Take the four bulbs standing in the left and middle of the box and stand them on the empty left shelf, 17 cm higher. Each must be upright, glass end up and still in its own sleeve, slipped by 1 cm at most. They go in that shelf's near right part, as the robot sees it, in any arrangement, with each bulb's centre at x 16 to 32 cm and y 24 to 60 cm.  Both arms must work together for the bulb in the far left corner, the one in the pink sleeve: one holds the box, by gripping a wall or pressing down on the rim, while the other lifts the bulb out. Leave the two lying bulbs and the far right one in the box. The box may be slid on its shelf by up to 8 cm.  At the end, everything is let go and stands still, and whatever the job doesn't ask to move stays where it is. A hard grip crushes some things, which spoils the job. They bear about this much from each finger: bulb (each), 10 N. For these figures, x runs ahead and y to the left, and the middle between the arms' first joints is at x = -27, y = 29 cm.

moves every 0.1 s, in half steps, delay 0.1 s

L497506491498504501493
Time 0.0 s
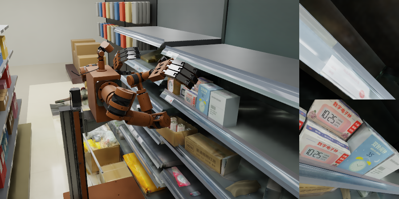C520 R549596608574562527496464593114e505674624 L467625801586537535535407512121e416700782

L490510484496508501493
L489512481496510501500
L491508486497508499500
L496508489497506499500
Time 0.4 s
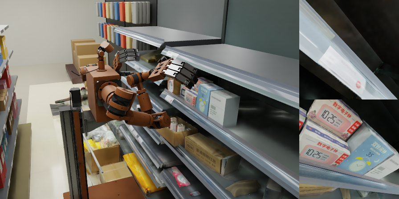C520 R549596608574562527496464593114e505674624 L466627797588538530536407511114e415701780

L496512484496508501500
L496514482497508503500e485508488
L496516482497508503500e485508488
L496516482494508502500
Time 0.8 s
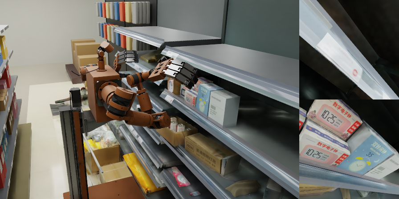C520 R549596608574562527496464593114e505674624 L465630793589539523538408510114e414702777

L495514481496510501500
L496514482497510503500
L498516484497508503500
L498516484497506503500
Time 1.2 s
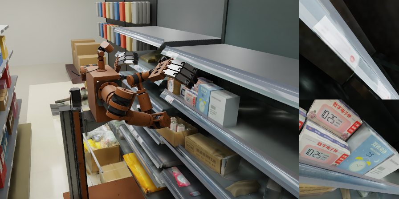C520 R549596608574562527496464593114e505674624 L465633788589542516541409509114e412703774

L498516482497506503500
L500516483497506503500
L500516483497506503500e508500480
L498518484497506503500e510500480
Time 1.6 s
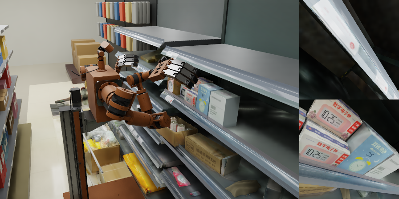C520 R549596608574562527496464593114e505674624 L465637784589544511544410509114e411704770

L498518484497506503500
L501514485497506503500
L499514485497506503500
L496516482496506501500
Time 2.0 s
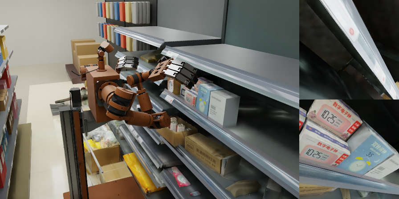C520 R549596608574562527496464593114e505674624 L465641779588546506546411508114e412704766

L496518482496506501500
L496518482497506503500
L496516482497506503500e505498479
L496516482495506504500e506498476
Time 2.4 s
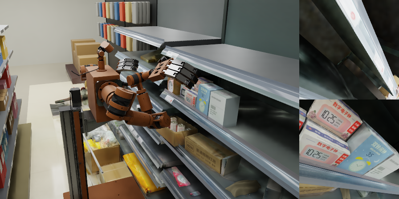C520 R549596608574562527496464593114e505674624 L464645774588548500548413507115e411705762

L496516482495506504500
L495514485
L496516484497504503500
L498516484498506505500
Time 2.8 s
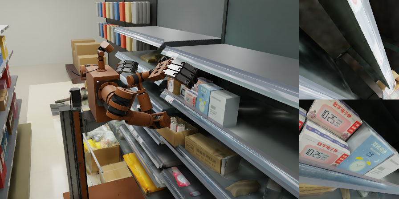C520 R549596608574562527496464593114e505674624 L463648770586550495550414507115e411705757

L498518484498506505500
L496518484497504503500
L496518482497504503500
L498516482496506506500
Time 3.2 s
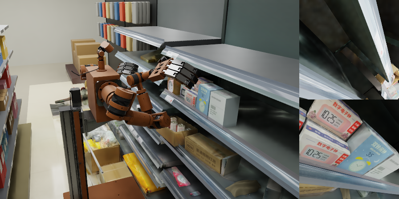C520 R549596608574562527496464593114e505674624 L463652765585552491553415506115e409705753

L498516482496506506500
L496516484497504503500
L499516485498504505500
L501518485498504507500
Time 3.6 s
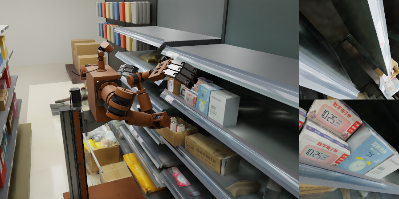C520 R549596608574562527496464593114e505674624 L462655761582555487556417505115e407705749

L500518483498504507500
L502518482496504508500
L502518482496504508500
L500518483498504505500
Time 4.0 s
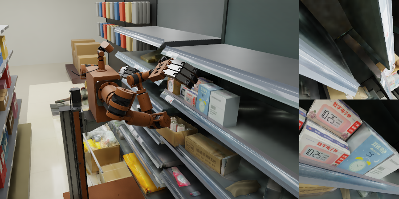C520 R549596608574562527496464593114e505674624 L463659756579559483560420504115e405705746

L500518483498504505500e472504493
L501518485496504508500e466506495
L501518485497504510500
L502518482498504507500
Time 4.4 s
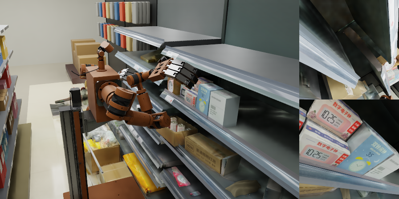C520 R549596608574562527496464593114e505674624 L462663752575562479564423503115e401705743

L502518482496504508500
L501518485497502510500e466504495
L502520482497502510500e459504498
L502520482497504510500
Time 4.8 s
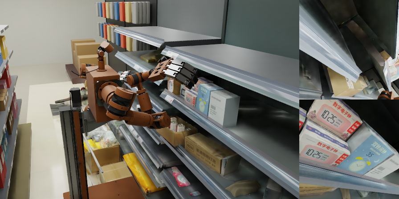C520 R549596608574562527496464593114e505674624 L463667747571566476568427502115e397705740

L502518482496504508500
L501518485498502507500
L502518487499502509500e465502502
L503518484497502510500e457504505
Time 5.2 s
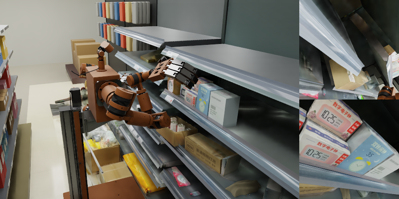C520 R549596608574562527496464593114e505674624 L463670743567570473572431501115e393705738

L502520482497502510500
L502520482497502510500
L503518484497502510500
L503518484497502510500e465500502
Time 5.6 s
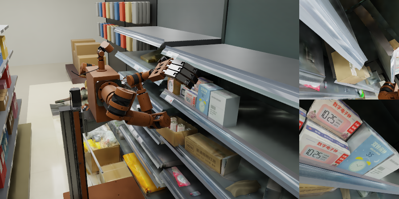C520 R549596608574562527496464593114e505674624 L463674738561573471577436500115e387705737

L502520482497502510500e458500507
L500520483497502510500
L503518484497500510500
L503518484497500510500
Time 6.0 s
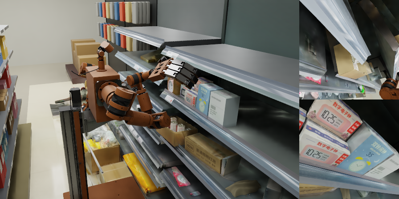C520 R549596608574562527496464593114e505674624 L464678734556577468581441499115e382705737

L502518482497502510500e469498503
L502520482495502510500e464498507
L502520482496500512500
L502520482498500511500
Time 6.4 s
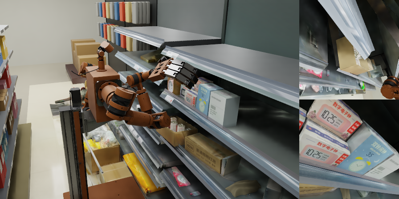C520 R549596608574562527496464593114e505674624 L464681729550579466584446500115e377704735

L502520482498500511500
L502516487497500510500e475498507
L502516487497500510500e470498511
L500520483497500510500
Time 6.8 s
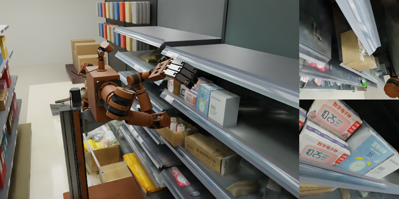C520 R549596608574562527496464593114e505674624 L465685725544582464588452500115e374703734

L500520481497500510500
L500518481498500511500
L502518482498500511500e474494503
L502520482496500512500e470496506
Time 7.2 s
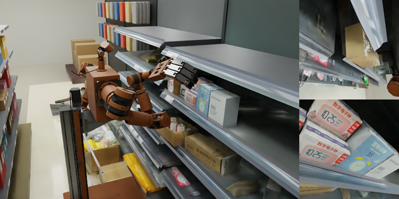C520 R549596608574562527496464593114e505674624 L465688720539584463591458500115e370702732

L500520481496500512500
L500516489498498507500
L500516489498498507500
L500518483496498512500e477494502
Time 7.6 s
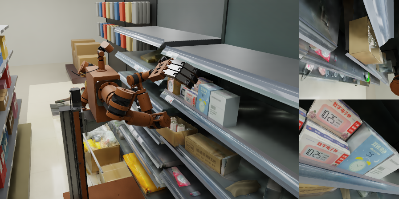C520 R549596608574562527496464593114e505674624 L464691716533586461593464501115e366700731

L500520481496498512500e472494506
L500520481498500511500
L500520483496500512500
L500520483497498514500
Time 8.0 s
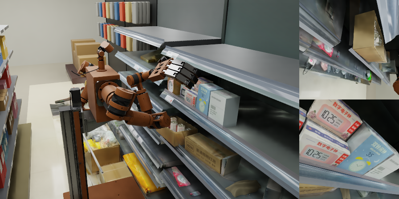C520 R549596608574562527496464593114e505674624 L464694711527587459596471502115e362699730

L501518485498498511500
L501518485498498511500e479494507
L502518482497498514500e476494511
L501522480497498514500
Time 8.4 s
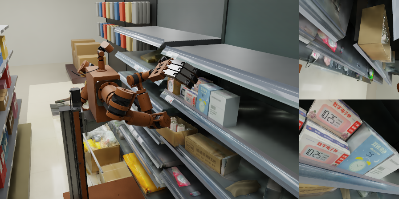C520 R549596608574562527496464593114e505674624 L465697707520588457598480503115e359697729

L501520480497500514500
L502520482497500514500
L503518486498498511500
L503518486497496514500e481494507
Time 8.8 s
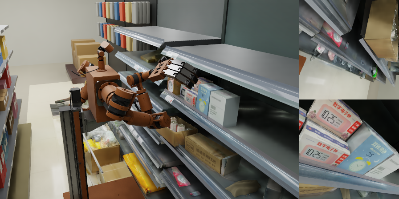C520 R549596608574562527496464593114e505674624 L465701702512589456599488504115e357695727

L505518483497496516500e478494510
L506518481497496516500
L506520481495496517500
L504520482495496515500
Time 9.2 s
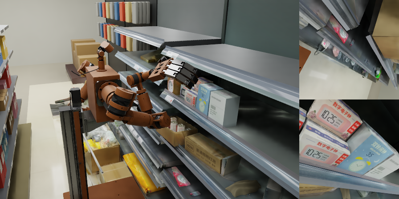C520 R549596608574562527496464593114e505674624 L466704698504589454600499506115e354693727

L506518481497494514500e483490500
L506518481495492515500e478488499
L505518479493490515500
L505518479495490517500
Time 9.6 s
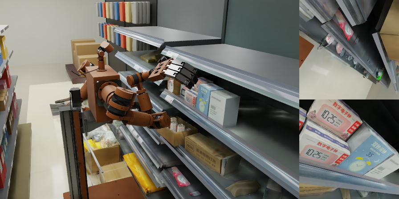C520 R549596608574562527496464593114e505674624 L467706693497587450599509511115e351691724

L504514488498494511500e484492502
L503514486495492510500e480490503
L504516482492486513500
L505516479492486513500
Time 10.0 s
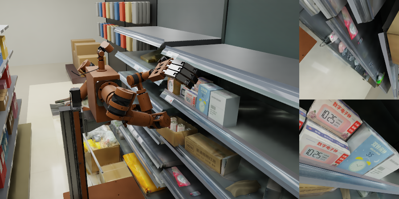C520 R549596608574562527496464593114e505674624 L468708689494585447597518517115e348687721

L504516482494488513500e483478487
L508514482493488511500e483486495
L511514479493488509500
L512514481493488509500
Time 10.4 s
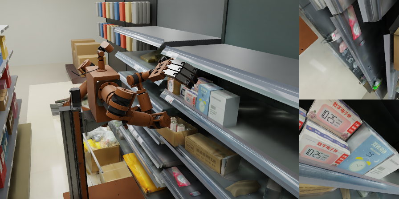C520 R549596608574562527496464593114e505674624 L470710684493582443594525525115e346683717

L516510486496492508500e501502504
L523506492e503522526
L516506496
L512508498
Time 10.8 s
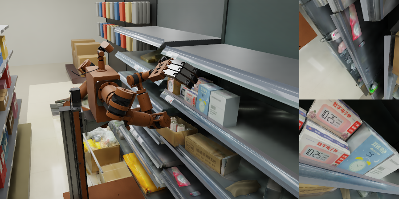C520 R549596608574562527496464593114e505674624 L474711681493580440591529528115e347682716

L516506496
L516506496e507522525
L516508496e507524531
L516506496
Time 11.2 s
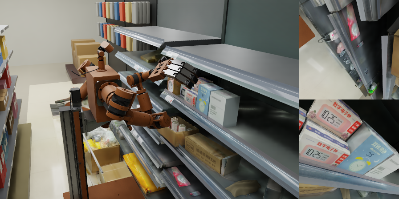C520 R549596608574562527496464593114e505674624 L478711680493580440591529528115e349685718

L516506496
L516508496
L516508496e511518519
L508508499e504518524
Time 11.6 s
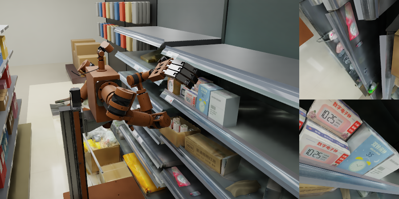C520 R549596608574562527496464593114e505674624 L481711679493580440591529528115e351687719

L506506500
L510508498
L510508498
L510508498
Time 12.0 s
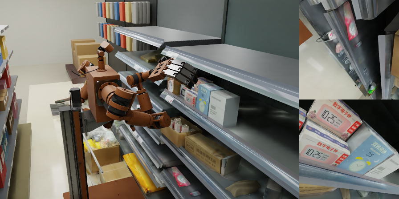C520 R549596608574562527496464593114e505674624 L483711678493580440591529528114e353689722

L508508499e507514519
L506506500e506516523
L506506500
L504508501
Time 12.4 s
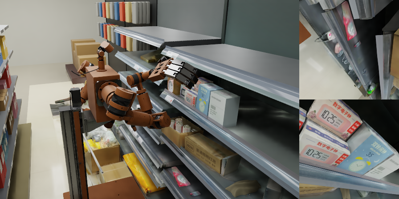C520 R549596608574562527496464593114e505674624 L486710677493580440591529528114e354691723

L504508501
L504508501
L504508501
L504508501e504510518
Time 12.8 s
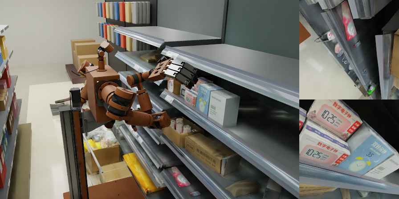C520 R549596608574562527496464593114e505674624 L486711677493580440591529528114e355692724

L503508501e505512519
L503508501
L505508502
L504508501
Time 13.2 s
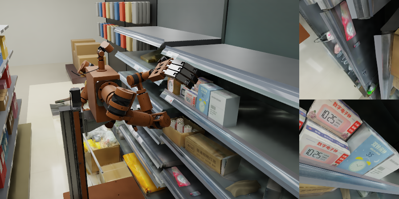C520 R549596608574562527496464593114e505674624 L488711676493580441591529528114e356693726

L503508501
L503508501
L504508501e505508513
L504508501e505510515
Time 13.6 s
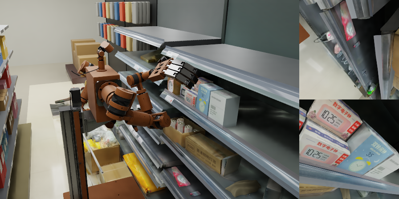C520 R549596608574562527496464593114e505674624 L489711676493580441591529529114e357693726

L503506501
L501508502
L501508502
L501508502
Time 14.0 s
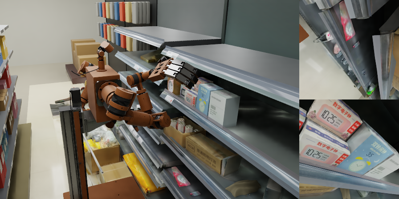C520 R549596608574562527496464593114e505674624 L489711676493580440591529529114e358694727

L499508503
L499506503
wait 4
R499500498503502497500 L489500504
R498500494507502495500 L477500508
R497500492507502495500 L474500510
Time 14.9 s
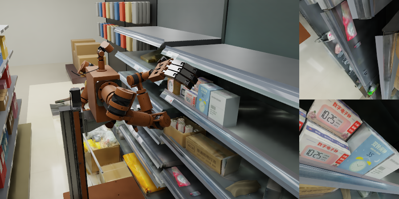C520 R549597608575561528496462593114e505674624 L488712676492580441591530528115e357694728

R495500493506504494500 L474500510
R495500493506504494500 L473500508
R497500492506504494500 L473502508
R497500492508504493500e492506503 L474500510
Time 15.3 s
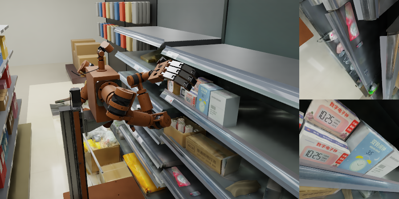C520 R548597606578556529497458591114e506674624 L482712678492580440591530528115e351692729

R497500492508504493500e491506503 L474500510
R495500493506504494500 L474500510
R495500493506504494500 L474502510
R495500493506504494500 L473500508
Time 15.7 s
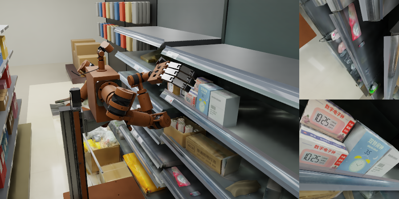C520 R548596605581550529496454589114e505674624 L477712680492580440591530528115e346690731

R498500494 L482500504
R497500492506504494500 L487498511501506497500
R494500489509506490500 L483496519504510494500
R493500488509506490500e497504499 L482494521505508492500
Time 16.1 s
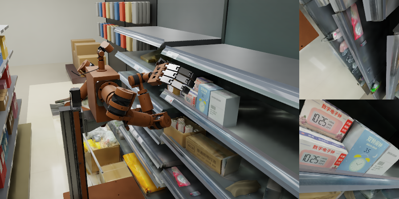C520 R547596603584546529497451587114e506674623 L472712682491580441592529526114e343690735

R493500488509506488500e496506499 L482494519504508492500
R491502488509508490500 L483494519504510494500
R491502486509510488500 L489492521507510491500
R489504483509510484500 L494490524509512488500
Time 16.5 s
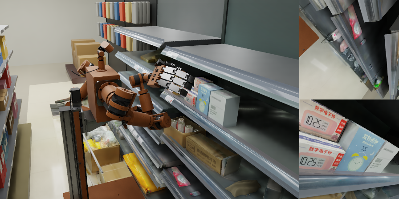C520 R545596601589537528497445583114e506675622 L469710687492583444595523521114e343693744

R489506481509510484500 L494490524507514489500
R490504484509510488500 L495492521505512490500
R491510486505510490500e493514492 L495490521506508487500
R490518484503512486500e488524485 L494488524505508485500
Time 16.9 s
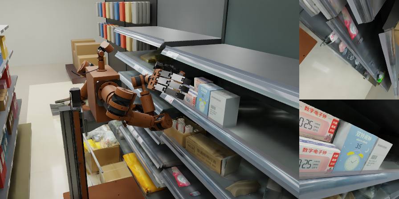C520 R543597598594526523497440580114e508676619 L467708691494586449598514513114e345696755

R489522483504514488500 L496486523506508487500
R489522483506512487500 L496488523506508487500
R494512489503508490500 L497492514503506490500
R497516492501506496500 L497494510502502493500
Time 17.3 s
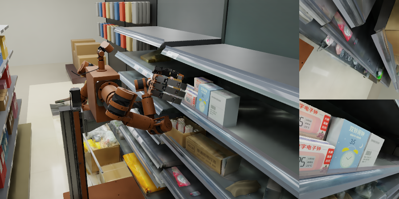C520 R541601594597517516498438578114e507680616 L466705696500588452600504508114e347697761

R495522493500506494500 L498492511502502493500e498500494
R495526493498506494500e485526482 L497490514501502491500e500500494
R495528493498506494500e483526483 L497492516503500490500
R495528493501506496500 L497492514504502492500
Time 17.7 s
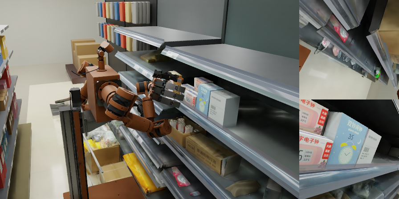C520 R541606593598514512499439579114e506683612 L466703699505588453600498506114e347697762

R495526493500506494500 L497492514504502492500
R495526491498506494500 L497490514503502490500
R495522493499506496500 L497492510502502493500
R497522497499504496494 L500492511502500493500e500502489
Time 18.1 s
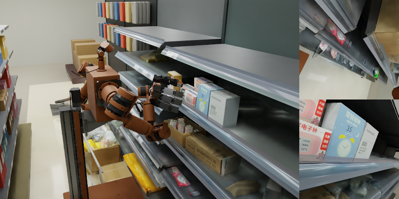C520 R540611592599511508500439579114e504687607 L465702701509589455600493505114e347697764

R499524496497502497494 L498490513501500491500e502502487
R498528494 L498490513501500491500
R496528495495500498500 L499490515503502490500
R497528497495500498500 L499488515503502490500
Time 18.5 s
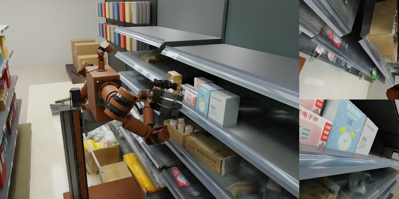C520 R540617591599510506501441581108e503691603 L465700704515589456599486504114e348698763

R497528497496502499500 L499488515501500491500e502502493
R497526497495502498500 L497490516502500493500e500502489
R499524496 L498490513502500493500
R499526496496498499500 L498490513504500492500
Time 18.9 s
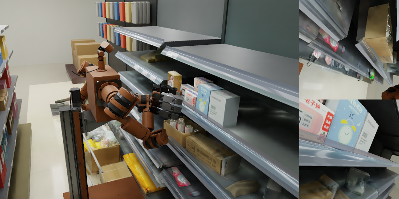C520 R539623590599509506500444583108e500695597 L465698708520588457598480504114e348698763

R497526497494496500500 L500488517503500490500
R497526499494496500500 L500488519501500491500
R497528499494496500500 L500486517501502491500
R497528497494496500500 L500486517503502490500e509506488
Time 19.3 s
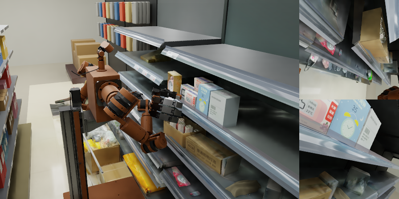C520 R539628590599510508499448585108e497698592 L464695711525587458596474503115e349698764

R497528499494496500500 L502488518504500492500e508506482
R497528499494496500500e470518477 L502490518504498492500
R499526498496498499500e469516479 L499488515501500491500
R499526498494496500492 L500486517501502491500
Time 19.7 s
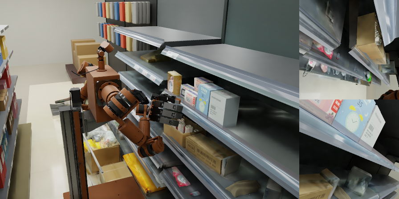C520 R539634590599511511496451587108e492701586 L465693715530587460595468502115e351699763

R497528499492492501492 L501484521503500490500
R498528501494492502500 L501484521503500490500e509506488
R498528501494494502500 L499486520503500490500e511508483
R497528499492494501500e466512472 L501484521505500490500
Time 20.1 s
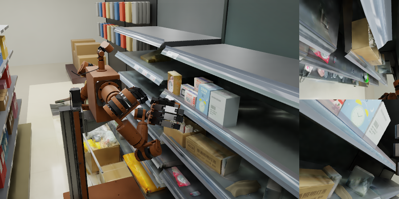C520 R539640590598513514493456589100e488704580 L464690719536585461592461501115e352700764

R497528499492492501500e464512471 L501484521503500490500
R498528501494492502500 L499484522503500490500
R497516499 L500492513e511506483
R498514501496496501500 L500490513501498496500e512508474
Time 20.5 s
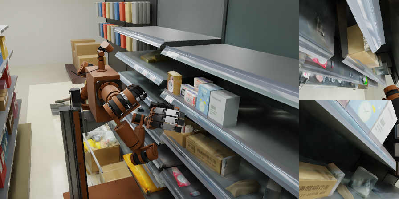C520 R538645590597515519489460591100e482706574 L465687723542583463589455500115e354701765

R499518503494492502500 L500484519501498491500
R499522503494490502500e466508476 L499484522503498490500
R499524503496492501500e461508480 L497484522503498490500
R498526501495492504500 L497482522503500490500e519508487
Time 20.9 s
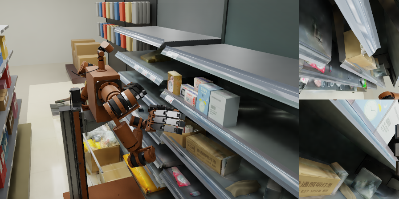C520 R538649590595517524484463591100e479707569 L465684727547581465587450501115e356702763

R498524501494492502500 L499482522503500490500e523510481
R499522503494492502500 L501482521502498489500
R499520504494492502493e469502479 L499482522503498490500
R499520504496490501493e463504481 L497482522503498490500
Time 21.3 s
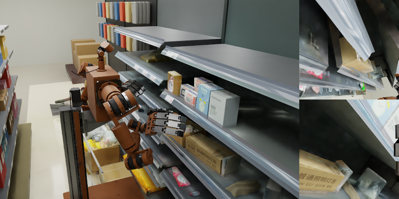C520 R538654591593521529479466592096e475707564 L464680732553578467583444500115e360703761

R499520503497490503500 L497484522503498490500e520508480
R501520504495492504500 L497482520503498490500e525510474
R502518506494492502500 L499482522503496490500
R500518506496492501500 L499482522501496491500
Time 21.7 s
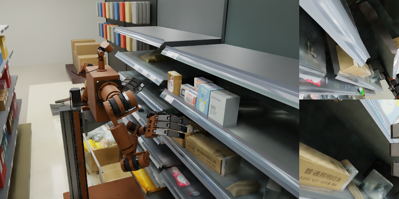C520 R539659592591524535474468591092e469707560 L464676737559575470579438501114e363705759

R499518504496492501500e470500483 L499482520501498491500e523506487
R501512502498494501500e469500490 L498488513502498495500e527508480
R502514506497494503500 L499488515502498495500
R505516509496492501500 L499484520502498493500
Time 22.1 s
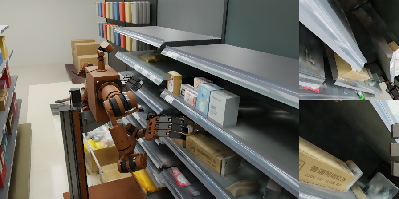C520 R539662593588526539469469590092e466707557 L464673741563572472575434501114e367706758

R506518511496490501500 L499482522501496491500e526506489
R505516509496490501500 L499482520503496490500e531506480
R505516509496492501500e484498486 L499482520503496490500
R508518510496492501500e481498488 L497482522501496491500
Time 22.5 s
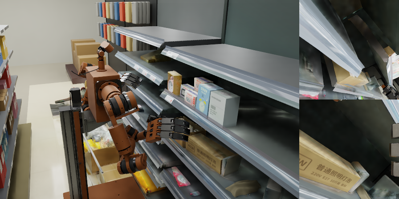C520 R540666595585529544463472589092e466706553 L463669745568569475571430502114e371707756

R508518510497490503500 L497482522502496493500
R504512505496494501500 L498488513e534504483
R505512509496494501492 L499488515502498495500e542506476
R509512514496492501492 L501482521503496490500
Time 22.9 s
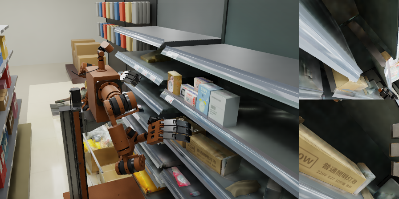C520 R542669597582532548459473587087e463706551 L463666749572566477568427503114e375708756

R512516515496490501500e492498495 L499480522501496491500
R512516517496490499500e489498493 L499482522502496493500
R514518514496492501500 L499482522502494493500e536502489
R514514514496492501500 L497482520502494493500e545502484
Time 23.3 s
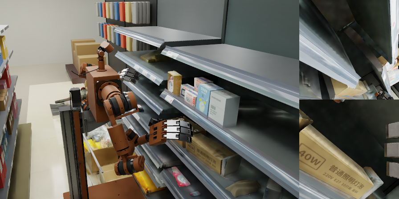C520 R544673601578535553453475585084e463705549 L462662753576562480564423503114e380708756

R512514515496492501500 L499480522502496493500
R508510510497494499500 L499486515502498495500
R509508512496494499500 L499488515502496495500e533500492
R512508517496492499500e494498496 L500484519502494493500e543500489
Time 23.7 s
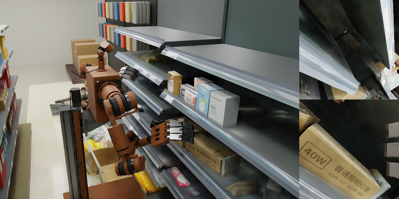C520 R547676603574537555450477583084e464705548 L462659757579559483560420504114e386708756

R513510519496490499500e494498496 L503480520502494493500
R514510516494492500500 L501482521502496495500
R514510516494492500500 L499482522501496496500e534498500
R513510519496490499500 L499482522502494493500e544496497
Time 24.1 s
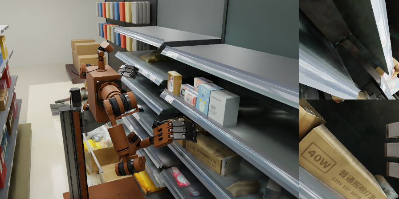C520 R550678607571540559445480581084e464704547 L462655762582556487557418505114e392708756

R513510519496490499500 L501482521502492493500
R509506512498494501500 L501488515
R509504512497494499492e496500499 L501488515503496497500e535494502
R510504516495492498492e497500497 L502484518503496497500e546492503
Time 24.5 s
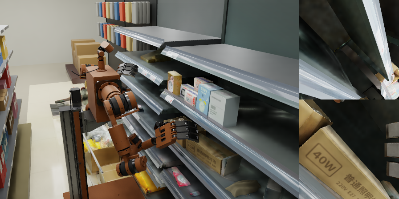C520 R552680611567542562440482578079e466704546 L462652765584553491554416506114e398708756

R511506517494492500500 L504480522502494495500
R511506517494492500500 L504482522502494495500
R511504517495492498500 L504484522503494497500
R511504517495492498500 L504482522503494497500e538492510
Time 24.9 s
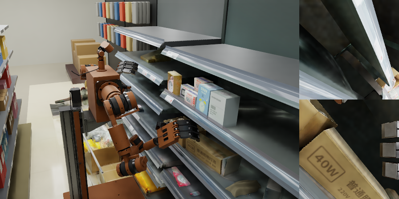C520 R555681615563545563435485575075e466703545 L463649770586551495551414507114e404707759

R511504519495490498500 L504482522503494497500e543490508
R507502512497494499500 L504488516501494497500
R506502511496494499500e495500498 L503488514501494497500
R506502517495492498500e497498497 L502484518503494497500
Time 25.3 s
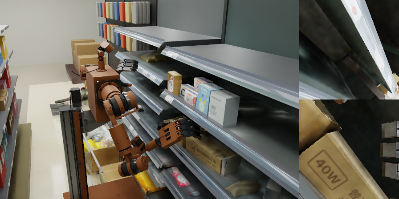C520 R557682618560546566431488571075e469703544 L464645774587549499549413508114e410705761

R509502518495492498500 L502482523503494497500
R509502518495492498500 L504482522501494497500e523492515
R509502518494490496500 L503482520501494497500e523492515
R509502518494490496500 L503482520503494497500
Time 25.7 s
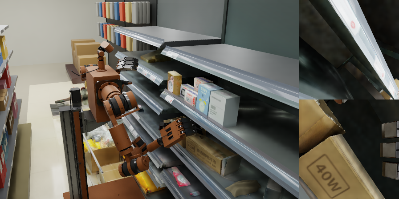C520 R558683622556548567427492568075e469703543 L464642778588547504546412508114e412704765

R509502518493492498500 L502482523503494497500
R504502511496496499500e494500502 L501490515
R505502513497494497492e496502501 L502492510501496497500
R507502521494490496492 L500488513501494497500
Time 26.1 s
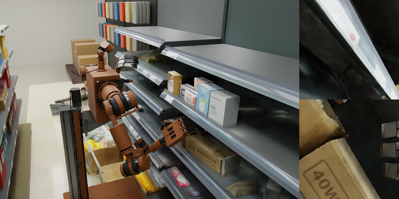C520 R560683626553550568423496564070e472702543 L465639782589545508545411509114e414704768

R509504524492488496500 L499486515501494497500
R510502526494488496500 L499486515501494497500
R510502526494490494500 L499488515503496497500
R507502519494492496500 L500492511
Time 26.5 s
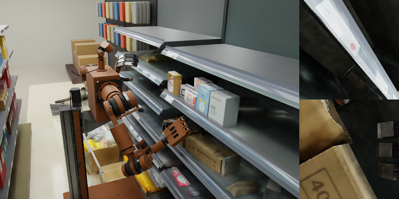C520 R562685631549553570418500558067e474702542 L464636785589543512543410510114e415703770

R502502518495492498500e498500501 L499496504
R502504523492490496500e499500503
R503504525490490497500
R503502526492490496500
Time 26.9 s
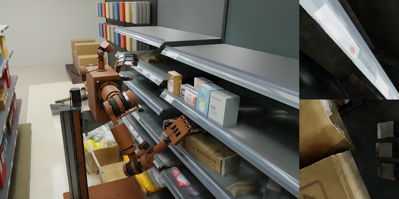C520 R563685636545555570415505552067e476701542 L465635786589543513542410509114e415703772

R503504526492490496500
R504504522492492496500
R497502522492494496500
R492502524491494499500
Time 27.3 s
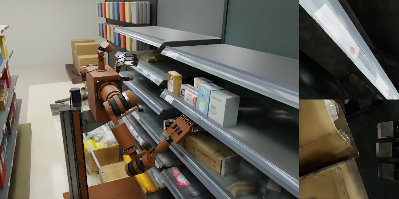C520 R564687641542559569412509546067e478701542 L465635786589543513542410509114e415703772

R491504527489494500500
R492506526489494500500e492502503
R492504526489494500500e491504503
R492502524489494500500
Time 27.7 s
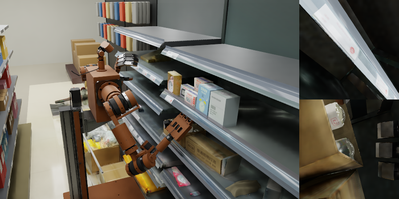C520 R563688647540564566410514541067e479701542 L465635786589543513542410509114e415703772

R487504524490496502500
R487504524491498503500
R487504524489496504500
R485504524489496504500
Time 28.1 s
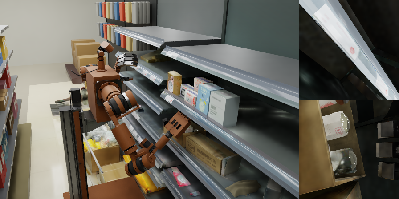C520 R560688652537570561409515537067e478701542 L465635786589543513542410509114e415703772

R485504524489496504500
R489502517492498503500
R492502518493498505500e488504507
R492504524489496506500
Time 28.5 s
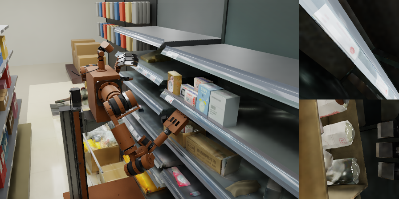C520 R558689656534576556408516535067e477701542 L465635786589543513542410509114e415703772

R491504527489496506500
R491502522490496508500
R492502520492496507500
R495502515495498504500
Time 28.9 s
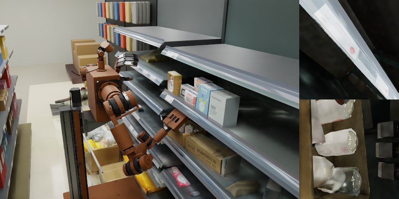C520 R556690661529581550406514531067e475702544 L465635786589543513542410509114e415703772

R495502515493498505500
R497502516489498506500
R497502514489498506500
R497502514491496505500
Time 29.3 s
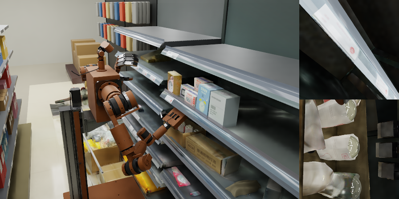C520 R555690665525586545405513530067e473703546 L465635786589543513542410509114e415703772

R498502511493496505500
R497502510493498505500
R497502510493498505500e480508516
R498502507
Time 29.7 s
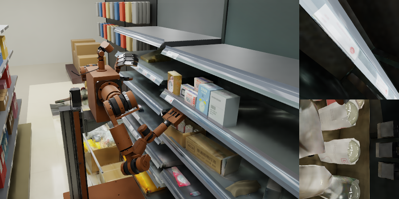C520 R555691667522589539404511527067e472704548 L465635786589543513542410509114e415703772

R498504505494500502500
R499504504490500502500
R498502507491498503500
R498502507493498505500
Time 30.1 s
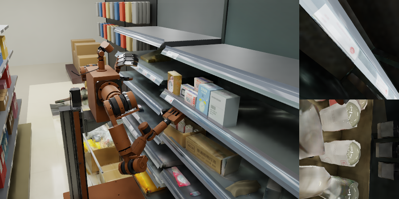C520 R555691668521592534404512526067e468705551 L465635786589543513542410509114e415703772

R498504507495498504500
R498504505492498503500
R497502503492498503500e477506519
R498502505
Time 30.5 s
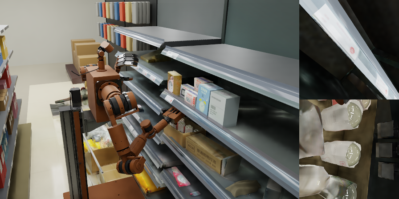C520 R554692669519594528404512524067e466706554 L465635786589543513542410509114e415703772

R499504504494500502500
R501504502490500502500
R496504506491498505500
R495506504491498503500
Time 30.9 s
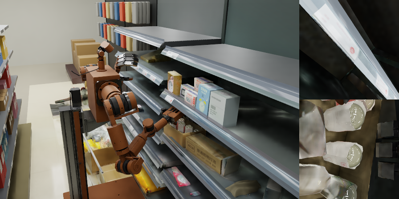C520 R554693670518596522404512523067e465706556 L465635786589543513542410509114e415703772

R498504505492498503500
R499506503490498502500
R501506502488498502500
R501504502488498502500
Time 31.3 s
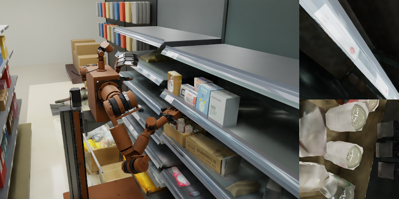C520 R554693670517598515403513521067e474704552 L465635786589543513542410509114e415703772

hold
Re495502504
Re489504504
hold
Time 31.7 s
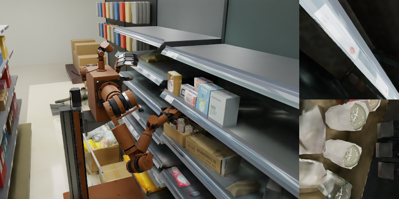C520 R554693671517598511403514520067e479703551 L465635786589543513542410509114e415703772

hold
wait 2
R502500499494500500500
R503500497487500500500
R501498497483498500500
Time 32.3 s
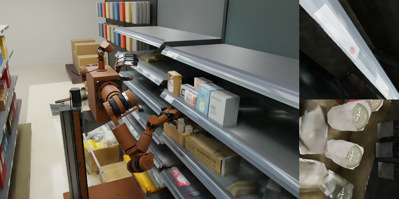C520 R554694670516598508403514520067e481702551 L465635786589543513542410509114e415703772

R504496499480498499500
R503502501481498500500e541486508
R500504500482498498500e532490512
R498506501482498498500
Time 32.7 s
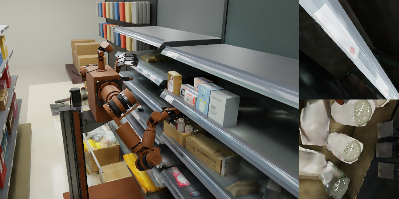C520 R555694670517598493403518516067e492699552 L465635786589543513542410509114e415703772

R499506503482498498500
R498508501485498499500
R498506501487498498500
R498506501489498498500e503502514
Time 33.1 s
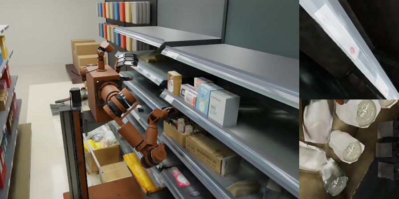C520 R554696670519596481403521513067e498696554 L465635786589543513542410509114e415703772

R498506501491498499500e496506512
R499506503
R499510503496500499500
R500506500497500499495
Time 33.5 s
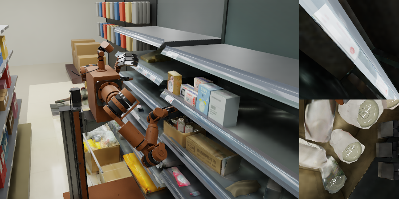C520 R554697670520595476403523510067e499696555 L465635786589543513542410509114e415703772

R498502501500500500495
R500500500500500500493
R500500500500500500493
R500500500500500500493
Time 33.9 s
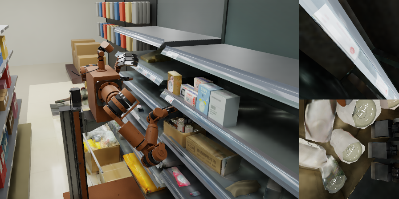C520 R554697670521595475403524510053e499696556 L465635786589543513542410509114e415703772

R500500500500500500493
R500500500500500500493
R500500500500500500493
hold
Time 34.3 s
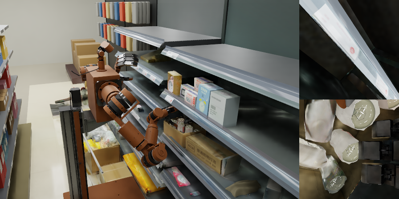C520 R554697670521595475403524510038e499696556 L465635786589543513542410509114e415703772

R500500500500500500494
hold
hold
hold
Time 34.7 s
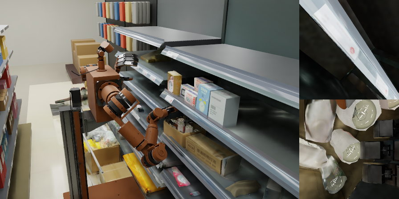C520 R554697670521595475403524510036e499697556 L465635786589543513542410509114e415703772

hold
hold
R500494500
R500488500
R501484497508494505500
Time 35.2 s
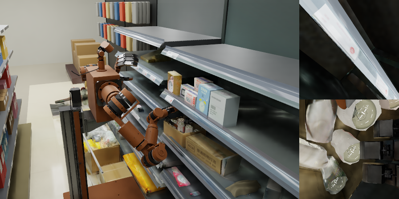C520 R554698670520595475403523510035e499696555 L465635786589543513542410509114e415703772

R504482494516490509500e493492462
R509486490519488510500e485492452
R507490489524486513500
R506492487524486513500
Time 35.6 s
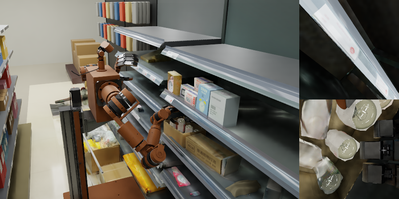C520 R555693669515598488401516505035e499694548 L465635786589543513542410509115e415703772

R506490487521488511500
R504494492512494504500
hold
hold
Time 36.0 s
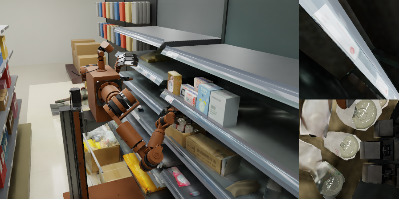C520 R556692667509600501400509500036e497692540 L465635786589543513542410509115e415703772

hold
hold
R499498496510498503500
R497498492520496503500
R497498486523496500500
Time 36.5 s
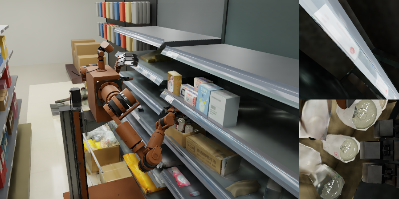C520 R555692667508599507400508499035e494693539 L465635786589543513542410509115e415703772

R496498482524498502500
R496496482526496501500
R496496482528496501500
R497494480528496501500
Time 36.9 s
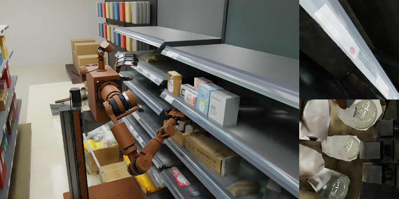C520 R555691663507596525400508498036e480696536 L465635786589543513542410509115e415703772

R495490481528496501500
R493492479528494501500
R493492481530494500500
R490490484532496499500
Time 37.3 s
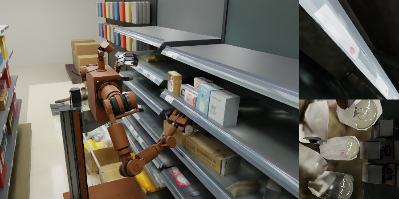C520 R554689659506589545400509495036e470699538 L465635786589543513542410509115e415703772

R487492488532496499500
R483492493532494499500
R479494495532492501500
R474492499530494500500
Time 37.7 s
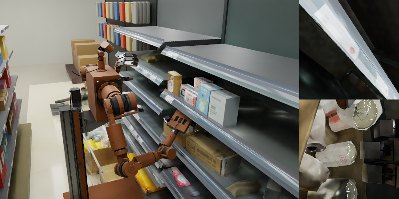C520 R551687657503576565401510493036e464702543 L465635786589543513542410509115e415703772

R473492501525496499500
R475494501521494499500
R475492501515496499500
R474490503512496498500
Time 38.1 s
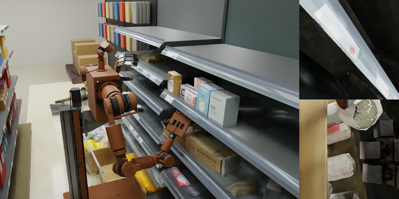C520 R546686657501563577401512492036e461704548 L465635786589543513542410509115e415703772

R474490503510496498500
R473490501510498498500
R473492501510496498500
R477494502508496499500
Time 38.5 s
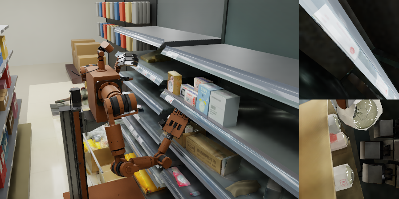C520 R540683657499557582401514490036e458704550 L465635786589543513542410509115e415703772

R477494500
R473496501
R471498502499500498500
R473496501
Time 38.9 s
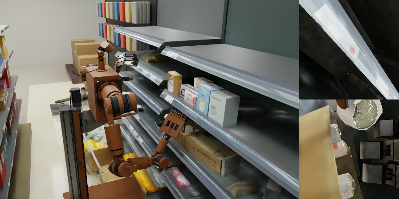C520 R535682657498555584402514489036e455704550 L465635786589543513542410509115e415703772

R473496501
R471496502499498498500
R477498502
R477502502496500499500e477496500
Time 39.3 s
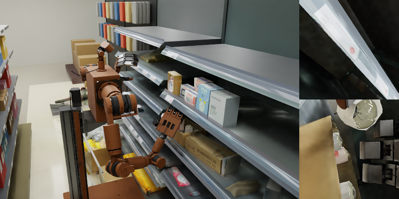C520 R529681658498555584402515488036e451704549 L465635786589543513542410509115e415703772

R475504503493502498500e468494494
R472506504491502499500
R472506504489502500500
R474506503489504500500
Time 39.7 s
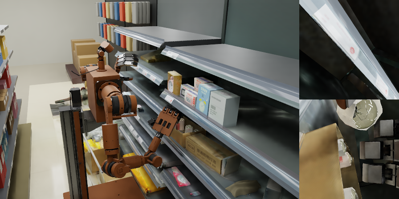C520 R523682659500559581402515488036e446702547 L465635786589543513542410509115e415703772

R473506501491504499500
R474508503489502498500
R474512505487502498500
R474514505487504498500
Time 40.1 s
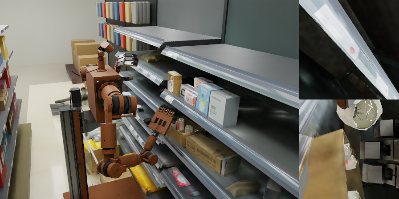C520 R518683659502565576402516489036e441700544 L465635786589543513542410509115e415703772

R474512505487504498500
R475512507487504498500
R477514508484504497500
R477516508484504497500
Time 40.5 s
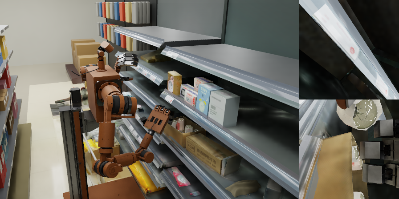C520 R513686661506573568402516491036e436698541 L465635786589543513542410509115e415703772

R477518508484502497500
R478518510485502499500
R483512506489504498500
R486512507489502498500
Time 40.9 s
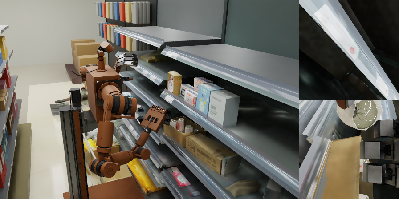C520 R508689662509580559402517492036e433695539 L465635786589543513542410509115e415703772

R484518510486502497500
R483520511486504497500
R481518511486504497500
R483516511487502498500
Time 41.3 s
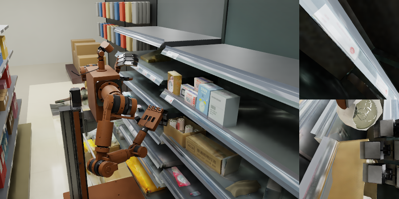C520 R505693664512585551402519492036e430694539 L465635786589543513542410509115e415703772

R485516512487502498500
R485518512485502495500
R483520512485502495500
R483520512486502497500
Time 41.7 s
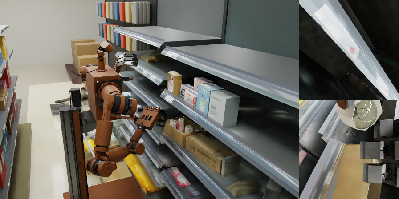C520 R502697667516590541403521492036e428693539 L465635786589543513542410509115e415703772

R485518512486502497500
R486520514486502497500
R486520514488502496500
R486518514487502494500
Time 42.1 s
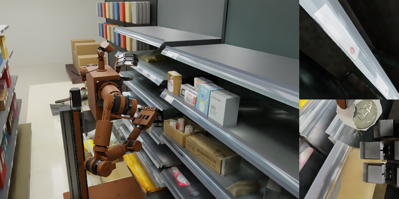C520 R499701670519593531403523491036e426693540 L465635786589543513542410509115e415703772

R486518514485500495500
R486518514485500495500
R486520514485500495500
R486520516487500494500
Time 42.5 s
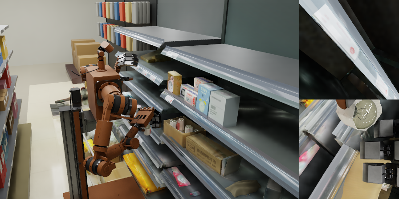C520 R495706673522595521404525489036e425694541 L465635786589543513542410509115e415703772

R488520515487500494500
R488520515485500495500
R490518514485500495500
R491518516487498494500
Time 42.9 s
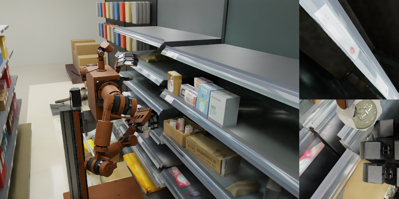C520 R492710676526596511405527486036e426695543 L465635786589543513542410509115e415703772

R492518518487498494500
R492518520487498494500
R492518520485496493500
R493516517487496494500
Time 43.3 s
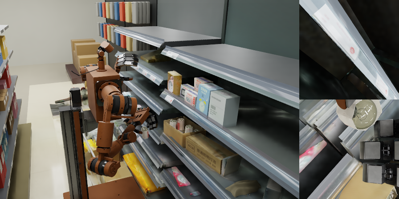C520 R490714680530595502406530481036e431698545 L465635786589543513542410509115e415703772

R497516516487496494500
R499516520487494492500
R501518521487494492500
R500516523487494492500
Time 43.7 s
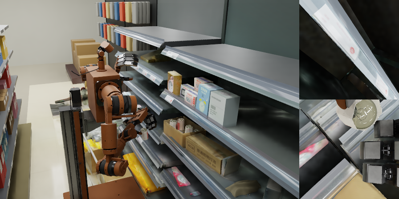C520 R490717684535593494409532475036e441702547 L465635786589543513542410509115e415703772

R499510515490496495500
R502508516487494494500
R504512522484490491500
R505512526484488491500
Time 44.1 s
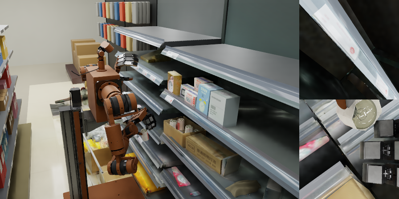C520 R490720688540591486412534467036e455705551 L465635786589543513542410509115e415703772

R504508518487492494500
R505504519485488493500e574500535
R507502525479484489500e598492547
R497504520485488495500
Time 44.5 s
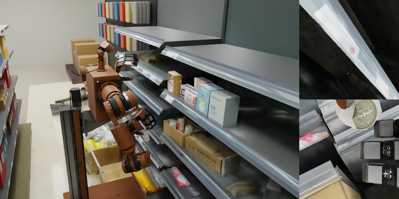C520 R491722692548585479418535455036e474706558 L465635786589543513542410509115e415703772

R506496517483486489500
R505492519476480485500
R502488518476478485500e584470561
R502484516475476484500e563472556
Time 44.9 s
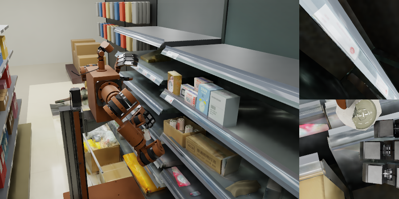C520 R493721696559576473427535440036e494701569 L465635786589543513542410509115e415703772

R499484515476476485500
R499482515477476485500
R501480515481476482500e547464553
R500480513480476480500e528472549
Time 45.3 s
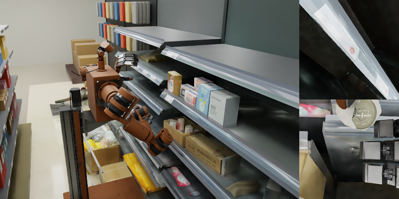C520 R493717699573563472444531423036e509693581 L465635786589543513542410509115e415703772

R498480511482478479500
R497480514484476478500
R500476513485476478500
R501474508487476475500e505484532
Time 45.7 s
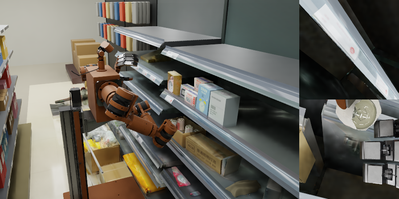C520 R492714702586547479463527411036e515686591 L465635786589543513542410509115e415703772

R500474506491478476500e488504519
R499474503494482479500
R498480501496486482500
R500478500499488485500e485512505
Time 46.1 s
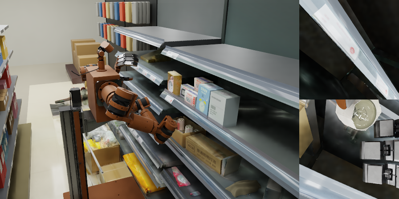C520 R493709703595530490482526405036e517683596 L465635786589543513542410509115e415703772

R502474499500488483500e476524498
R501476496498490484500
R501480496500492487500
R502478495502494489500e478520493
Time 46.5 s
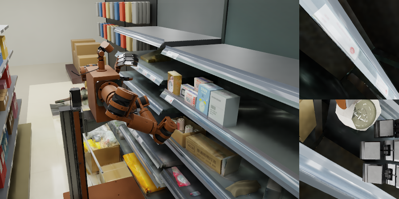C520 R493704702598518498493526404035e515684597 L465635786589543513542410509115e415703772

R502474495503494486500e469530490
R502476493504494488500
R504474494504494488500
R503478497502494489500e476522494
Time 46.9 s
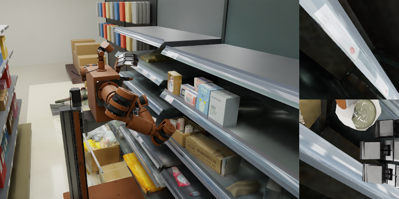C520 R493698701600508504501529404035e513687596 L465635786589543513542410509115e415703772

R502476499504496488500e464532494
R501476497505498492500
R502474499503496490500
R502472499503496490500e479514501
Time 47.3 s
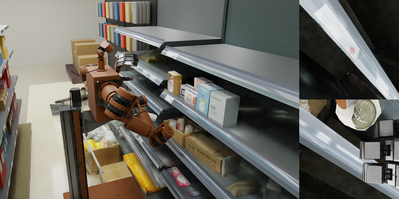C520 R494693701600500507507531405035e509689595 L465635786589543513542410509115e415703772

R502474499505496490500e470522498
R502476499504500494500
R502474499501502496500
R503470501500502494500
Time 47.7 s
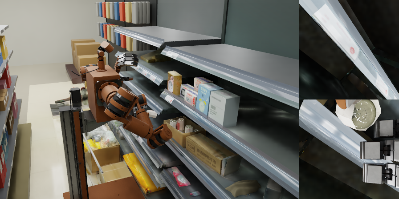C520 R495688701599493508510533406035e507691596 L465635786589543513542410509115e415703772

R501470502502502493500e482504521
R501472502e480506520
R498482501
R501480502501500496500
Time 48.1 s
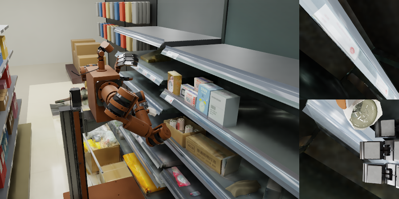C520 R495681701599489507510533406035e505690601 L465635786589543513542410509115e415703772

R505476502502502493500
R506472504502504493500e489496523
R506472504500504494500e485498524
R505472502500502494500
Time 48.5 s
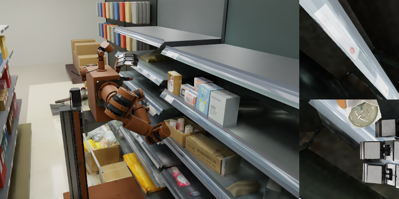C520 R496676701599485506510533406035e504689605 L465635786589543513542410509115e415703772

R503482501
R508484504501502497500
R515480505501504497500
R517476507e491498516
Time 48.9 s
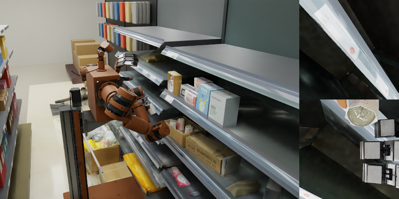C520 R497672702598483504510533406035e503688609 L465635786589543513542410509115e415703772

R515478507499502498500e488500515
R510488505
hold
hold
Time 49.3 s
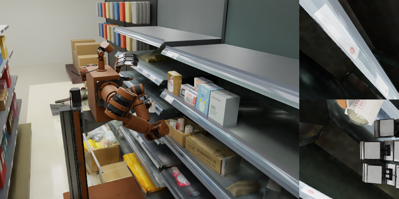C520 R500669703598481503509533406035e502687611 L465635786589543513542410509115e415703772

hold
R503488501
R505478502502502499500
R507474502
R504480501
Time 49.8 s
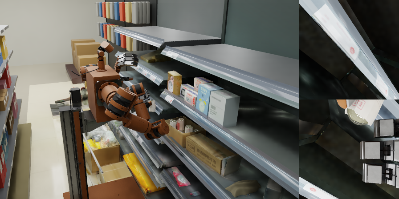C520 R500666703598481502508533406035e502686613 L465635786589543513542410509115e415703772

R506480500503504501500e488498515
R508474499503506501500e485496518
R509472501503504501500
R508474499503504501500
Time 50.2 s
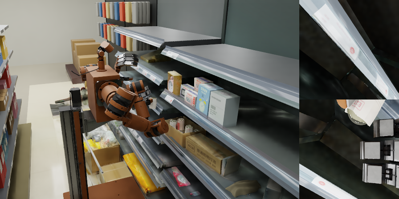C520 R502661703598481499505535406035e501684617 L465635786589543513542410509115e415703772

R508474499503504501500
R508476499502504499500
R517486500502504499500
R524492502503504501500
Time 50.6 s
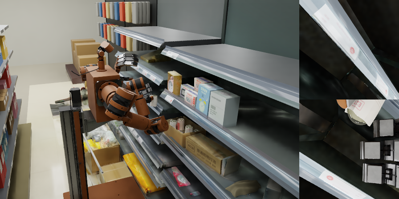C520 R504656703598482496503536407035e501681620 L465635786589543513542410509115e415703772

R528494501503504501500e495508493
R527494503504504501500e494508494
R529496502505506502500
R526496501
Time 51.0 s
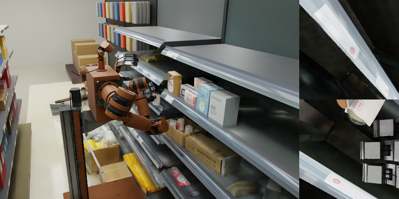C520 R510654704598482492500539408035e502682619 L465635786589543513542410509115e415703772

R526498501500504500500
R527500503502504499500
R527500503
R529500502501504502500
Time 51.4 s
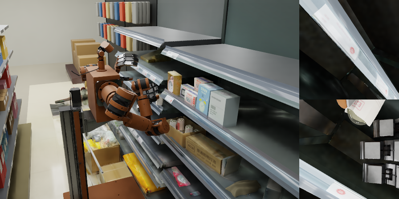C520 R515654704598483489497540408035e503682617 L465635786589543513542410509115e415703772

R529500502
R527500503503502501500
R527500503e497508492
R527500505502502499500e496506495
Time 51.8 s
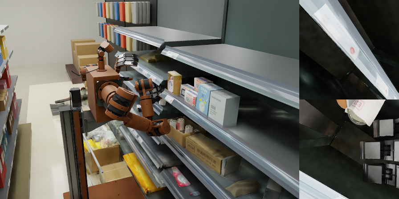C520 R521654705598484487495541409035e505682615 L465635786589543513542410509115e415703772

R527502503
R525500504500502500500
R524500502501504502500
R520500503
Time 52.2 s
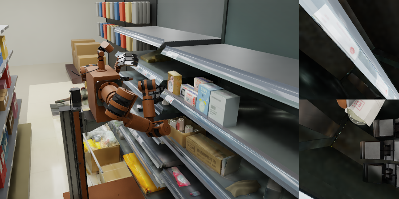C520 R527654706598484485493541409035e505683614 L465635786589543513542410509115e415703772

R518500502
R511500500
R510500503e493506498
R512502504502502499500e491508499
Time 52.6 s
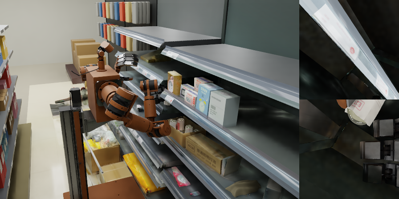C520 R530654706598484485492541409035e505683613 L465635786589543513542410509115e415703772

R513500502
R513502502
R511502502
R509500501
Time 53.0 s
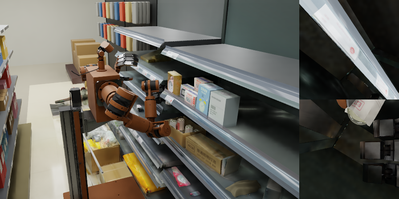C520 R533654707597484484492542410035e505683613 L465635786589543513542410509115e415703772

R507500502
R507500502
R507500502
R507500502
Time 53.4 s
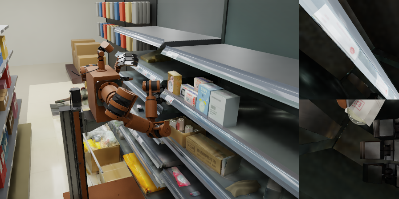C520 R534655707597484484492542410035e505683613 L465635786589543513542410509115e415703772

R507500502e492506501
R504500501e490506502
R502502499
R503504501
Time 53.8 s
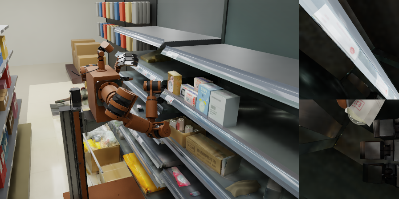C520 R536654707597484483492542410035e505683613 L465635786589543513542410509115e415703772

R503504501
R503504501
R503504501
R503504501
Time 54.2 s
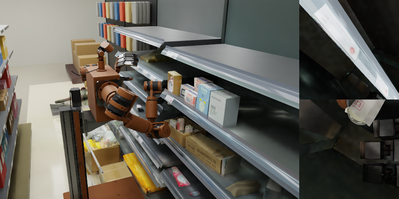C520 R536655707597484483492543410035e505684612 L465635786589543513542410509115e415703772

R503504501
R503504501
R503504501
R502504499
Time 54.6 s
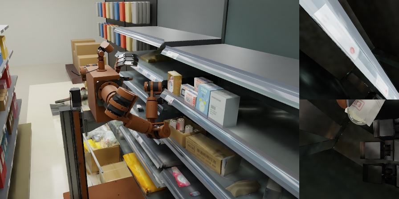C520 R537656708597484483491543410035e505684612 L465635786589543513542410509115e415703772

R502502499500500500533
R500500500500500500533
R500500500500500500507
hold
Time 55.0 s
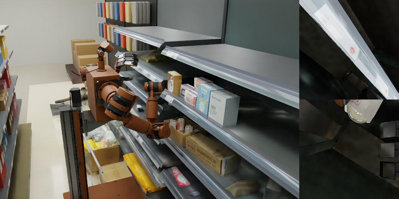C520 R537656708597484484492542410067e505684612 L465635786589543513542410509115e415703772

hold
hold
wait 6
R490500495501498502500
R478498491501498504500
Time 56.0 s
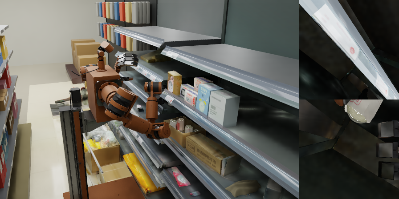C520 R537656708597484484492542410066e505685612 L465635786589543513542410509115e415703772

R474498488502496506500
R477496489501496504500
R479498489501496504500
R476498487502494506500
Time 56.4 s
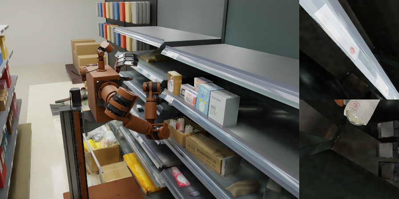C520 R532656705598487486493543410066e504685611 L465635786589543513542410509115e415703772

R474498488503492508500
R476498487503494508500
R476498487502494506500
R474498488502494506500
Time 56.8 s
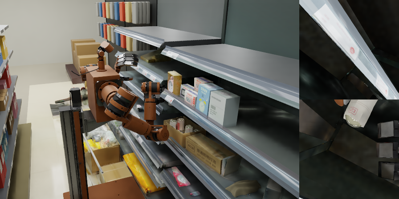C520 R527655703599492491495545411066e503687610 L465635786589543513542410509115e415703772

R476500487502494506500e507500491
R474502488503492508500e508502487
R475504490502490510500
R476506492502490510500
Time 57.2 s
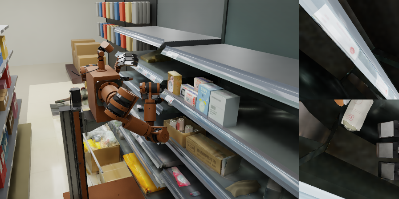C520 R521655700600498496498546411066e503688608 L465635786589543513542410509115e415703772

R474506492503490509500
R474508492503490509500
R481506494503494508500
R485512495503494508500
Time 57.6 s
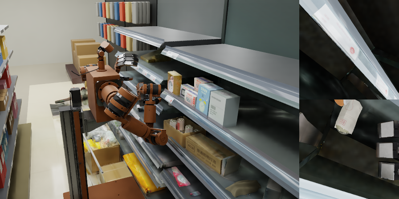C520 R516657699600505503500547412066e501690606 L465635786589543513542410509115e415703772

R485520495503490509500e492516473
R483524495504490511500
R483524495505490513500
R488520496504492511500
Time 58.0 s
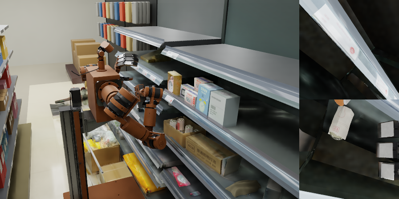C520 R512661698599512510503550414066e499693601 L465635786589543513542410509115e415703772

R492518490503492508500
R494518483503492508500
R493520479503494509500
R493520479505494509500
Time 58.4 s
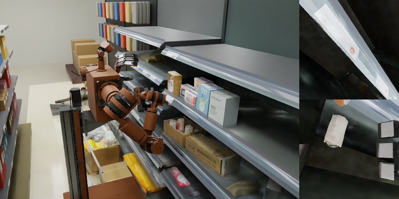C520 R511665695597518516505553415066e496697595 L465635786589543513542410509115e415703772

R493520479505492507500
R493520479503492508500
R494514483503494508500
R498512482502496506500
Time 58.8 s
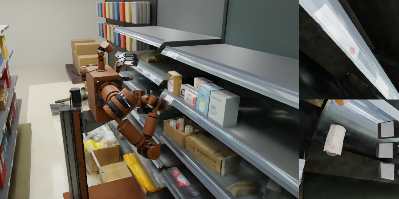C520 R509668691595522522506556417066e492700587 L465635786589543513542410509115e415703772

R500512477501496504500
R499514475501496504500e478512474
R499514475502496506500e476512475
R499514475502496506500
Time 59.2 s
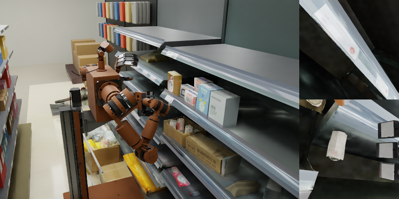C520 R509671686593525525507557418066e489702582 L465635786589543513542410509115e415703772

R501512474504496505500
R501514474502496506500
R500512477501496504500
R504510477
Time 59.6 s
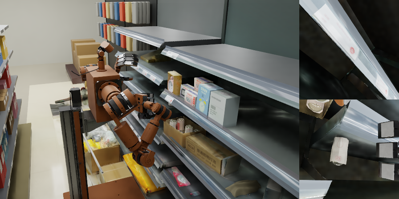C520 R509673681592527529508559420066e485704576 L465635786589543513542410509115e415703772

R508510476
R510510475501500502500
R508510476
R508510474501498502500
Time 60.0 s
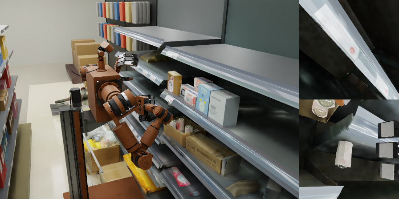C520 R511675676591528530508560420066e483704571 L465635786589543513542410509115e415703772

R509510473e484504485
R510510475e481504488
R507508478503500501500
R510506481504502501500
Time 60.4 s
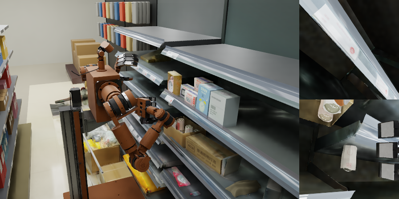C520 R513677671591528531508560421066e481705567 L465635786589543513542410509115e415703772

R517506481502504499500
R518506481501506497500
R520506480503506497500
R520508480503506497500
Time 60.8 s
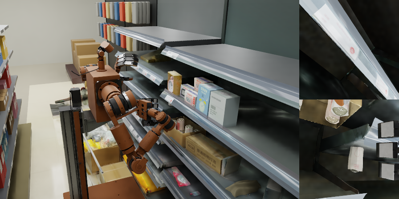C520 R516678667592526529507562422066e478705563 L465635786589543513542410509115e415703772

R519506482501506497500
R519506482501506497500
R516504486
R519504487503506497500
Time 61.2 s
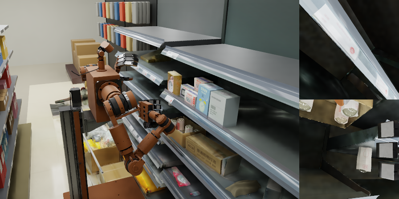C520 R520679663594523525505563423066e474705559 L465635786589543513542410509115e415703772

R523502487504510492500e473504497
R523504487502510493500
R525504487502510495500
R525502487504510494500
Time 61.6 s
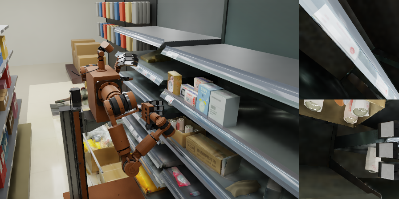C520 R525680660596519520503565424066e470705558 L465635786589543513542410509115e415703772

R521502488502510495500
R522502490502510493500
R524500491501512491500
R526500490501512491500
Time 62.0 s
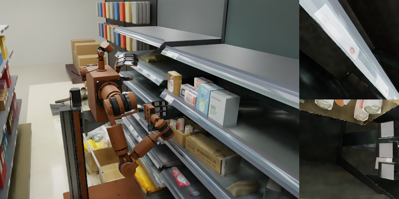C520 R530680658598513512501566425066e466705556 L465635786589543513542410509115e415703772

R527498492503512490500
R523500494502512493500
R524500496501510496500
R526496497502510493500
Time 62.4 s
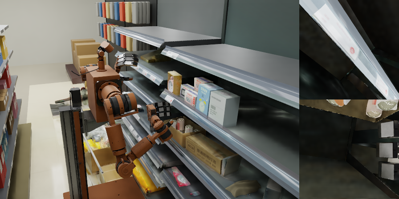C520 R535680656600507504498567426066e463705556 L465635786589543513542410509115e415703772

R527496499502510493500
R527498499501510496500
R527496499502508493500
R527496499502508493500e504498494
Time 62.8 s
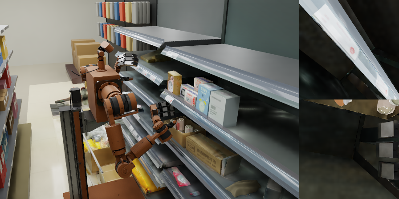C520 R541679656600502497497568427066e462706558 L465635786589543513542410509115e415703772

R519498500501508497500e509498488
R520498501
R525498504
R527496503502502499500
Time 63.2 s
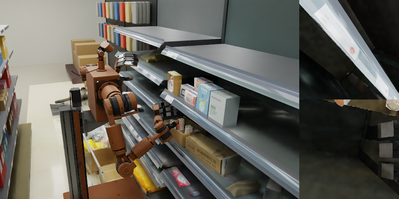C520 R546678656600500493495569428066e464705557 L465635786589543513542410509115e415703772

R527496503502504499500
R527498505503504501500
R527496505e522498496
R527496505502502499500e525496493
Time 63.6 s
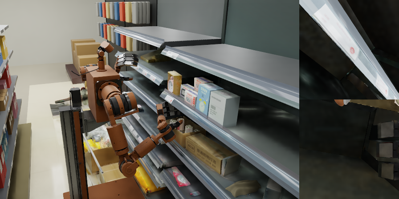C520 R552678657600500490493570429066e467706559 L465635786589543513542410509115e415703772

R522498503
R520500503501500504500
R525502504502498506500
R527500505502496506500
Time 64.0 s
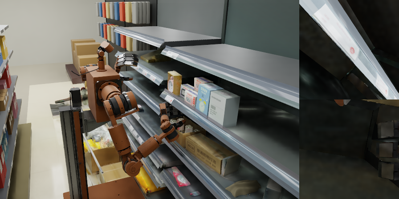C520 R557678657599501489492570429066e472705559 L465635786589543513542410509115e415703772

R527500505502496506500e535492498
R527500505504496505500e535492496
R520502503501496504500
R520504501501492508500
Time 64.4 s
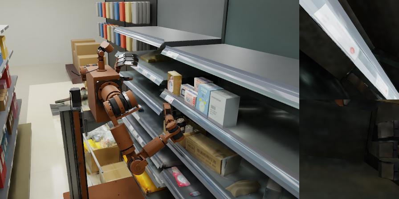C520 R563679658600506492490571430066e479704560 L465635786589543513542410509115e415703772

R523510500500488513500
R522508501500488511500
R518508498500486511500
R518512496499482515500
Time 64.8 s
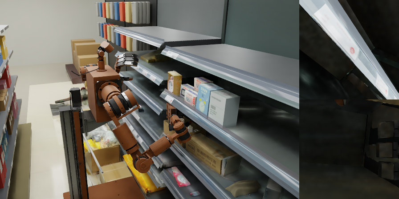C520 R567680658599513501491571430066e487702561 L465635786589543513542410509115e415703772

R513514495499482515500
R509512497497482514500
R505514496495482517500
R503512497497482516500
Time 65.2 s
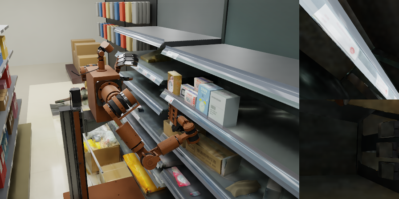C520 R570683658596525514492568427066e497698562 L465635786589543513542410509115e415703772

R499512496495482515500
R496512495493484517500
R493510498493484517500e533482522
R490514497493484517500e530482523
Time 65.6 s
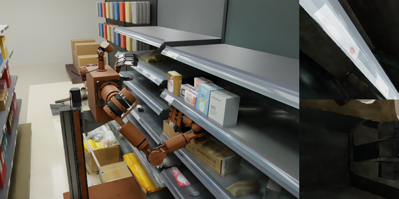C520 R569687657589538524493564424066e505693564 L465635786589543513542410509115e415703772

R487512498492486518500
R485510499491488516500
R491504499495492508500
R491504499496496508500
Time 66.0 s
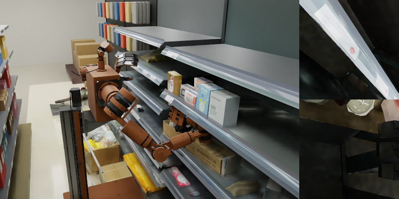C520 R567690656581550529493558419066e511690567 L465635786589543513542410509115e415703772

R489508500493494511500
R487508500493494511500
R492504501496496508500
R494504500496498508500
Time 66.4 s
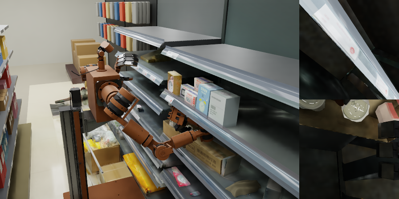C520 R565691656576557530492555417066e513688569 L465635786589543513542410509115e415703772

R492504501495498508500
R492504501496498508500
R492504501496498508500
R494504500496498506500
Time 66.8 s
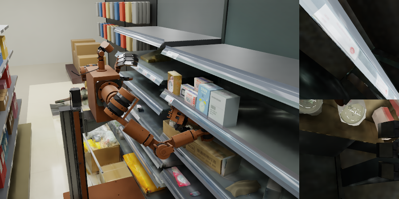C520 R563692656572563529490552415066e514688570 L465635786589543513542410509115e415703772

R496504499
R496504501498502505500
R496504501496502508500
R498504501496502508500
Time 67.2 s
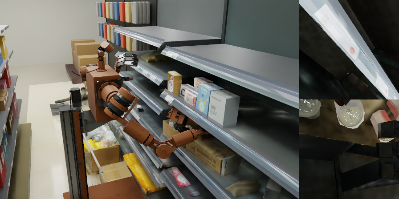C520 R562693656570566528488549414066e514687570 L465635786589543513542410509115e415703772

R498504501496502508500
R498506501496502506500
R498504501498502505500
hold
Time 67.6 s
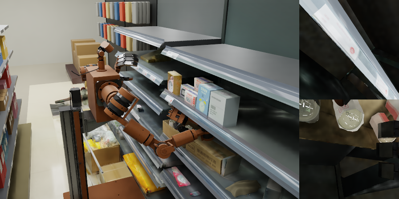C520 R561694656567570525484546413066e514687571 L465635786589543513542410509115e415703772

R500502500498502501500
R503502501498504501500
R504502501499506503500
R504504501
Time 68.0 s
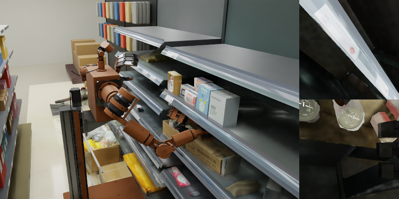C520 R562694656566571523482545413066e514687571 L465635786589543513542410509115e415703772

R504504501498504501500
R504502501498504501500
R504502501499504503500
R502502499499504503500
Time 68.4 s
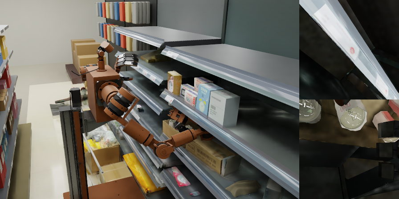C520 R563694657566572521479544413066e514688571 L465635786589543513542410509115e415703772

hold
hold
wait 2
R506500500499506504500
R510498498497510510500
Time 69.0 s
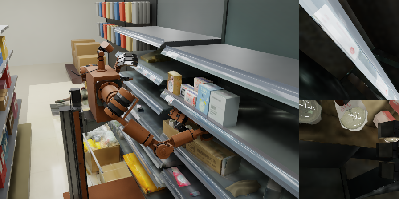C520 R563694656566573519476543413066e513688570 L465635786589543513542410509115e415703772

R515500499498512507500
R517504500499514504500
R515506499499512503500
R515506499499510498500
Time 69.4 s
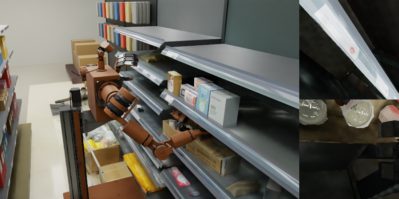C520 R566695656563576512467541415066e512689570 L465635786589543513542410509115e415703772

R511510500499506498500
R506514500500504500500
R503506501500502500495
R500502500500500500495
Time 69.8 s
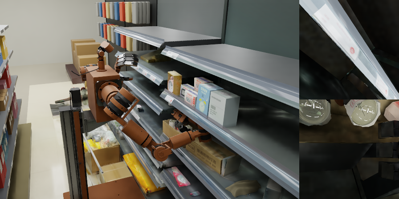C520 R568696656564576509463541416063e511690569 L465635786589543513542410509115e415703772

R500500500500500500493
R500500500500500500493
R500500500500500500493
R500500500500500500493
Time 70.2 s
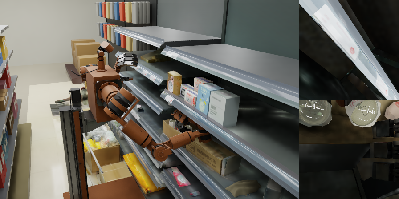C520 R568697656564576509463541417049e511690569 L465635786589543513542410509115e415703772

R500500500500500500493
R500500500500500500493
hold
R500500500500500500495
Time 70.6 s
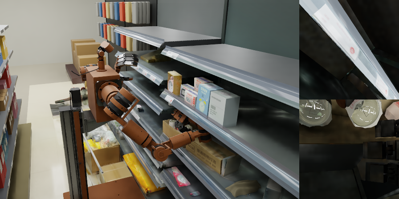C520 R568697656564576509463541417040e511690569 L465635786589543513542410509115e415703772

hold
hold
hold
hold
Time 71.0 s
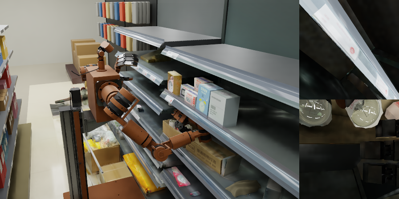C520 R568697656564576509463541417036e511690569 L465635786589543513542410509115e415703772

hold
R500494500
R500488500
R495484508502494493500
R489484517503488486500
R491488512503492490500
R490492512505490490500
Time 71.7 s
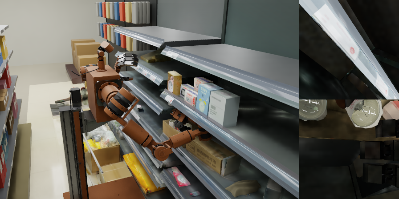C520 R567694658567573513469544416036e511689570 L465635786589543513542410509115e415703772

R486492520507484483500
R487494517505486485500
R488494515504486488500
R487494517506484487500
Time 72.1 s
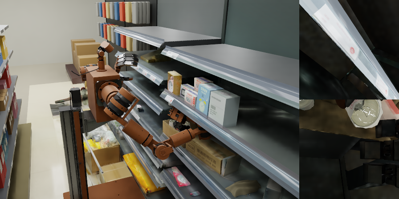C520 R564693661573564522482550415036e512689572 L465635786589543513542410509115e415703772

R490496514505488490500
R490498512505486490500
R488498515505482490500
R491498512504486492500
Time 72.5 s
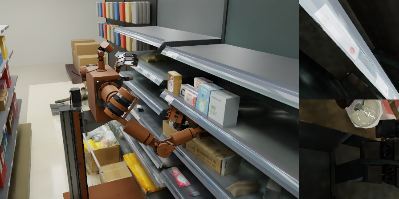C520 R562692664575557533497554416036e514687574 L465635786589543513542410509115e415703772

R493500509504484492500
R491502510501478491500
R494502506499476492500
R496502501499474492500
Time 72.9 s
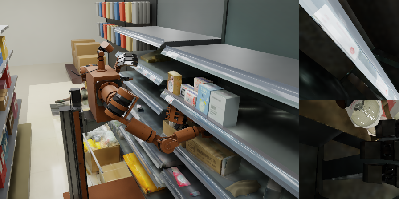C520 R560692667573551545512556418036e518684577 L465635786589543513542410509115e415703772

R497488497505486490500
R497476492512500487500e486514497
R499482496512502491500e483516500
R495488498511508494500
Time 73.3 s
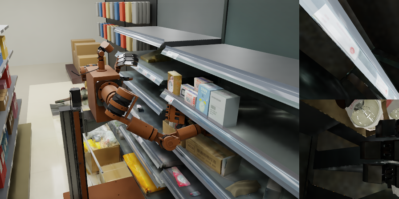C520 R560689666573542554523558422036e520682579 L465635786589543513542410509115e415703772

R490478497516514490500
R493486498511510494500
hold
hold
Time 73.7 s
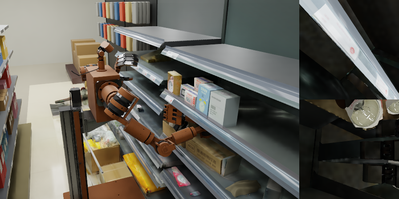C520 R558686666578535552521563425036e515687576 L465635786589543513542410509115e415703772

hold
hold
R497494499504506494500
R496486499509514490500
R491486499511518490500
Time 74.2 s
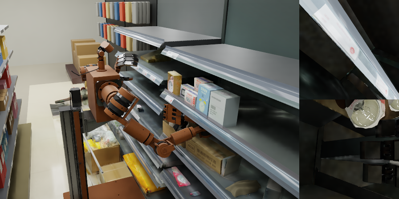C520 R558685666581531550520564426036e512689575 L465635786589543513542410509115e415703772

R487486498511520490500
R480486497511520490500
R477488496509520490500
R475490496507518491500
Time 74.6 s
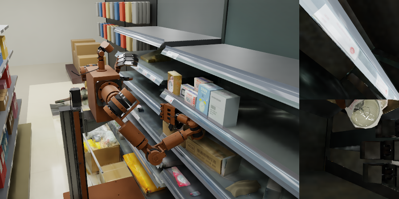C520 R555681666590520539516569429036e501696571 L465635786589543513542410509115e415703772

R475492494505518492500
R479494495504514494500e448522502
R479496495502512493500e451518505
R475496494499514492500
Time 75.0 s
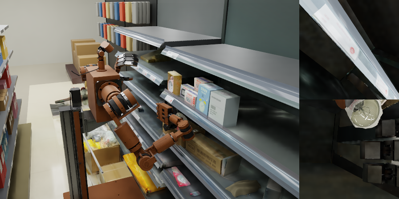C520 R550679665595513529512571430036e489702568 L465635786589543513542410509115e415703772

R473496495499516492500
R473498495500514494500
R473502495497510492500
R473504497493506492500
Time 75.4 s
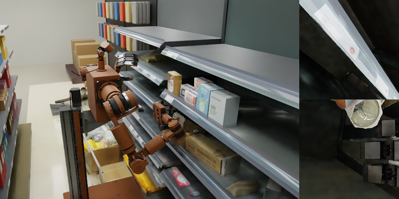C520 R545678664598508519509569429036e479705567 L465635786589543513542410509115e415703772

R473506497490504491500
R475506494492504490500
R473506495492504490500
R482504498494502494500
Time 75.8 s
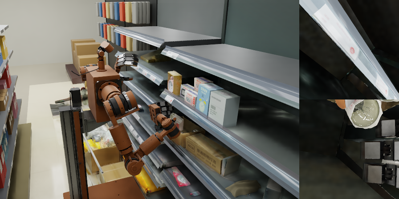C520 R539679663599502515511565425036e474705564 L465635786589543513542410509115e415703772

R483504500494494494500
R475502501490490491500
R473502501490488489500e523492475
R477502500490490489500e523492475
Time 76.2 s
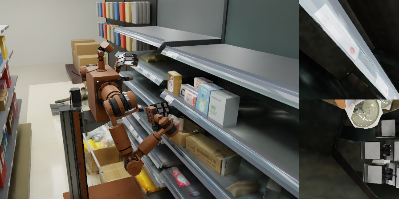C520 R534680663598497520517559421036e474705562 L465635786589543513542410509115e415703772

R475496501493490492500
R475488503495488493500
R475486503496486495500
R475486503496486495500
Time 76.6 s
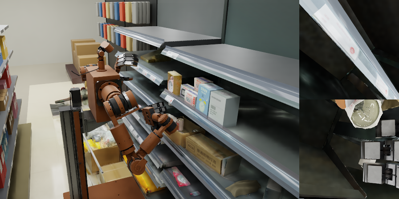C520 R529679663596492528528554420036e479704559 L465635786589543513542410509115e415703772

R479488501496488495500
R477492502497490499500
R474494503498492501500
R473494501496490501500
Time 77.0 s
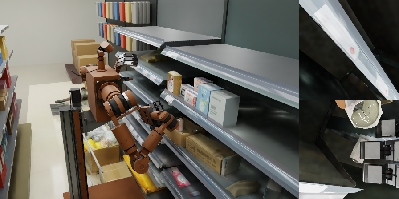C520 R524677663593491536535551422036e483703560 L465635786589543513542410509115e415703772

R473494501497490503500
R472494504497490503500
R472494504497490503500
R484496502
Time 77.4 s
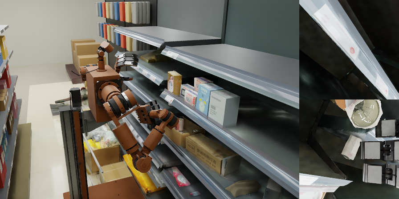C520 R518676664590495543540550423036e486702561 L465635786589543513542410509115e415703772

R484504504497496503500
R479510507495496504500
R478512510495496504500
R476514509494496506500
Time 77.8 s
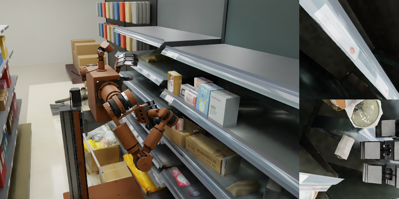C520 R514677665589498546541549423036e487702563 L465635786589543513542410509115e415703772

R476514509494496506500
R478512510494496506500
R478512510494496506500
R483508506
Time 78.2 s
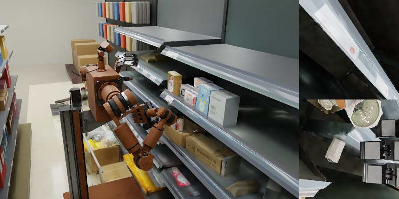C520 R509680667587505549541547422036e487702565 L465635786589543513542410509115e415703772

R488512509497498503500
R488518513495500504500
R486518516495502504500
R489520517495500504500
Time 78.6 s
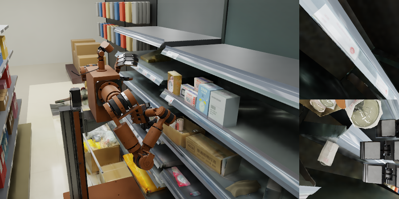C520 R506683669586509549540546421036e487703567 L465635786589543513542410509115e415703772

R489520517495500504500
R486518516494502502500e489506521
R486518516494500502500e487506524
R490516514495500504500
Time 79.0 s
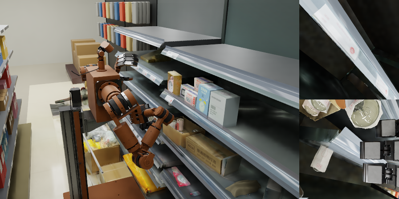C520 R504686673587513548539544419036e485704570 L465635786589543513542410509115e415703772

R491514516495502504500
R492516520496504501500
R493516522496504499500
R493516522496504499500
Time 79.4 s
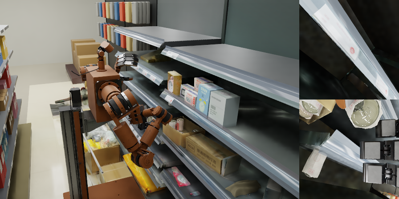C520 R502690676587516547537541417036e483704574 L465635786589543513542410509115e415703772

R491516522496504501500
R493516522496504501500
R493514522496504501500
R492514520
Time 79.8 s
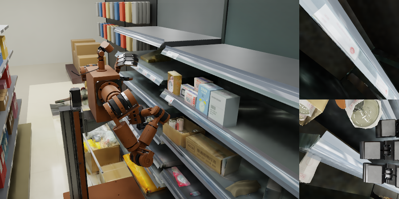C520 R500694681588518543534539415036e482705577 L465635786589543513542410509115e415703772

R491510522496504499500
R494508525495508498500
R493504528497506497500
R495504527497506499500
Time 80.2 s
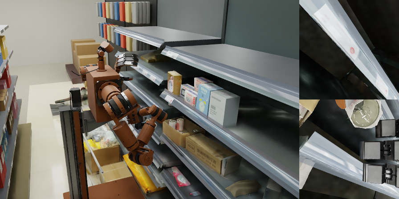C520 R498696686590519539531536412036e480705581 L465635786589543513542410509115e415703772

R495504527497506499500e486500531
R493504528496506499500e486500531
R492506526496508499500
R494504525497506497500
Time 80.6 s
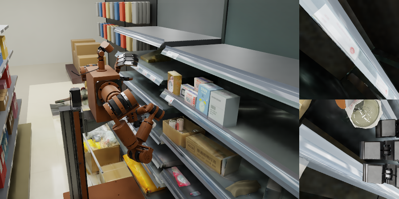C520 R497697691592520534526533410036e478705587 L465635786589543513542410509115e415703772

R493494522498506494500
R490486520500508494500
R489482523502510493500
R491484522502510493500
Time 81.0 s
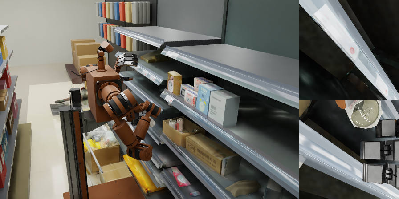C520 R495696696594517529522531408036e476704592 L465635786589543513542410509115e415703772

R491484522500508494500
R491482522500508494500
R492484518502508493500
R492482513501508491500
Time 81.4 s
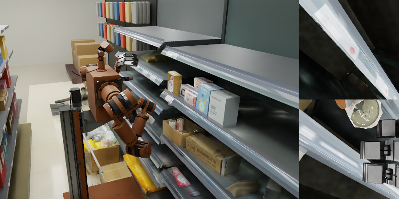C520 R493693701597512522518530406036e475704597 L465635786589543513542410509115e415703772

R492478513503508490500e507494514
R492474513504508488500e509494514
R494474513504510488500
R494476513504510488500
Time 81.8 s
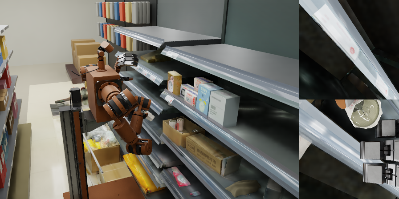C520 R492689703599505516514531406036e475703600 L465635786589543513542410509115e415703772

R495484508502506493500
R500484506502504495500e519492512
R502476510504504492500e527488516
R500472513503504490500
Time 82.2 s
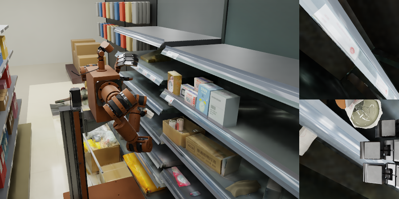C520 R491684705599499511511532406036e475701604 L465635786589543513542410509115e415703772

R500472513501504491500
R500472513501504491500
R505474509503504490500e528484520
R508474505501504491500e540482515
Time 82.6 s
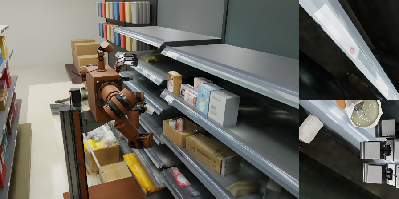C520 R491678708599492508511533406036e477699609 L465635786589543513542410509115e415703772

R510472505501502491500
R510474505501502491500
R510478505502502493500
R512480504502504493500e531482514
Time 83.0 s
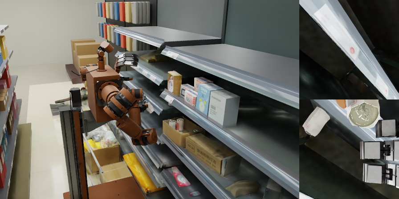C520 R493673709599486506510533406036e483696612 L465635786589543513542410509115e415703772

R515478505500504494500e537476519
R516476509500504494500
R513478508
R508486504
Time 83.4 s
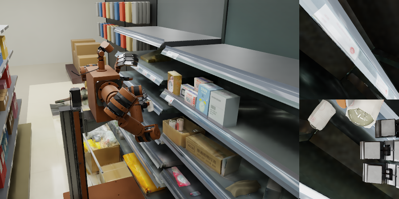C520 R496669710598482503509533406036e488692616 L465635786589543513542410509115e415703772

R503496501e515492501
Re515494499
hold
hold
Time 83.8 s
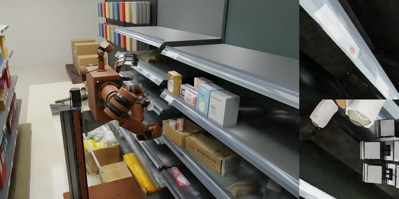C520 R497667710598482503509533406036e489690617 L465635786589543513542410509115e415703772

hold
R502488499502502499500
R502478499
R504472501502502499500
R504474501e530476513
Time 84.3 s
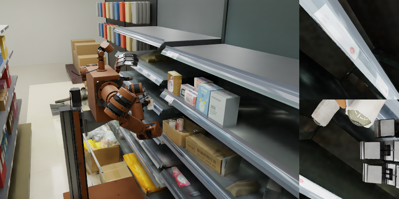C520 R497665710598481502508534406036e490689619 L465635786589543513542410509115e415703772

R508478504503502501500e536474510
R512474509504500501500
R512476509505502502500
R511476507
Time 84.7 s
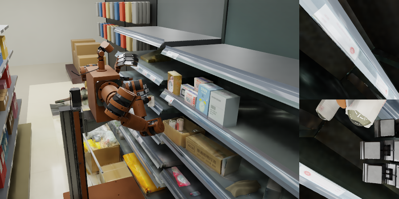C520 R499660711598482500507536407036e494685621 L465635786589543513542410509115e415703772

R512474509504502501500
R512476509e517484507
R516488509504502501500e519488500
R522496513
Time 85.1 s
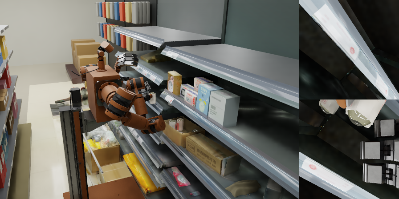C520 R502655713598483498505539408036e496682623 L465635786589543513542410509115e415703772

R524500515503502501500
R524498515503502503500
R523498515
R523500515503502501500
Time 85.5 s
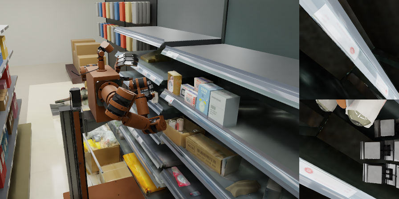C520 R507655716599484497504541409036e498682622 L465635786589543513542410509115e415703772

R517500511
R517498511503502501500
R522500513
R524500515503500501500
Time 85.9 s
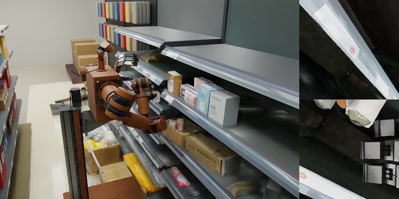C520 R511655719599485495502542409036e499681622 L465635786589543513542410509115e415703772

R523500515
R520500514503502501500
R518500515
R517500513
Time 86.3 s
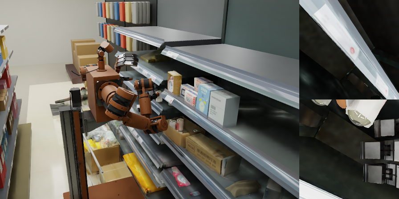C520 R515655722599486495501544410036e500681621 L465635786589543513542410509115e415703772

R511500507
R510500505
R511500507502500499500
R513500508
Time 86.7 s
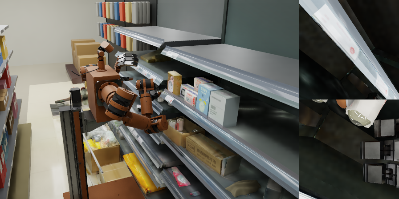C520 R518655724599485494501544410036e501680621 L465635786589543513542410509115e415703772

R512502509
R509502507
R508500505503500501500
R508500505
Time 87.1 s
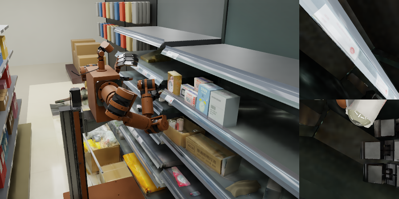C520 R520655726599485494501545411036e501680621 L465635786589543513542410509115e415703772

R508500504
R508500504
R506500504
R506500504
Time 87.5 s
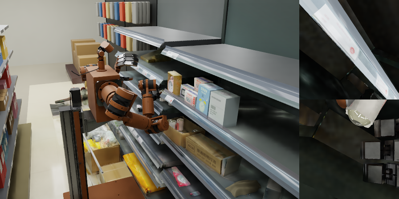C520 R522655727599486494501545411036e502680621 L465635786589543513542410509115e415703772

R505500502
R504502501
R503502501
R503502501
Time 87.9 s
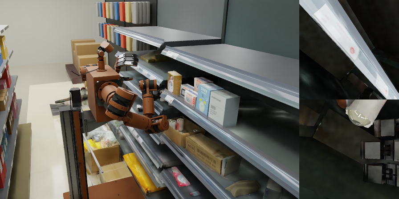C520 R523655727599486494501545411036e502680620 L465635786589543513542410509115e415703772

R503504501
R503504503
R503504503
R503504501
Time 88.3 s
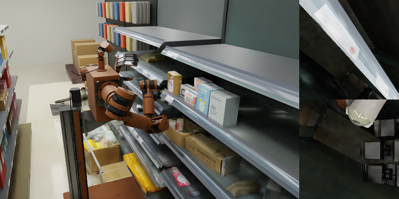C520 R524656727599486494501546411036e502680620 L465635786589543513542410509115e415703772

R503504501
R503504501
R503504501
hold
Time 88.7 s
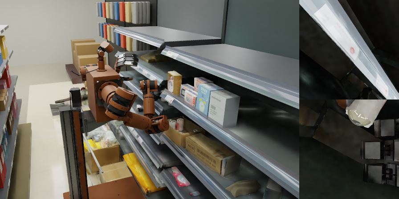C520 R524656728599485494501546411036e502680620 L465635786589543513542410509115e415703772

R500500500500502500532
R500500500500502500532
R502500499500500500508
hold
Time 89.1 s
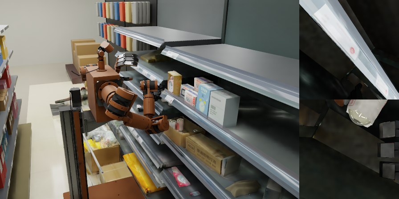C520 R525656728599485493501546411067e502681620 L465635786589543513542410509115e415703772

hold
hold
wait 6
R489500498503500503500
R476502494505500507500
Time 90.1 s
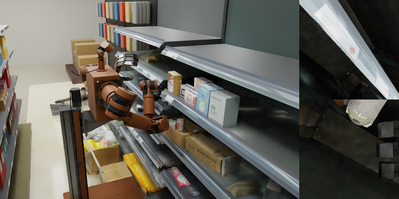C520 R524657728599486493501546411067e502681620 L465635786589543513542410509115e415703772

R473502491505500507500
R476500494504500505500
R478502493505502507500
R476504492508502510500
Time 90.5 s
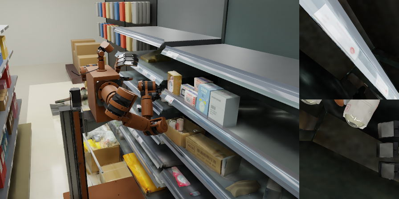C520 R519657726599491493498549413067e499683619 L465635786589543513542410509115e415703772

R474502492508500510500
R474502492508500510500e503506490
R473504491508502510500e507504489
R483502493506500506500
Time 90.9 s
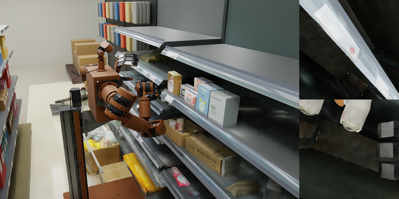C520 R513658724600500491493554416067e496686618 L465635786589543513542410509115e415703772

R483504493507500508500
R478506491509502512500
R475506490511502513500e498512484
R475508490511502513500e504510482
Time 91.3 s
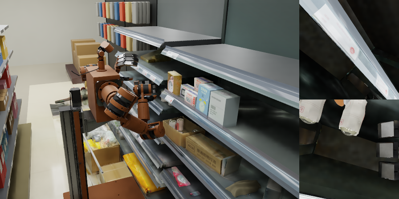C520 R509659723599507491488558420067e495688616 L465635786589543513542410509115e415703772

R485504495507502508500
R488508491509502512500
R484514486515504518500
R484516486515504518500e486526467
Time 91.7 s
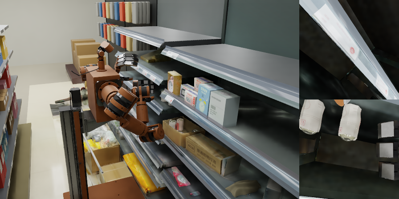C520 R505660721598517490481563425067e493691612 L465635786589543513542410509115e415703772

R488518485515504518500e490524461
R492520484518504519500
R493518488517504517500
R493518486517502517500
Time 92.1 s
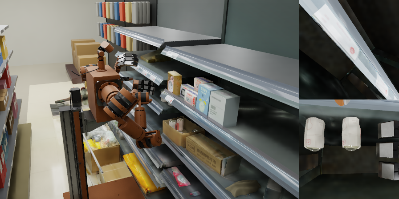C520 R502664718594532490470568434066e489698603 L465635786589543513542410509115e415703772

R491518482518502519500
R491518482517502517500
R491518482516502515500
R491518480516500515500
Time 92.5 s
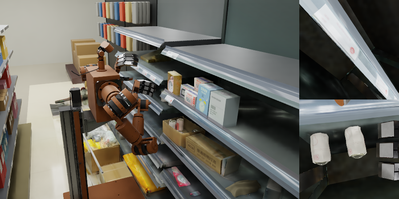C520 R501667714589545494460572443066e483703593 L465635786589543513542410509115e415703772

R490518478519500517500
R492518477517500517500
R494518477516500515500
R494516479516500514500
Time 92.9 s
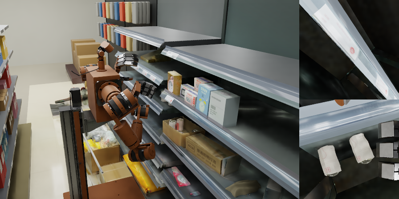C520 R499671710583556501451573453066e479706582 L465635786589543513542410509115e415703772

R496514484510500511500
R498512482510500511500
R496514478513500512500
R497516475513502512500
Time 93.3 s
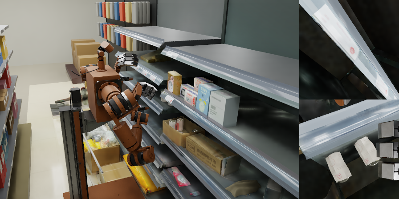C520 R498673706578563507444573460066e478707572 L465635786589543513542410509115e415703772

R497516475513502512500
R499510485507500508500
R501508485506500506500
R499510479510502509500
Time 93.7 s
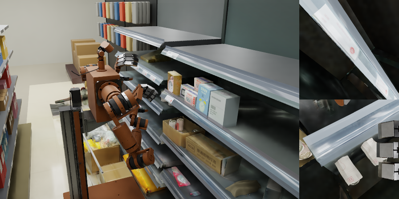C520 R497676701573568512439571466066e478706564 L465635786589543513542410509115e415703772

R499514475510504511500
R499514473510502511500
R498512477508502510500
R500510477508502510500
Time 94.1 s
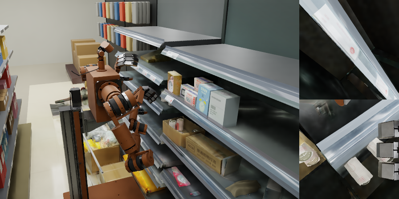C520 R497678696568572516433569473066e476705556 L465635786589543513542410509115e415703772

R499510475510504511500
R499510473510504509500
R499512473508502510500
R501510474508504510500
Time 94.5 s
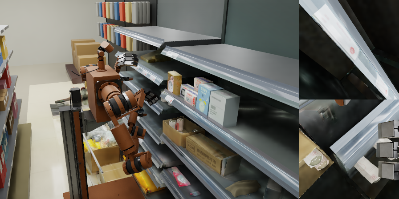C520 R496680691562576520427565479066e474704550 L465635786589543513542410509115e415703772

R500506483505504507500
R500506483507502508500
R500508477508502510500
R501506472508504510500
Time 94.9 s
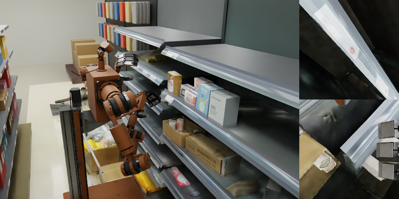C520 R496682687557579523423561484066e471703545 L465635786589543513542410509115e415703772

R501508472509504512500
R502508471510502511500
R502506482506502506500
R505504483505502507500e474496486
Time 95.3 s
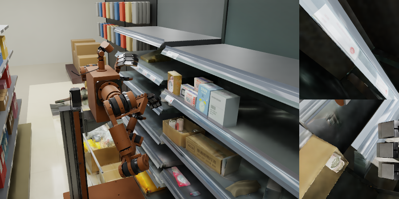C520 R497683681552581527418556489066e469701540 L465635786589543513542410509115e415703772

R504506477509502512500e470494481
R509506473509504512500
R509506473511504513500
R506506481508504510500
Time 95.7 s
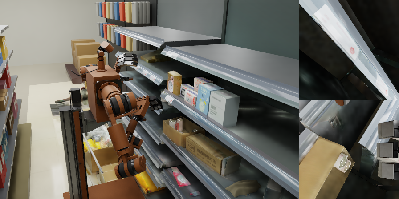C520 R498684676545584531413549494066e465700536 L465635786589543513542410509115e415703772

R508504482508504510500
R514506480511502513500
R518506479512504515500
R516506479509504514500e477494489
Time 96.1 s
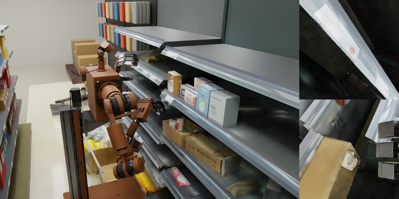C520 R500685672538585536409541499066e463699533 L465635786589543513542410509115e415703772

R517506483511502513500e478496493
R522508485514504514500
R525508487514506514500
R519506489510504511500
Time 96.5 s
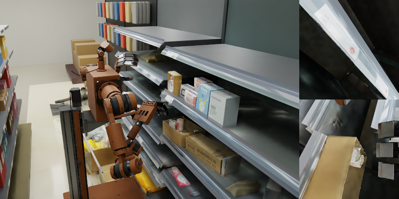C520 R504687669530585543405531505066e460698532 L465635786589543513542410509115e415703772

R521504493510504511500
R525506493513506512500
R527506492514506514500
R523506494513504512500
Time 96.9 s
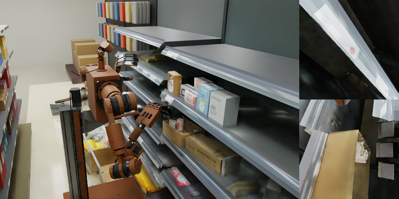C520 R509688667524583550403522510066e458699534 L465635786589543513542410509115e415703772

R524504496513504512500
R526502497513506512500
R526500497515508512500
R523500498512506510500
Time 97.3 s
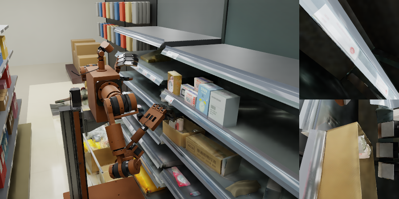C520 R514689666518580557402511516066e457700536 L465635786589543513542410509115e415703772

R523496498512506510500
R526492497513506512500
R526492497513506512500
R525492497512506510500e478508523
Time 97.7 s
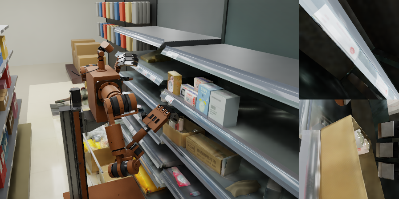C520 R520688666514575564402501521067e456702540 L465635786589543513542410509115e415703772

R523492500512508509500e478508527
R525494504510510509500
R525492506510508509500
R527492503510508509500
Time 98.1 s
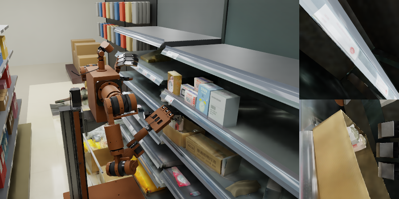C520 R525686666513571570404492526067e452704546 L465635786589543513542410509115e415703772

R525492504509508507500
R522498509506508506500
R522502513501508504500
R521504516501508502500
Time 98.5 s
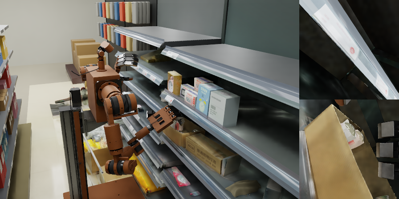C520 R530686667513568572406485531067e450705552 L465635786589543513542410509115e415703772

R520504514501506502500
R517504513501506504500
R515504512501506504500e487504530
R514502510503506501500
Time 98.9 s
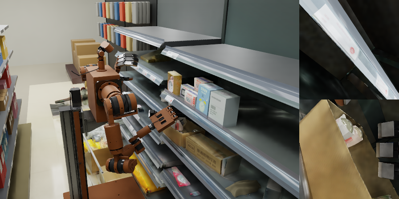C520 R534687670516568572408483536067e450707559 L465635786589543513542410509115e415703772

R513502508
R512502509500504500500
R509502507
R506502506501504502500
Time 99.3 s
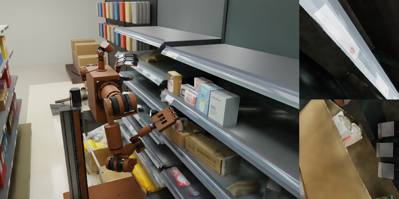C520 R536688672517567572409482539067e449707564 L465635786589543513542410509115e415703772

R506504506
R506502506
R506502506500502500500
R506502504
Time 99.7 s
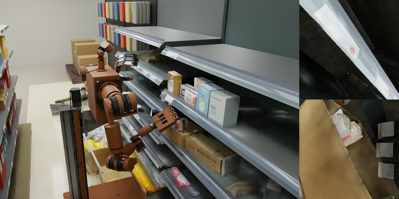C520 R538689673518568571410481540067e449708566 L465635786589543513542410509115e415703772

R506502504498502501500
R506502504
R503502503
R503502503
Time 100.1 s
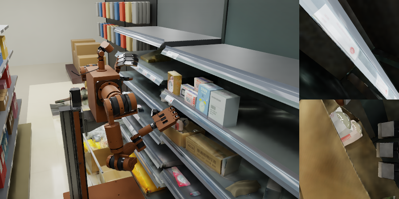C520 R539689674519568571411481542067e449708568 L465635786589543513542410509115e415703772

R503502503500502500500
R503502503e491500512
R503500503
R503502503
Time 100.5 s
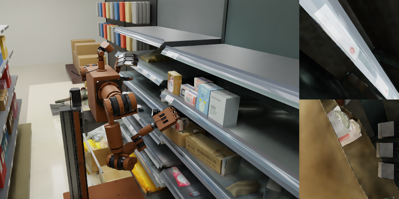C520 R540689675520568570411482543067e449708570 L465635786589543513542410509115e415703772

R503502503500502500500
R503502503
R503500503
R503502503
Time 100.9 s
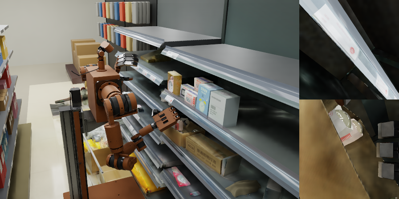C520 R540690675520568570412482543067e449708571 L465635786589543513542410509115e415703772

R503502503500502500500
hold
hold
hold
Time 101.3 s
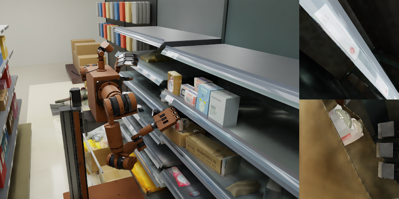C520 R541691676520568570412481544067e449708572 L465635786589543513542410509115e415703772

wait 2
R508506505497502499500
R517512511496506499500
R514510510496504499500
R507510508
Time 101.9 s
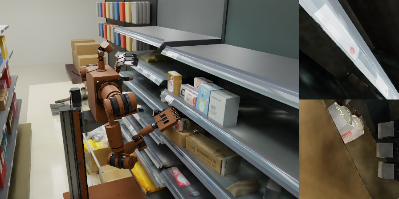C520 R543692677522570568413483546067e450708574 L465635786589543513542410509115e415703772

R504514505500502500500
R506510500
R507502495
R510502492
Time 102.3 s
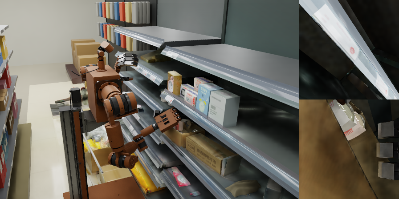C520 R544694677523569568414483547067e451708576 L465635786589543513542410509115e415703772

R513502489
R517500488
R519500487
R518502485
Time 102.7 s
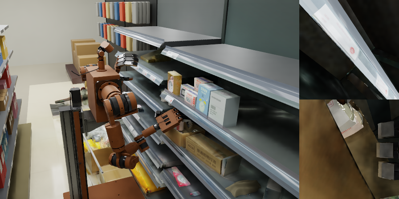C520 R547694676523569568413483547067e452708574 L465635786589543513542410509115e415703772

R516500486
R515500488
R515502488
R512502491
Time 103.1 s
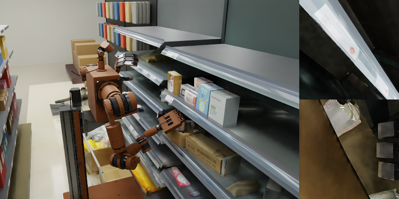C520 R550694673523569568413483547067e454708572 L465635786589543513542410509115e415703772

R510500492e496500499
R503488497498502501500e484498510
R499478503499504503500
R496476506499504504500
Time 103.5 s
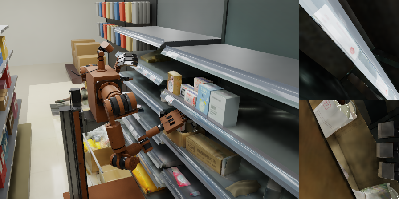C520 R553692671524570567414483549067e453708573 L465635786589543513542410509115e415703772

R489482510500510513500
R484488514503518520500
R488490513504512516500
R486500509502512518500
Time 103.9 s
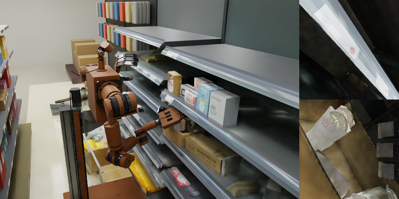C520 R550688674523572565420476555067e445706583 L465635786589543513542410509115e415703772

R484510504500518523500
R486504507502512516500
R490508502497504514505
R492514496493502517505e484492514
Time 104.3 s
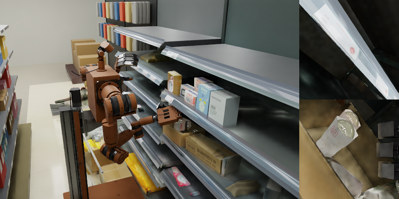C520 R548689675519576563430466563069e437703593 L465635786589543513542410509115e415703772

R491514499494500519500e488492515
R494508502497500510500
R499500503492492507500
R501496502481484513500
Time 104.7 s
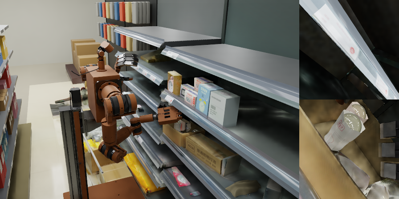C520 R547692674511581558433463564071e434701595 L465635786589543513542410509115e415703772

R501498502479480512500
R503504501480478509500e506502498
R503506501486482507500e516508490
R503508501491486505500
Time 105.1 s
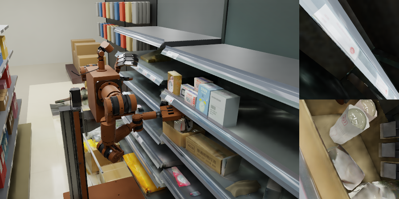C520 R547693674497590544428467561071e432700596 L465635786589543513542410509115e415703772

R501508497491488503500
R501506497492490503500
R502504499496494501500e521510488
R501502497499494503500e528516477
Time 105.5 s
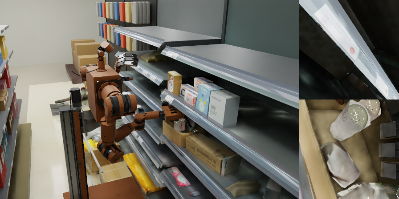C520 R548694673492592538424469557071e432700597 L465635786589543513542410509115e415703772

R502500495501490502500
R501500496501490504500
R501498496501492502500
R501498497503494501500e529516475
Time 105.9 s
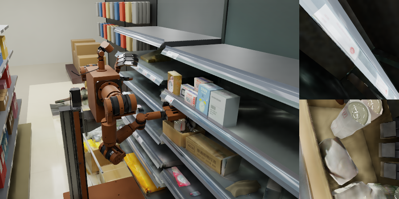C520 R548694672488592537421469552071e435702594 L465635786589543513542410509115e415703772

R501500496501494502500e539520467
R502500495501494502500
R501500497501494502500
R499500498492496501500
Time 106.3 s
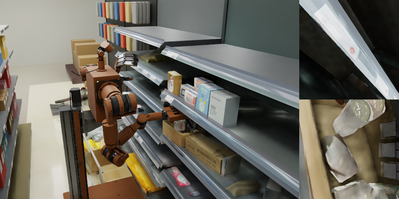C520 R548695671484592537419467548071e440704590 L465635786589543513542410509115e415703772

R497500499484500497500e528508496
R496500501487500498500e533510490
R498502501489500498500
R499502503493502498500
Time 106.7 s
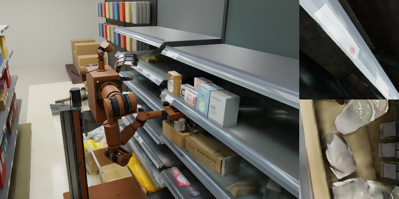C520 R548695671485595528418472551071e444705589 L465635786589543513542410509115e415703772

R498504501491502499500
R498504501491502499500e520504497
Re521506493
hold
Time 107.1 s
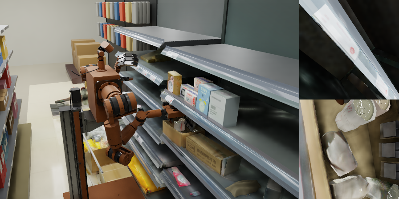C520 R547695671487597522419476553071e446706590 L465635786589543513542410509115e415703772

hold
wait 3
R501506508498496494500
R502510518494492489500
R500512513488496491500
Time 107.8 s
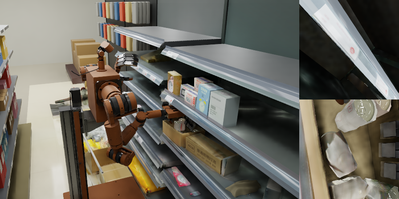C520 R547696672489597521417479552071e447706589 L465635786589543513542410509115e415703772

R500510506486502497500
R499510504489504498500e515502507
R498508505493502498500e520502501
R500510500493502498500
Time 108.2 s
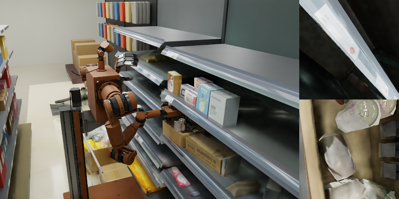C520 R547698674492599513417486554071e450706589 L465635786589543513542410509115e415703772

R500512500
R500506500497500499495
R500502500498500501495
R498500501500500500493
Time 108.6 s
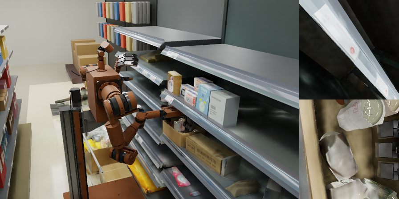C520 R547700674493599510417488555066e451707589 L465635786589543513542410509115e415703772

R500498500500500500493
R502500499500500500493
R500500500500500500493
R500500500500500500493
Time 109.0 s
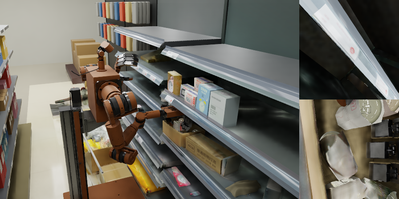C520 R547700674493599510417489555050e451707589 L465635786589543513542410509115e415703772

R500500500500500500493
R500500500500500500496
R500500500500500500493
hold
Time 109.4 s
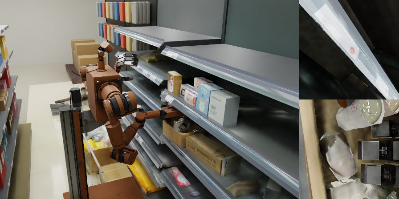C520 R547700674493599510417488555037e451707589 L465635786589543513542410509115e415703772

hold
hold
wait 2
R500494500
R500488500
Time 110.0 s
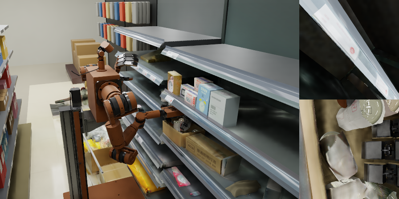C520 R547700674493599509417489555039e451707588 L465635786589543513542410509115e415703772

R494484494506500500500e510504488
R491480486511498500500e507506472
R491482482511498500500
R490484484511498500500
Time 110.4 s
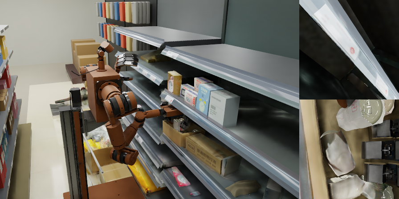C520 R546696672493599514416487553038e452707586 L465635786589543513542410509115e415703772

R489484483513496500500
R489484481515496501500
R488486479515496499500
R490490484513498500500
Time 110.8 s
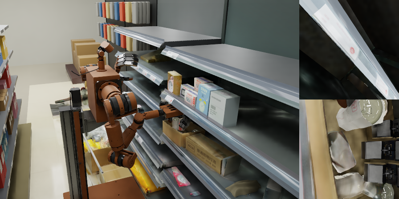C520 R544692669492597525415481549038e450708579 L465635786589543513542410509115e415703772

R489490483515498499500
R489486481520496497500
R494490483514496497500
R495494485518496496500e487494452
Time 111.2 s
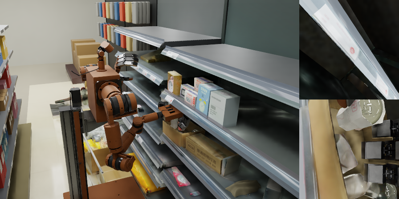C520 R542689665492593537414475544038e448707569 L465635786589543513542410509115e415703772

R491490486530496494500e494492432
R494494489528496490500
R500498494528496488500
R502502495514498491500
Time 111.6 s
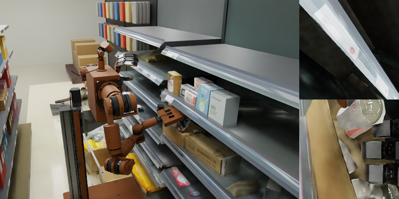C520 R540687664494582557411470535039e449706556 L465635786589543513542410509115e415703772

R502502495
hold
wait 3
R496502501509500495500
R492502503517500489500
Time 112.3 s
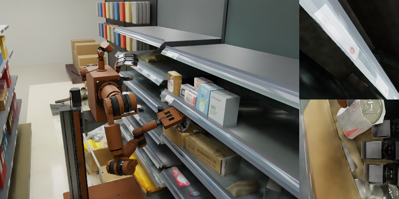C520 R540687663497579561410471533039e453705551 L465635786589543513542410509115e415703772

R489500500522500484500
R487496498525500480500
R482492498522498479500
R480486499522498479500
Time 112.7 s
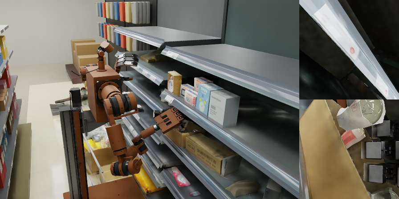C520 R537686664505566575407476527038e459704547 L465635786589543513542410509115e415703772

R487488498514498486500
R484492497507498489500
R480488497507496489500e494498496
R477486496507496489500e492498495
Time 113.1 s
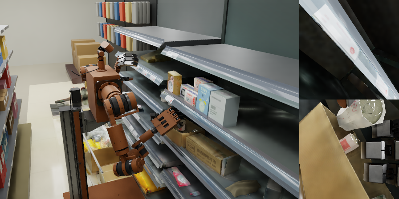C520 R533683663510557581404484522038e462704546 L465635786589543513542410509115e415703772

R476486494505498490500
R479488495505498492500
R477492496502496493500
R475496494495496493500
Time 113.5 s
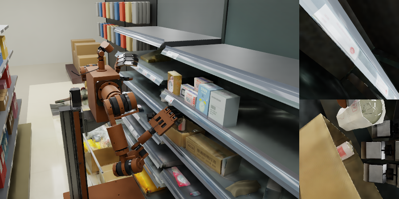C520 R528680662512553584402490520038e461704545 L465635786589543513542410509115e415703772

R472498493494498494500
R472498493492498495500
R472498493492496495500
R475498494494496496500
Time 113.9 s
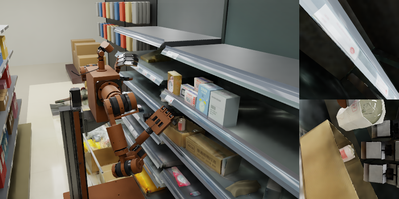C520 R522680661512557582402495518038e460702541 L465635786589543513542410509115e415703772

R484498497
R485504499490500497500
R478510499483500495500
R472510499483498495500
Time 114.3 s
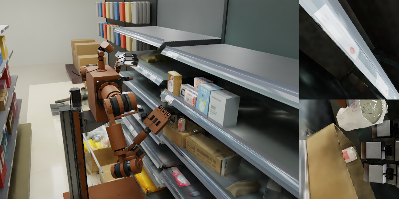C520 R518680660513561578401499517038e459701538 L465635786589543513542410509115e415703772

R477508500486498497500
R480512503482498498500e480492486
R479516506480498497500e478492487
R477516506479500495500
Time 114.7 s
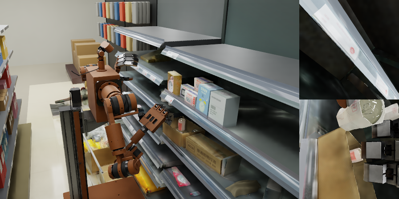C520 R513683661513571569401504515038e457699534 L465635786589543513542410509115e415703772

R486510503486500497500
R487510505486500497500
R484514510481500494500
R481516511479498495500
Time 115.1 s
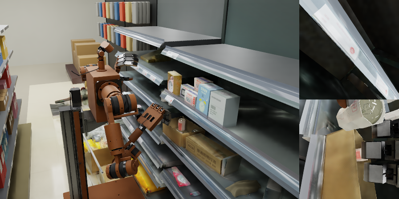C520 R509685662516579559402509515038e454698532 L465635786589543513542410509115e415703772

R486510507486498497500
R486510509485500495500
R486514514480500492500
R482516515478500493500
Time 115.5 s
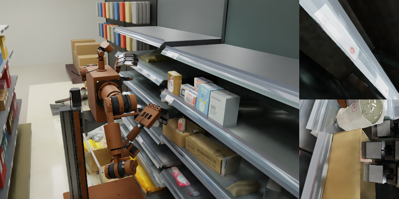C520 R506688664520585548402516513038e452697532 L465635786589543513542410509115e415703772

R488512509486500497500e479500506
R489510510488498496500
R486514514482500492500
R482516515480500490500
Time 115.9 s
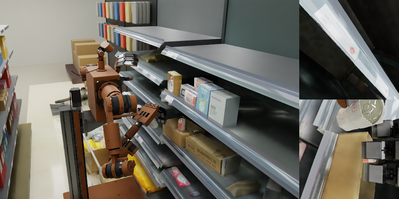C520 R504691667524590537403522510038e449698533 L465635786589543513542410509115e415703772

R487512511485498495500
R489512510485498495500
R487516511481500490500
R482516515481498490500
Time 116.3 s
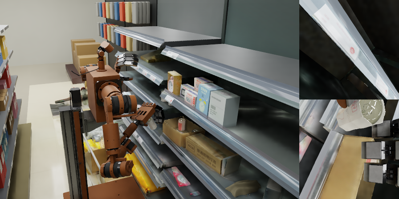C520 R501694669529592525404529506038e447698535 L465635786589543513542410509115e415703772

R487510511487498494500
R489512510487498492500
R486516514483498489500
R483516517481498490500e477504519
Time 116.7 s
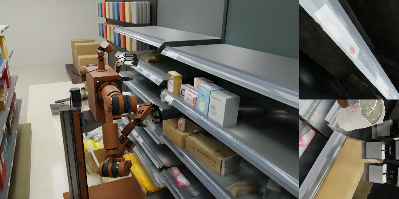C520 R498697672536592514407536501039e444699537 L465635786589543513542410509115e415703772

R489512510487498492500e479502514
R490512512487498492500
R488514515483496487500
R483516517481496488500
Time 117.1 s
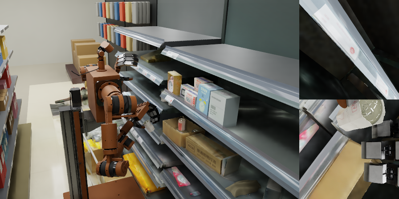C520 R495700675542591504410542495039e441699540 L465635786589543513542410509115e415703772

R489510510488498491500
R491510512488494491500
R491514516483492487500
R489514517481492488500
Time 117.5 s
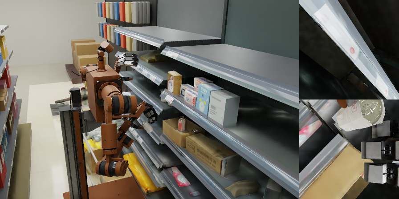C520 R492703677549587495413548486039e440700543 L465635786589543513542410509115e415703772

R490514519480490486500
R491514522479486484500
R496510518483490489500
R498510518483488489500
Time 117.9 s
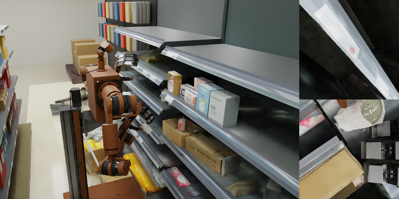C520 R490707681558580487420553472039e443702546 L465635786589543513542410509115e415703772

R498510524479482484500
R500506517485486488500
R500504517486484490500
R502504523479478484500
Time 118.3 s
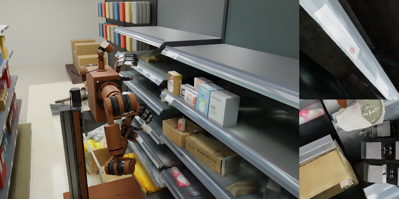C520 R490708686567573484429555457039e452705550 L465635786589543513542410509115e415703772

R505504526476476481500
R506500528479476482500
R503498526479476482500
R503496526478476480500
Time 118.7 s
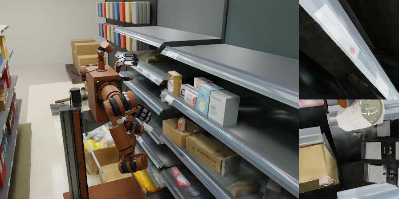C520 R491709691578561485445554436039e469706557 L465635786589543513542410509115e415703772

R501492527478478480500e562496559
R501488527476480481500e549494565
R500486523479482482500
R504480522483484483500
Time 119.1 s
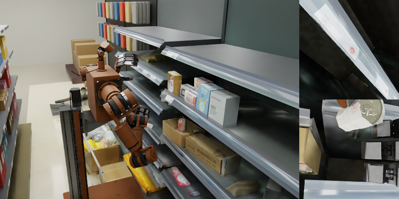C520 R490708696587547490464548420039e483705569 L465635786589543513542410509115e415703772

R502482518486486486500
R504480516489488487500
R504476516490490489500
R504476516490490489500e519486546
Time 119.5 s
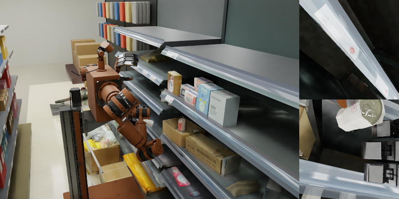C520 R491704700593537494477543413039e492702580 L465635786589543513542410509115e415703772

R503476514491490488500e518486543
R503476514492490490500
R505476513492490490500
R505474515494492489500
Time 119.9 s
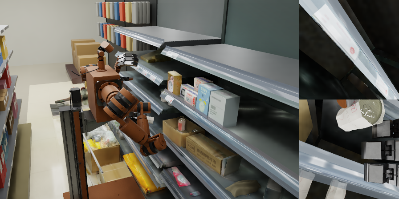C520 R492699703596529499487538408039e497699589 L465635786589543513542410509115e415703772

R505476515494492489500
R505474513492492490500
R503484508495494493500
R501482508498496494500e500494519
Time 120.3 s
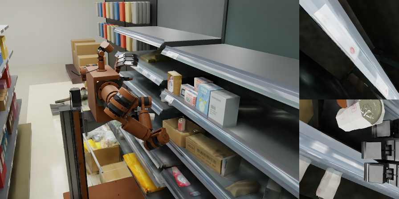C520 R493694706597522503495534406039e502694596 L465635786589543513542410509115e415703772

R502478510497496492500e501490525
R500474511498496490500
R500472511498496490500
R501480508497496492500
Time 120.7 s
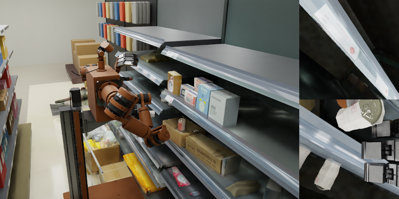C520 R494690708598517506500533406039e503692601 L465635786589543513542410509115e415703772

R498478505498498490500
R496474499502498489500
R496472499502498487500
R497474499502500487500e490498519
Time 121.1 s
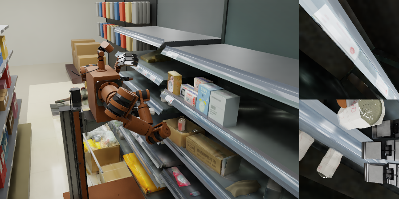C520 R493684708599510507504532405039e504689605 L465635786589543513542410509115e415703772

R498472501503500486500e487500517
R498472501503498484500
R498472501502498482500
R503472503501500485500
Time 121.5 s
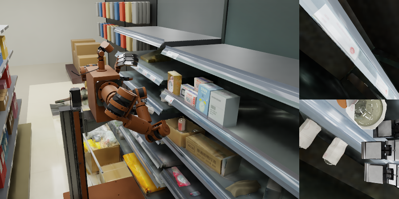C520 R493679708600498508508533406039e503688609 L465635786589543513542410509115e415703772

R508472504502500487500e490498514
R508472504502498487500e487502511
R508476504502500489500
R510480505502500493500
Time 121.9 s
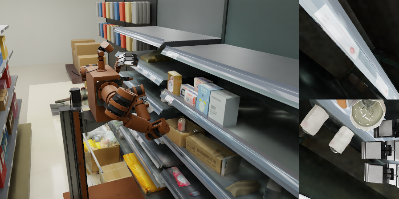C520 R494673709599488509512533406038e503686612 L465635786589543513542410509115e415703772

R515480507501500496500
R518478508501498496500
R517480507e491502505
R510490503e484508504
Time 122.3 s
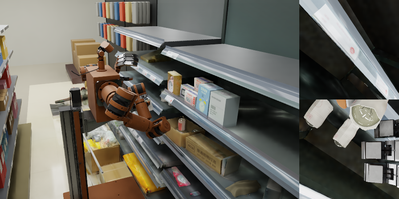C520 R497668711598483510515533407038e504684613 L465635786589543513542410509115e415703772

hold
hold
hold
hold
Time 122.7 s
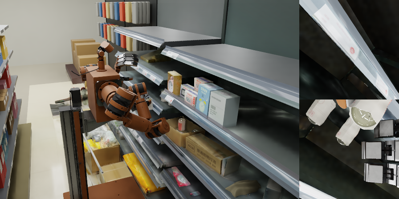C520 R499667711598483509514534407038e503684614 L465635786589543513542410509115e415703772

R507490502501500497500
R515482505
R515480507
R510486505e490500512
R506482504e485500516
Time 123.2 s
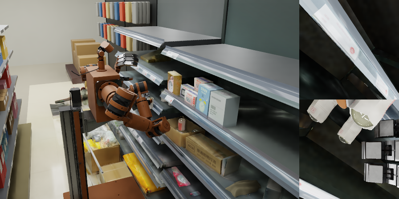C520 R501664712598482509515533407038e504683615 L465635786589543513542410509115e415703772

R503478508
R503474509
R505474509500502500500
R505472509
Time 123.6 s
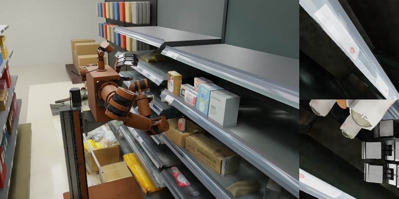C520 R502660713598482509515533407038e502681619 L465635786589543513542410509115e415703772

R503478508
R505488515e486498514
R508494523e483502512
R509496524
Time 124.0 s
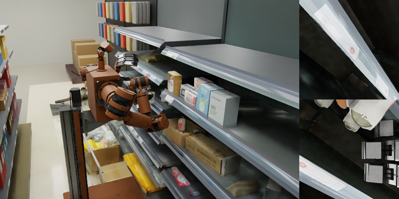C520 R503656716598481509515533407038e502679623 L465635786589543513542410509115e415703772

R510496526
R510494526502502499500
R508494523
R508498523
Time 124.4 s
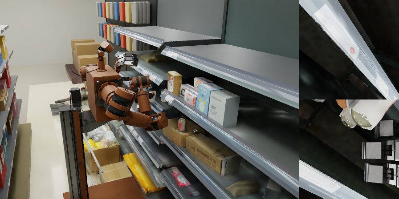C520 R505655721598482508513534407038e500678625 L465635786589543513542410509115e415703772

R509500524
R511500524
R510500522e489498510
R507500521e487500511
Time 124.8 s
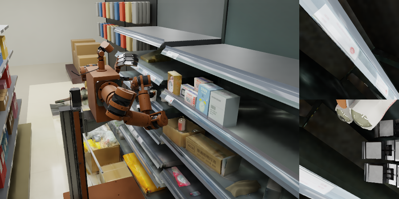C520 R507655726598482508513534407038e500676626 L465635786589543513542410509115e415703772

R507500519
R506500517
R503498509
R505500507
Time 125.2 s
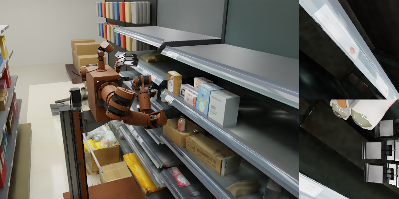C520 R508655730598482508513534407038e499676628 L465635786589543513542410509115e415703772

R508502510499502498500
R510502509
R508500510
R505500509
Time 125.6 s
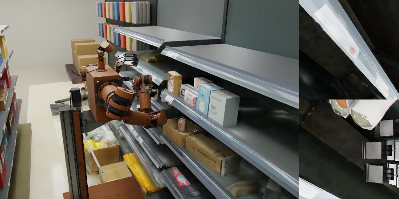C520 R510655732598482507513534407038e499675629 L465635786589543513542410509115e415703772

R506500506
R506500506
R505500507
R504502505e490506502
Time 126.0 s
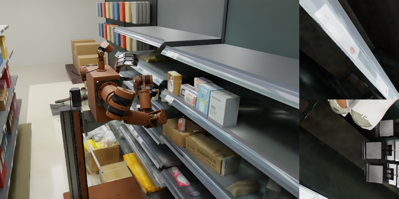C520 R511656733598481506512533407038e499675629 L465635786589543513542410509115e415703772

R504500505e490506502
R504500505
hold
R501502502
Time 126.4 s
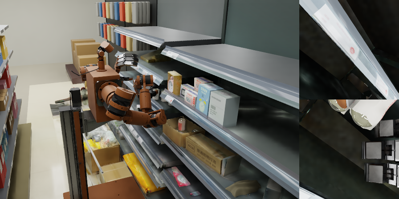C520 R512655734598481507513533407038e498675629 L465635786589543513542410509115e415703772

R503502501
R503504501
R503504501
R503504501
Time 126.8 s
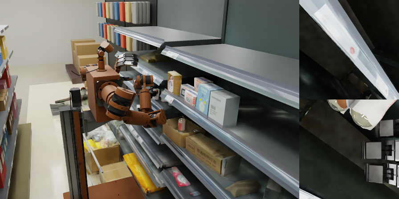C520 R512655735598481507513534407038e498675629 L465635786589543513542410509115e415703772

R503504501
R503504501
R503504501
R503504501
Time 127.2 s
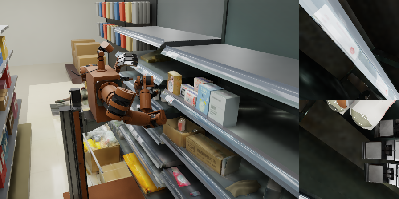C520 R513656735598481507513534407038e498675629 L465635786589543513542410509115e415703772

R503504501
R503502501502500499529
R500500500502500499529
R500500500500500500507
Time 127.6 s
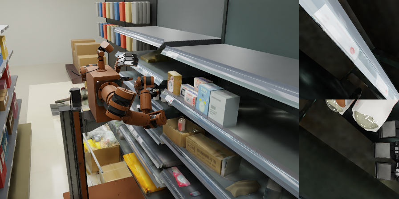C520 R513657735598480507513534407064e498676629 L465635786589543513542410509115e415703772

hold
hold
hold
hold
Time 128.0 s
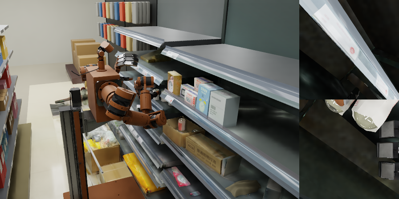C520 R513657735598480507513534407066e498676628 L465635786589543513542410509115e415703772

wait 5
R488502502504500505500
R476504504508498510500
R480502503507498508500
R480502503510498509500
R476504504513496512500
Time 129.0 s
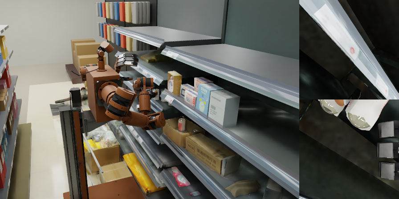C520 R510657736599485507512539409066e496678627 L465635786589543513542410509115e415703772

R482504502510498509500e505510485
R481504500510498509500e509510484
R475504503513496512500
R477506502512496515500
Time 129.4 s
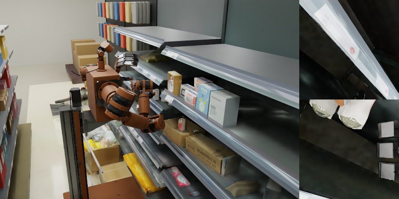C520 R505658737599493508510548413066e495682624 L465635786589543513542410509115e415703772

R478506499512496515500
R474506499514494516500e509518473
R477508500512494515500e518510474
R480506499512496515500
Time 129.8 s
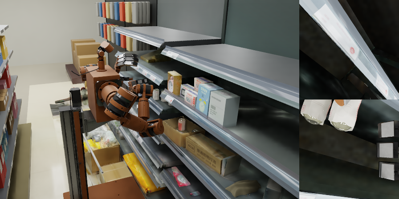C520 R499660737599504512507557418066e493687620 L465635786589543513542410509115e415703772

R477508496513496519500
R482508496510496516500e508512476
R484508491508498516500e515508476
R483508483509498520500
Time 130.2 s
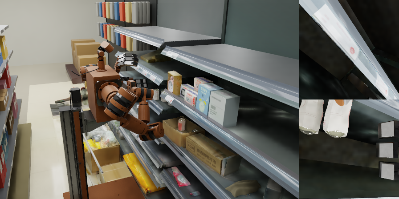C520 R495661736598515515502564423066e493690614 L465635786589543513542410509115e415703772

R482510481509498520500
R490508489505500513500
R499506485502502512500e508504487
R502506476501504515500e510504481
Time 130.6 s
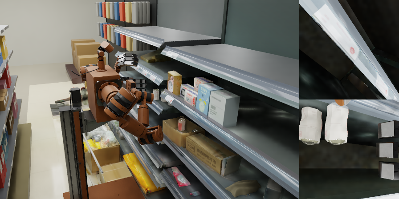C520 R492663733595526517495568427066e492693610 L465635786589543513542410509115e415703772

R503506473500506513500
R501508474498506513500
R502506476500506513500
R504508477500506513506
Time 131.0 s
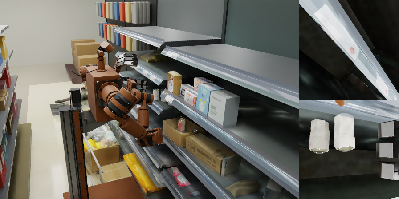C520 R492664727593535513485567427066e492695606 L465635786589543513542410509115e415703772

R504510475500506513506e502506482
R506510475500508513500e504506482
R510508475500508513500
R507508478500506513500
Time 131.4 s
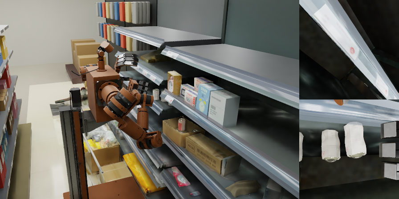C520 R493666722589545509474565428072e490698602 L465635786589543513542410509115e415703771

R504510477503506514500 L501504496
R506514475505508515500 L501508491
R504516475506508517500 L500510489498502501500
R504514477505506515500 L500512487
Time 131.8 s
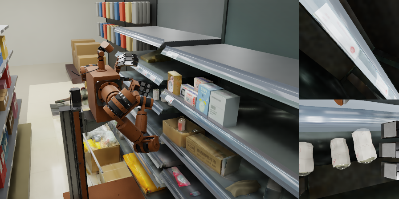C520 R494668717584554506464564432072e485701597 L465636786590543513542410510115e415703770

R503514480505506515507 L499514485498502501500
R502514482507506514507 L500518481498504501500
R502512482509506514500 L499520479
R502512482509506514500 L499518479497504499500
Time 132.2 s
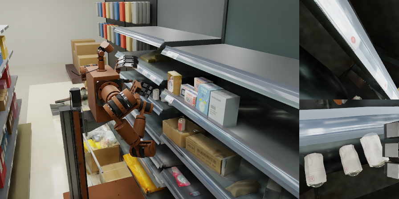C520 R495671713578562505454562437078e480704591 L465639782590543510542410510115e414704766

R502510487506504511500 L499514485
R502508489505506509500 L499514485
R502508487507506508500e468510477 L500516481498502501500
R502508487508506510500 L501518478498504501500
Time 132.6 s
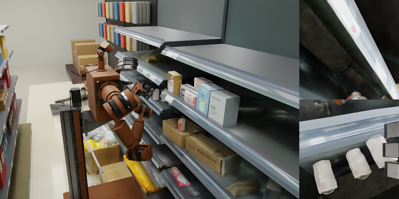C520 R495673710573568505447562442079e475706585 L464643778590543508542410510115e413704761

R500510487508506510500 L501520478498504501500
R502510487508506510500 L499520479
R502508489505504509500 L501514485498502501500e482504485
R500508489506504506507 L501514485498504501500e481504488
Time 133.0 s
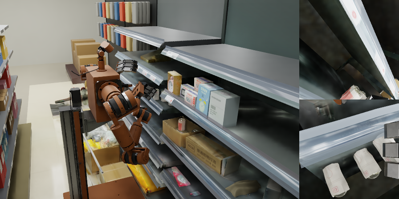C520 R496675707569572506440561449079e470708579 L464646774590543505542410510115e412705756

R500508487509506507507 L501518478
R501508485508506510500 L501518478499502503500
R502508487508506510500 L501518478
R502508487509508507500 L501520478498504501500
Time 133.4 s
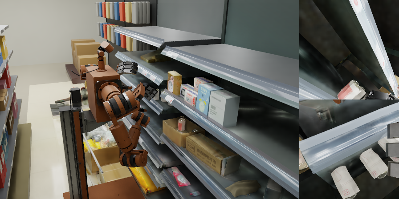C520 R496676704564576508434560455085e467708574 L464650770590544503544411510115e409705752

R500508489506506506500 L501516485
R500508487506504506500 L503514484e481504488
R498508484509506507500 L503516480499502503500e477504485
R500508481509506507500e496498465 L501518480
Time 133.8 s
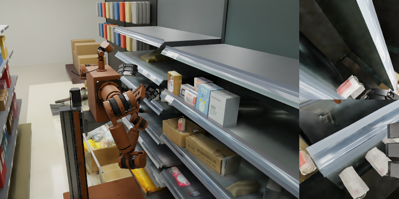C520 R496678702561579510429559461085e466708568 L465653766590544501544411510115e407705747

R500510483509506507500 L503518480499502503500
R498512484510506509500 L503518478
R502506487506506506500 L501514485501502502500
R500508483506506506508 L503514484499502504500e474504492
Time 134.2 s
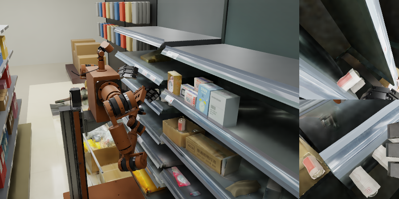C520 R495680698557581512425558468085e467707561 L465657762589546499546412510115e405705743

R499508479511506507508 L503518480e468504488
R498512477511506507500 L503520478499502504500
R498510477509506507500 L503518478
R500510477509506507500 L503518480499502503500
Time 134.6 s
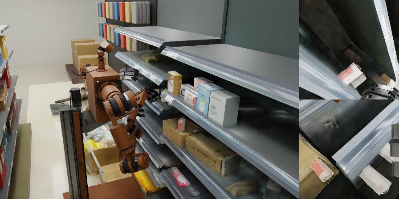C520 R495682693553584516420555476092e469706555 L466660758588548498548413510115e400705741

R498508484508504505500 L503514484e469504496
R500508481508504505500 L503514484499502504500e461506499
R499508475508504505500e492492471 L503518480500502506500
R499510473508504505500e485492469 L503518480
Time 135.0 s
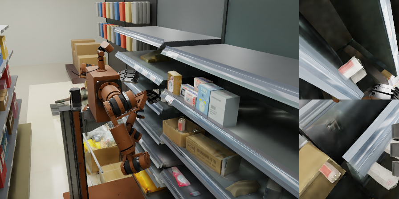C520 R494683689549585520417552482092e471705549 L467664754587550497550414510115e396705738

R501508472508506505500 L503518480499502503500e470500494
R501510472509506507500 L503518480499502504500e461502499
R500510477509504507500 L502516482
R501506478508502505508 L502514482499500504500
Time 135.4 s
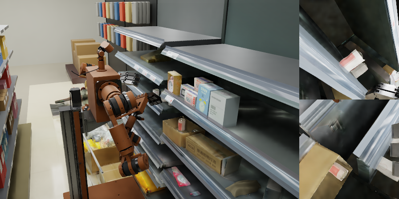C520 R494685684546586525414549489092e469703544 L467667749585552496552415509115e390705736

R504504475509502507508e480490473 L504516482e469500496
R505506473509502507500e472490470 L503516480499502504500e460500502
R504508471509502507500 L501518478500502506500
R502506471509502507500 L503518480
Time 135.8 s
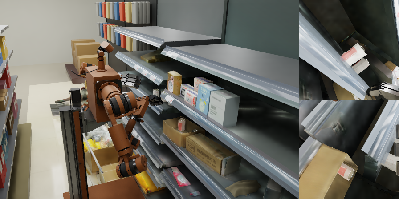C520 R495686678541586530411545493100e466701538 L468671745584554496555417509115e385705735

R505504473509502507500 L504516482499500503500e470498500
R506506475507500508500e477488477 L503514480499500504500e462498505
R510504475508500510500e472488476 L503516478499502504500
R510504475510502509500 L503518478499500504500
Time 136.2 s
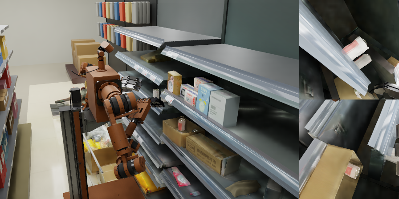C520 R495687673534587536408539496100e464698533 L469674741583556495556418509115e380704734

R510504475510502509500 L503516478499500504500e469494496
R512502474510500509500 L503518478499500504500e463496503
R510502481506500506500 L500516483
R514502486506500506508e481494490 L500514483499500504500
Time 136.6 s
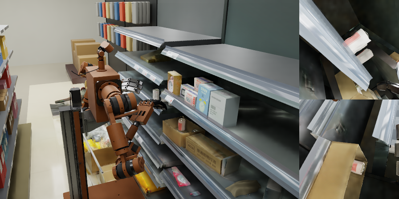C520 R498688668530586542406533499100e463696529 L469677736581558495558419509115e375703733

R516502486508500510508e478494491 L503516480500500506500
R522502484508502510500 L504516477499498504500e468494501
R521502486508502510500 L503516478499498504500e462494505
R521502486508502510500 L500518477500500506500
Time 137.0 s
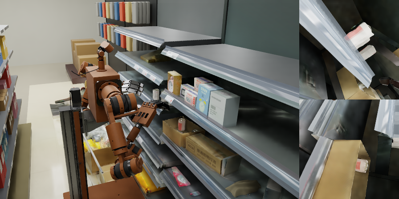C520 R501688665523585547403526501107e461695527 L470680732579561496561421511115e371702731

R517502488507500508500 L502514482
R520502491507500508500 L502514482499500504500
R526502495508502510500 L501516478499498504500e471494502
R528502496508502510500e492504507 L503516478499498504500e466492506
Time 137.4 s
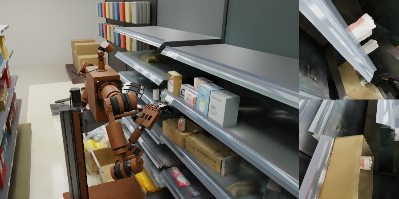C520 R505689662517584551402519502107e461694526 L471683728578563497563423511115e368700730

R528502494508502510500e491504505 L502518476498500507500
R528500494510504509500 L503516478
R520502497507502508500 L500512483499498504500
R521502499506502506500 L500512483e474494505
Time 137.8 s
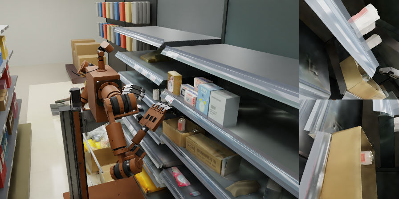C520 R511689662512582557401512505107e461695527 L471687723575566497566426512115e364699729

R526502501507504508500 L501514480499498504500e472494510
R529502502507504508500 L501516480
R529500502507504508500 L501516480499498504500
R528502501508504510500 L501514480500498506500
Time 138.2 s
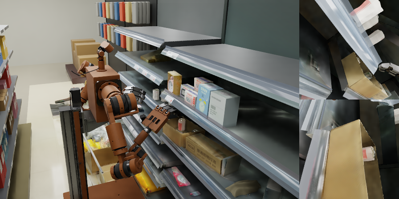C520 R516690662509579560400505508107e461696529 L471689719573568498568427513115e360697729

R528502501508502510500 L501514478e481494505
R520500501504502505500 L502510487e479498514
R518500504504504505500 L502510487499498504500
R525500504507504508500 L502512482499498504500
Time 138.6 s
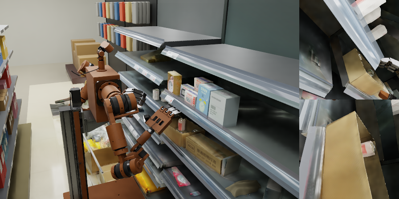C520 R521690662506577564401499510107e461698532 L472692715572570498569429513115e357696728

R529498504507504508500 L501514478499498504500
R527498505507506508500e487512522 L501512480499498504500e482494504
R527500503507506508500e485512523 L501514480498498507500e480494509
R527498505507504508500 L500514481498498507500
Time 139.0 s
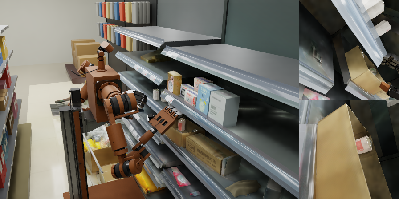C520 R527689663504573568401493514107e461700536 L472694711569572499571432515115e355694727

R520498503505504507500 L502510487
R520496503505504507500 L501512485501498502500
R525492504505504507500 L501514480499498504500e487494505
R525490504505506509500 L501514478498498507500e486496507
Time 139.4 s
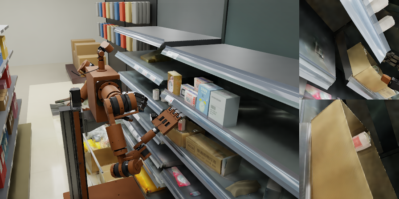C520 R532689664502571571402487516107e459702540 L472697708567574500573434516115e353693726

R525490504507506508500 L501514480
R525490504507504508500 L501514480499498504500
R527492503505504509500 L501514480500498506500
R516494503504504505500e488506519 L502510487
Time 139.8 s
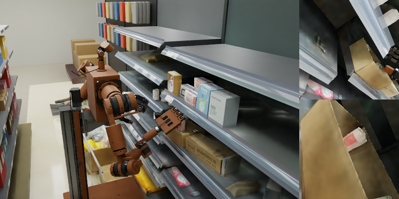C520 R537687664500568574404480519107e458703544 L473700704564577500575437518115e351691726

R515492505504504505500e485506523 L502508489499498503500e490500512
R524490506502506506500 L501510485499498504500e488500513
R525488506503506508500 L500512483
R524488506505506507500 L503512484499498504500
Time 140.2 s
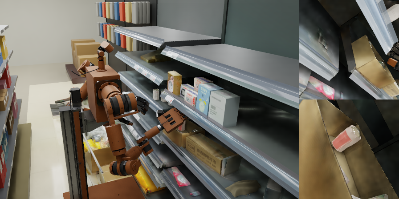C520 R542685666501566575406476522107e457705550 L473702701562578501577439519115e349691726

R524488506505506507500 L503512484498498505500
R524486506504506505500 L502512482498498505500e491498505
R524488506504506505500 L502512482499498504500e491498510
R519490506504506505500e487506535 L502510487
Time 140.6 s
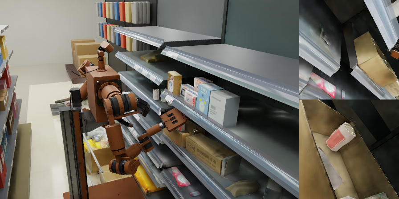C520 R547683667501564577408471526107e455706556 L474704697559580501578442521115e348689725

R519494510501508504500e486506539 L502508489499498504500
R521500516498510501500 L506508487500498506500
R521500518497508499500 L506510487499498504500e496500506
R523500515497508499500 L506510487498498505500e495502510
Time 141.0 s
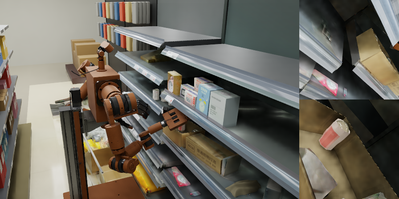C520 R552683669505564576410469532107e454708564 L475706694557582502580444522115e348689724

R523500515498510501500 L505510485498498507500
R523500517498510501500e496502548 L506510487
R521500518497510499500 L506508487499498504500
R512500510497506499500 L504504492
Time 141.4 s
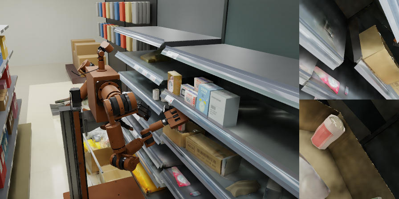C520 R556683673510566574413470539107e454708573 L476708691554584502582447524115e348689724

R510504511497504499500 L502504495e495506517
R513508512497508497500 L504504494499500503500e497508520
R512508515495508498500 L504504494
R511506513496506499500 L504504494499498503500
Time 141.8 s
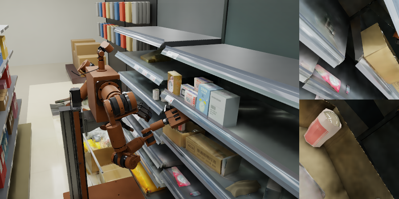C520 R559684674515568572415472544107e455708578 L477709690552586502583449524115e347689726

R510504511497506499500 L504504494
R510506511497506497500 L505502496499500503500e500506511
R508504510497504497500 L505502496e497506516
R505504509497504499500 L503502497501500502500
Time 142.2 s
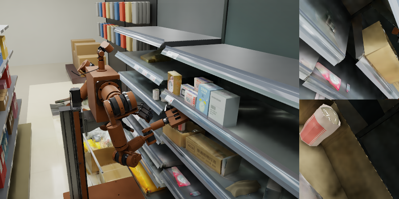C520 R562686677519570569416475548107e457708583 L478710689550587501584451525115e348689726

R507504508497504499500 L504502499
R507502508497504499500 L504504499499498503500
R504502505
R501502504 Le497506514
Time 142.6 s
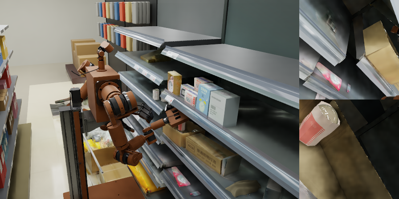C520 R563687679521571567417476551107e457707586 L478710689549587501584452526115e348690726

R503502503499502498500 L501500497e498506518
R504502505497504499500
R504502505
R504502505 L502502499
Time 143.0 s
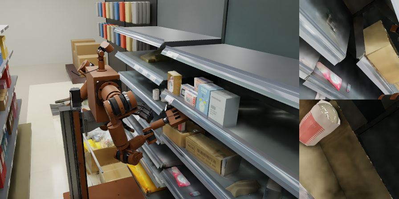C520 R563687680523571566418477553107e458707587 L478710688549587501584453526115e348690728

R503502503499502498500
R503502503
R501502504497502499500
R501502504 L502500499501500502500
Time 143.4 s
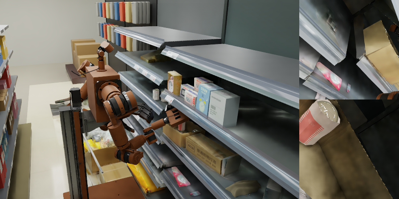C520 R564688680524572565419479554107e459707588 L479710688549587501584453526115e348690728

R501502504 Le498504513
R503502503500502500500 L502502499e498506513
R503502503
R501502504497502499500
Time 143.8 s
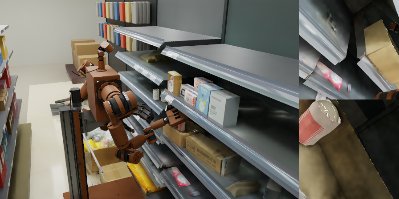C520 R565688681525572564419479555107e459707590 L479711688548588501584453526115e348691729

R503502503
R503502503 L501502497
hold
hold
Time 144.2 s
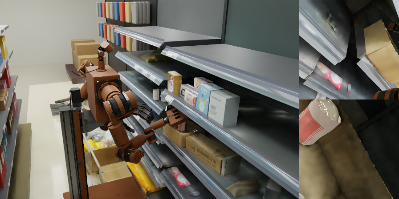C520 R565689681526573563420480556107e459707591 L479711688548588501584453526115e348691729

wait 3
R505506509498504501500
R512512517496508501500
R510508516496506501500
R507510512496504499500
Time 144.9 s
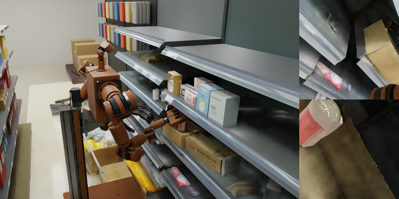C520 R566691684527574561421481559107e460706594 L479711688548588501585453526115e348691729

R508512510495506498500
R506512506
R501512504
R499508498
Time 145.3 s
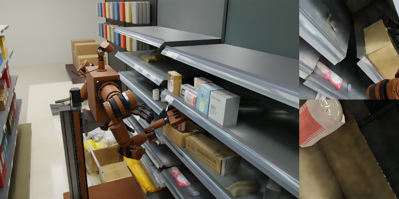C520 R568693685530575559423483562107e462705597 L479711688548588501585453526115e348691729

R497504492e509504488
R495502487e507506483
R496502484
R497500491
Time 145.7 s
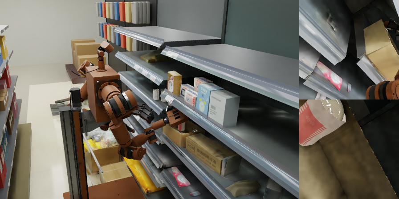C520 R568693684531575559423483562107e462705595 L479711688548588501585453526115e348691729

R497500491
R496502489
R496502489
R497502491
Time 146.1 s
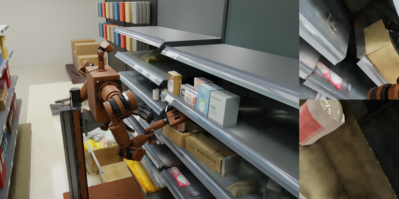C520 R567692682531575559423483562107e462706593 L479711688548588501585453526115e348691729

R497502491
R497502492
R499494498
R502484499e509500497
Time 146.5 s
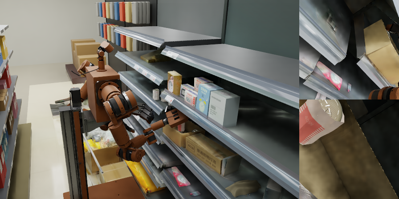C520 R566692680531575559423484562107e461706592 L479711688548588501585453526115e348691729

R502482499e508500497
R500484500
R500490500
hold
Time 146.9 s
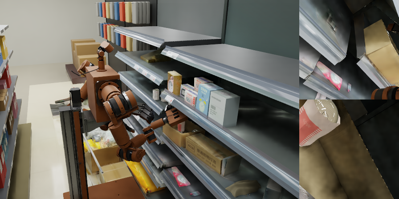C520 R566690680530576558423483562107e461706591 L479711688548588501585453526115e348691729

hold
hold
R504502505496494501500
R506502511494486502500
R508506510494484502500
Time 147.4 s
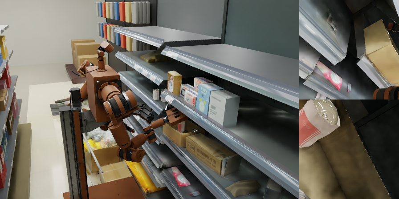C520 R566690681528577558421484559107e462707590 L479711688548588501585453526115e348691729

R510508511492486503500
R508512510494488502500
R505514507496490501500
R503518501
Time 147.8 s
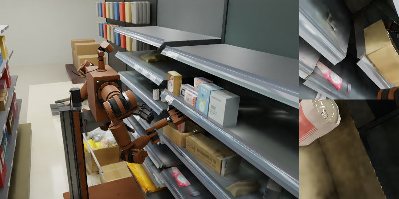C520 R568692683521580557416485552107e465707586 L479711688548588501585453526115e348691729

R500518500
R497510497
R497504491
R495502487 Le498504511
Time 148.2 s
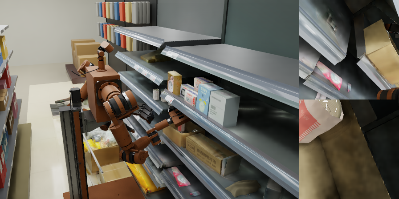C520 R568693683520579558415485551107e466707584 L479711688548588501585453526115e348691729

R494500483 Le498504511
R493500479
R492502477
R492502477
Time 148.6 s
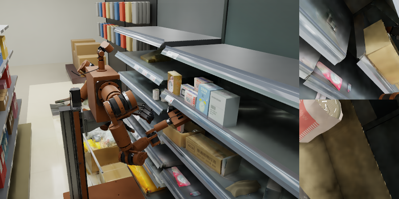C520 R566693680520579557415485550107e465708581 L479711688548588502584453526115e348691730

R490502478
R490502478
R493502479e481500488
R495502485e482500492
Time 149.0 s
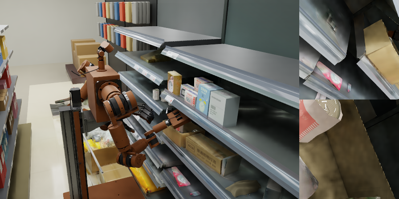C520 R564693675520579558415485550107e462708577 L479711688548588501584453526115e348691731

R496502489
R497488492
R499478496500496500500
R499474498
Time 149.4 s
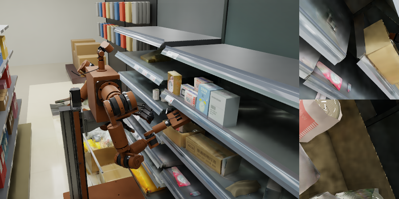C520 R564692673520580557415485550107e461708574 L479711688548588501584453526115e348691731

R498480490501484497500
R497484486501470497500
R501492478499468498500
R501496480498468501500
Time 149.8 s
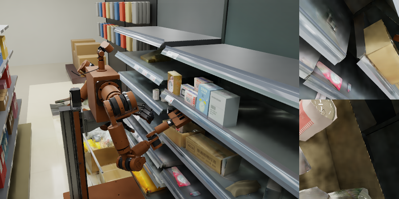C520 R563688671511579560408485537107e465707564 L479711688548588501584453526115e348691731

R501496480496468499500e555476416
R500498481496466499500
R503504478493466498500
R504506477490466497500
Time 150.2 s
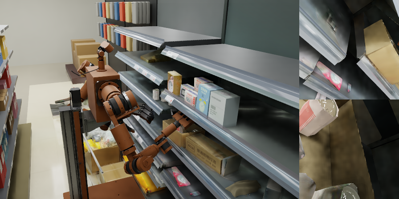C520 R563687667495579561402484512107e479701546 L479711688548588501584453526115e348691731

R504510477487466498495
R503510480484466497495
R504514477481470494496
R500514481480470492494
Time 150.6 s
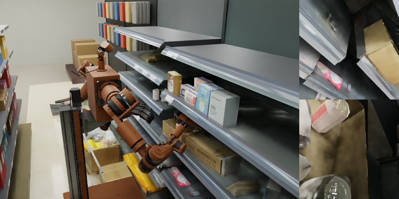C520 R562688664480584551402484486099e498685530 L479711688548588501584453526115e348691731

R493512486474476488496
R488508490470480483495e537446480
R480500499474492486495e509480488
R480498503477504485495
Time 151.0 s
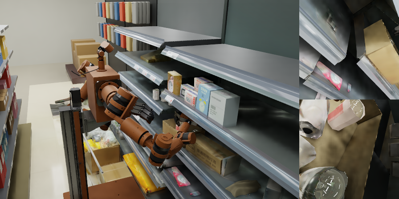C520 R559690662479593531405488472087e508672524 L479711688548588501584453526115e348691731

R474496505481504490500
R479498507485508493494 L505500490
R482498509490514495495 L511500479
R477502508493514498500 L515500476
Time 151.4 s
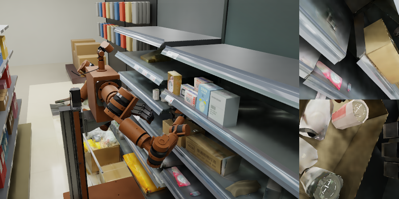C520 R555689663489598519402493479079e505676525 L480711686548588501585453526115e348691730

R480504509493514498500 L513500478
R486502507495512498496 L513500478e513506500
R489504506498510501500 L513500476e513506502
R492504507500510500500 L513500476
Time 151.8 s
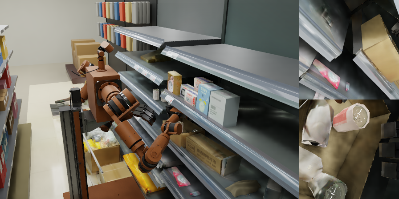C520 R552689665493598516401494489075e494689532 L482711681548588502585453526115e351692728

R493504505499512498500 L515500476
R491504505497512499500 L515500476
R491502505498510501500 L513500476
R494502506500510500496 L518500481
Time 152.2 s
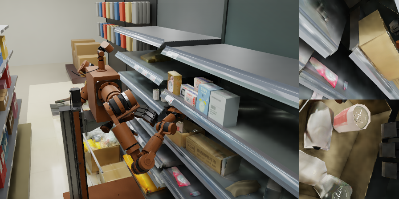C520 R550690666495599515400495497075e485697540 L485711676548588501585453526115e354692726

R495502510502512499500 L522500485e522514509
R495504508502514499500 L526500489e524516515
R493502511502514499500 L525500487
R495502508502512499500 L523500487
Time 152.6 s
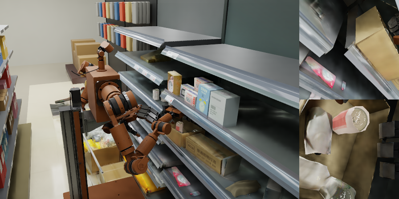C520 R550690667497599516400496506070e475703549 L490711673548588501585453526115e359694726

R497500510506512498500 L525502499
R498498513508512497500 L526502508
R497496516508512497500 L525502510e523518523
R498496513506512498500 L523504511e522518526
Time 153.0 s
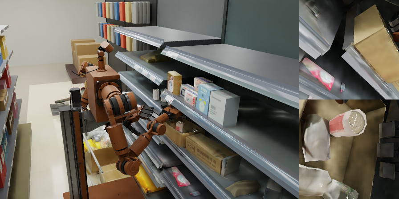C520 R549690670501598520401498515070e463706559 L495711673548588502584453526115e364696726

R498498511506512498500 L520504510
R499498509504508499500 L515502505
R502500510504510499500 L507508502
R503498514504516499500 L503514501
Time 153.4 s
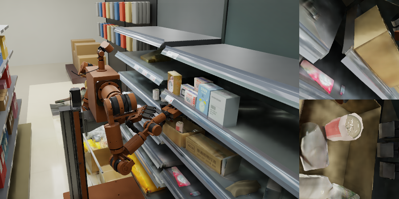C520 R549689672504597523403499523070e452707569 L499713674548588502584453526115e367698730

R502500516504518501500 L500516500e506508517
R503498514506514500500 L500512500e505508519
R501502504501508502500 L501510502
R501508496494506506500 L500508500
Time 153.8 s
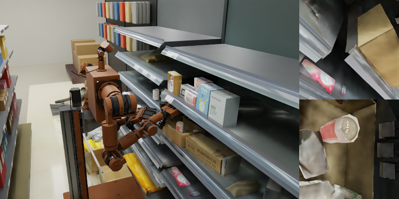C520 R549689675507597525406499533070e440705582 L499715674548588501584453526115e369699731

R501510496494506506500 L500506500
R501508496495504504500 L500506500
R500506494495504504500 L500506500
R501506496495504504500 L500504500e504506516
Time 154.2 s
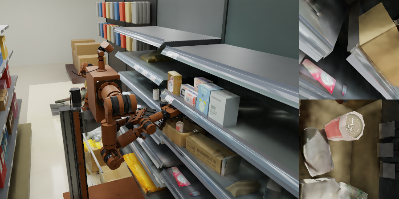C520 R550691674504598520407497537070e438704586 L499717674548587502584453526115e369700732

R501506496495504504500 L500504500e502506518
R501506496495502504500 L499504498
R499504498497502503500 L500504500
hold
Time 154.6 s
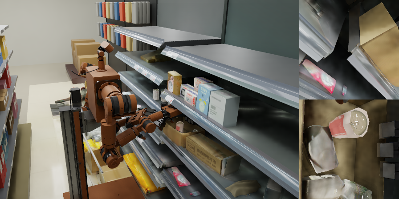C520 R550693673502599516408495539070e436703589 L499717674549587502584453526115e370700734

R499502498499502503500 L500502500
R501504497 L499504498
R501504497497500503500 L499506498
R501504496 L500506500e503504514
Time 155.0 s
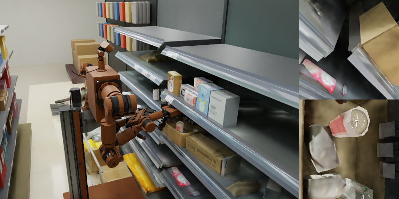C520 R550693672501599515409494540070e436702591 L499718674549587502584453526115e370700734

R501502496498502501500 L500506500e504506516
R501504497496502501500e491494512 L500506500
R499504498 L500504500
R499502498499502503500 L500504500
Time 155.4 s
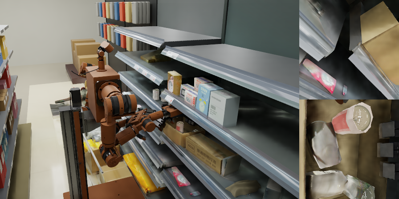C520 R550694671500599512409495541070e435702592 L499719674549587502584452526115e370701736

R501504497 L500506500
R499504498497500503500 L500506500
L500504500
hold
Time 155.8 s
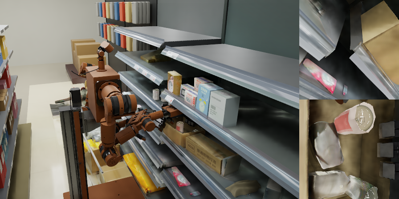C520 R550695671497599511409493542070e435702593 L499719674549587502584452526115e371701736

hold
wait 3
R504500501502496495500
R509500501503494490500
R511502500500492489500
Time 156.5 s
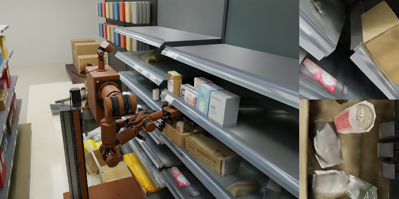C520 R551695670500599511409495541070e437703590 L499720674549587502584452526115e371701736

R510504498500490487500
R508508493497494492500
R505514492494500500500
R502516495492502503500
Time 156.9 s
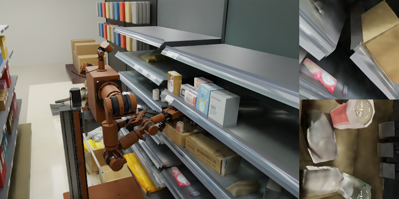C520 R552696670505599511407501536070e442705582 L499720674549587501584453526115e371701736

R501516496
R499510498499500503495
R500502500499500503495
R500500500500500500493
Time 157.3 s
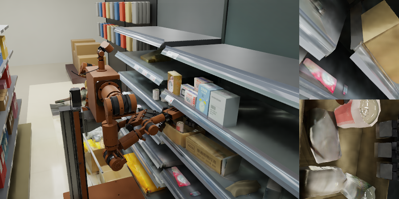C520 R552699670503600508407500536064e442705583 L499720674549587501584453526115e371701736

R500500500500500500493
R500500500500500500493
R500500500500500500493
R500500500500500500493
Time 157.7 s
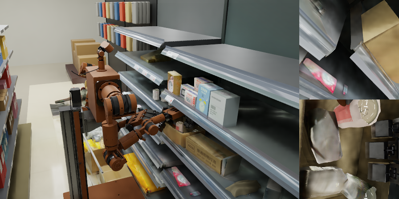C520 R552699670503600508407500536049e442705583 L499720674549587501584453526115e371701736

R500500500500500500493
R500500500500500500496
R500500500500500500493
R500500500500500500505
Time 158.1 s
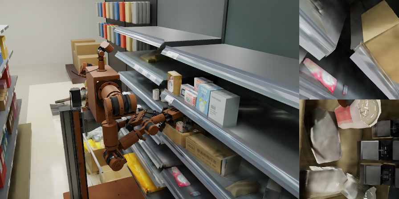C520 R552699670503600508407500536035e442705583 L499720674549587501584453526115e371701736

hold
hold
hold
hold
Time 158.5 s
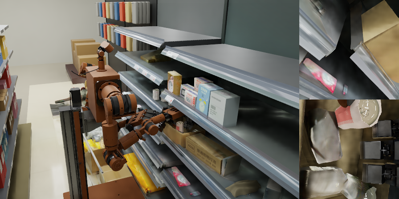C520 R552699670503600508407500536036e442705583 L499720674549587501584453526115e371701736

hold
R500494500
R500488500
R499482496508498499500
R497474492516496498500
R499478492514498497500
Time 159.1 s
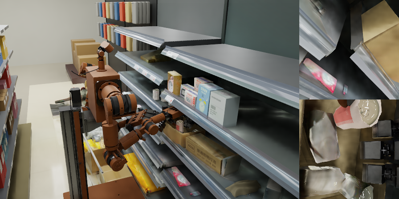C520 R552696669504599512406499535035e442705581 L499720674549587501584453526115e371701736

R497480491520498497500
R494478489528496496500
R497488491518496498500
R495490491518496498500
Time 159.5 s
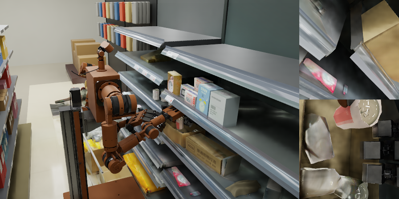C520 R552690667506596528406496533035e441705575 L499720674549587501584453526115e371701736

R491484488528496496500
R490486484532496495500
R490490484531496493500
R489494483531496493500
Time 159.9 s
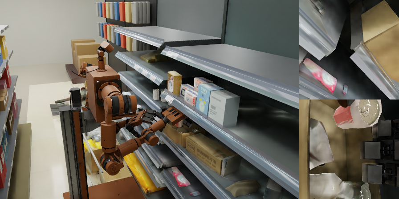C520 R550687665508588548404493528035e439705568 L499720674549587501584453526115e371701736

R488496483531496493500
R485496482531496493500
R482494481531494493500
R489498487518496496500
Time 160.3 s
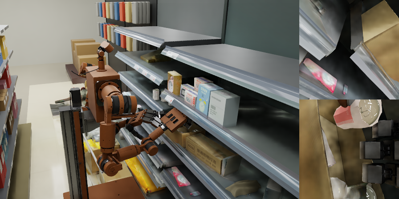C520 R547686661510573568403491523035e437704563 L499720674549587501584453526115e371701736

R488496490511498496500
R483492487515498495500
R482492485518498496500
R485494488516498496500
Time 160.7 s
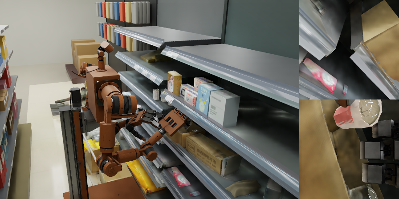C520 R544685659510564576402492520035e437703561 L499720674549587501584453526115e371701736

R491496493509498497500
R490496495506498498500
R487494494
R487494494504500499500
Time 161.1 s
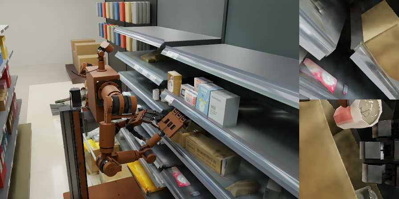C520 R541684657510558581402493518035e436703560 L499720674549587501584453526115e371701736

R490494495506498498500
R490494495
R492496495504500499500
R492498496
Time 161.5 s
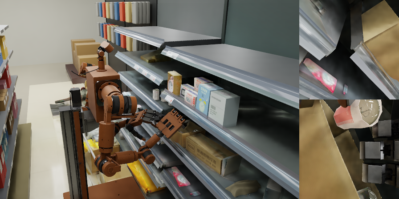C520 R539683656510556582402493517035e435703559 L499720674549587501584453526115e371701736

R492494496504498499500
R492496496
R495496498
R495496498502500499500
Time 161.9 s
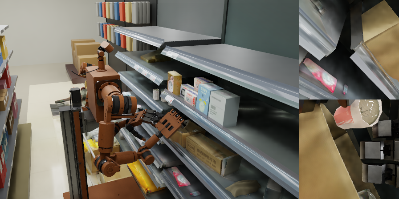C520 R537682655510554584401494516035e434702559 L499720674549587501584453526115e371701736

R495498498
R495498498
R496498499502500499500
R497498499
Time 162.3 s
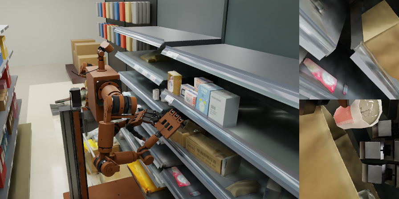C520 R536681655510553584401494516035e433702558 L499720674549587501584453526115e371701736

R497498497
R495498498502498499500
R496498499
R497498499
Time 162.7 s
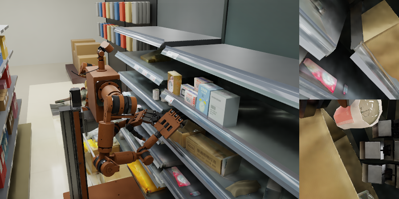C520 R535681654510552585401494515035e433702558 L499720674549587501584453526115e371701736

R497498497502500499500
R497498497
R496498499
R496498499
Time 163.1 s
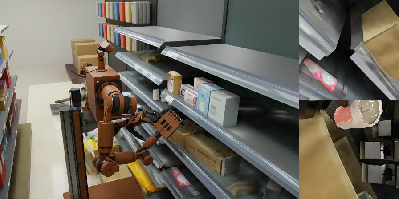C520 R535680654510551585401494515035e433702558 L499720674549587501584453526115e371701736

hold
hold
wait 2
L500488500
L500476500
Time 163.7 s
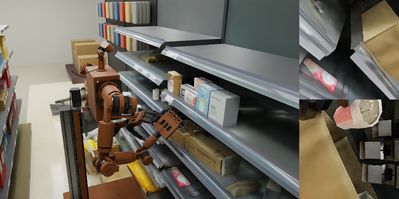C520 R534680654510551585401494515035e432701558 L499719674548588501584453526115e371701736

L500474500
L500482500
L490486497499502498500
L485482493499504496500
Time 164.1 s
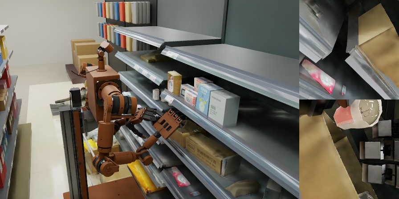C520 R534680654510551585401494515035e432701558 L499715674548588501584453526115e370701736

L483478493498506494500
L483478493498506494500e495504521
L483480493500506494500
L487486494501504496500
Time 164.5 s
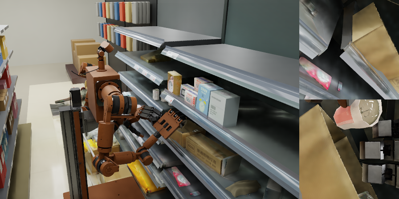C520 R534680654510551585401494515035e432701558 L495712672551586498584451523115e368701739

L487488494498506494500
L482486492497508492500
L478484491497510491500
L477484489497510491500
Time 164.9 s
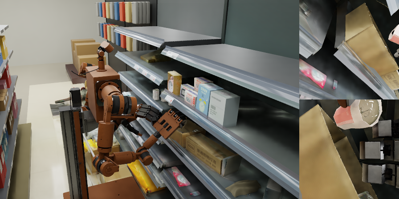C520 R534680654510551585401494515035e432701558 L492708671555583494582447520115e368702742

L480484490497510491500
L482488492497508492500
L482486492495508493500
L480484492495512491500
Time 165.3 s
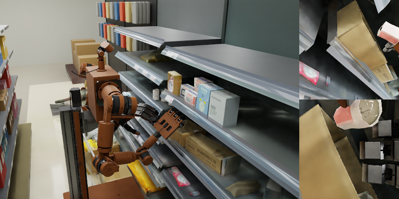C520 R534680654510551585401494515035e432701558 L488705669559580488580443515115e368703745

L478484493495512491500
L478484493495510491500e505502502
L480484492495510491500e506502500
R488500502 L483486493495512491500
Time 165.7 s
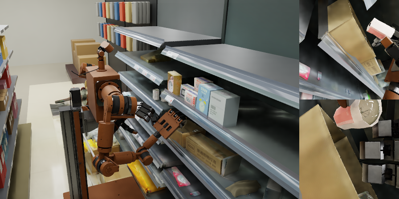C520 R534680654510551585401494515035e432701558 L483702667562575479578438511115e370704748

R477498502497498499500 L483488495495512491500
R474498503497496499500 L482486498495512493500
R472498504497496499500 L482486498494512494500
R472496504496496499500 L485486499494510494500e513502500
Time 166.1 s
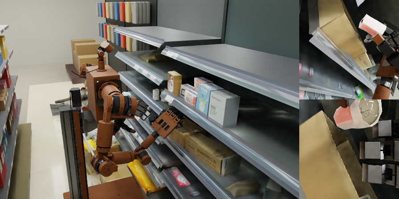C520 R530680654509552585401495513035e430700556 L479699666564571471575435507115e373704750

R482498502 L491492499496506495500e506500494
R482502504494498500500 L494494502497506497500
R477504506491498499500 L491492503495510498500
R472506506490498497500 L491490505494512496500
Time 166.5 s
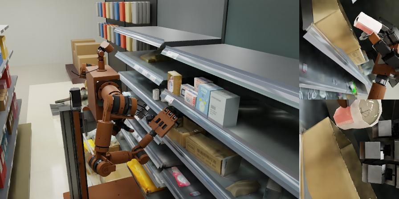C520 R525680655507555583401496512035e427698553 L477698666564568464574433504115e375705751

R472506506489498498500 L491492505494512496500
R472504506489498500500 L492490507494510496500e514502497
R475504507489498500500 L491492505495510498500e510500492
R476508509487498498500 L496494512493512498500
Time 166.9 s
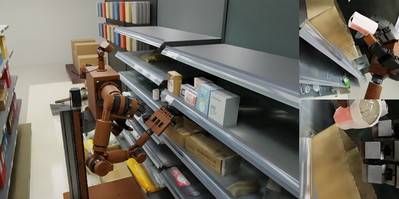C520 R519680656507561579401498510035e424696550 L475696668562565455573431501115e379705753

R476512511485498499500 L499494520492514501500
R478514510485498499500 L500492523492514501500
R478514510484498497500 L500492523492514501500
R486510507489498498500 L499496515494510500500e515500488
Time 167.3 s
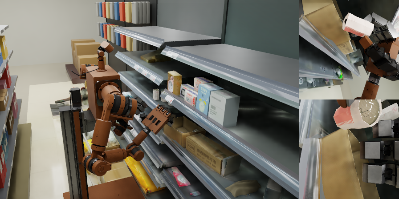C520 R514683658507570571400500509035e422694547 L474695671556562445573432497115e384706754

R488510507491498499500 L502498516494508502500e513500483
R486514509489498498500 L504498524495510504500
R484514510486498497500 L504498528494512502500
R484514510486498497500 L504498528492512503500
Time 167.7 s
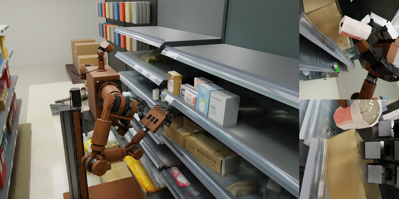C520 R512685660507576565400502508035e422693545 L474695675549561438574433494115e387706754

R484514510487498498500 L504498528493512505500e519500489
R489510506491500499500 L505498519497506503500e510500480
R491510505491500499500 L504498518497504503500
R490512508489498498500 L500500523495508504500
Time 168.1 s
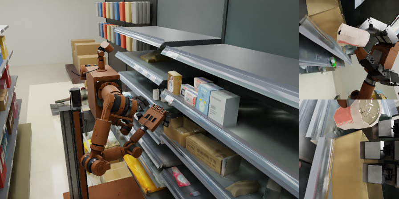C520 R509688662508581558400505507035e421692544 L475695681543560432576436491115e392706754

R488512509489498498500 L504500528495508504500
R488512509490500497500 L505500530496508506500e514498491
R488514509490500497500 L504500528496508506500e511498483
R488514509489498498500 L503498526497506503500
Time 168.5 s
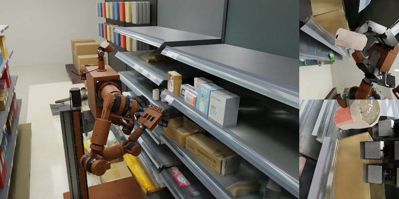C520 R506691664509585552400507506035e421692543 L475695687535559428578439488115e394706754

R492510507490498497500 L502498523497506503500
R492510507492498496500 L500496523497506503500
R490512508490498497500 L497496527498506505500e505500490
R490512508490500497500 L495496527498506505500e503500484
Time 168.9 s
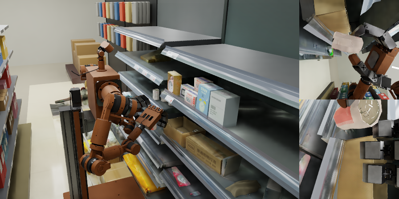C520 R504694665510589545400509504035e420691542 L475694692529559425580441485115e396706755

R490512508490500497500 L497496527497506503500
R490512508490498497500 L495494527497506503500
R492512507492498496500 L495494527498506505500
R492512507492498496500 L495496527498506505500e505500492
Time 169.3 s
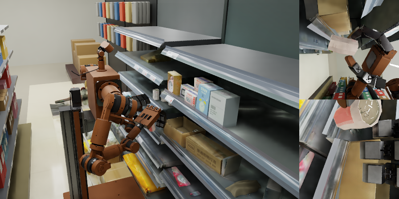C520 R502696667511591539401511502035e420691542 L474694697523558422581444482115e397706754

R492512507491500499500 L496496525497506503500e507500483
R492512507491500499500 L496492523
R490512508492498496500 L491492522501502502500
R490512508492498495500 L489492523501504504500
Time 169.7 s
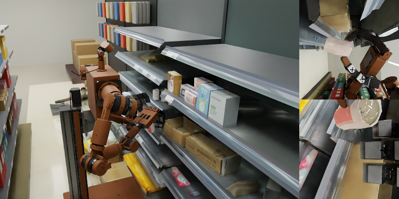C520 R500699668513593533401513501035e421691542 L473692703518558420581446479115e397706753

R490512508492498496500 L490492525e495502491
R492512507492498496500 L490492525499502503500e496500484
R492512507490500495500 L489492523499502503500
R492512507490500497500 L489490521499504503500
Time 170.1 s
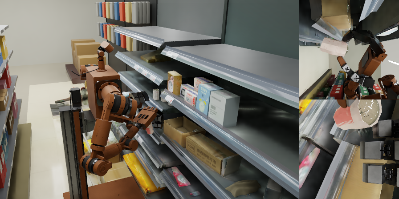C520 R498702670516595527401516499035e421692542 L470691708515558420582448477115e396706754

R493510509492498496500 L491490522
R491510510492498496500 L491490522503502501500e497500492
R493512509492498496500 L490490525e496500489
R492512507492498495500 L492490524
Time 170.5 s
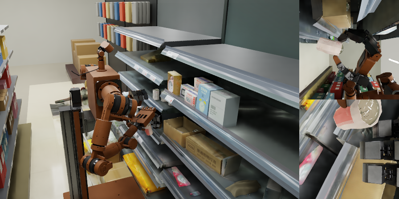C520 R496704672518596522402519497035e421692543 L468688714512559420583450475115e394706754

R492510507492498495500 L491490522502498499500
R493512509492498496500 L491490522
R493512509492498496500 L491488522503500501500
R493510509492498496500 L490488525e501500491
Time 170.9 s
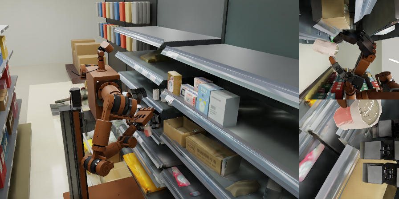C520 R495707673521597516403522494035e423693543 L466686718512560421583450475115e393707755

R493512509492500495500 L492490524504500499500e503500486
R495510508492498495500 L493490522506496498500
R493510509492498496500e520510497 L494488524506496498500
R493510509492498496500 L494488524503498497500
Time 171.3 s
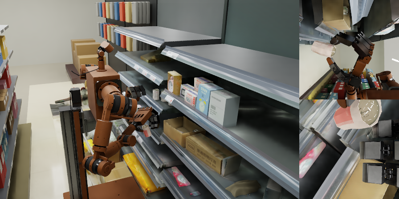C520 R493709675525596510404526492035e424694544 L464684723513562423583450474115e392707754

R493510511493496498500 L496488523503496497500e506500494
R495510510492498495500 L494488525505496496500e507500491
R495510510492498495500 L496486525505496496500
R493510511492498496500 L496488523506496498500
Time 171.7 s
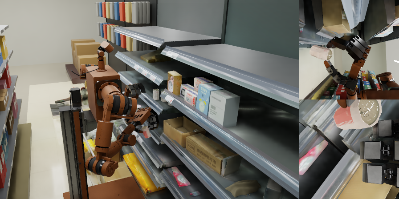C520 R492711677527596505405527488035e427696544 L463681729516564425582449475115e393707755

R495510508492498496500 L495490521
R495510510492496495500 L496488523505496496500e509500497
R498508511492496495500 L496488523506494494500e514500493
R498508511492496495500 L497488522506492494500
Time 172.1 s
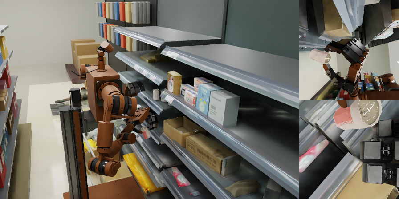C520 R491713680530595500406529484035e430698546 L462679734520566428582449475115e393707756

R498510511492496495500 L498486524506494494500
R497510514492496495500 L498488524506494494500
R498510513491496493500 L496488525506494494500e513500500
R498508511492496495500 L496488523505494496500e517500494
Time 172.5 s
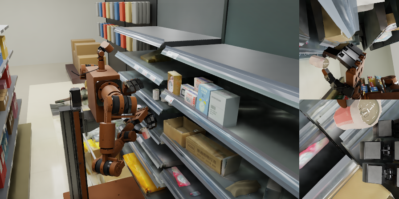C520 R490715682534594495408532479035e435700547 L462676739526568432581446477115e394707758

R499508515490496495500 L499488522506492494500
R500508519488494491500 L497488522507492491500
R500510519488492491500 L496486523507492489500
R500510519487492492500 L498486524505490490500e516498498
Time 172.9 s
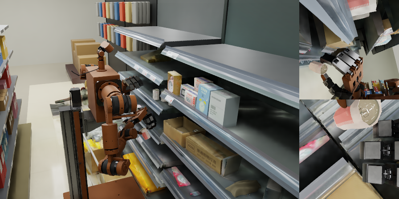C520 R490718686539591489410535473035e443703550 L461673744533570436580443479115e396707758

R502506516489494493500 L499490520505492492500e521498493
R502506516489492493500 L499490520505490492500
R502506523486488490500 L497488522507488489500
R504506524486488490500 L496488525507488489500
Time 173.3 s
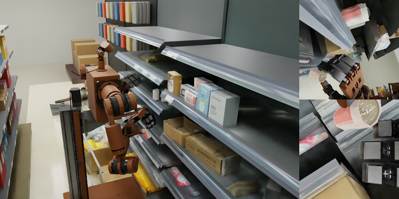C520 R490719689545588483414537464035e456706554 L461671749542570442577439482115e399707759

R506504517489492493500e549504523 L496490518505492492500e518498496
R505500515488488491500 L498490518505488492500e522498490
R502500518484484491500 L499488522507484489500
R505500519483484489500 L497488520507486489500
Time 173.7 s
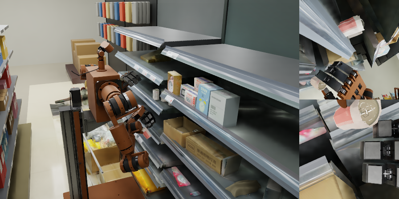C520 R491720693552583479420538453035e471707559 L460668753552569450574434486115e401707759

R504496518485484488500 L496490523507484489500
R504492516483482487500e573482537 L496488523507482489500e514498493
R505494513486484490500e548486532 L496490518505486492500e519496489
R500492511486484490500 L499490520505484492500
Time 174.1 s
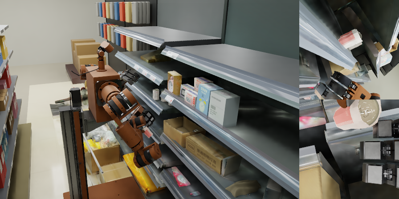C520 R492719697562574476431539439035e489703567 L459666758563567460570429491115e402707759

R499486509482482485500 L497488522505482492500
R500486506487486488500 L497492514504488494500
R501484504487484488500e525486527 L495492517504486494500e516496492
R499480504481480483500e528482537 L496490523506482494500e519496489
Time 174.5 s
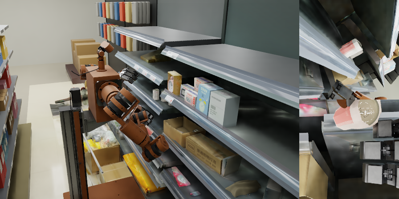C520 R492717698572565476442537427035e500699574 L459664762570565470567426496115e403707758

R494488502488488491500 L498492513503488497500
R497486503489486487500 L498492513503488497500
R499480503484478480500e527480535 L497490520506482494500
R499476503484476478500e522480532 L495488521506480494500
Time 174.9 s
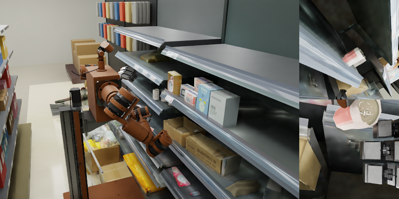C520 R492714699582554479456534417035e506695581 L458662766575563480564423500114e405707757

R496478501484476480500 L495488521505482496500e503500497
R501474502489478481500 L497490516503486497500e502500499
R504472501492482484500e506492517 L498492513503488497500
R507472502494484483500e490504514 L498492513503490497500
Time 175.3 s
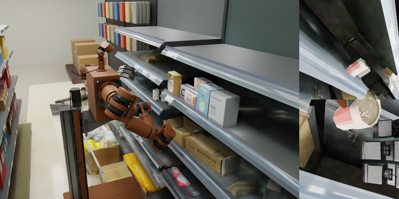C520 R493708699592539489476531408035e513689587 L457660770579561491562421506114e405707756

R498486501495490493500 L498494507503494497500
R503482501498494494500 L498496505502496499500
R508476499499494492500e483512506 L498496505502496499500
R509472501501492491500e476518504 L499496504502494499500e484504502
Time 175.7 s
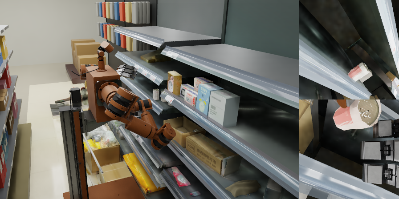C520 R493703699595531496486530406035e512689589 L457658772580560496560420507114e404707757

R507474502499494492500 L499496504e481504500
R506474500499494492500 L498498507502496499500
R506472500501492491500e496500508 L498496507501494497500
R506482500500494494500e485510505 L499498503
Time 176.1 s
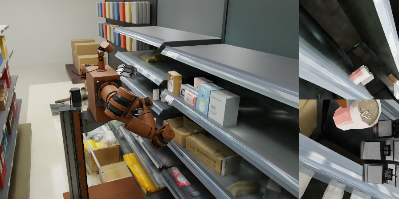C520 R495698700597525501493531405035e511689591 L457658773580559499559420509114e402707757

R504486501499498496500 L499498503
R504476505502496493500 L499496504502496499500e485502505
R506472506502496493500 L498494507502494499500e482504504
R506472504502496493500e493500515 L498496505502496499500
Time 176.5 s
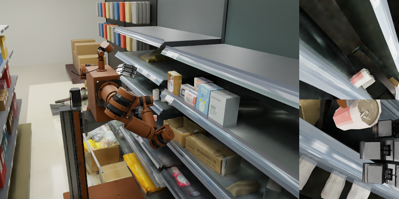C520 R496694700598520504497531405035e510690593 L457657774581559502558419510114e401708757

R506472504501496491500e486504516 L499496504502496499500
R504478505500498494500 L499496504
R501476502502498493500 L498496507502496499500
R496474499502500489500 L498494507502494499500
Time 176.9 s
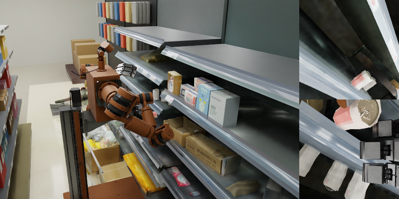C520 R497688701599515507502532405035e509689596 L456656775581559505558419511114e399708757

R496472499502500487500e481504524 L498494507502494499500
R496470499502500487500e477508523 L498494507501494497500e482502504
R497484499500500494500 L499496504e482502502
R498482501502500493500 L498494505502496499500
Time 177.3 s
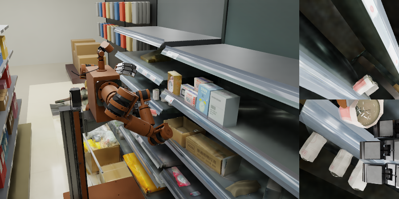C520 R496682701600506507505532406035e508688601 L456655777581558509556418513114e398708758

R498474501502500487500 L496492508
R500474500501500485500e484502521 L497492510502496499500
R500480500502500489500e477510513 L498494507
R503484501502500493500 L499494504502496499500
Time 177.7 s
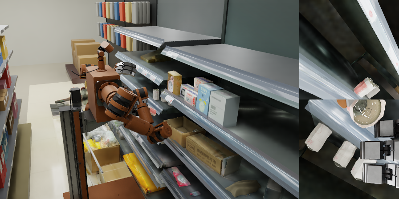C520 R496678701600497507508533406035e507688604 L456653778581557512556418513114e396708759

R505482502501500491500 L499494504e484502504
R505480502501502491500 L499494504e482502504
R505482502501500491500e488502513 L499494503
R506484504502500493500e484506510 L499494503500498500500
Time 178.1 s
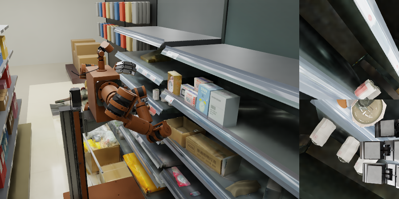C520 R497674701599491507509533406035e506687606 L455652779581557513555418514114e395709760

R505488502501502496500 L499496503
R503488501501500496500 L499498503
R505490502 L499498503502498499500
R507492502499500498500e489504504 L499496503
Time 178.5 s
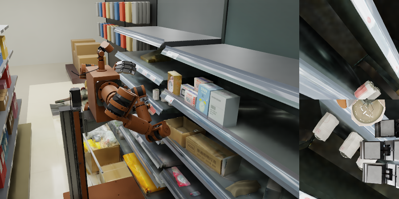C520 R497672702599488506510533406035e504687608 L455651780581557514555418514114e394709761

R505492502e485506505
R505494502501502497500
R505496502 L500498500
R507496502 L501498502
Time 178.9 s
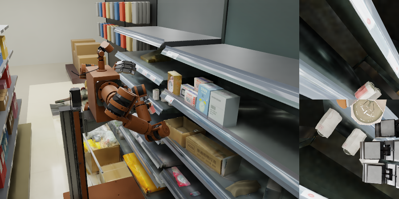C520 R499669702599486506510533406035e503688609 L455651780581557515555418514114e394709761

R505494502 L499498503e488502502
R503496501 Le488502502
R503496501
R503496501 L500498500
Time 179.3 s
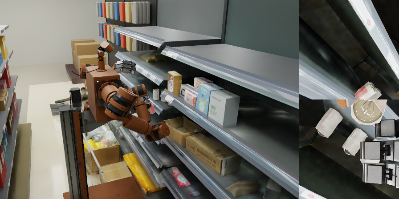C520 R499669702599486506510533406035e503687609 L455650781581557515555418514114e393709762

R504496501e488506502 L501498502
R505496502e488506502 L501498502
R503498501499500498500
R503496501 L498498501
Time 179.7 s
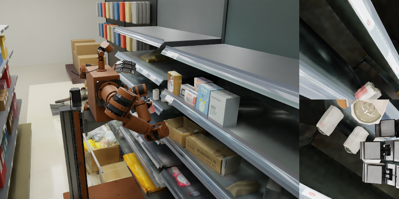C520 R500668703599485506511533406035e502688610 L455650781581557515555418514114e393709762

R504496501 L499498503
R504496501 L501498502
R503496501
R503496501 L500498500
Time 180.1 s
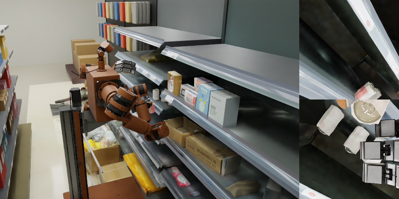C520 R501668703599485506511533406035e502687610 L455650781581557515555418514114e393709762

hold
hold
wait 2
R508492504
R515482507
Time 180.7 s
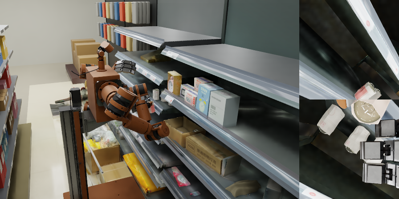C520 R501667703599485506511533406035e503687611 L455650781581557515555418514114e393709762

R517480507
R512476504
R507474502
R504472501e492490520
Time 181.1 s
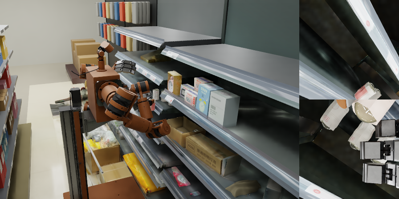C520 R504663704599485506511533406035e504684613 L455650781581557515555418514114e393709762

R504472501e490492520
R504474499499500498500
R504480499
R512486498
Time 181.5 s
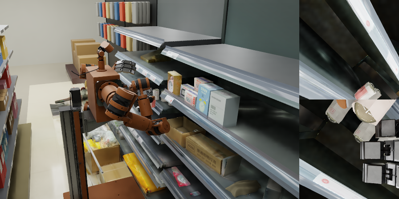C520 R505657704599484506511533406035e504681617 L455650781581557515555418514114e393709762

R521488494
R523488494
R525488493500498500500e499502496
R525488493e497504499
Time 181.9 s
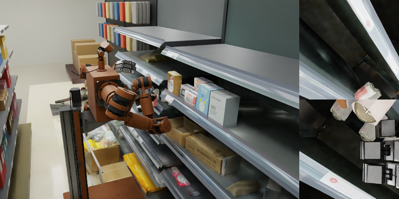C520 R509653703598483507512533406035e506680617 L455650781581557515555418514114e393709762

R516494496
R516500496
R523500494
R525500493
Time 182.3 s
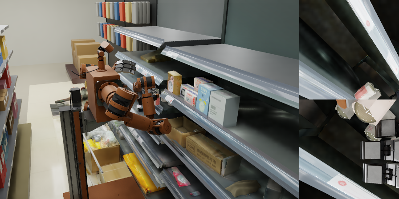C520 R514652702598483507513533406035e506680616 L455650781581557515555418514115e393709762

R523500494
R521502494
R519500495499500498500e494508496
R516500496e491508499
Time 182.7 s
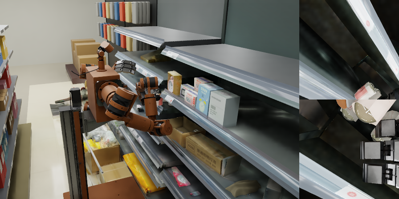C520 R519652701598482507513533406035e508680614 L455650781581557515555418514115e393709762

R509502497
R510502498
R511502500
R513502500
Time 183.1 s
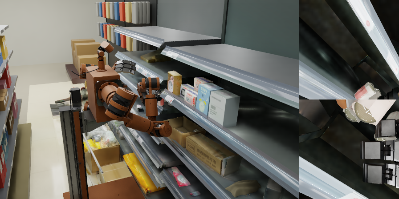C520 R521652701598482507513532406035e507681613 L455650781581557515555418514115e393709762

R511502500
R511502500
R508502499500498500500
R508502499e491504503
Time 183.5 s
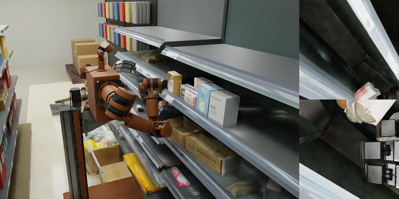C520 R523652701598482508513532406035e508681612 L455650781581557515555418514115e393709762

R508502499e489504506
R506502500
R504500501
R504500501
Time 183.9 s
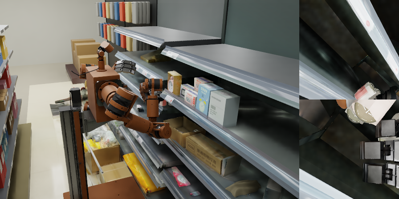C520 R525653701598482508514532406035e507682612 L455650781581557515555418514115e393709762

R504500501
R504502499
R502504499
R503504501
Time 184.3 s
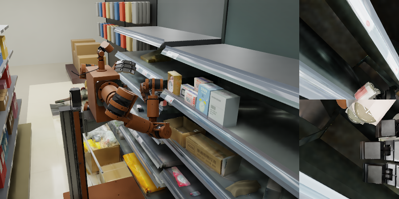C520 R525653701598482508514532406035e507682612 L455650781581557515555418514115e393709762

R504504501
R504504501
R503504501
R503504501
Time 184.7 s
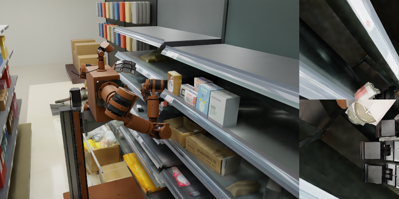C520 R526653701598482508514533406035e507683611 L455650781581557515555418514115e393709762

R503504501
R503504501
hold
R502502499498500501533
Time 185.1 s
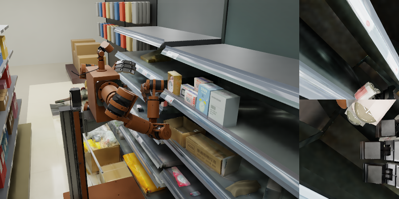C520 R527654701598482508514533406035e507683611 L455650781581557515555418514115e393709762

R502500499498500501533
R500500500500500500508e491504505
Re491506503
hold
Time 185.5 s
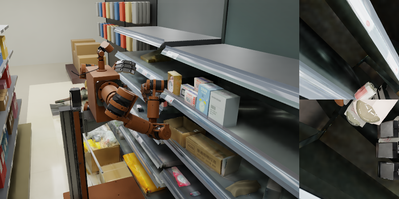C520 R527655701598482508514532406066e506683611 L455650781581557515555418514115e393709762

hold
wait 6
R495500498
R490502497
R491502499
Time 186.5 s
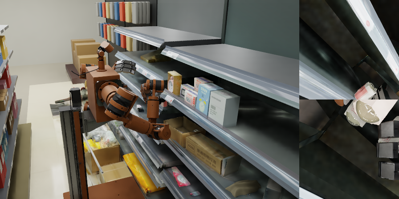C520 R527654701598482508514532406066e506684611 L455650781581557515555418514115e393709762

R493502498
R493502498
R493502498
R496500499
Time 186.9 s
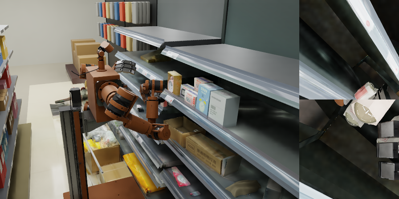C520 R525655701598482508514532406066e505684611 L455650781581557515555418514115e393709762

R498500501500500500495
R500500500500500500495
R500500500500500500493
R500500500500500500493
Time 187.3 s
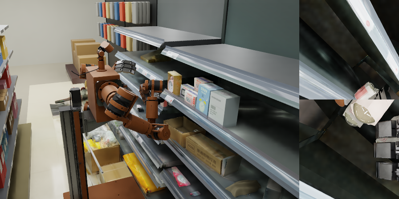C520 R525655700598482508514532406057e505684611 L455650781581557515555418514115e393709762

R500500500500500500493
R500500500500500500493
R500500500500500500493
R500500500500500500493
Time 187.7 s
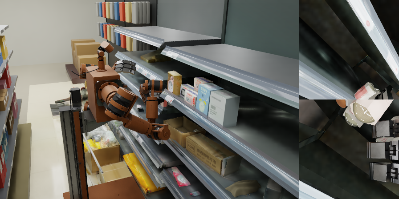C520 R525655700598482508514532406041e505684611 L455650781581557515555418514115e393709762

hold
R500500500500500500494
hold
hold
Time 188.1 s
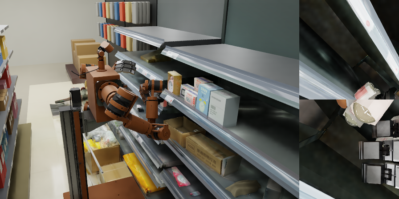C520 R525655700598482508514532406035e505684611 L455650781581557515555418514115e393709762

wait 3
R500496500
R503494501
R505496502
R505500502
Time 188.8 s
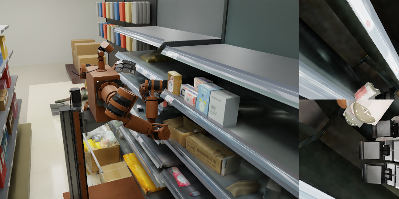C520 R525655701598482508514532406035e505684612 L455650781581557515555418514115e393709762

R504500501
R504500501
R503500503
R503502501
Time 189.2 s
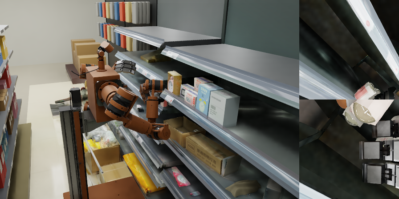C520 R525655701598482509514532406035e505684612 L455650781581557515555418514115e393709762

R503504501
R503504501
R502504499
hold
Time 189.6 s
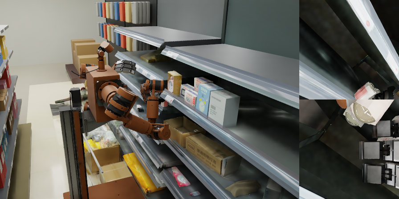C520 R526655701598482508514532406035e505684611 L455650781581557515555418514115e393709762

R500502500500500500533
R500500500500500500533
R500500500500500500508
hold
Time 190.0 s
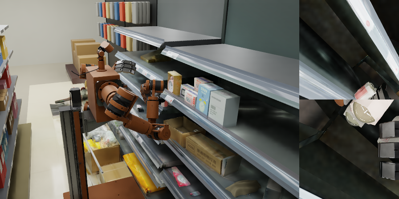C520 R526655701598482508514532406067e505684611 L455650781581557515555418514115e393709762

hold
hold
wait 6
R488500496499498503500
R478502493498498507500
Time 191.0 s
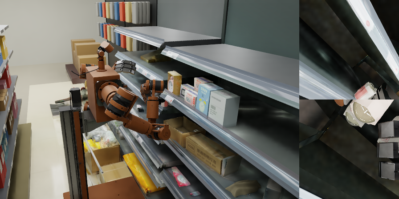C520 R526655701598482508514532406067e505684611 L455650781581557515555418514115e393709762

R473502491498496507500
R478500493499496504500
R478502493498498507500
R475502490499498509500
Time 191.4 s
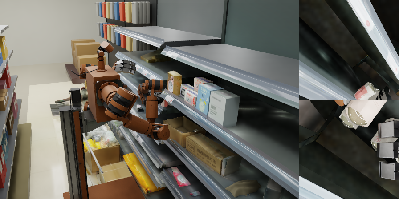C520 R521656699599487511514531406067e504684612 L455650781581557515555418514115e393709762

R473502491498496507500
R474502492496496508500
R474500492497496510500e506492504
R473500491498496507500e509492501
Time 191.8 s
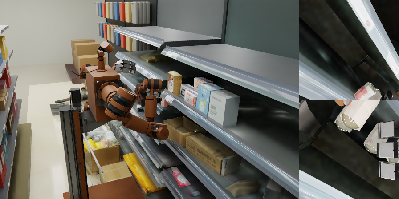C520 R515657697599495513514531406067e503683615 L455650781581557515555418514115e393709762

R478500493499496504500
R478502493498498507500
R476502492497496510500
R474502492497496510500
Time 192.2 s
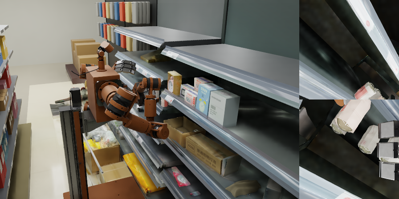C520 R511657695599500515515530406067e503682616 L455650781581557515555418514115e393709762

R473502491496496508500
R473500491498496507500e509492501
R474502492499496509500e511492500
R474502492499496509500
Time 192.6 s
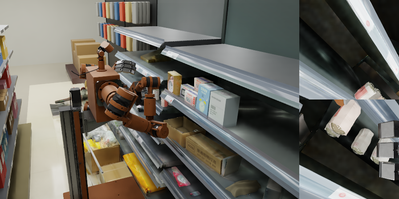C520 R505657694598508518515530406067e503681617 L455650781581557515555418514115e393709762

R483500495498498505500
R482500496498498505500
R476502492497498510500
R473502491497496510500e509492501
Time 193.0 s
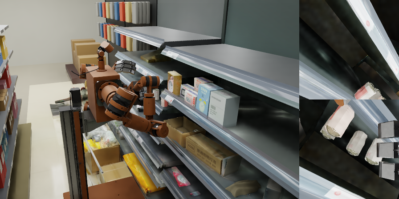C520 R500658692597513519515529405067e502681619 L455650781581557515555418514115e393709762

R473502491497496510500e513490500
R474500492497496510500
R474500492497496510500
R478502493498496507500
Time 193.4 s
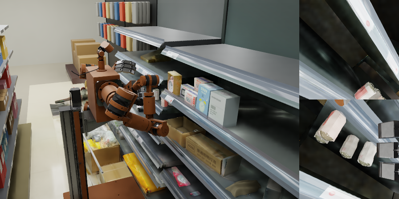C520 R494658690595521521515528405067e503680620 L455650781581557515555418514115e393709762

R478502493497498510500
R474502492496498512500e509492501
R472502493496496512500e512492498
R474502492498496511500
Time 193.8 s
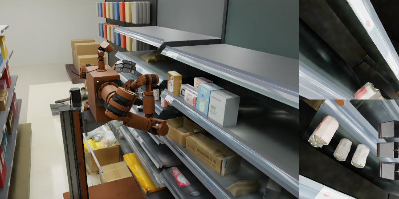C520 R489658689593529523515527405067e502679621 L455650781581557515555418514115e393709762

R474502492498498511500
R482502496496498508500
R503498503499502504500e517496489
R520498510502506506500e525498480
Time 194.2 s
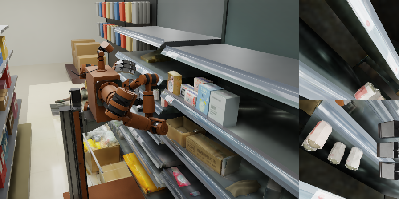C520 R485659688590536524515526405067e502678622 L455650781581557515555418514115e393709762

R526498512504506505500
R527498511504506505500
R526500512502506506500
R515500505
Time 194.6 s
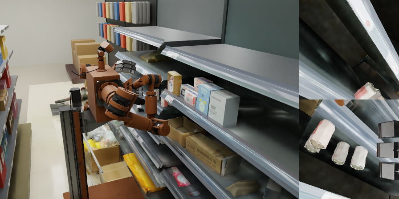C520 R490658690590539521510529405067e505678619 L455650781581557515555418514115e393709762

R515498505502504499500
R522498509503506497500
R527498509503506497500e516500486
R527498509503506497500e516500486
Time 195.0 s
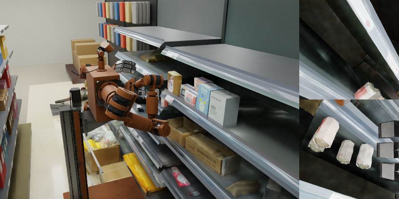C520 R494658692591538518506530405067e506679618 L455650781581557515555418514115e393709762

R527500509503506497500
R527498509503506497500
R527498509503506497500
R520498508
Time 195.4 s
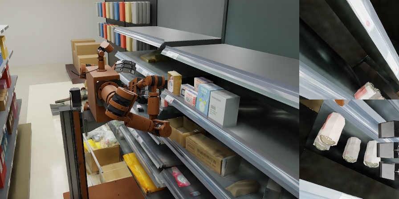C520 R500657694592536515503533405067e508679615 L455650781581557515555418514115e393709762

R519500506501504497500
R524498508503506497500
R527498509504506494500
R527498509502506495500
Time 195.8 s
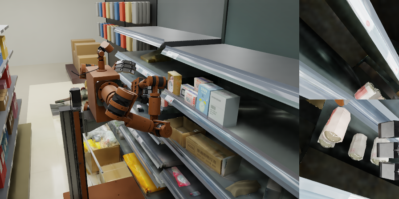C520 R505657695594533512500535406067e508679614 L455650781581557515555418514115e393709762

R527498509502506495500
R525498510502506495500
R525498510502506495500e492506501
R522498507503504497500e490508502
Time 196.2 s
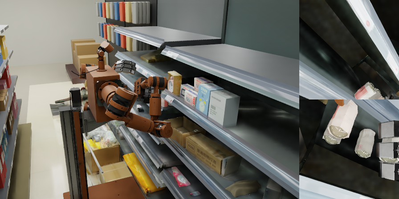C520 R510656698595529509498536407067e509680613 L455650781581557515555418514115e393709762

R521498505504506492500
R524498506505508483500
R528496507504510482500
R520498503504508488500
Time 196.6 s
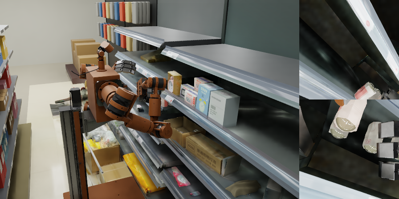C520 R515655699598520505496539408067e509681612 L455650781581557515555418514115e393709762

R499498498501502491500
R485500495497498492500
R483500493495496493500e490500512
R483500493496496495500e488502513
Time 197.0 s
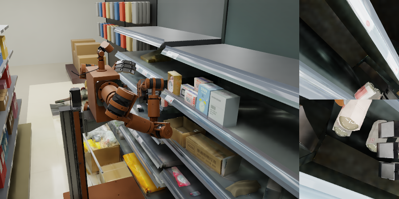C520 R515656699599513504498539408067e508681611 L455650781581557515555418514115e393709762

R483500493499498496500
R485500495499498496500
R488500496498498494500
R490500497
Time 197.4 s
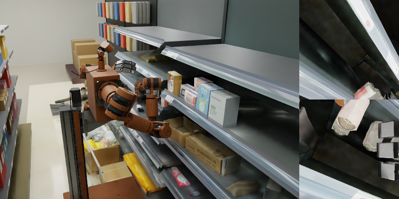C520 R512655698599510506501538408067e507681613 L455650781581557515555418514115e393709762

R490500497497498497500
R490500497
R492498496499498496500
R493498498
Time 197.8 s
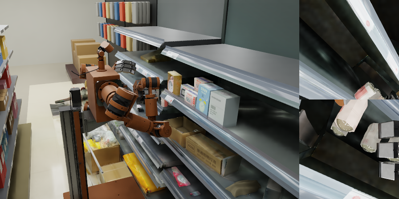C520 R510655697599508506503537407067e507681614 L455650781581557515555418514115e393709762

R496500499e489504506
R499500503498498494500e491502505
R501500504497498491500
R504500505497498491500
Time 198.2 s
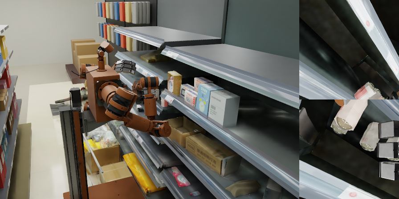C520 R509655697600505508505535407067e506681615 L455650781581557515555418514115e393709762

R502500506497496491500
R501500504497498491500
R501500504497498491500
hold
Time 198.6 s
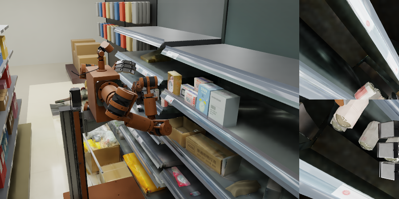C520 R509655698599498510510533406067e507680615 L455650781581557515555418514115e393709762

R499502498501500497500e488510502
R497502497501500496500e485512499
R497502497501498496500
R497502497501498496500
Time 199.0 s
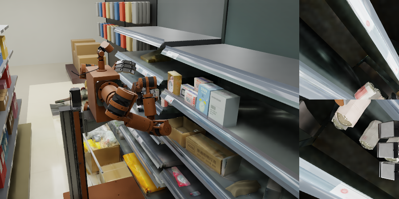C520 R509655698599494511512532406067e507680615 L455650781581557515555418514115e393709762

R497504497501500496500
R497502499501500496500
R497502499501500496500
hold
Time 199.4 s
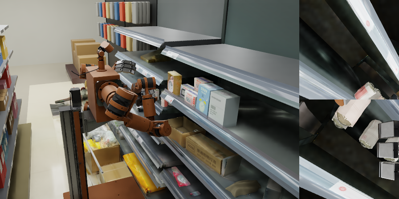C520 R509655697599491511514532406067e506681614 L455650781581557515555418514115e393709762

hold
hold
hold
hold
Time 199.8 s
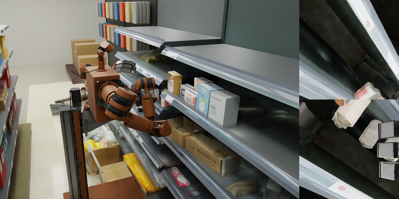C520 R509656697599490511514532406067e506681614 L455650781581557515555418514115e393709762

hold
hold
hold
hold
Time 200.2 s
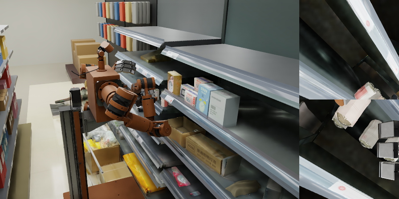C520 R509656697599490511514532406067e506681614 L455650781581557515555418514115e393709762

hold
hold
hold
hold
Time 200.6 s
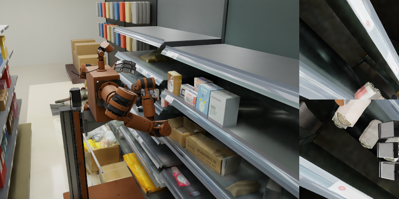C520 R509656697599490511514532406067e506681614 L455650781581557515555418514115e393709762

done
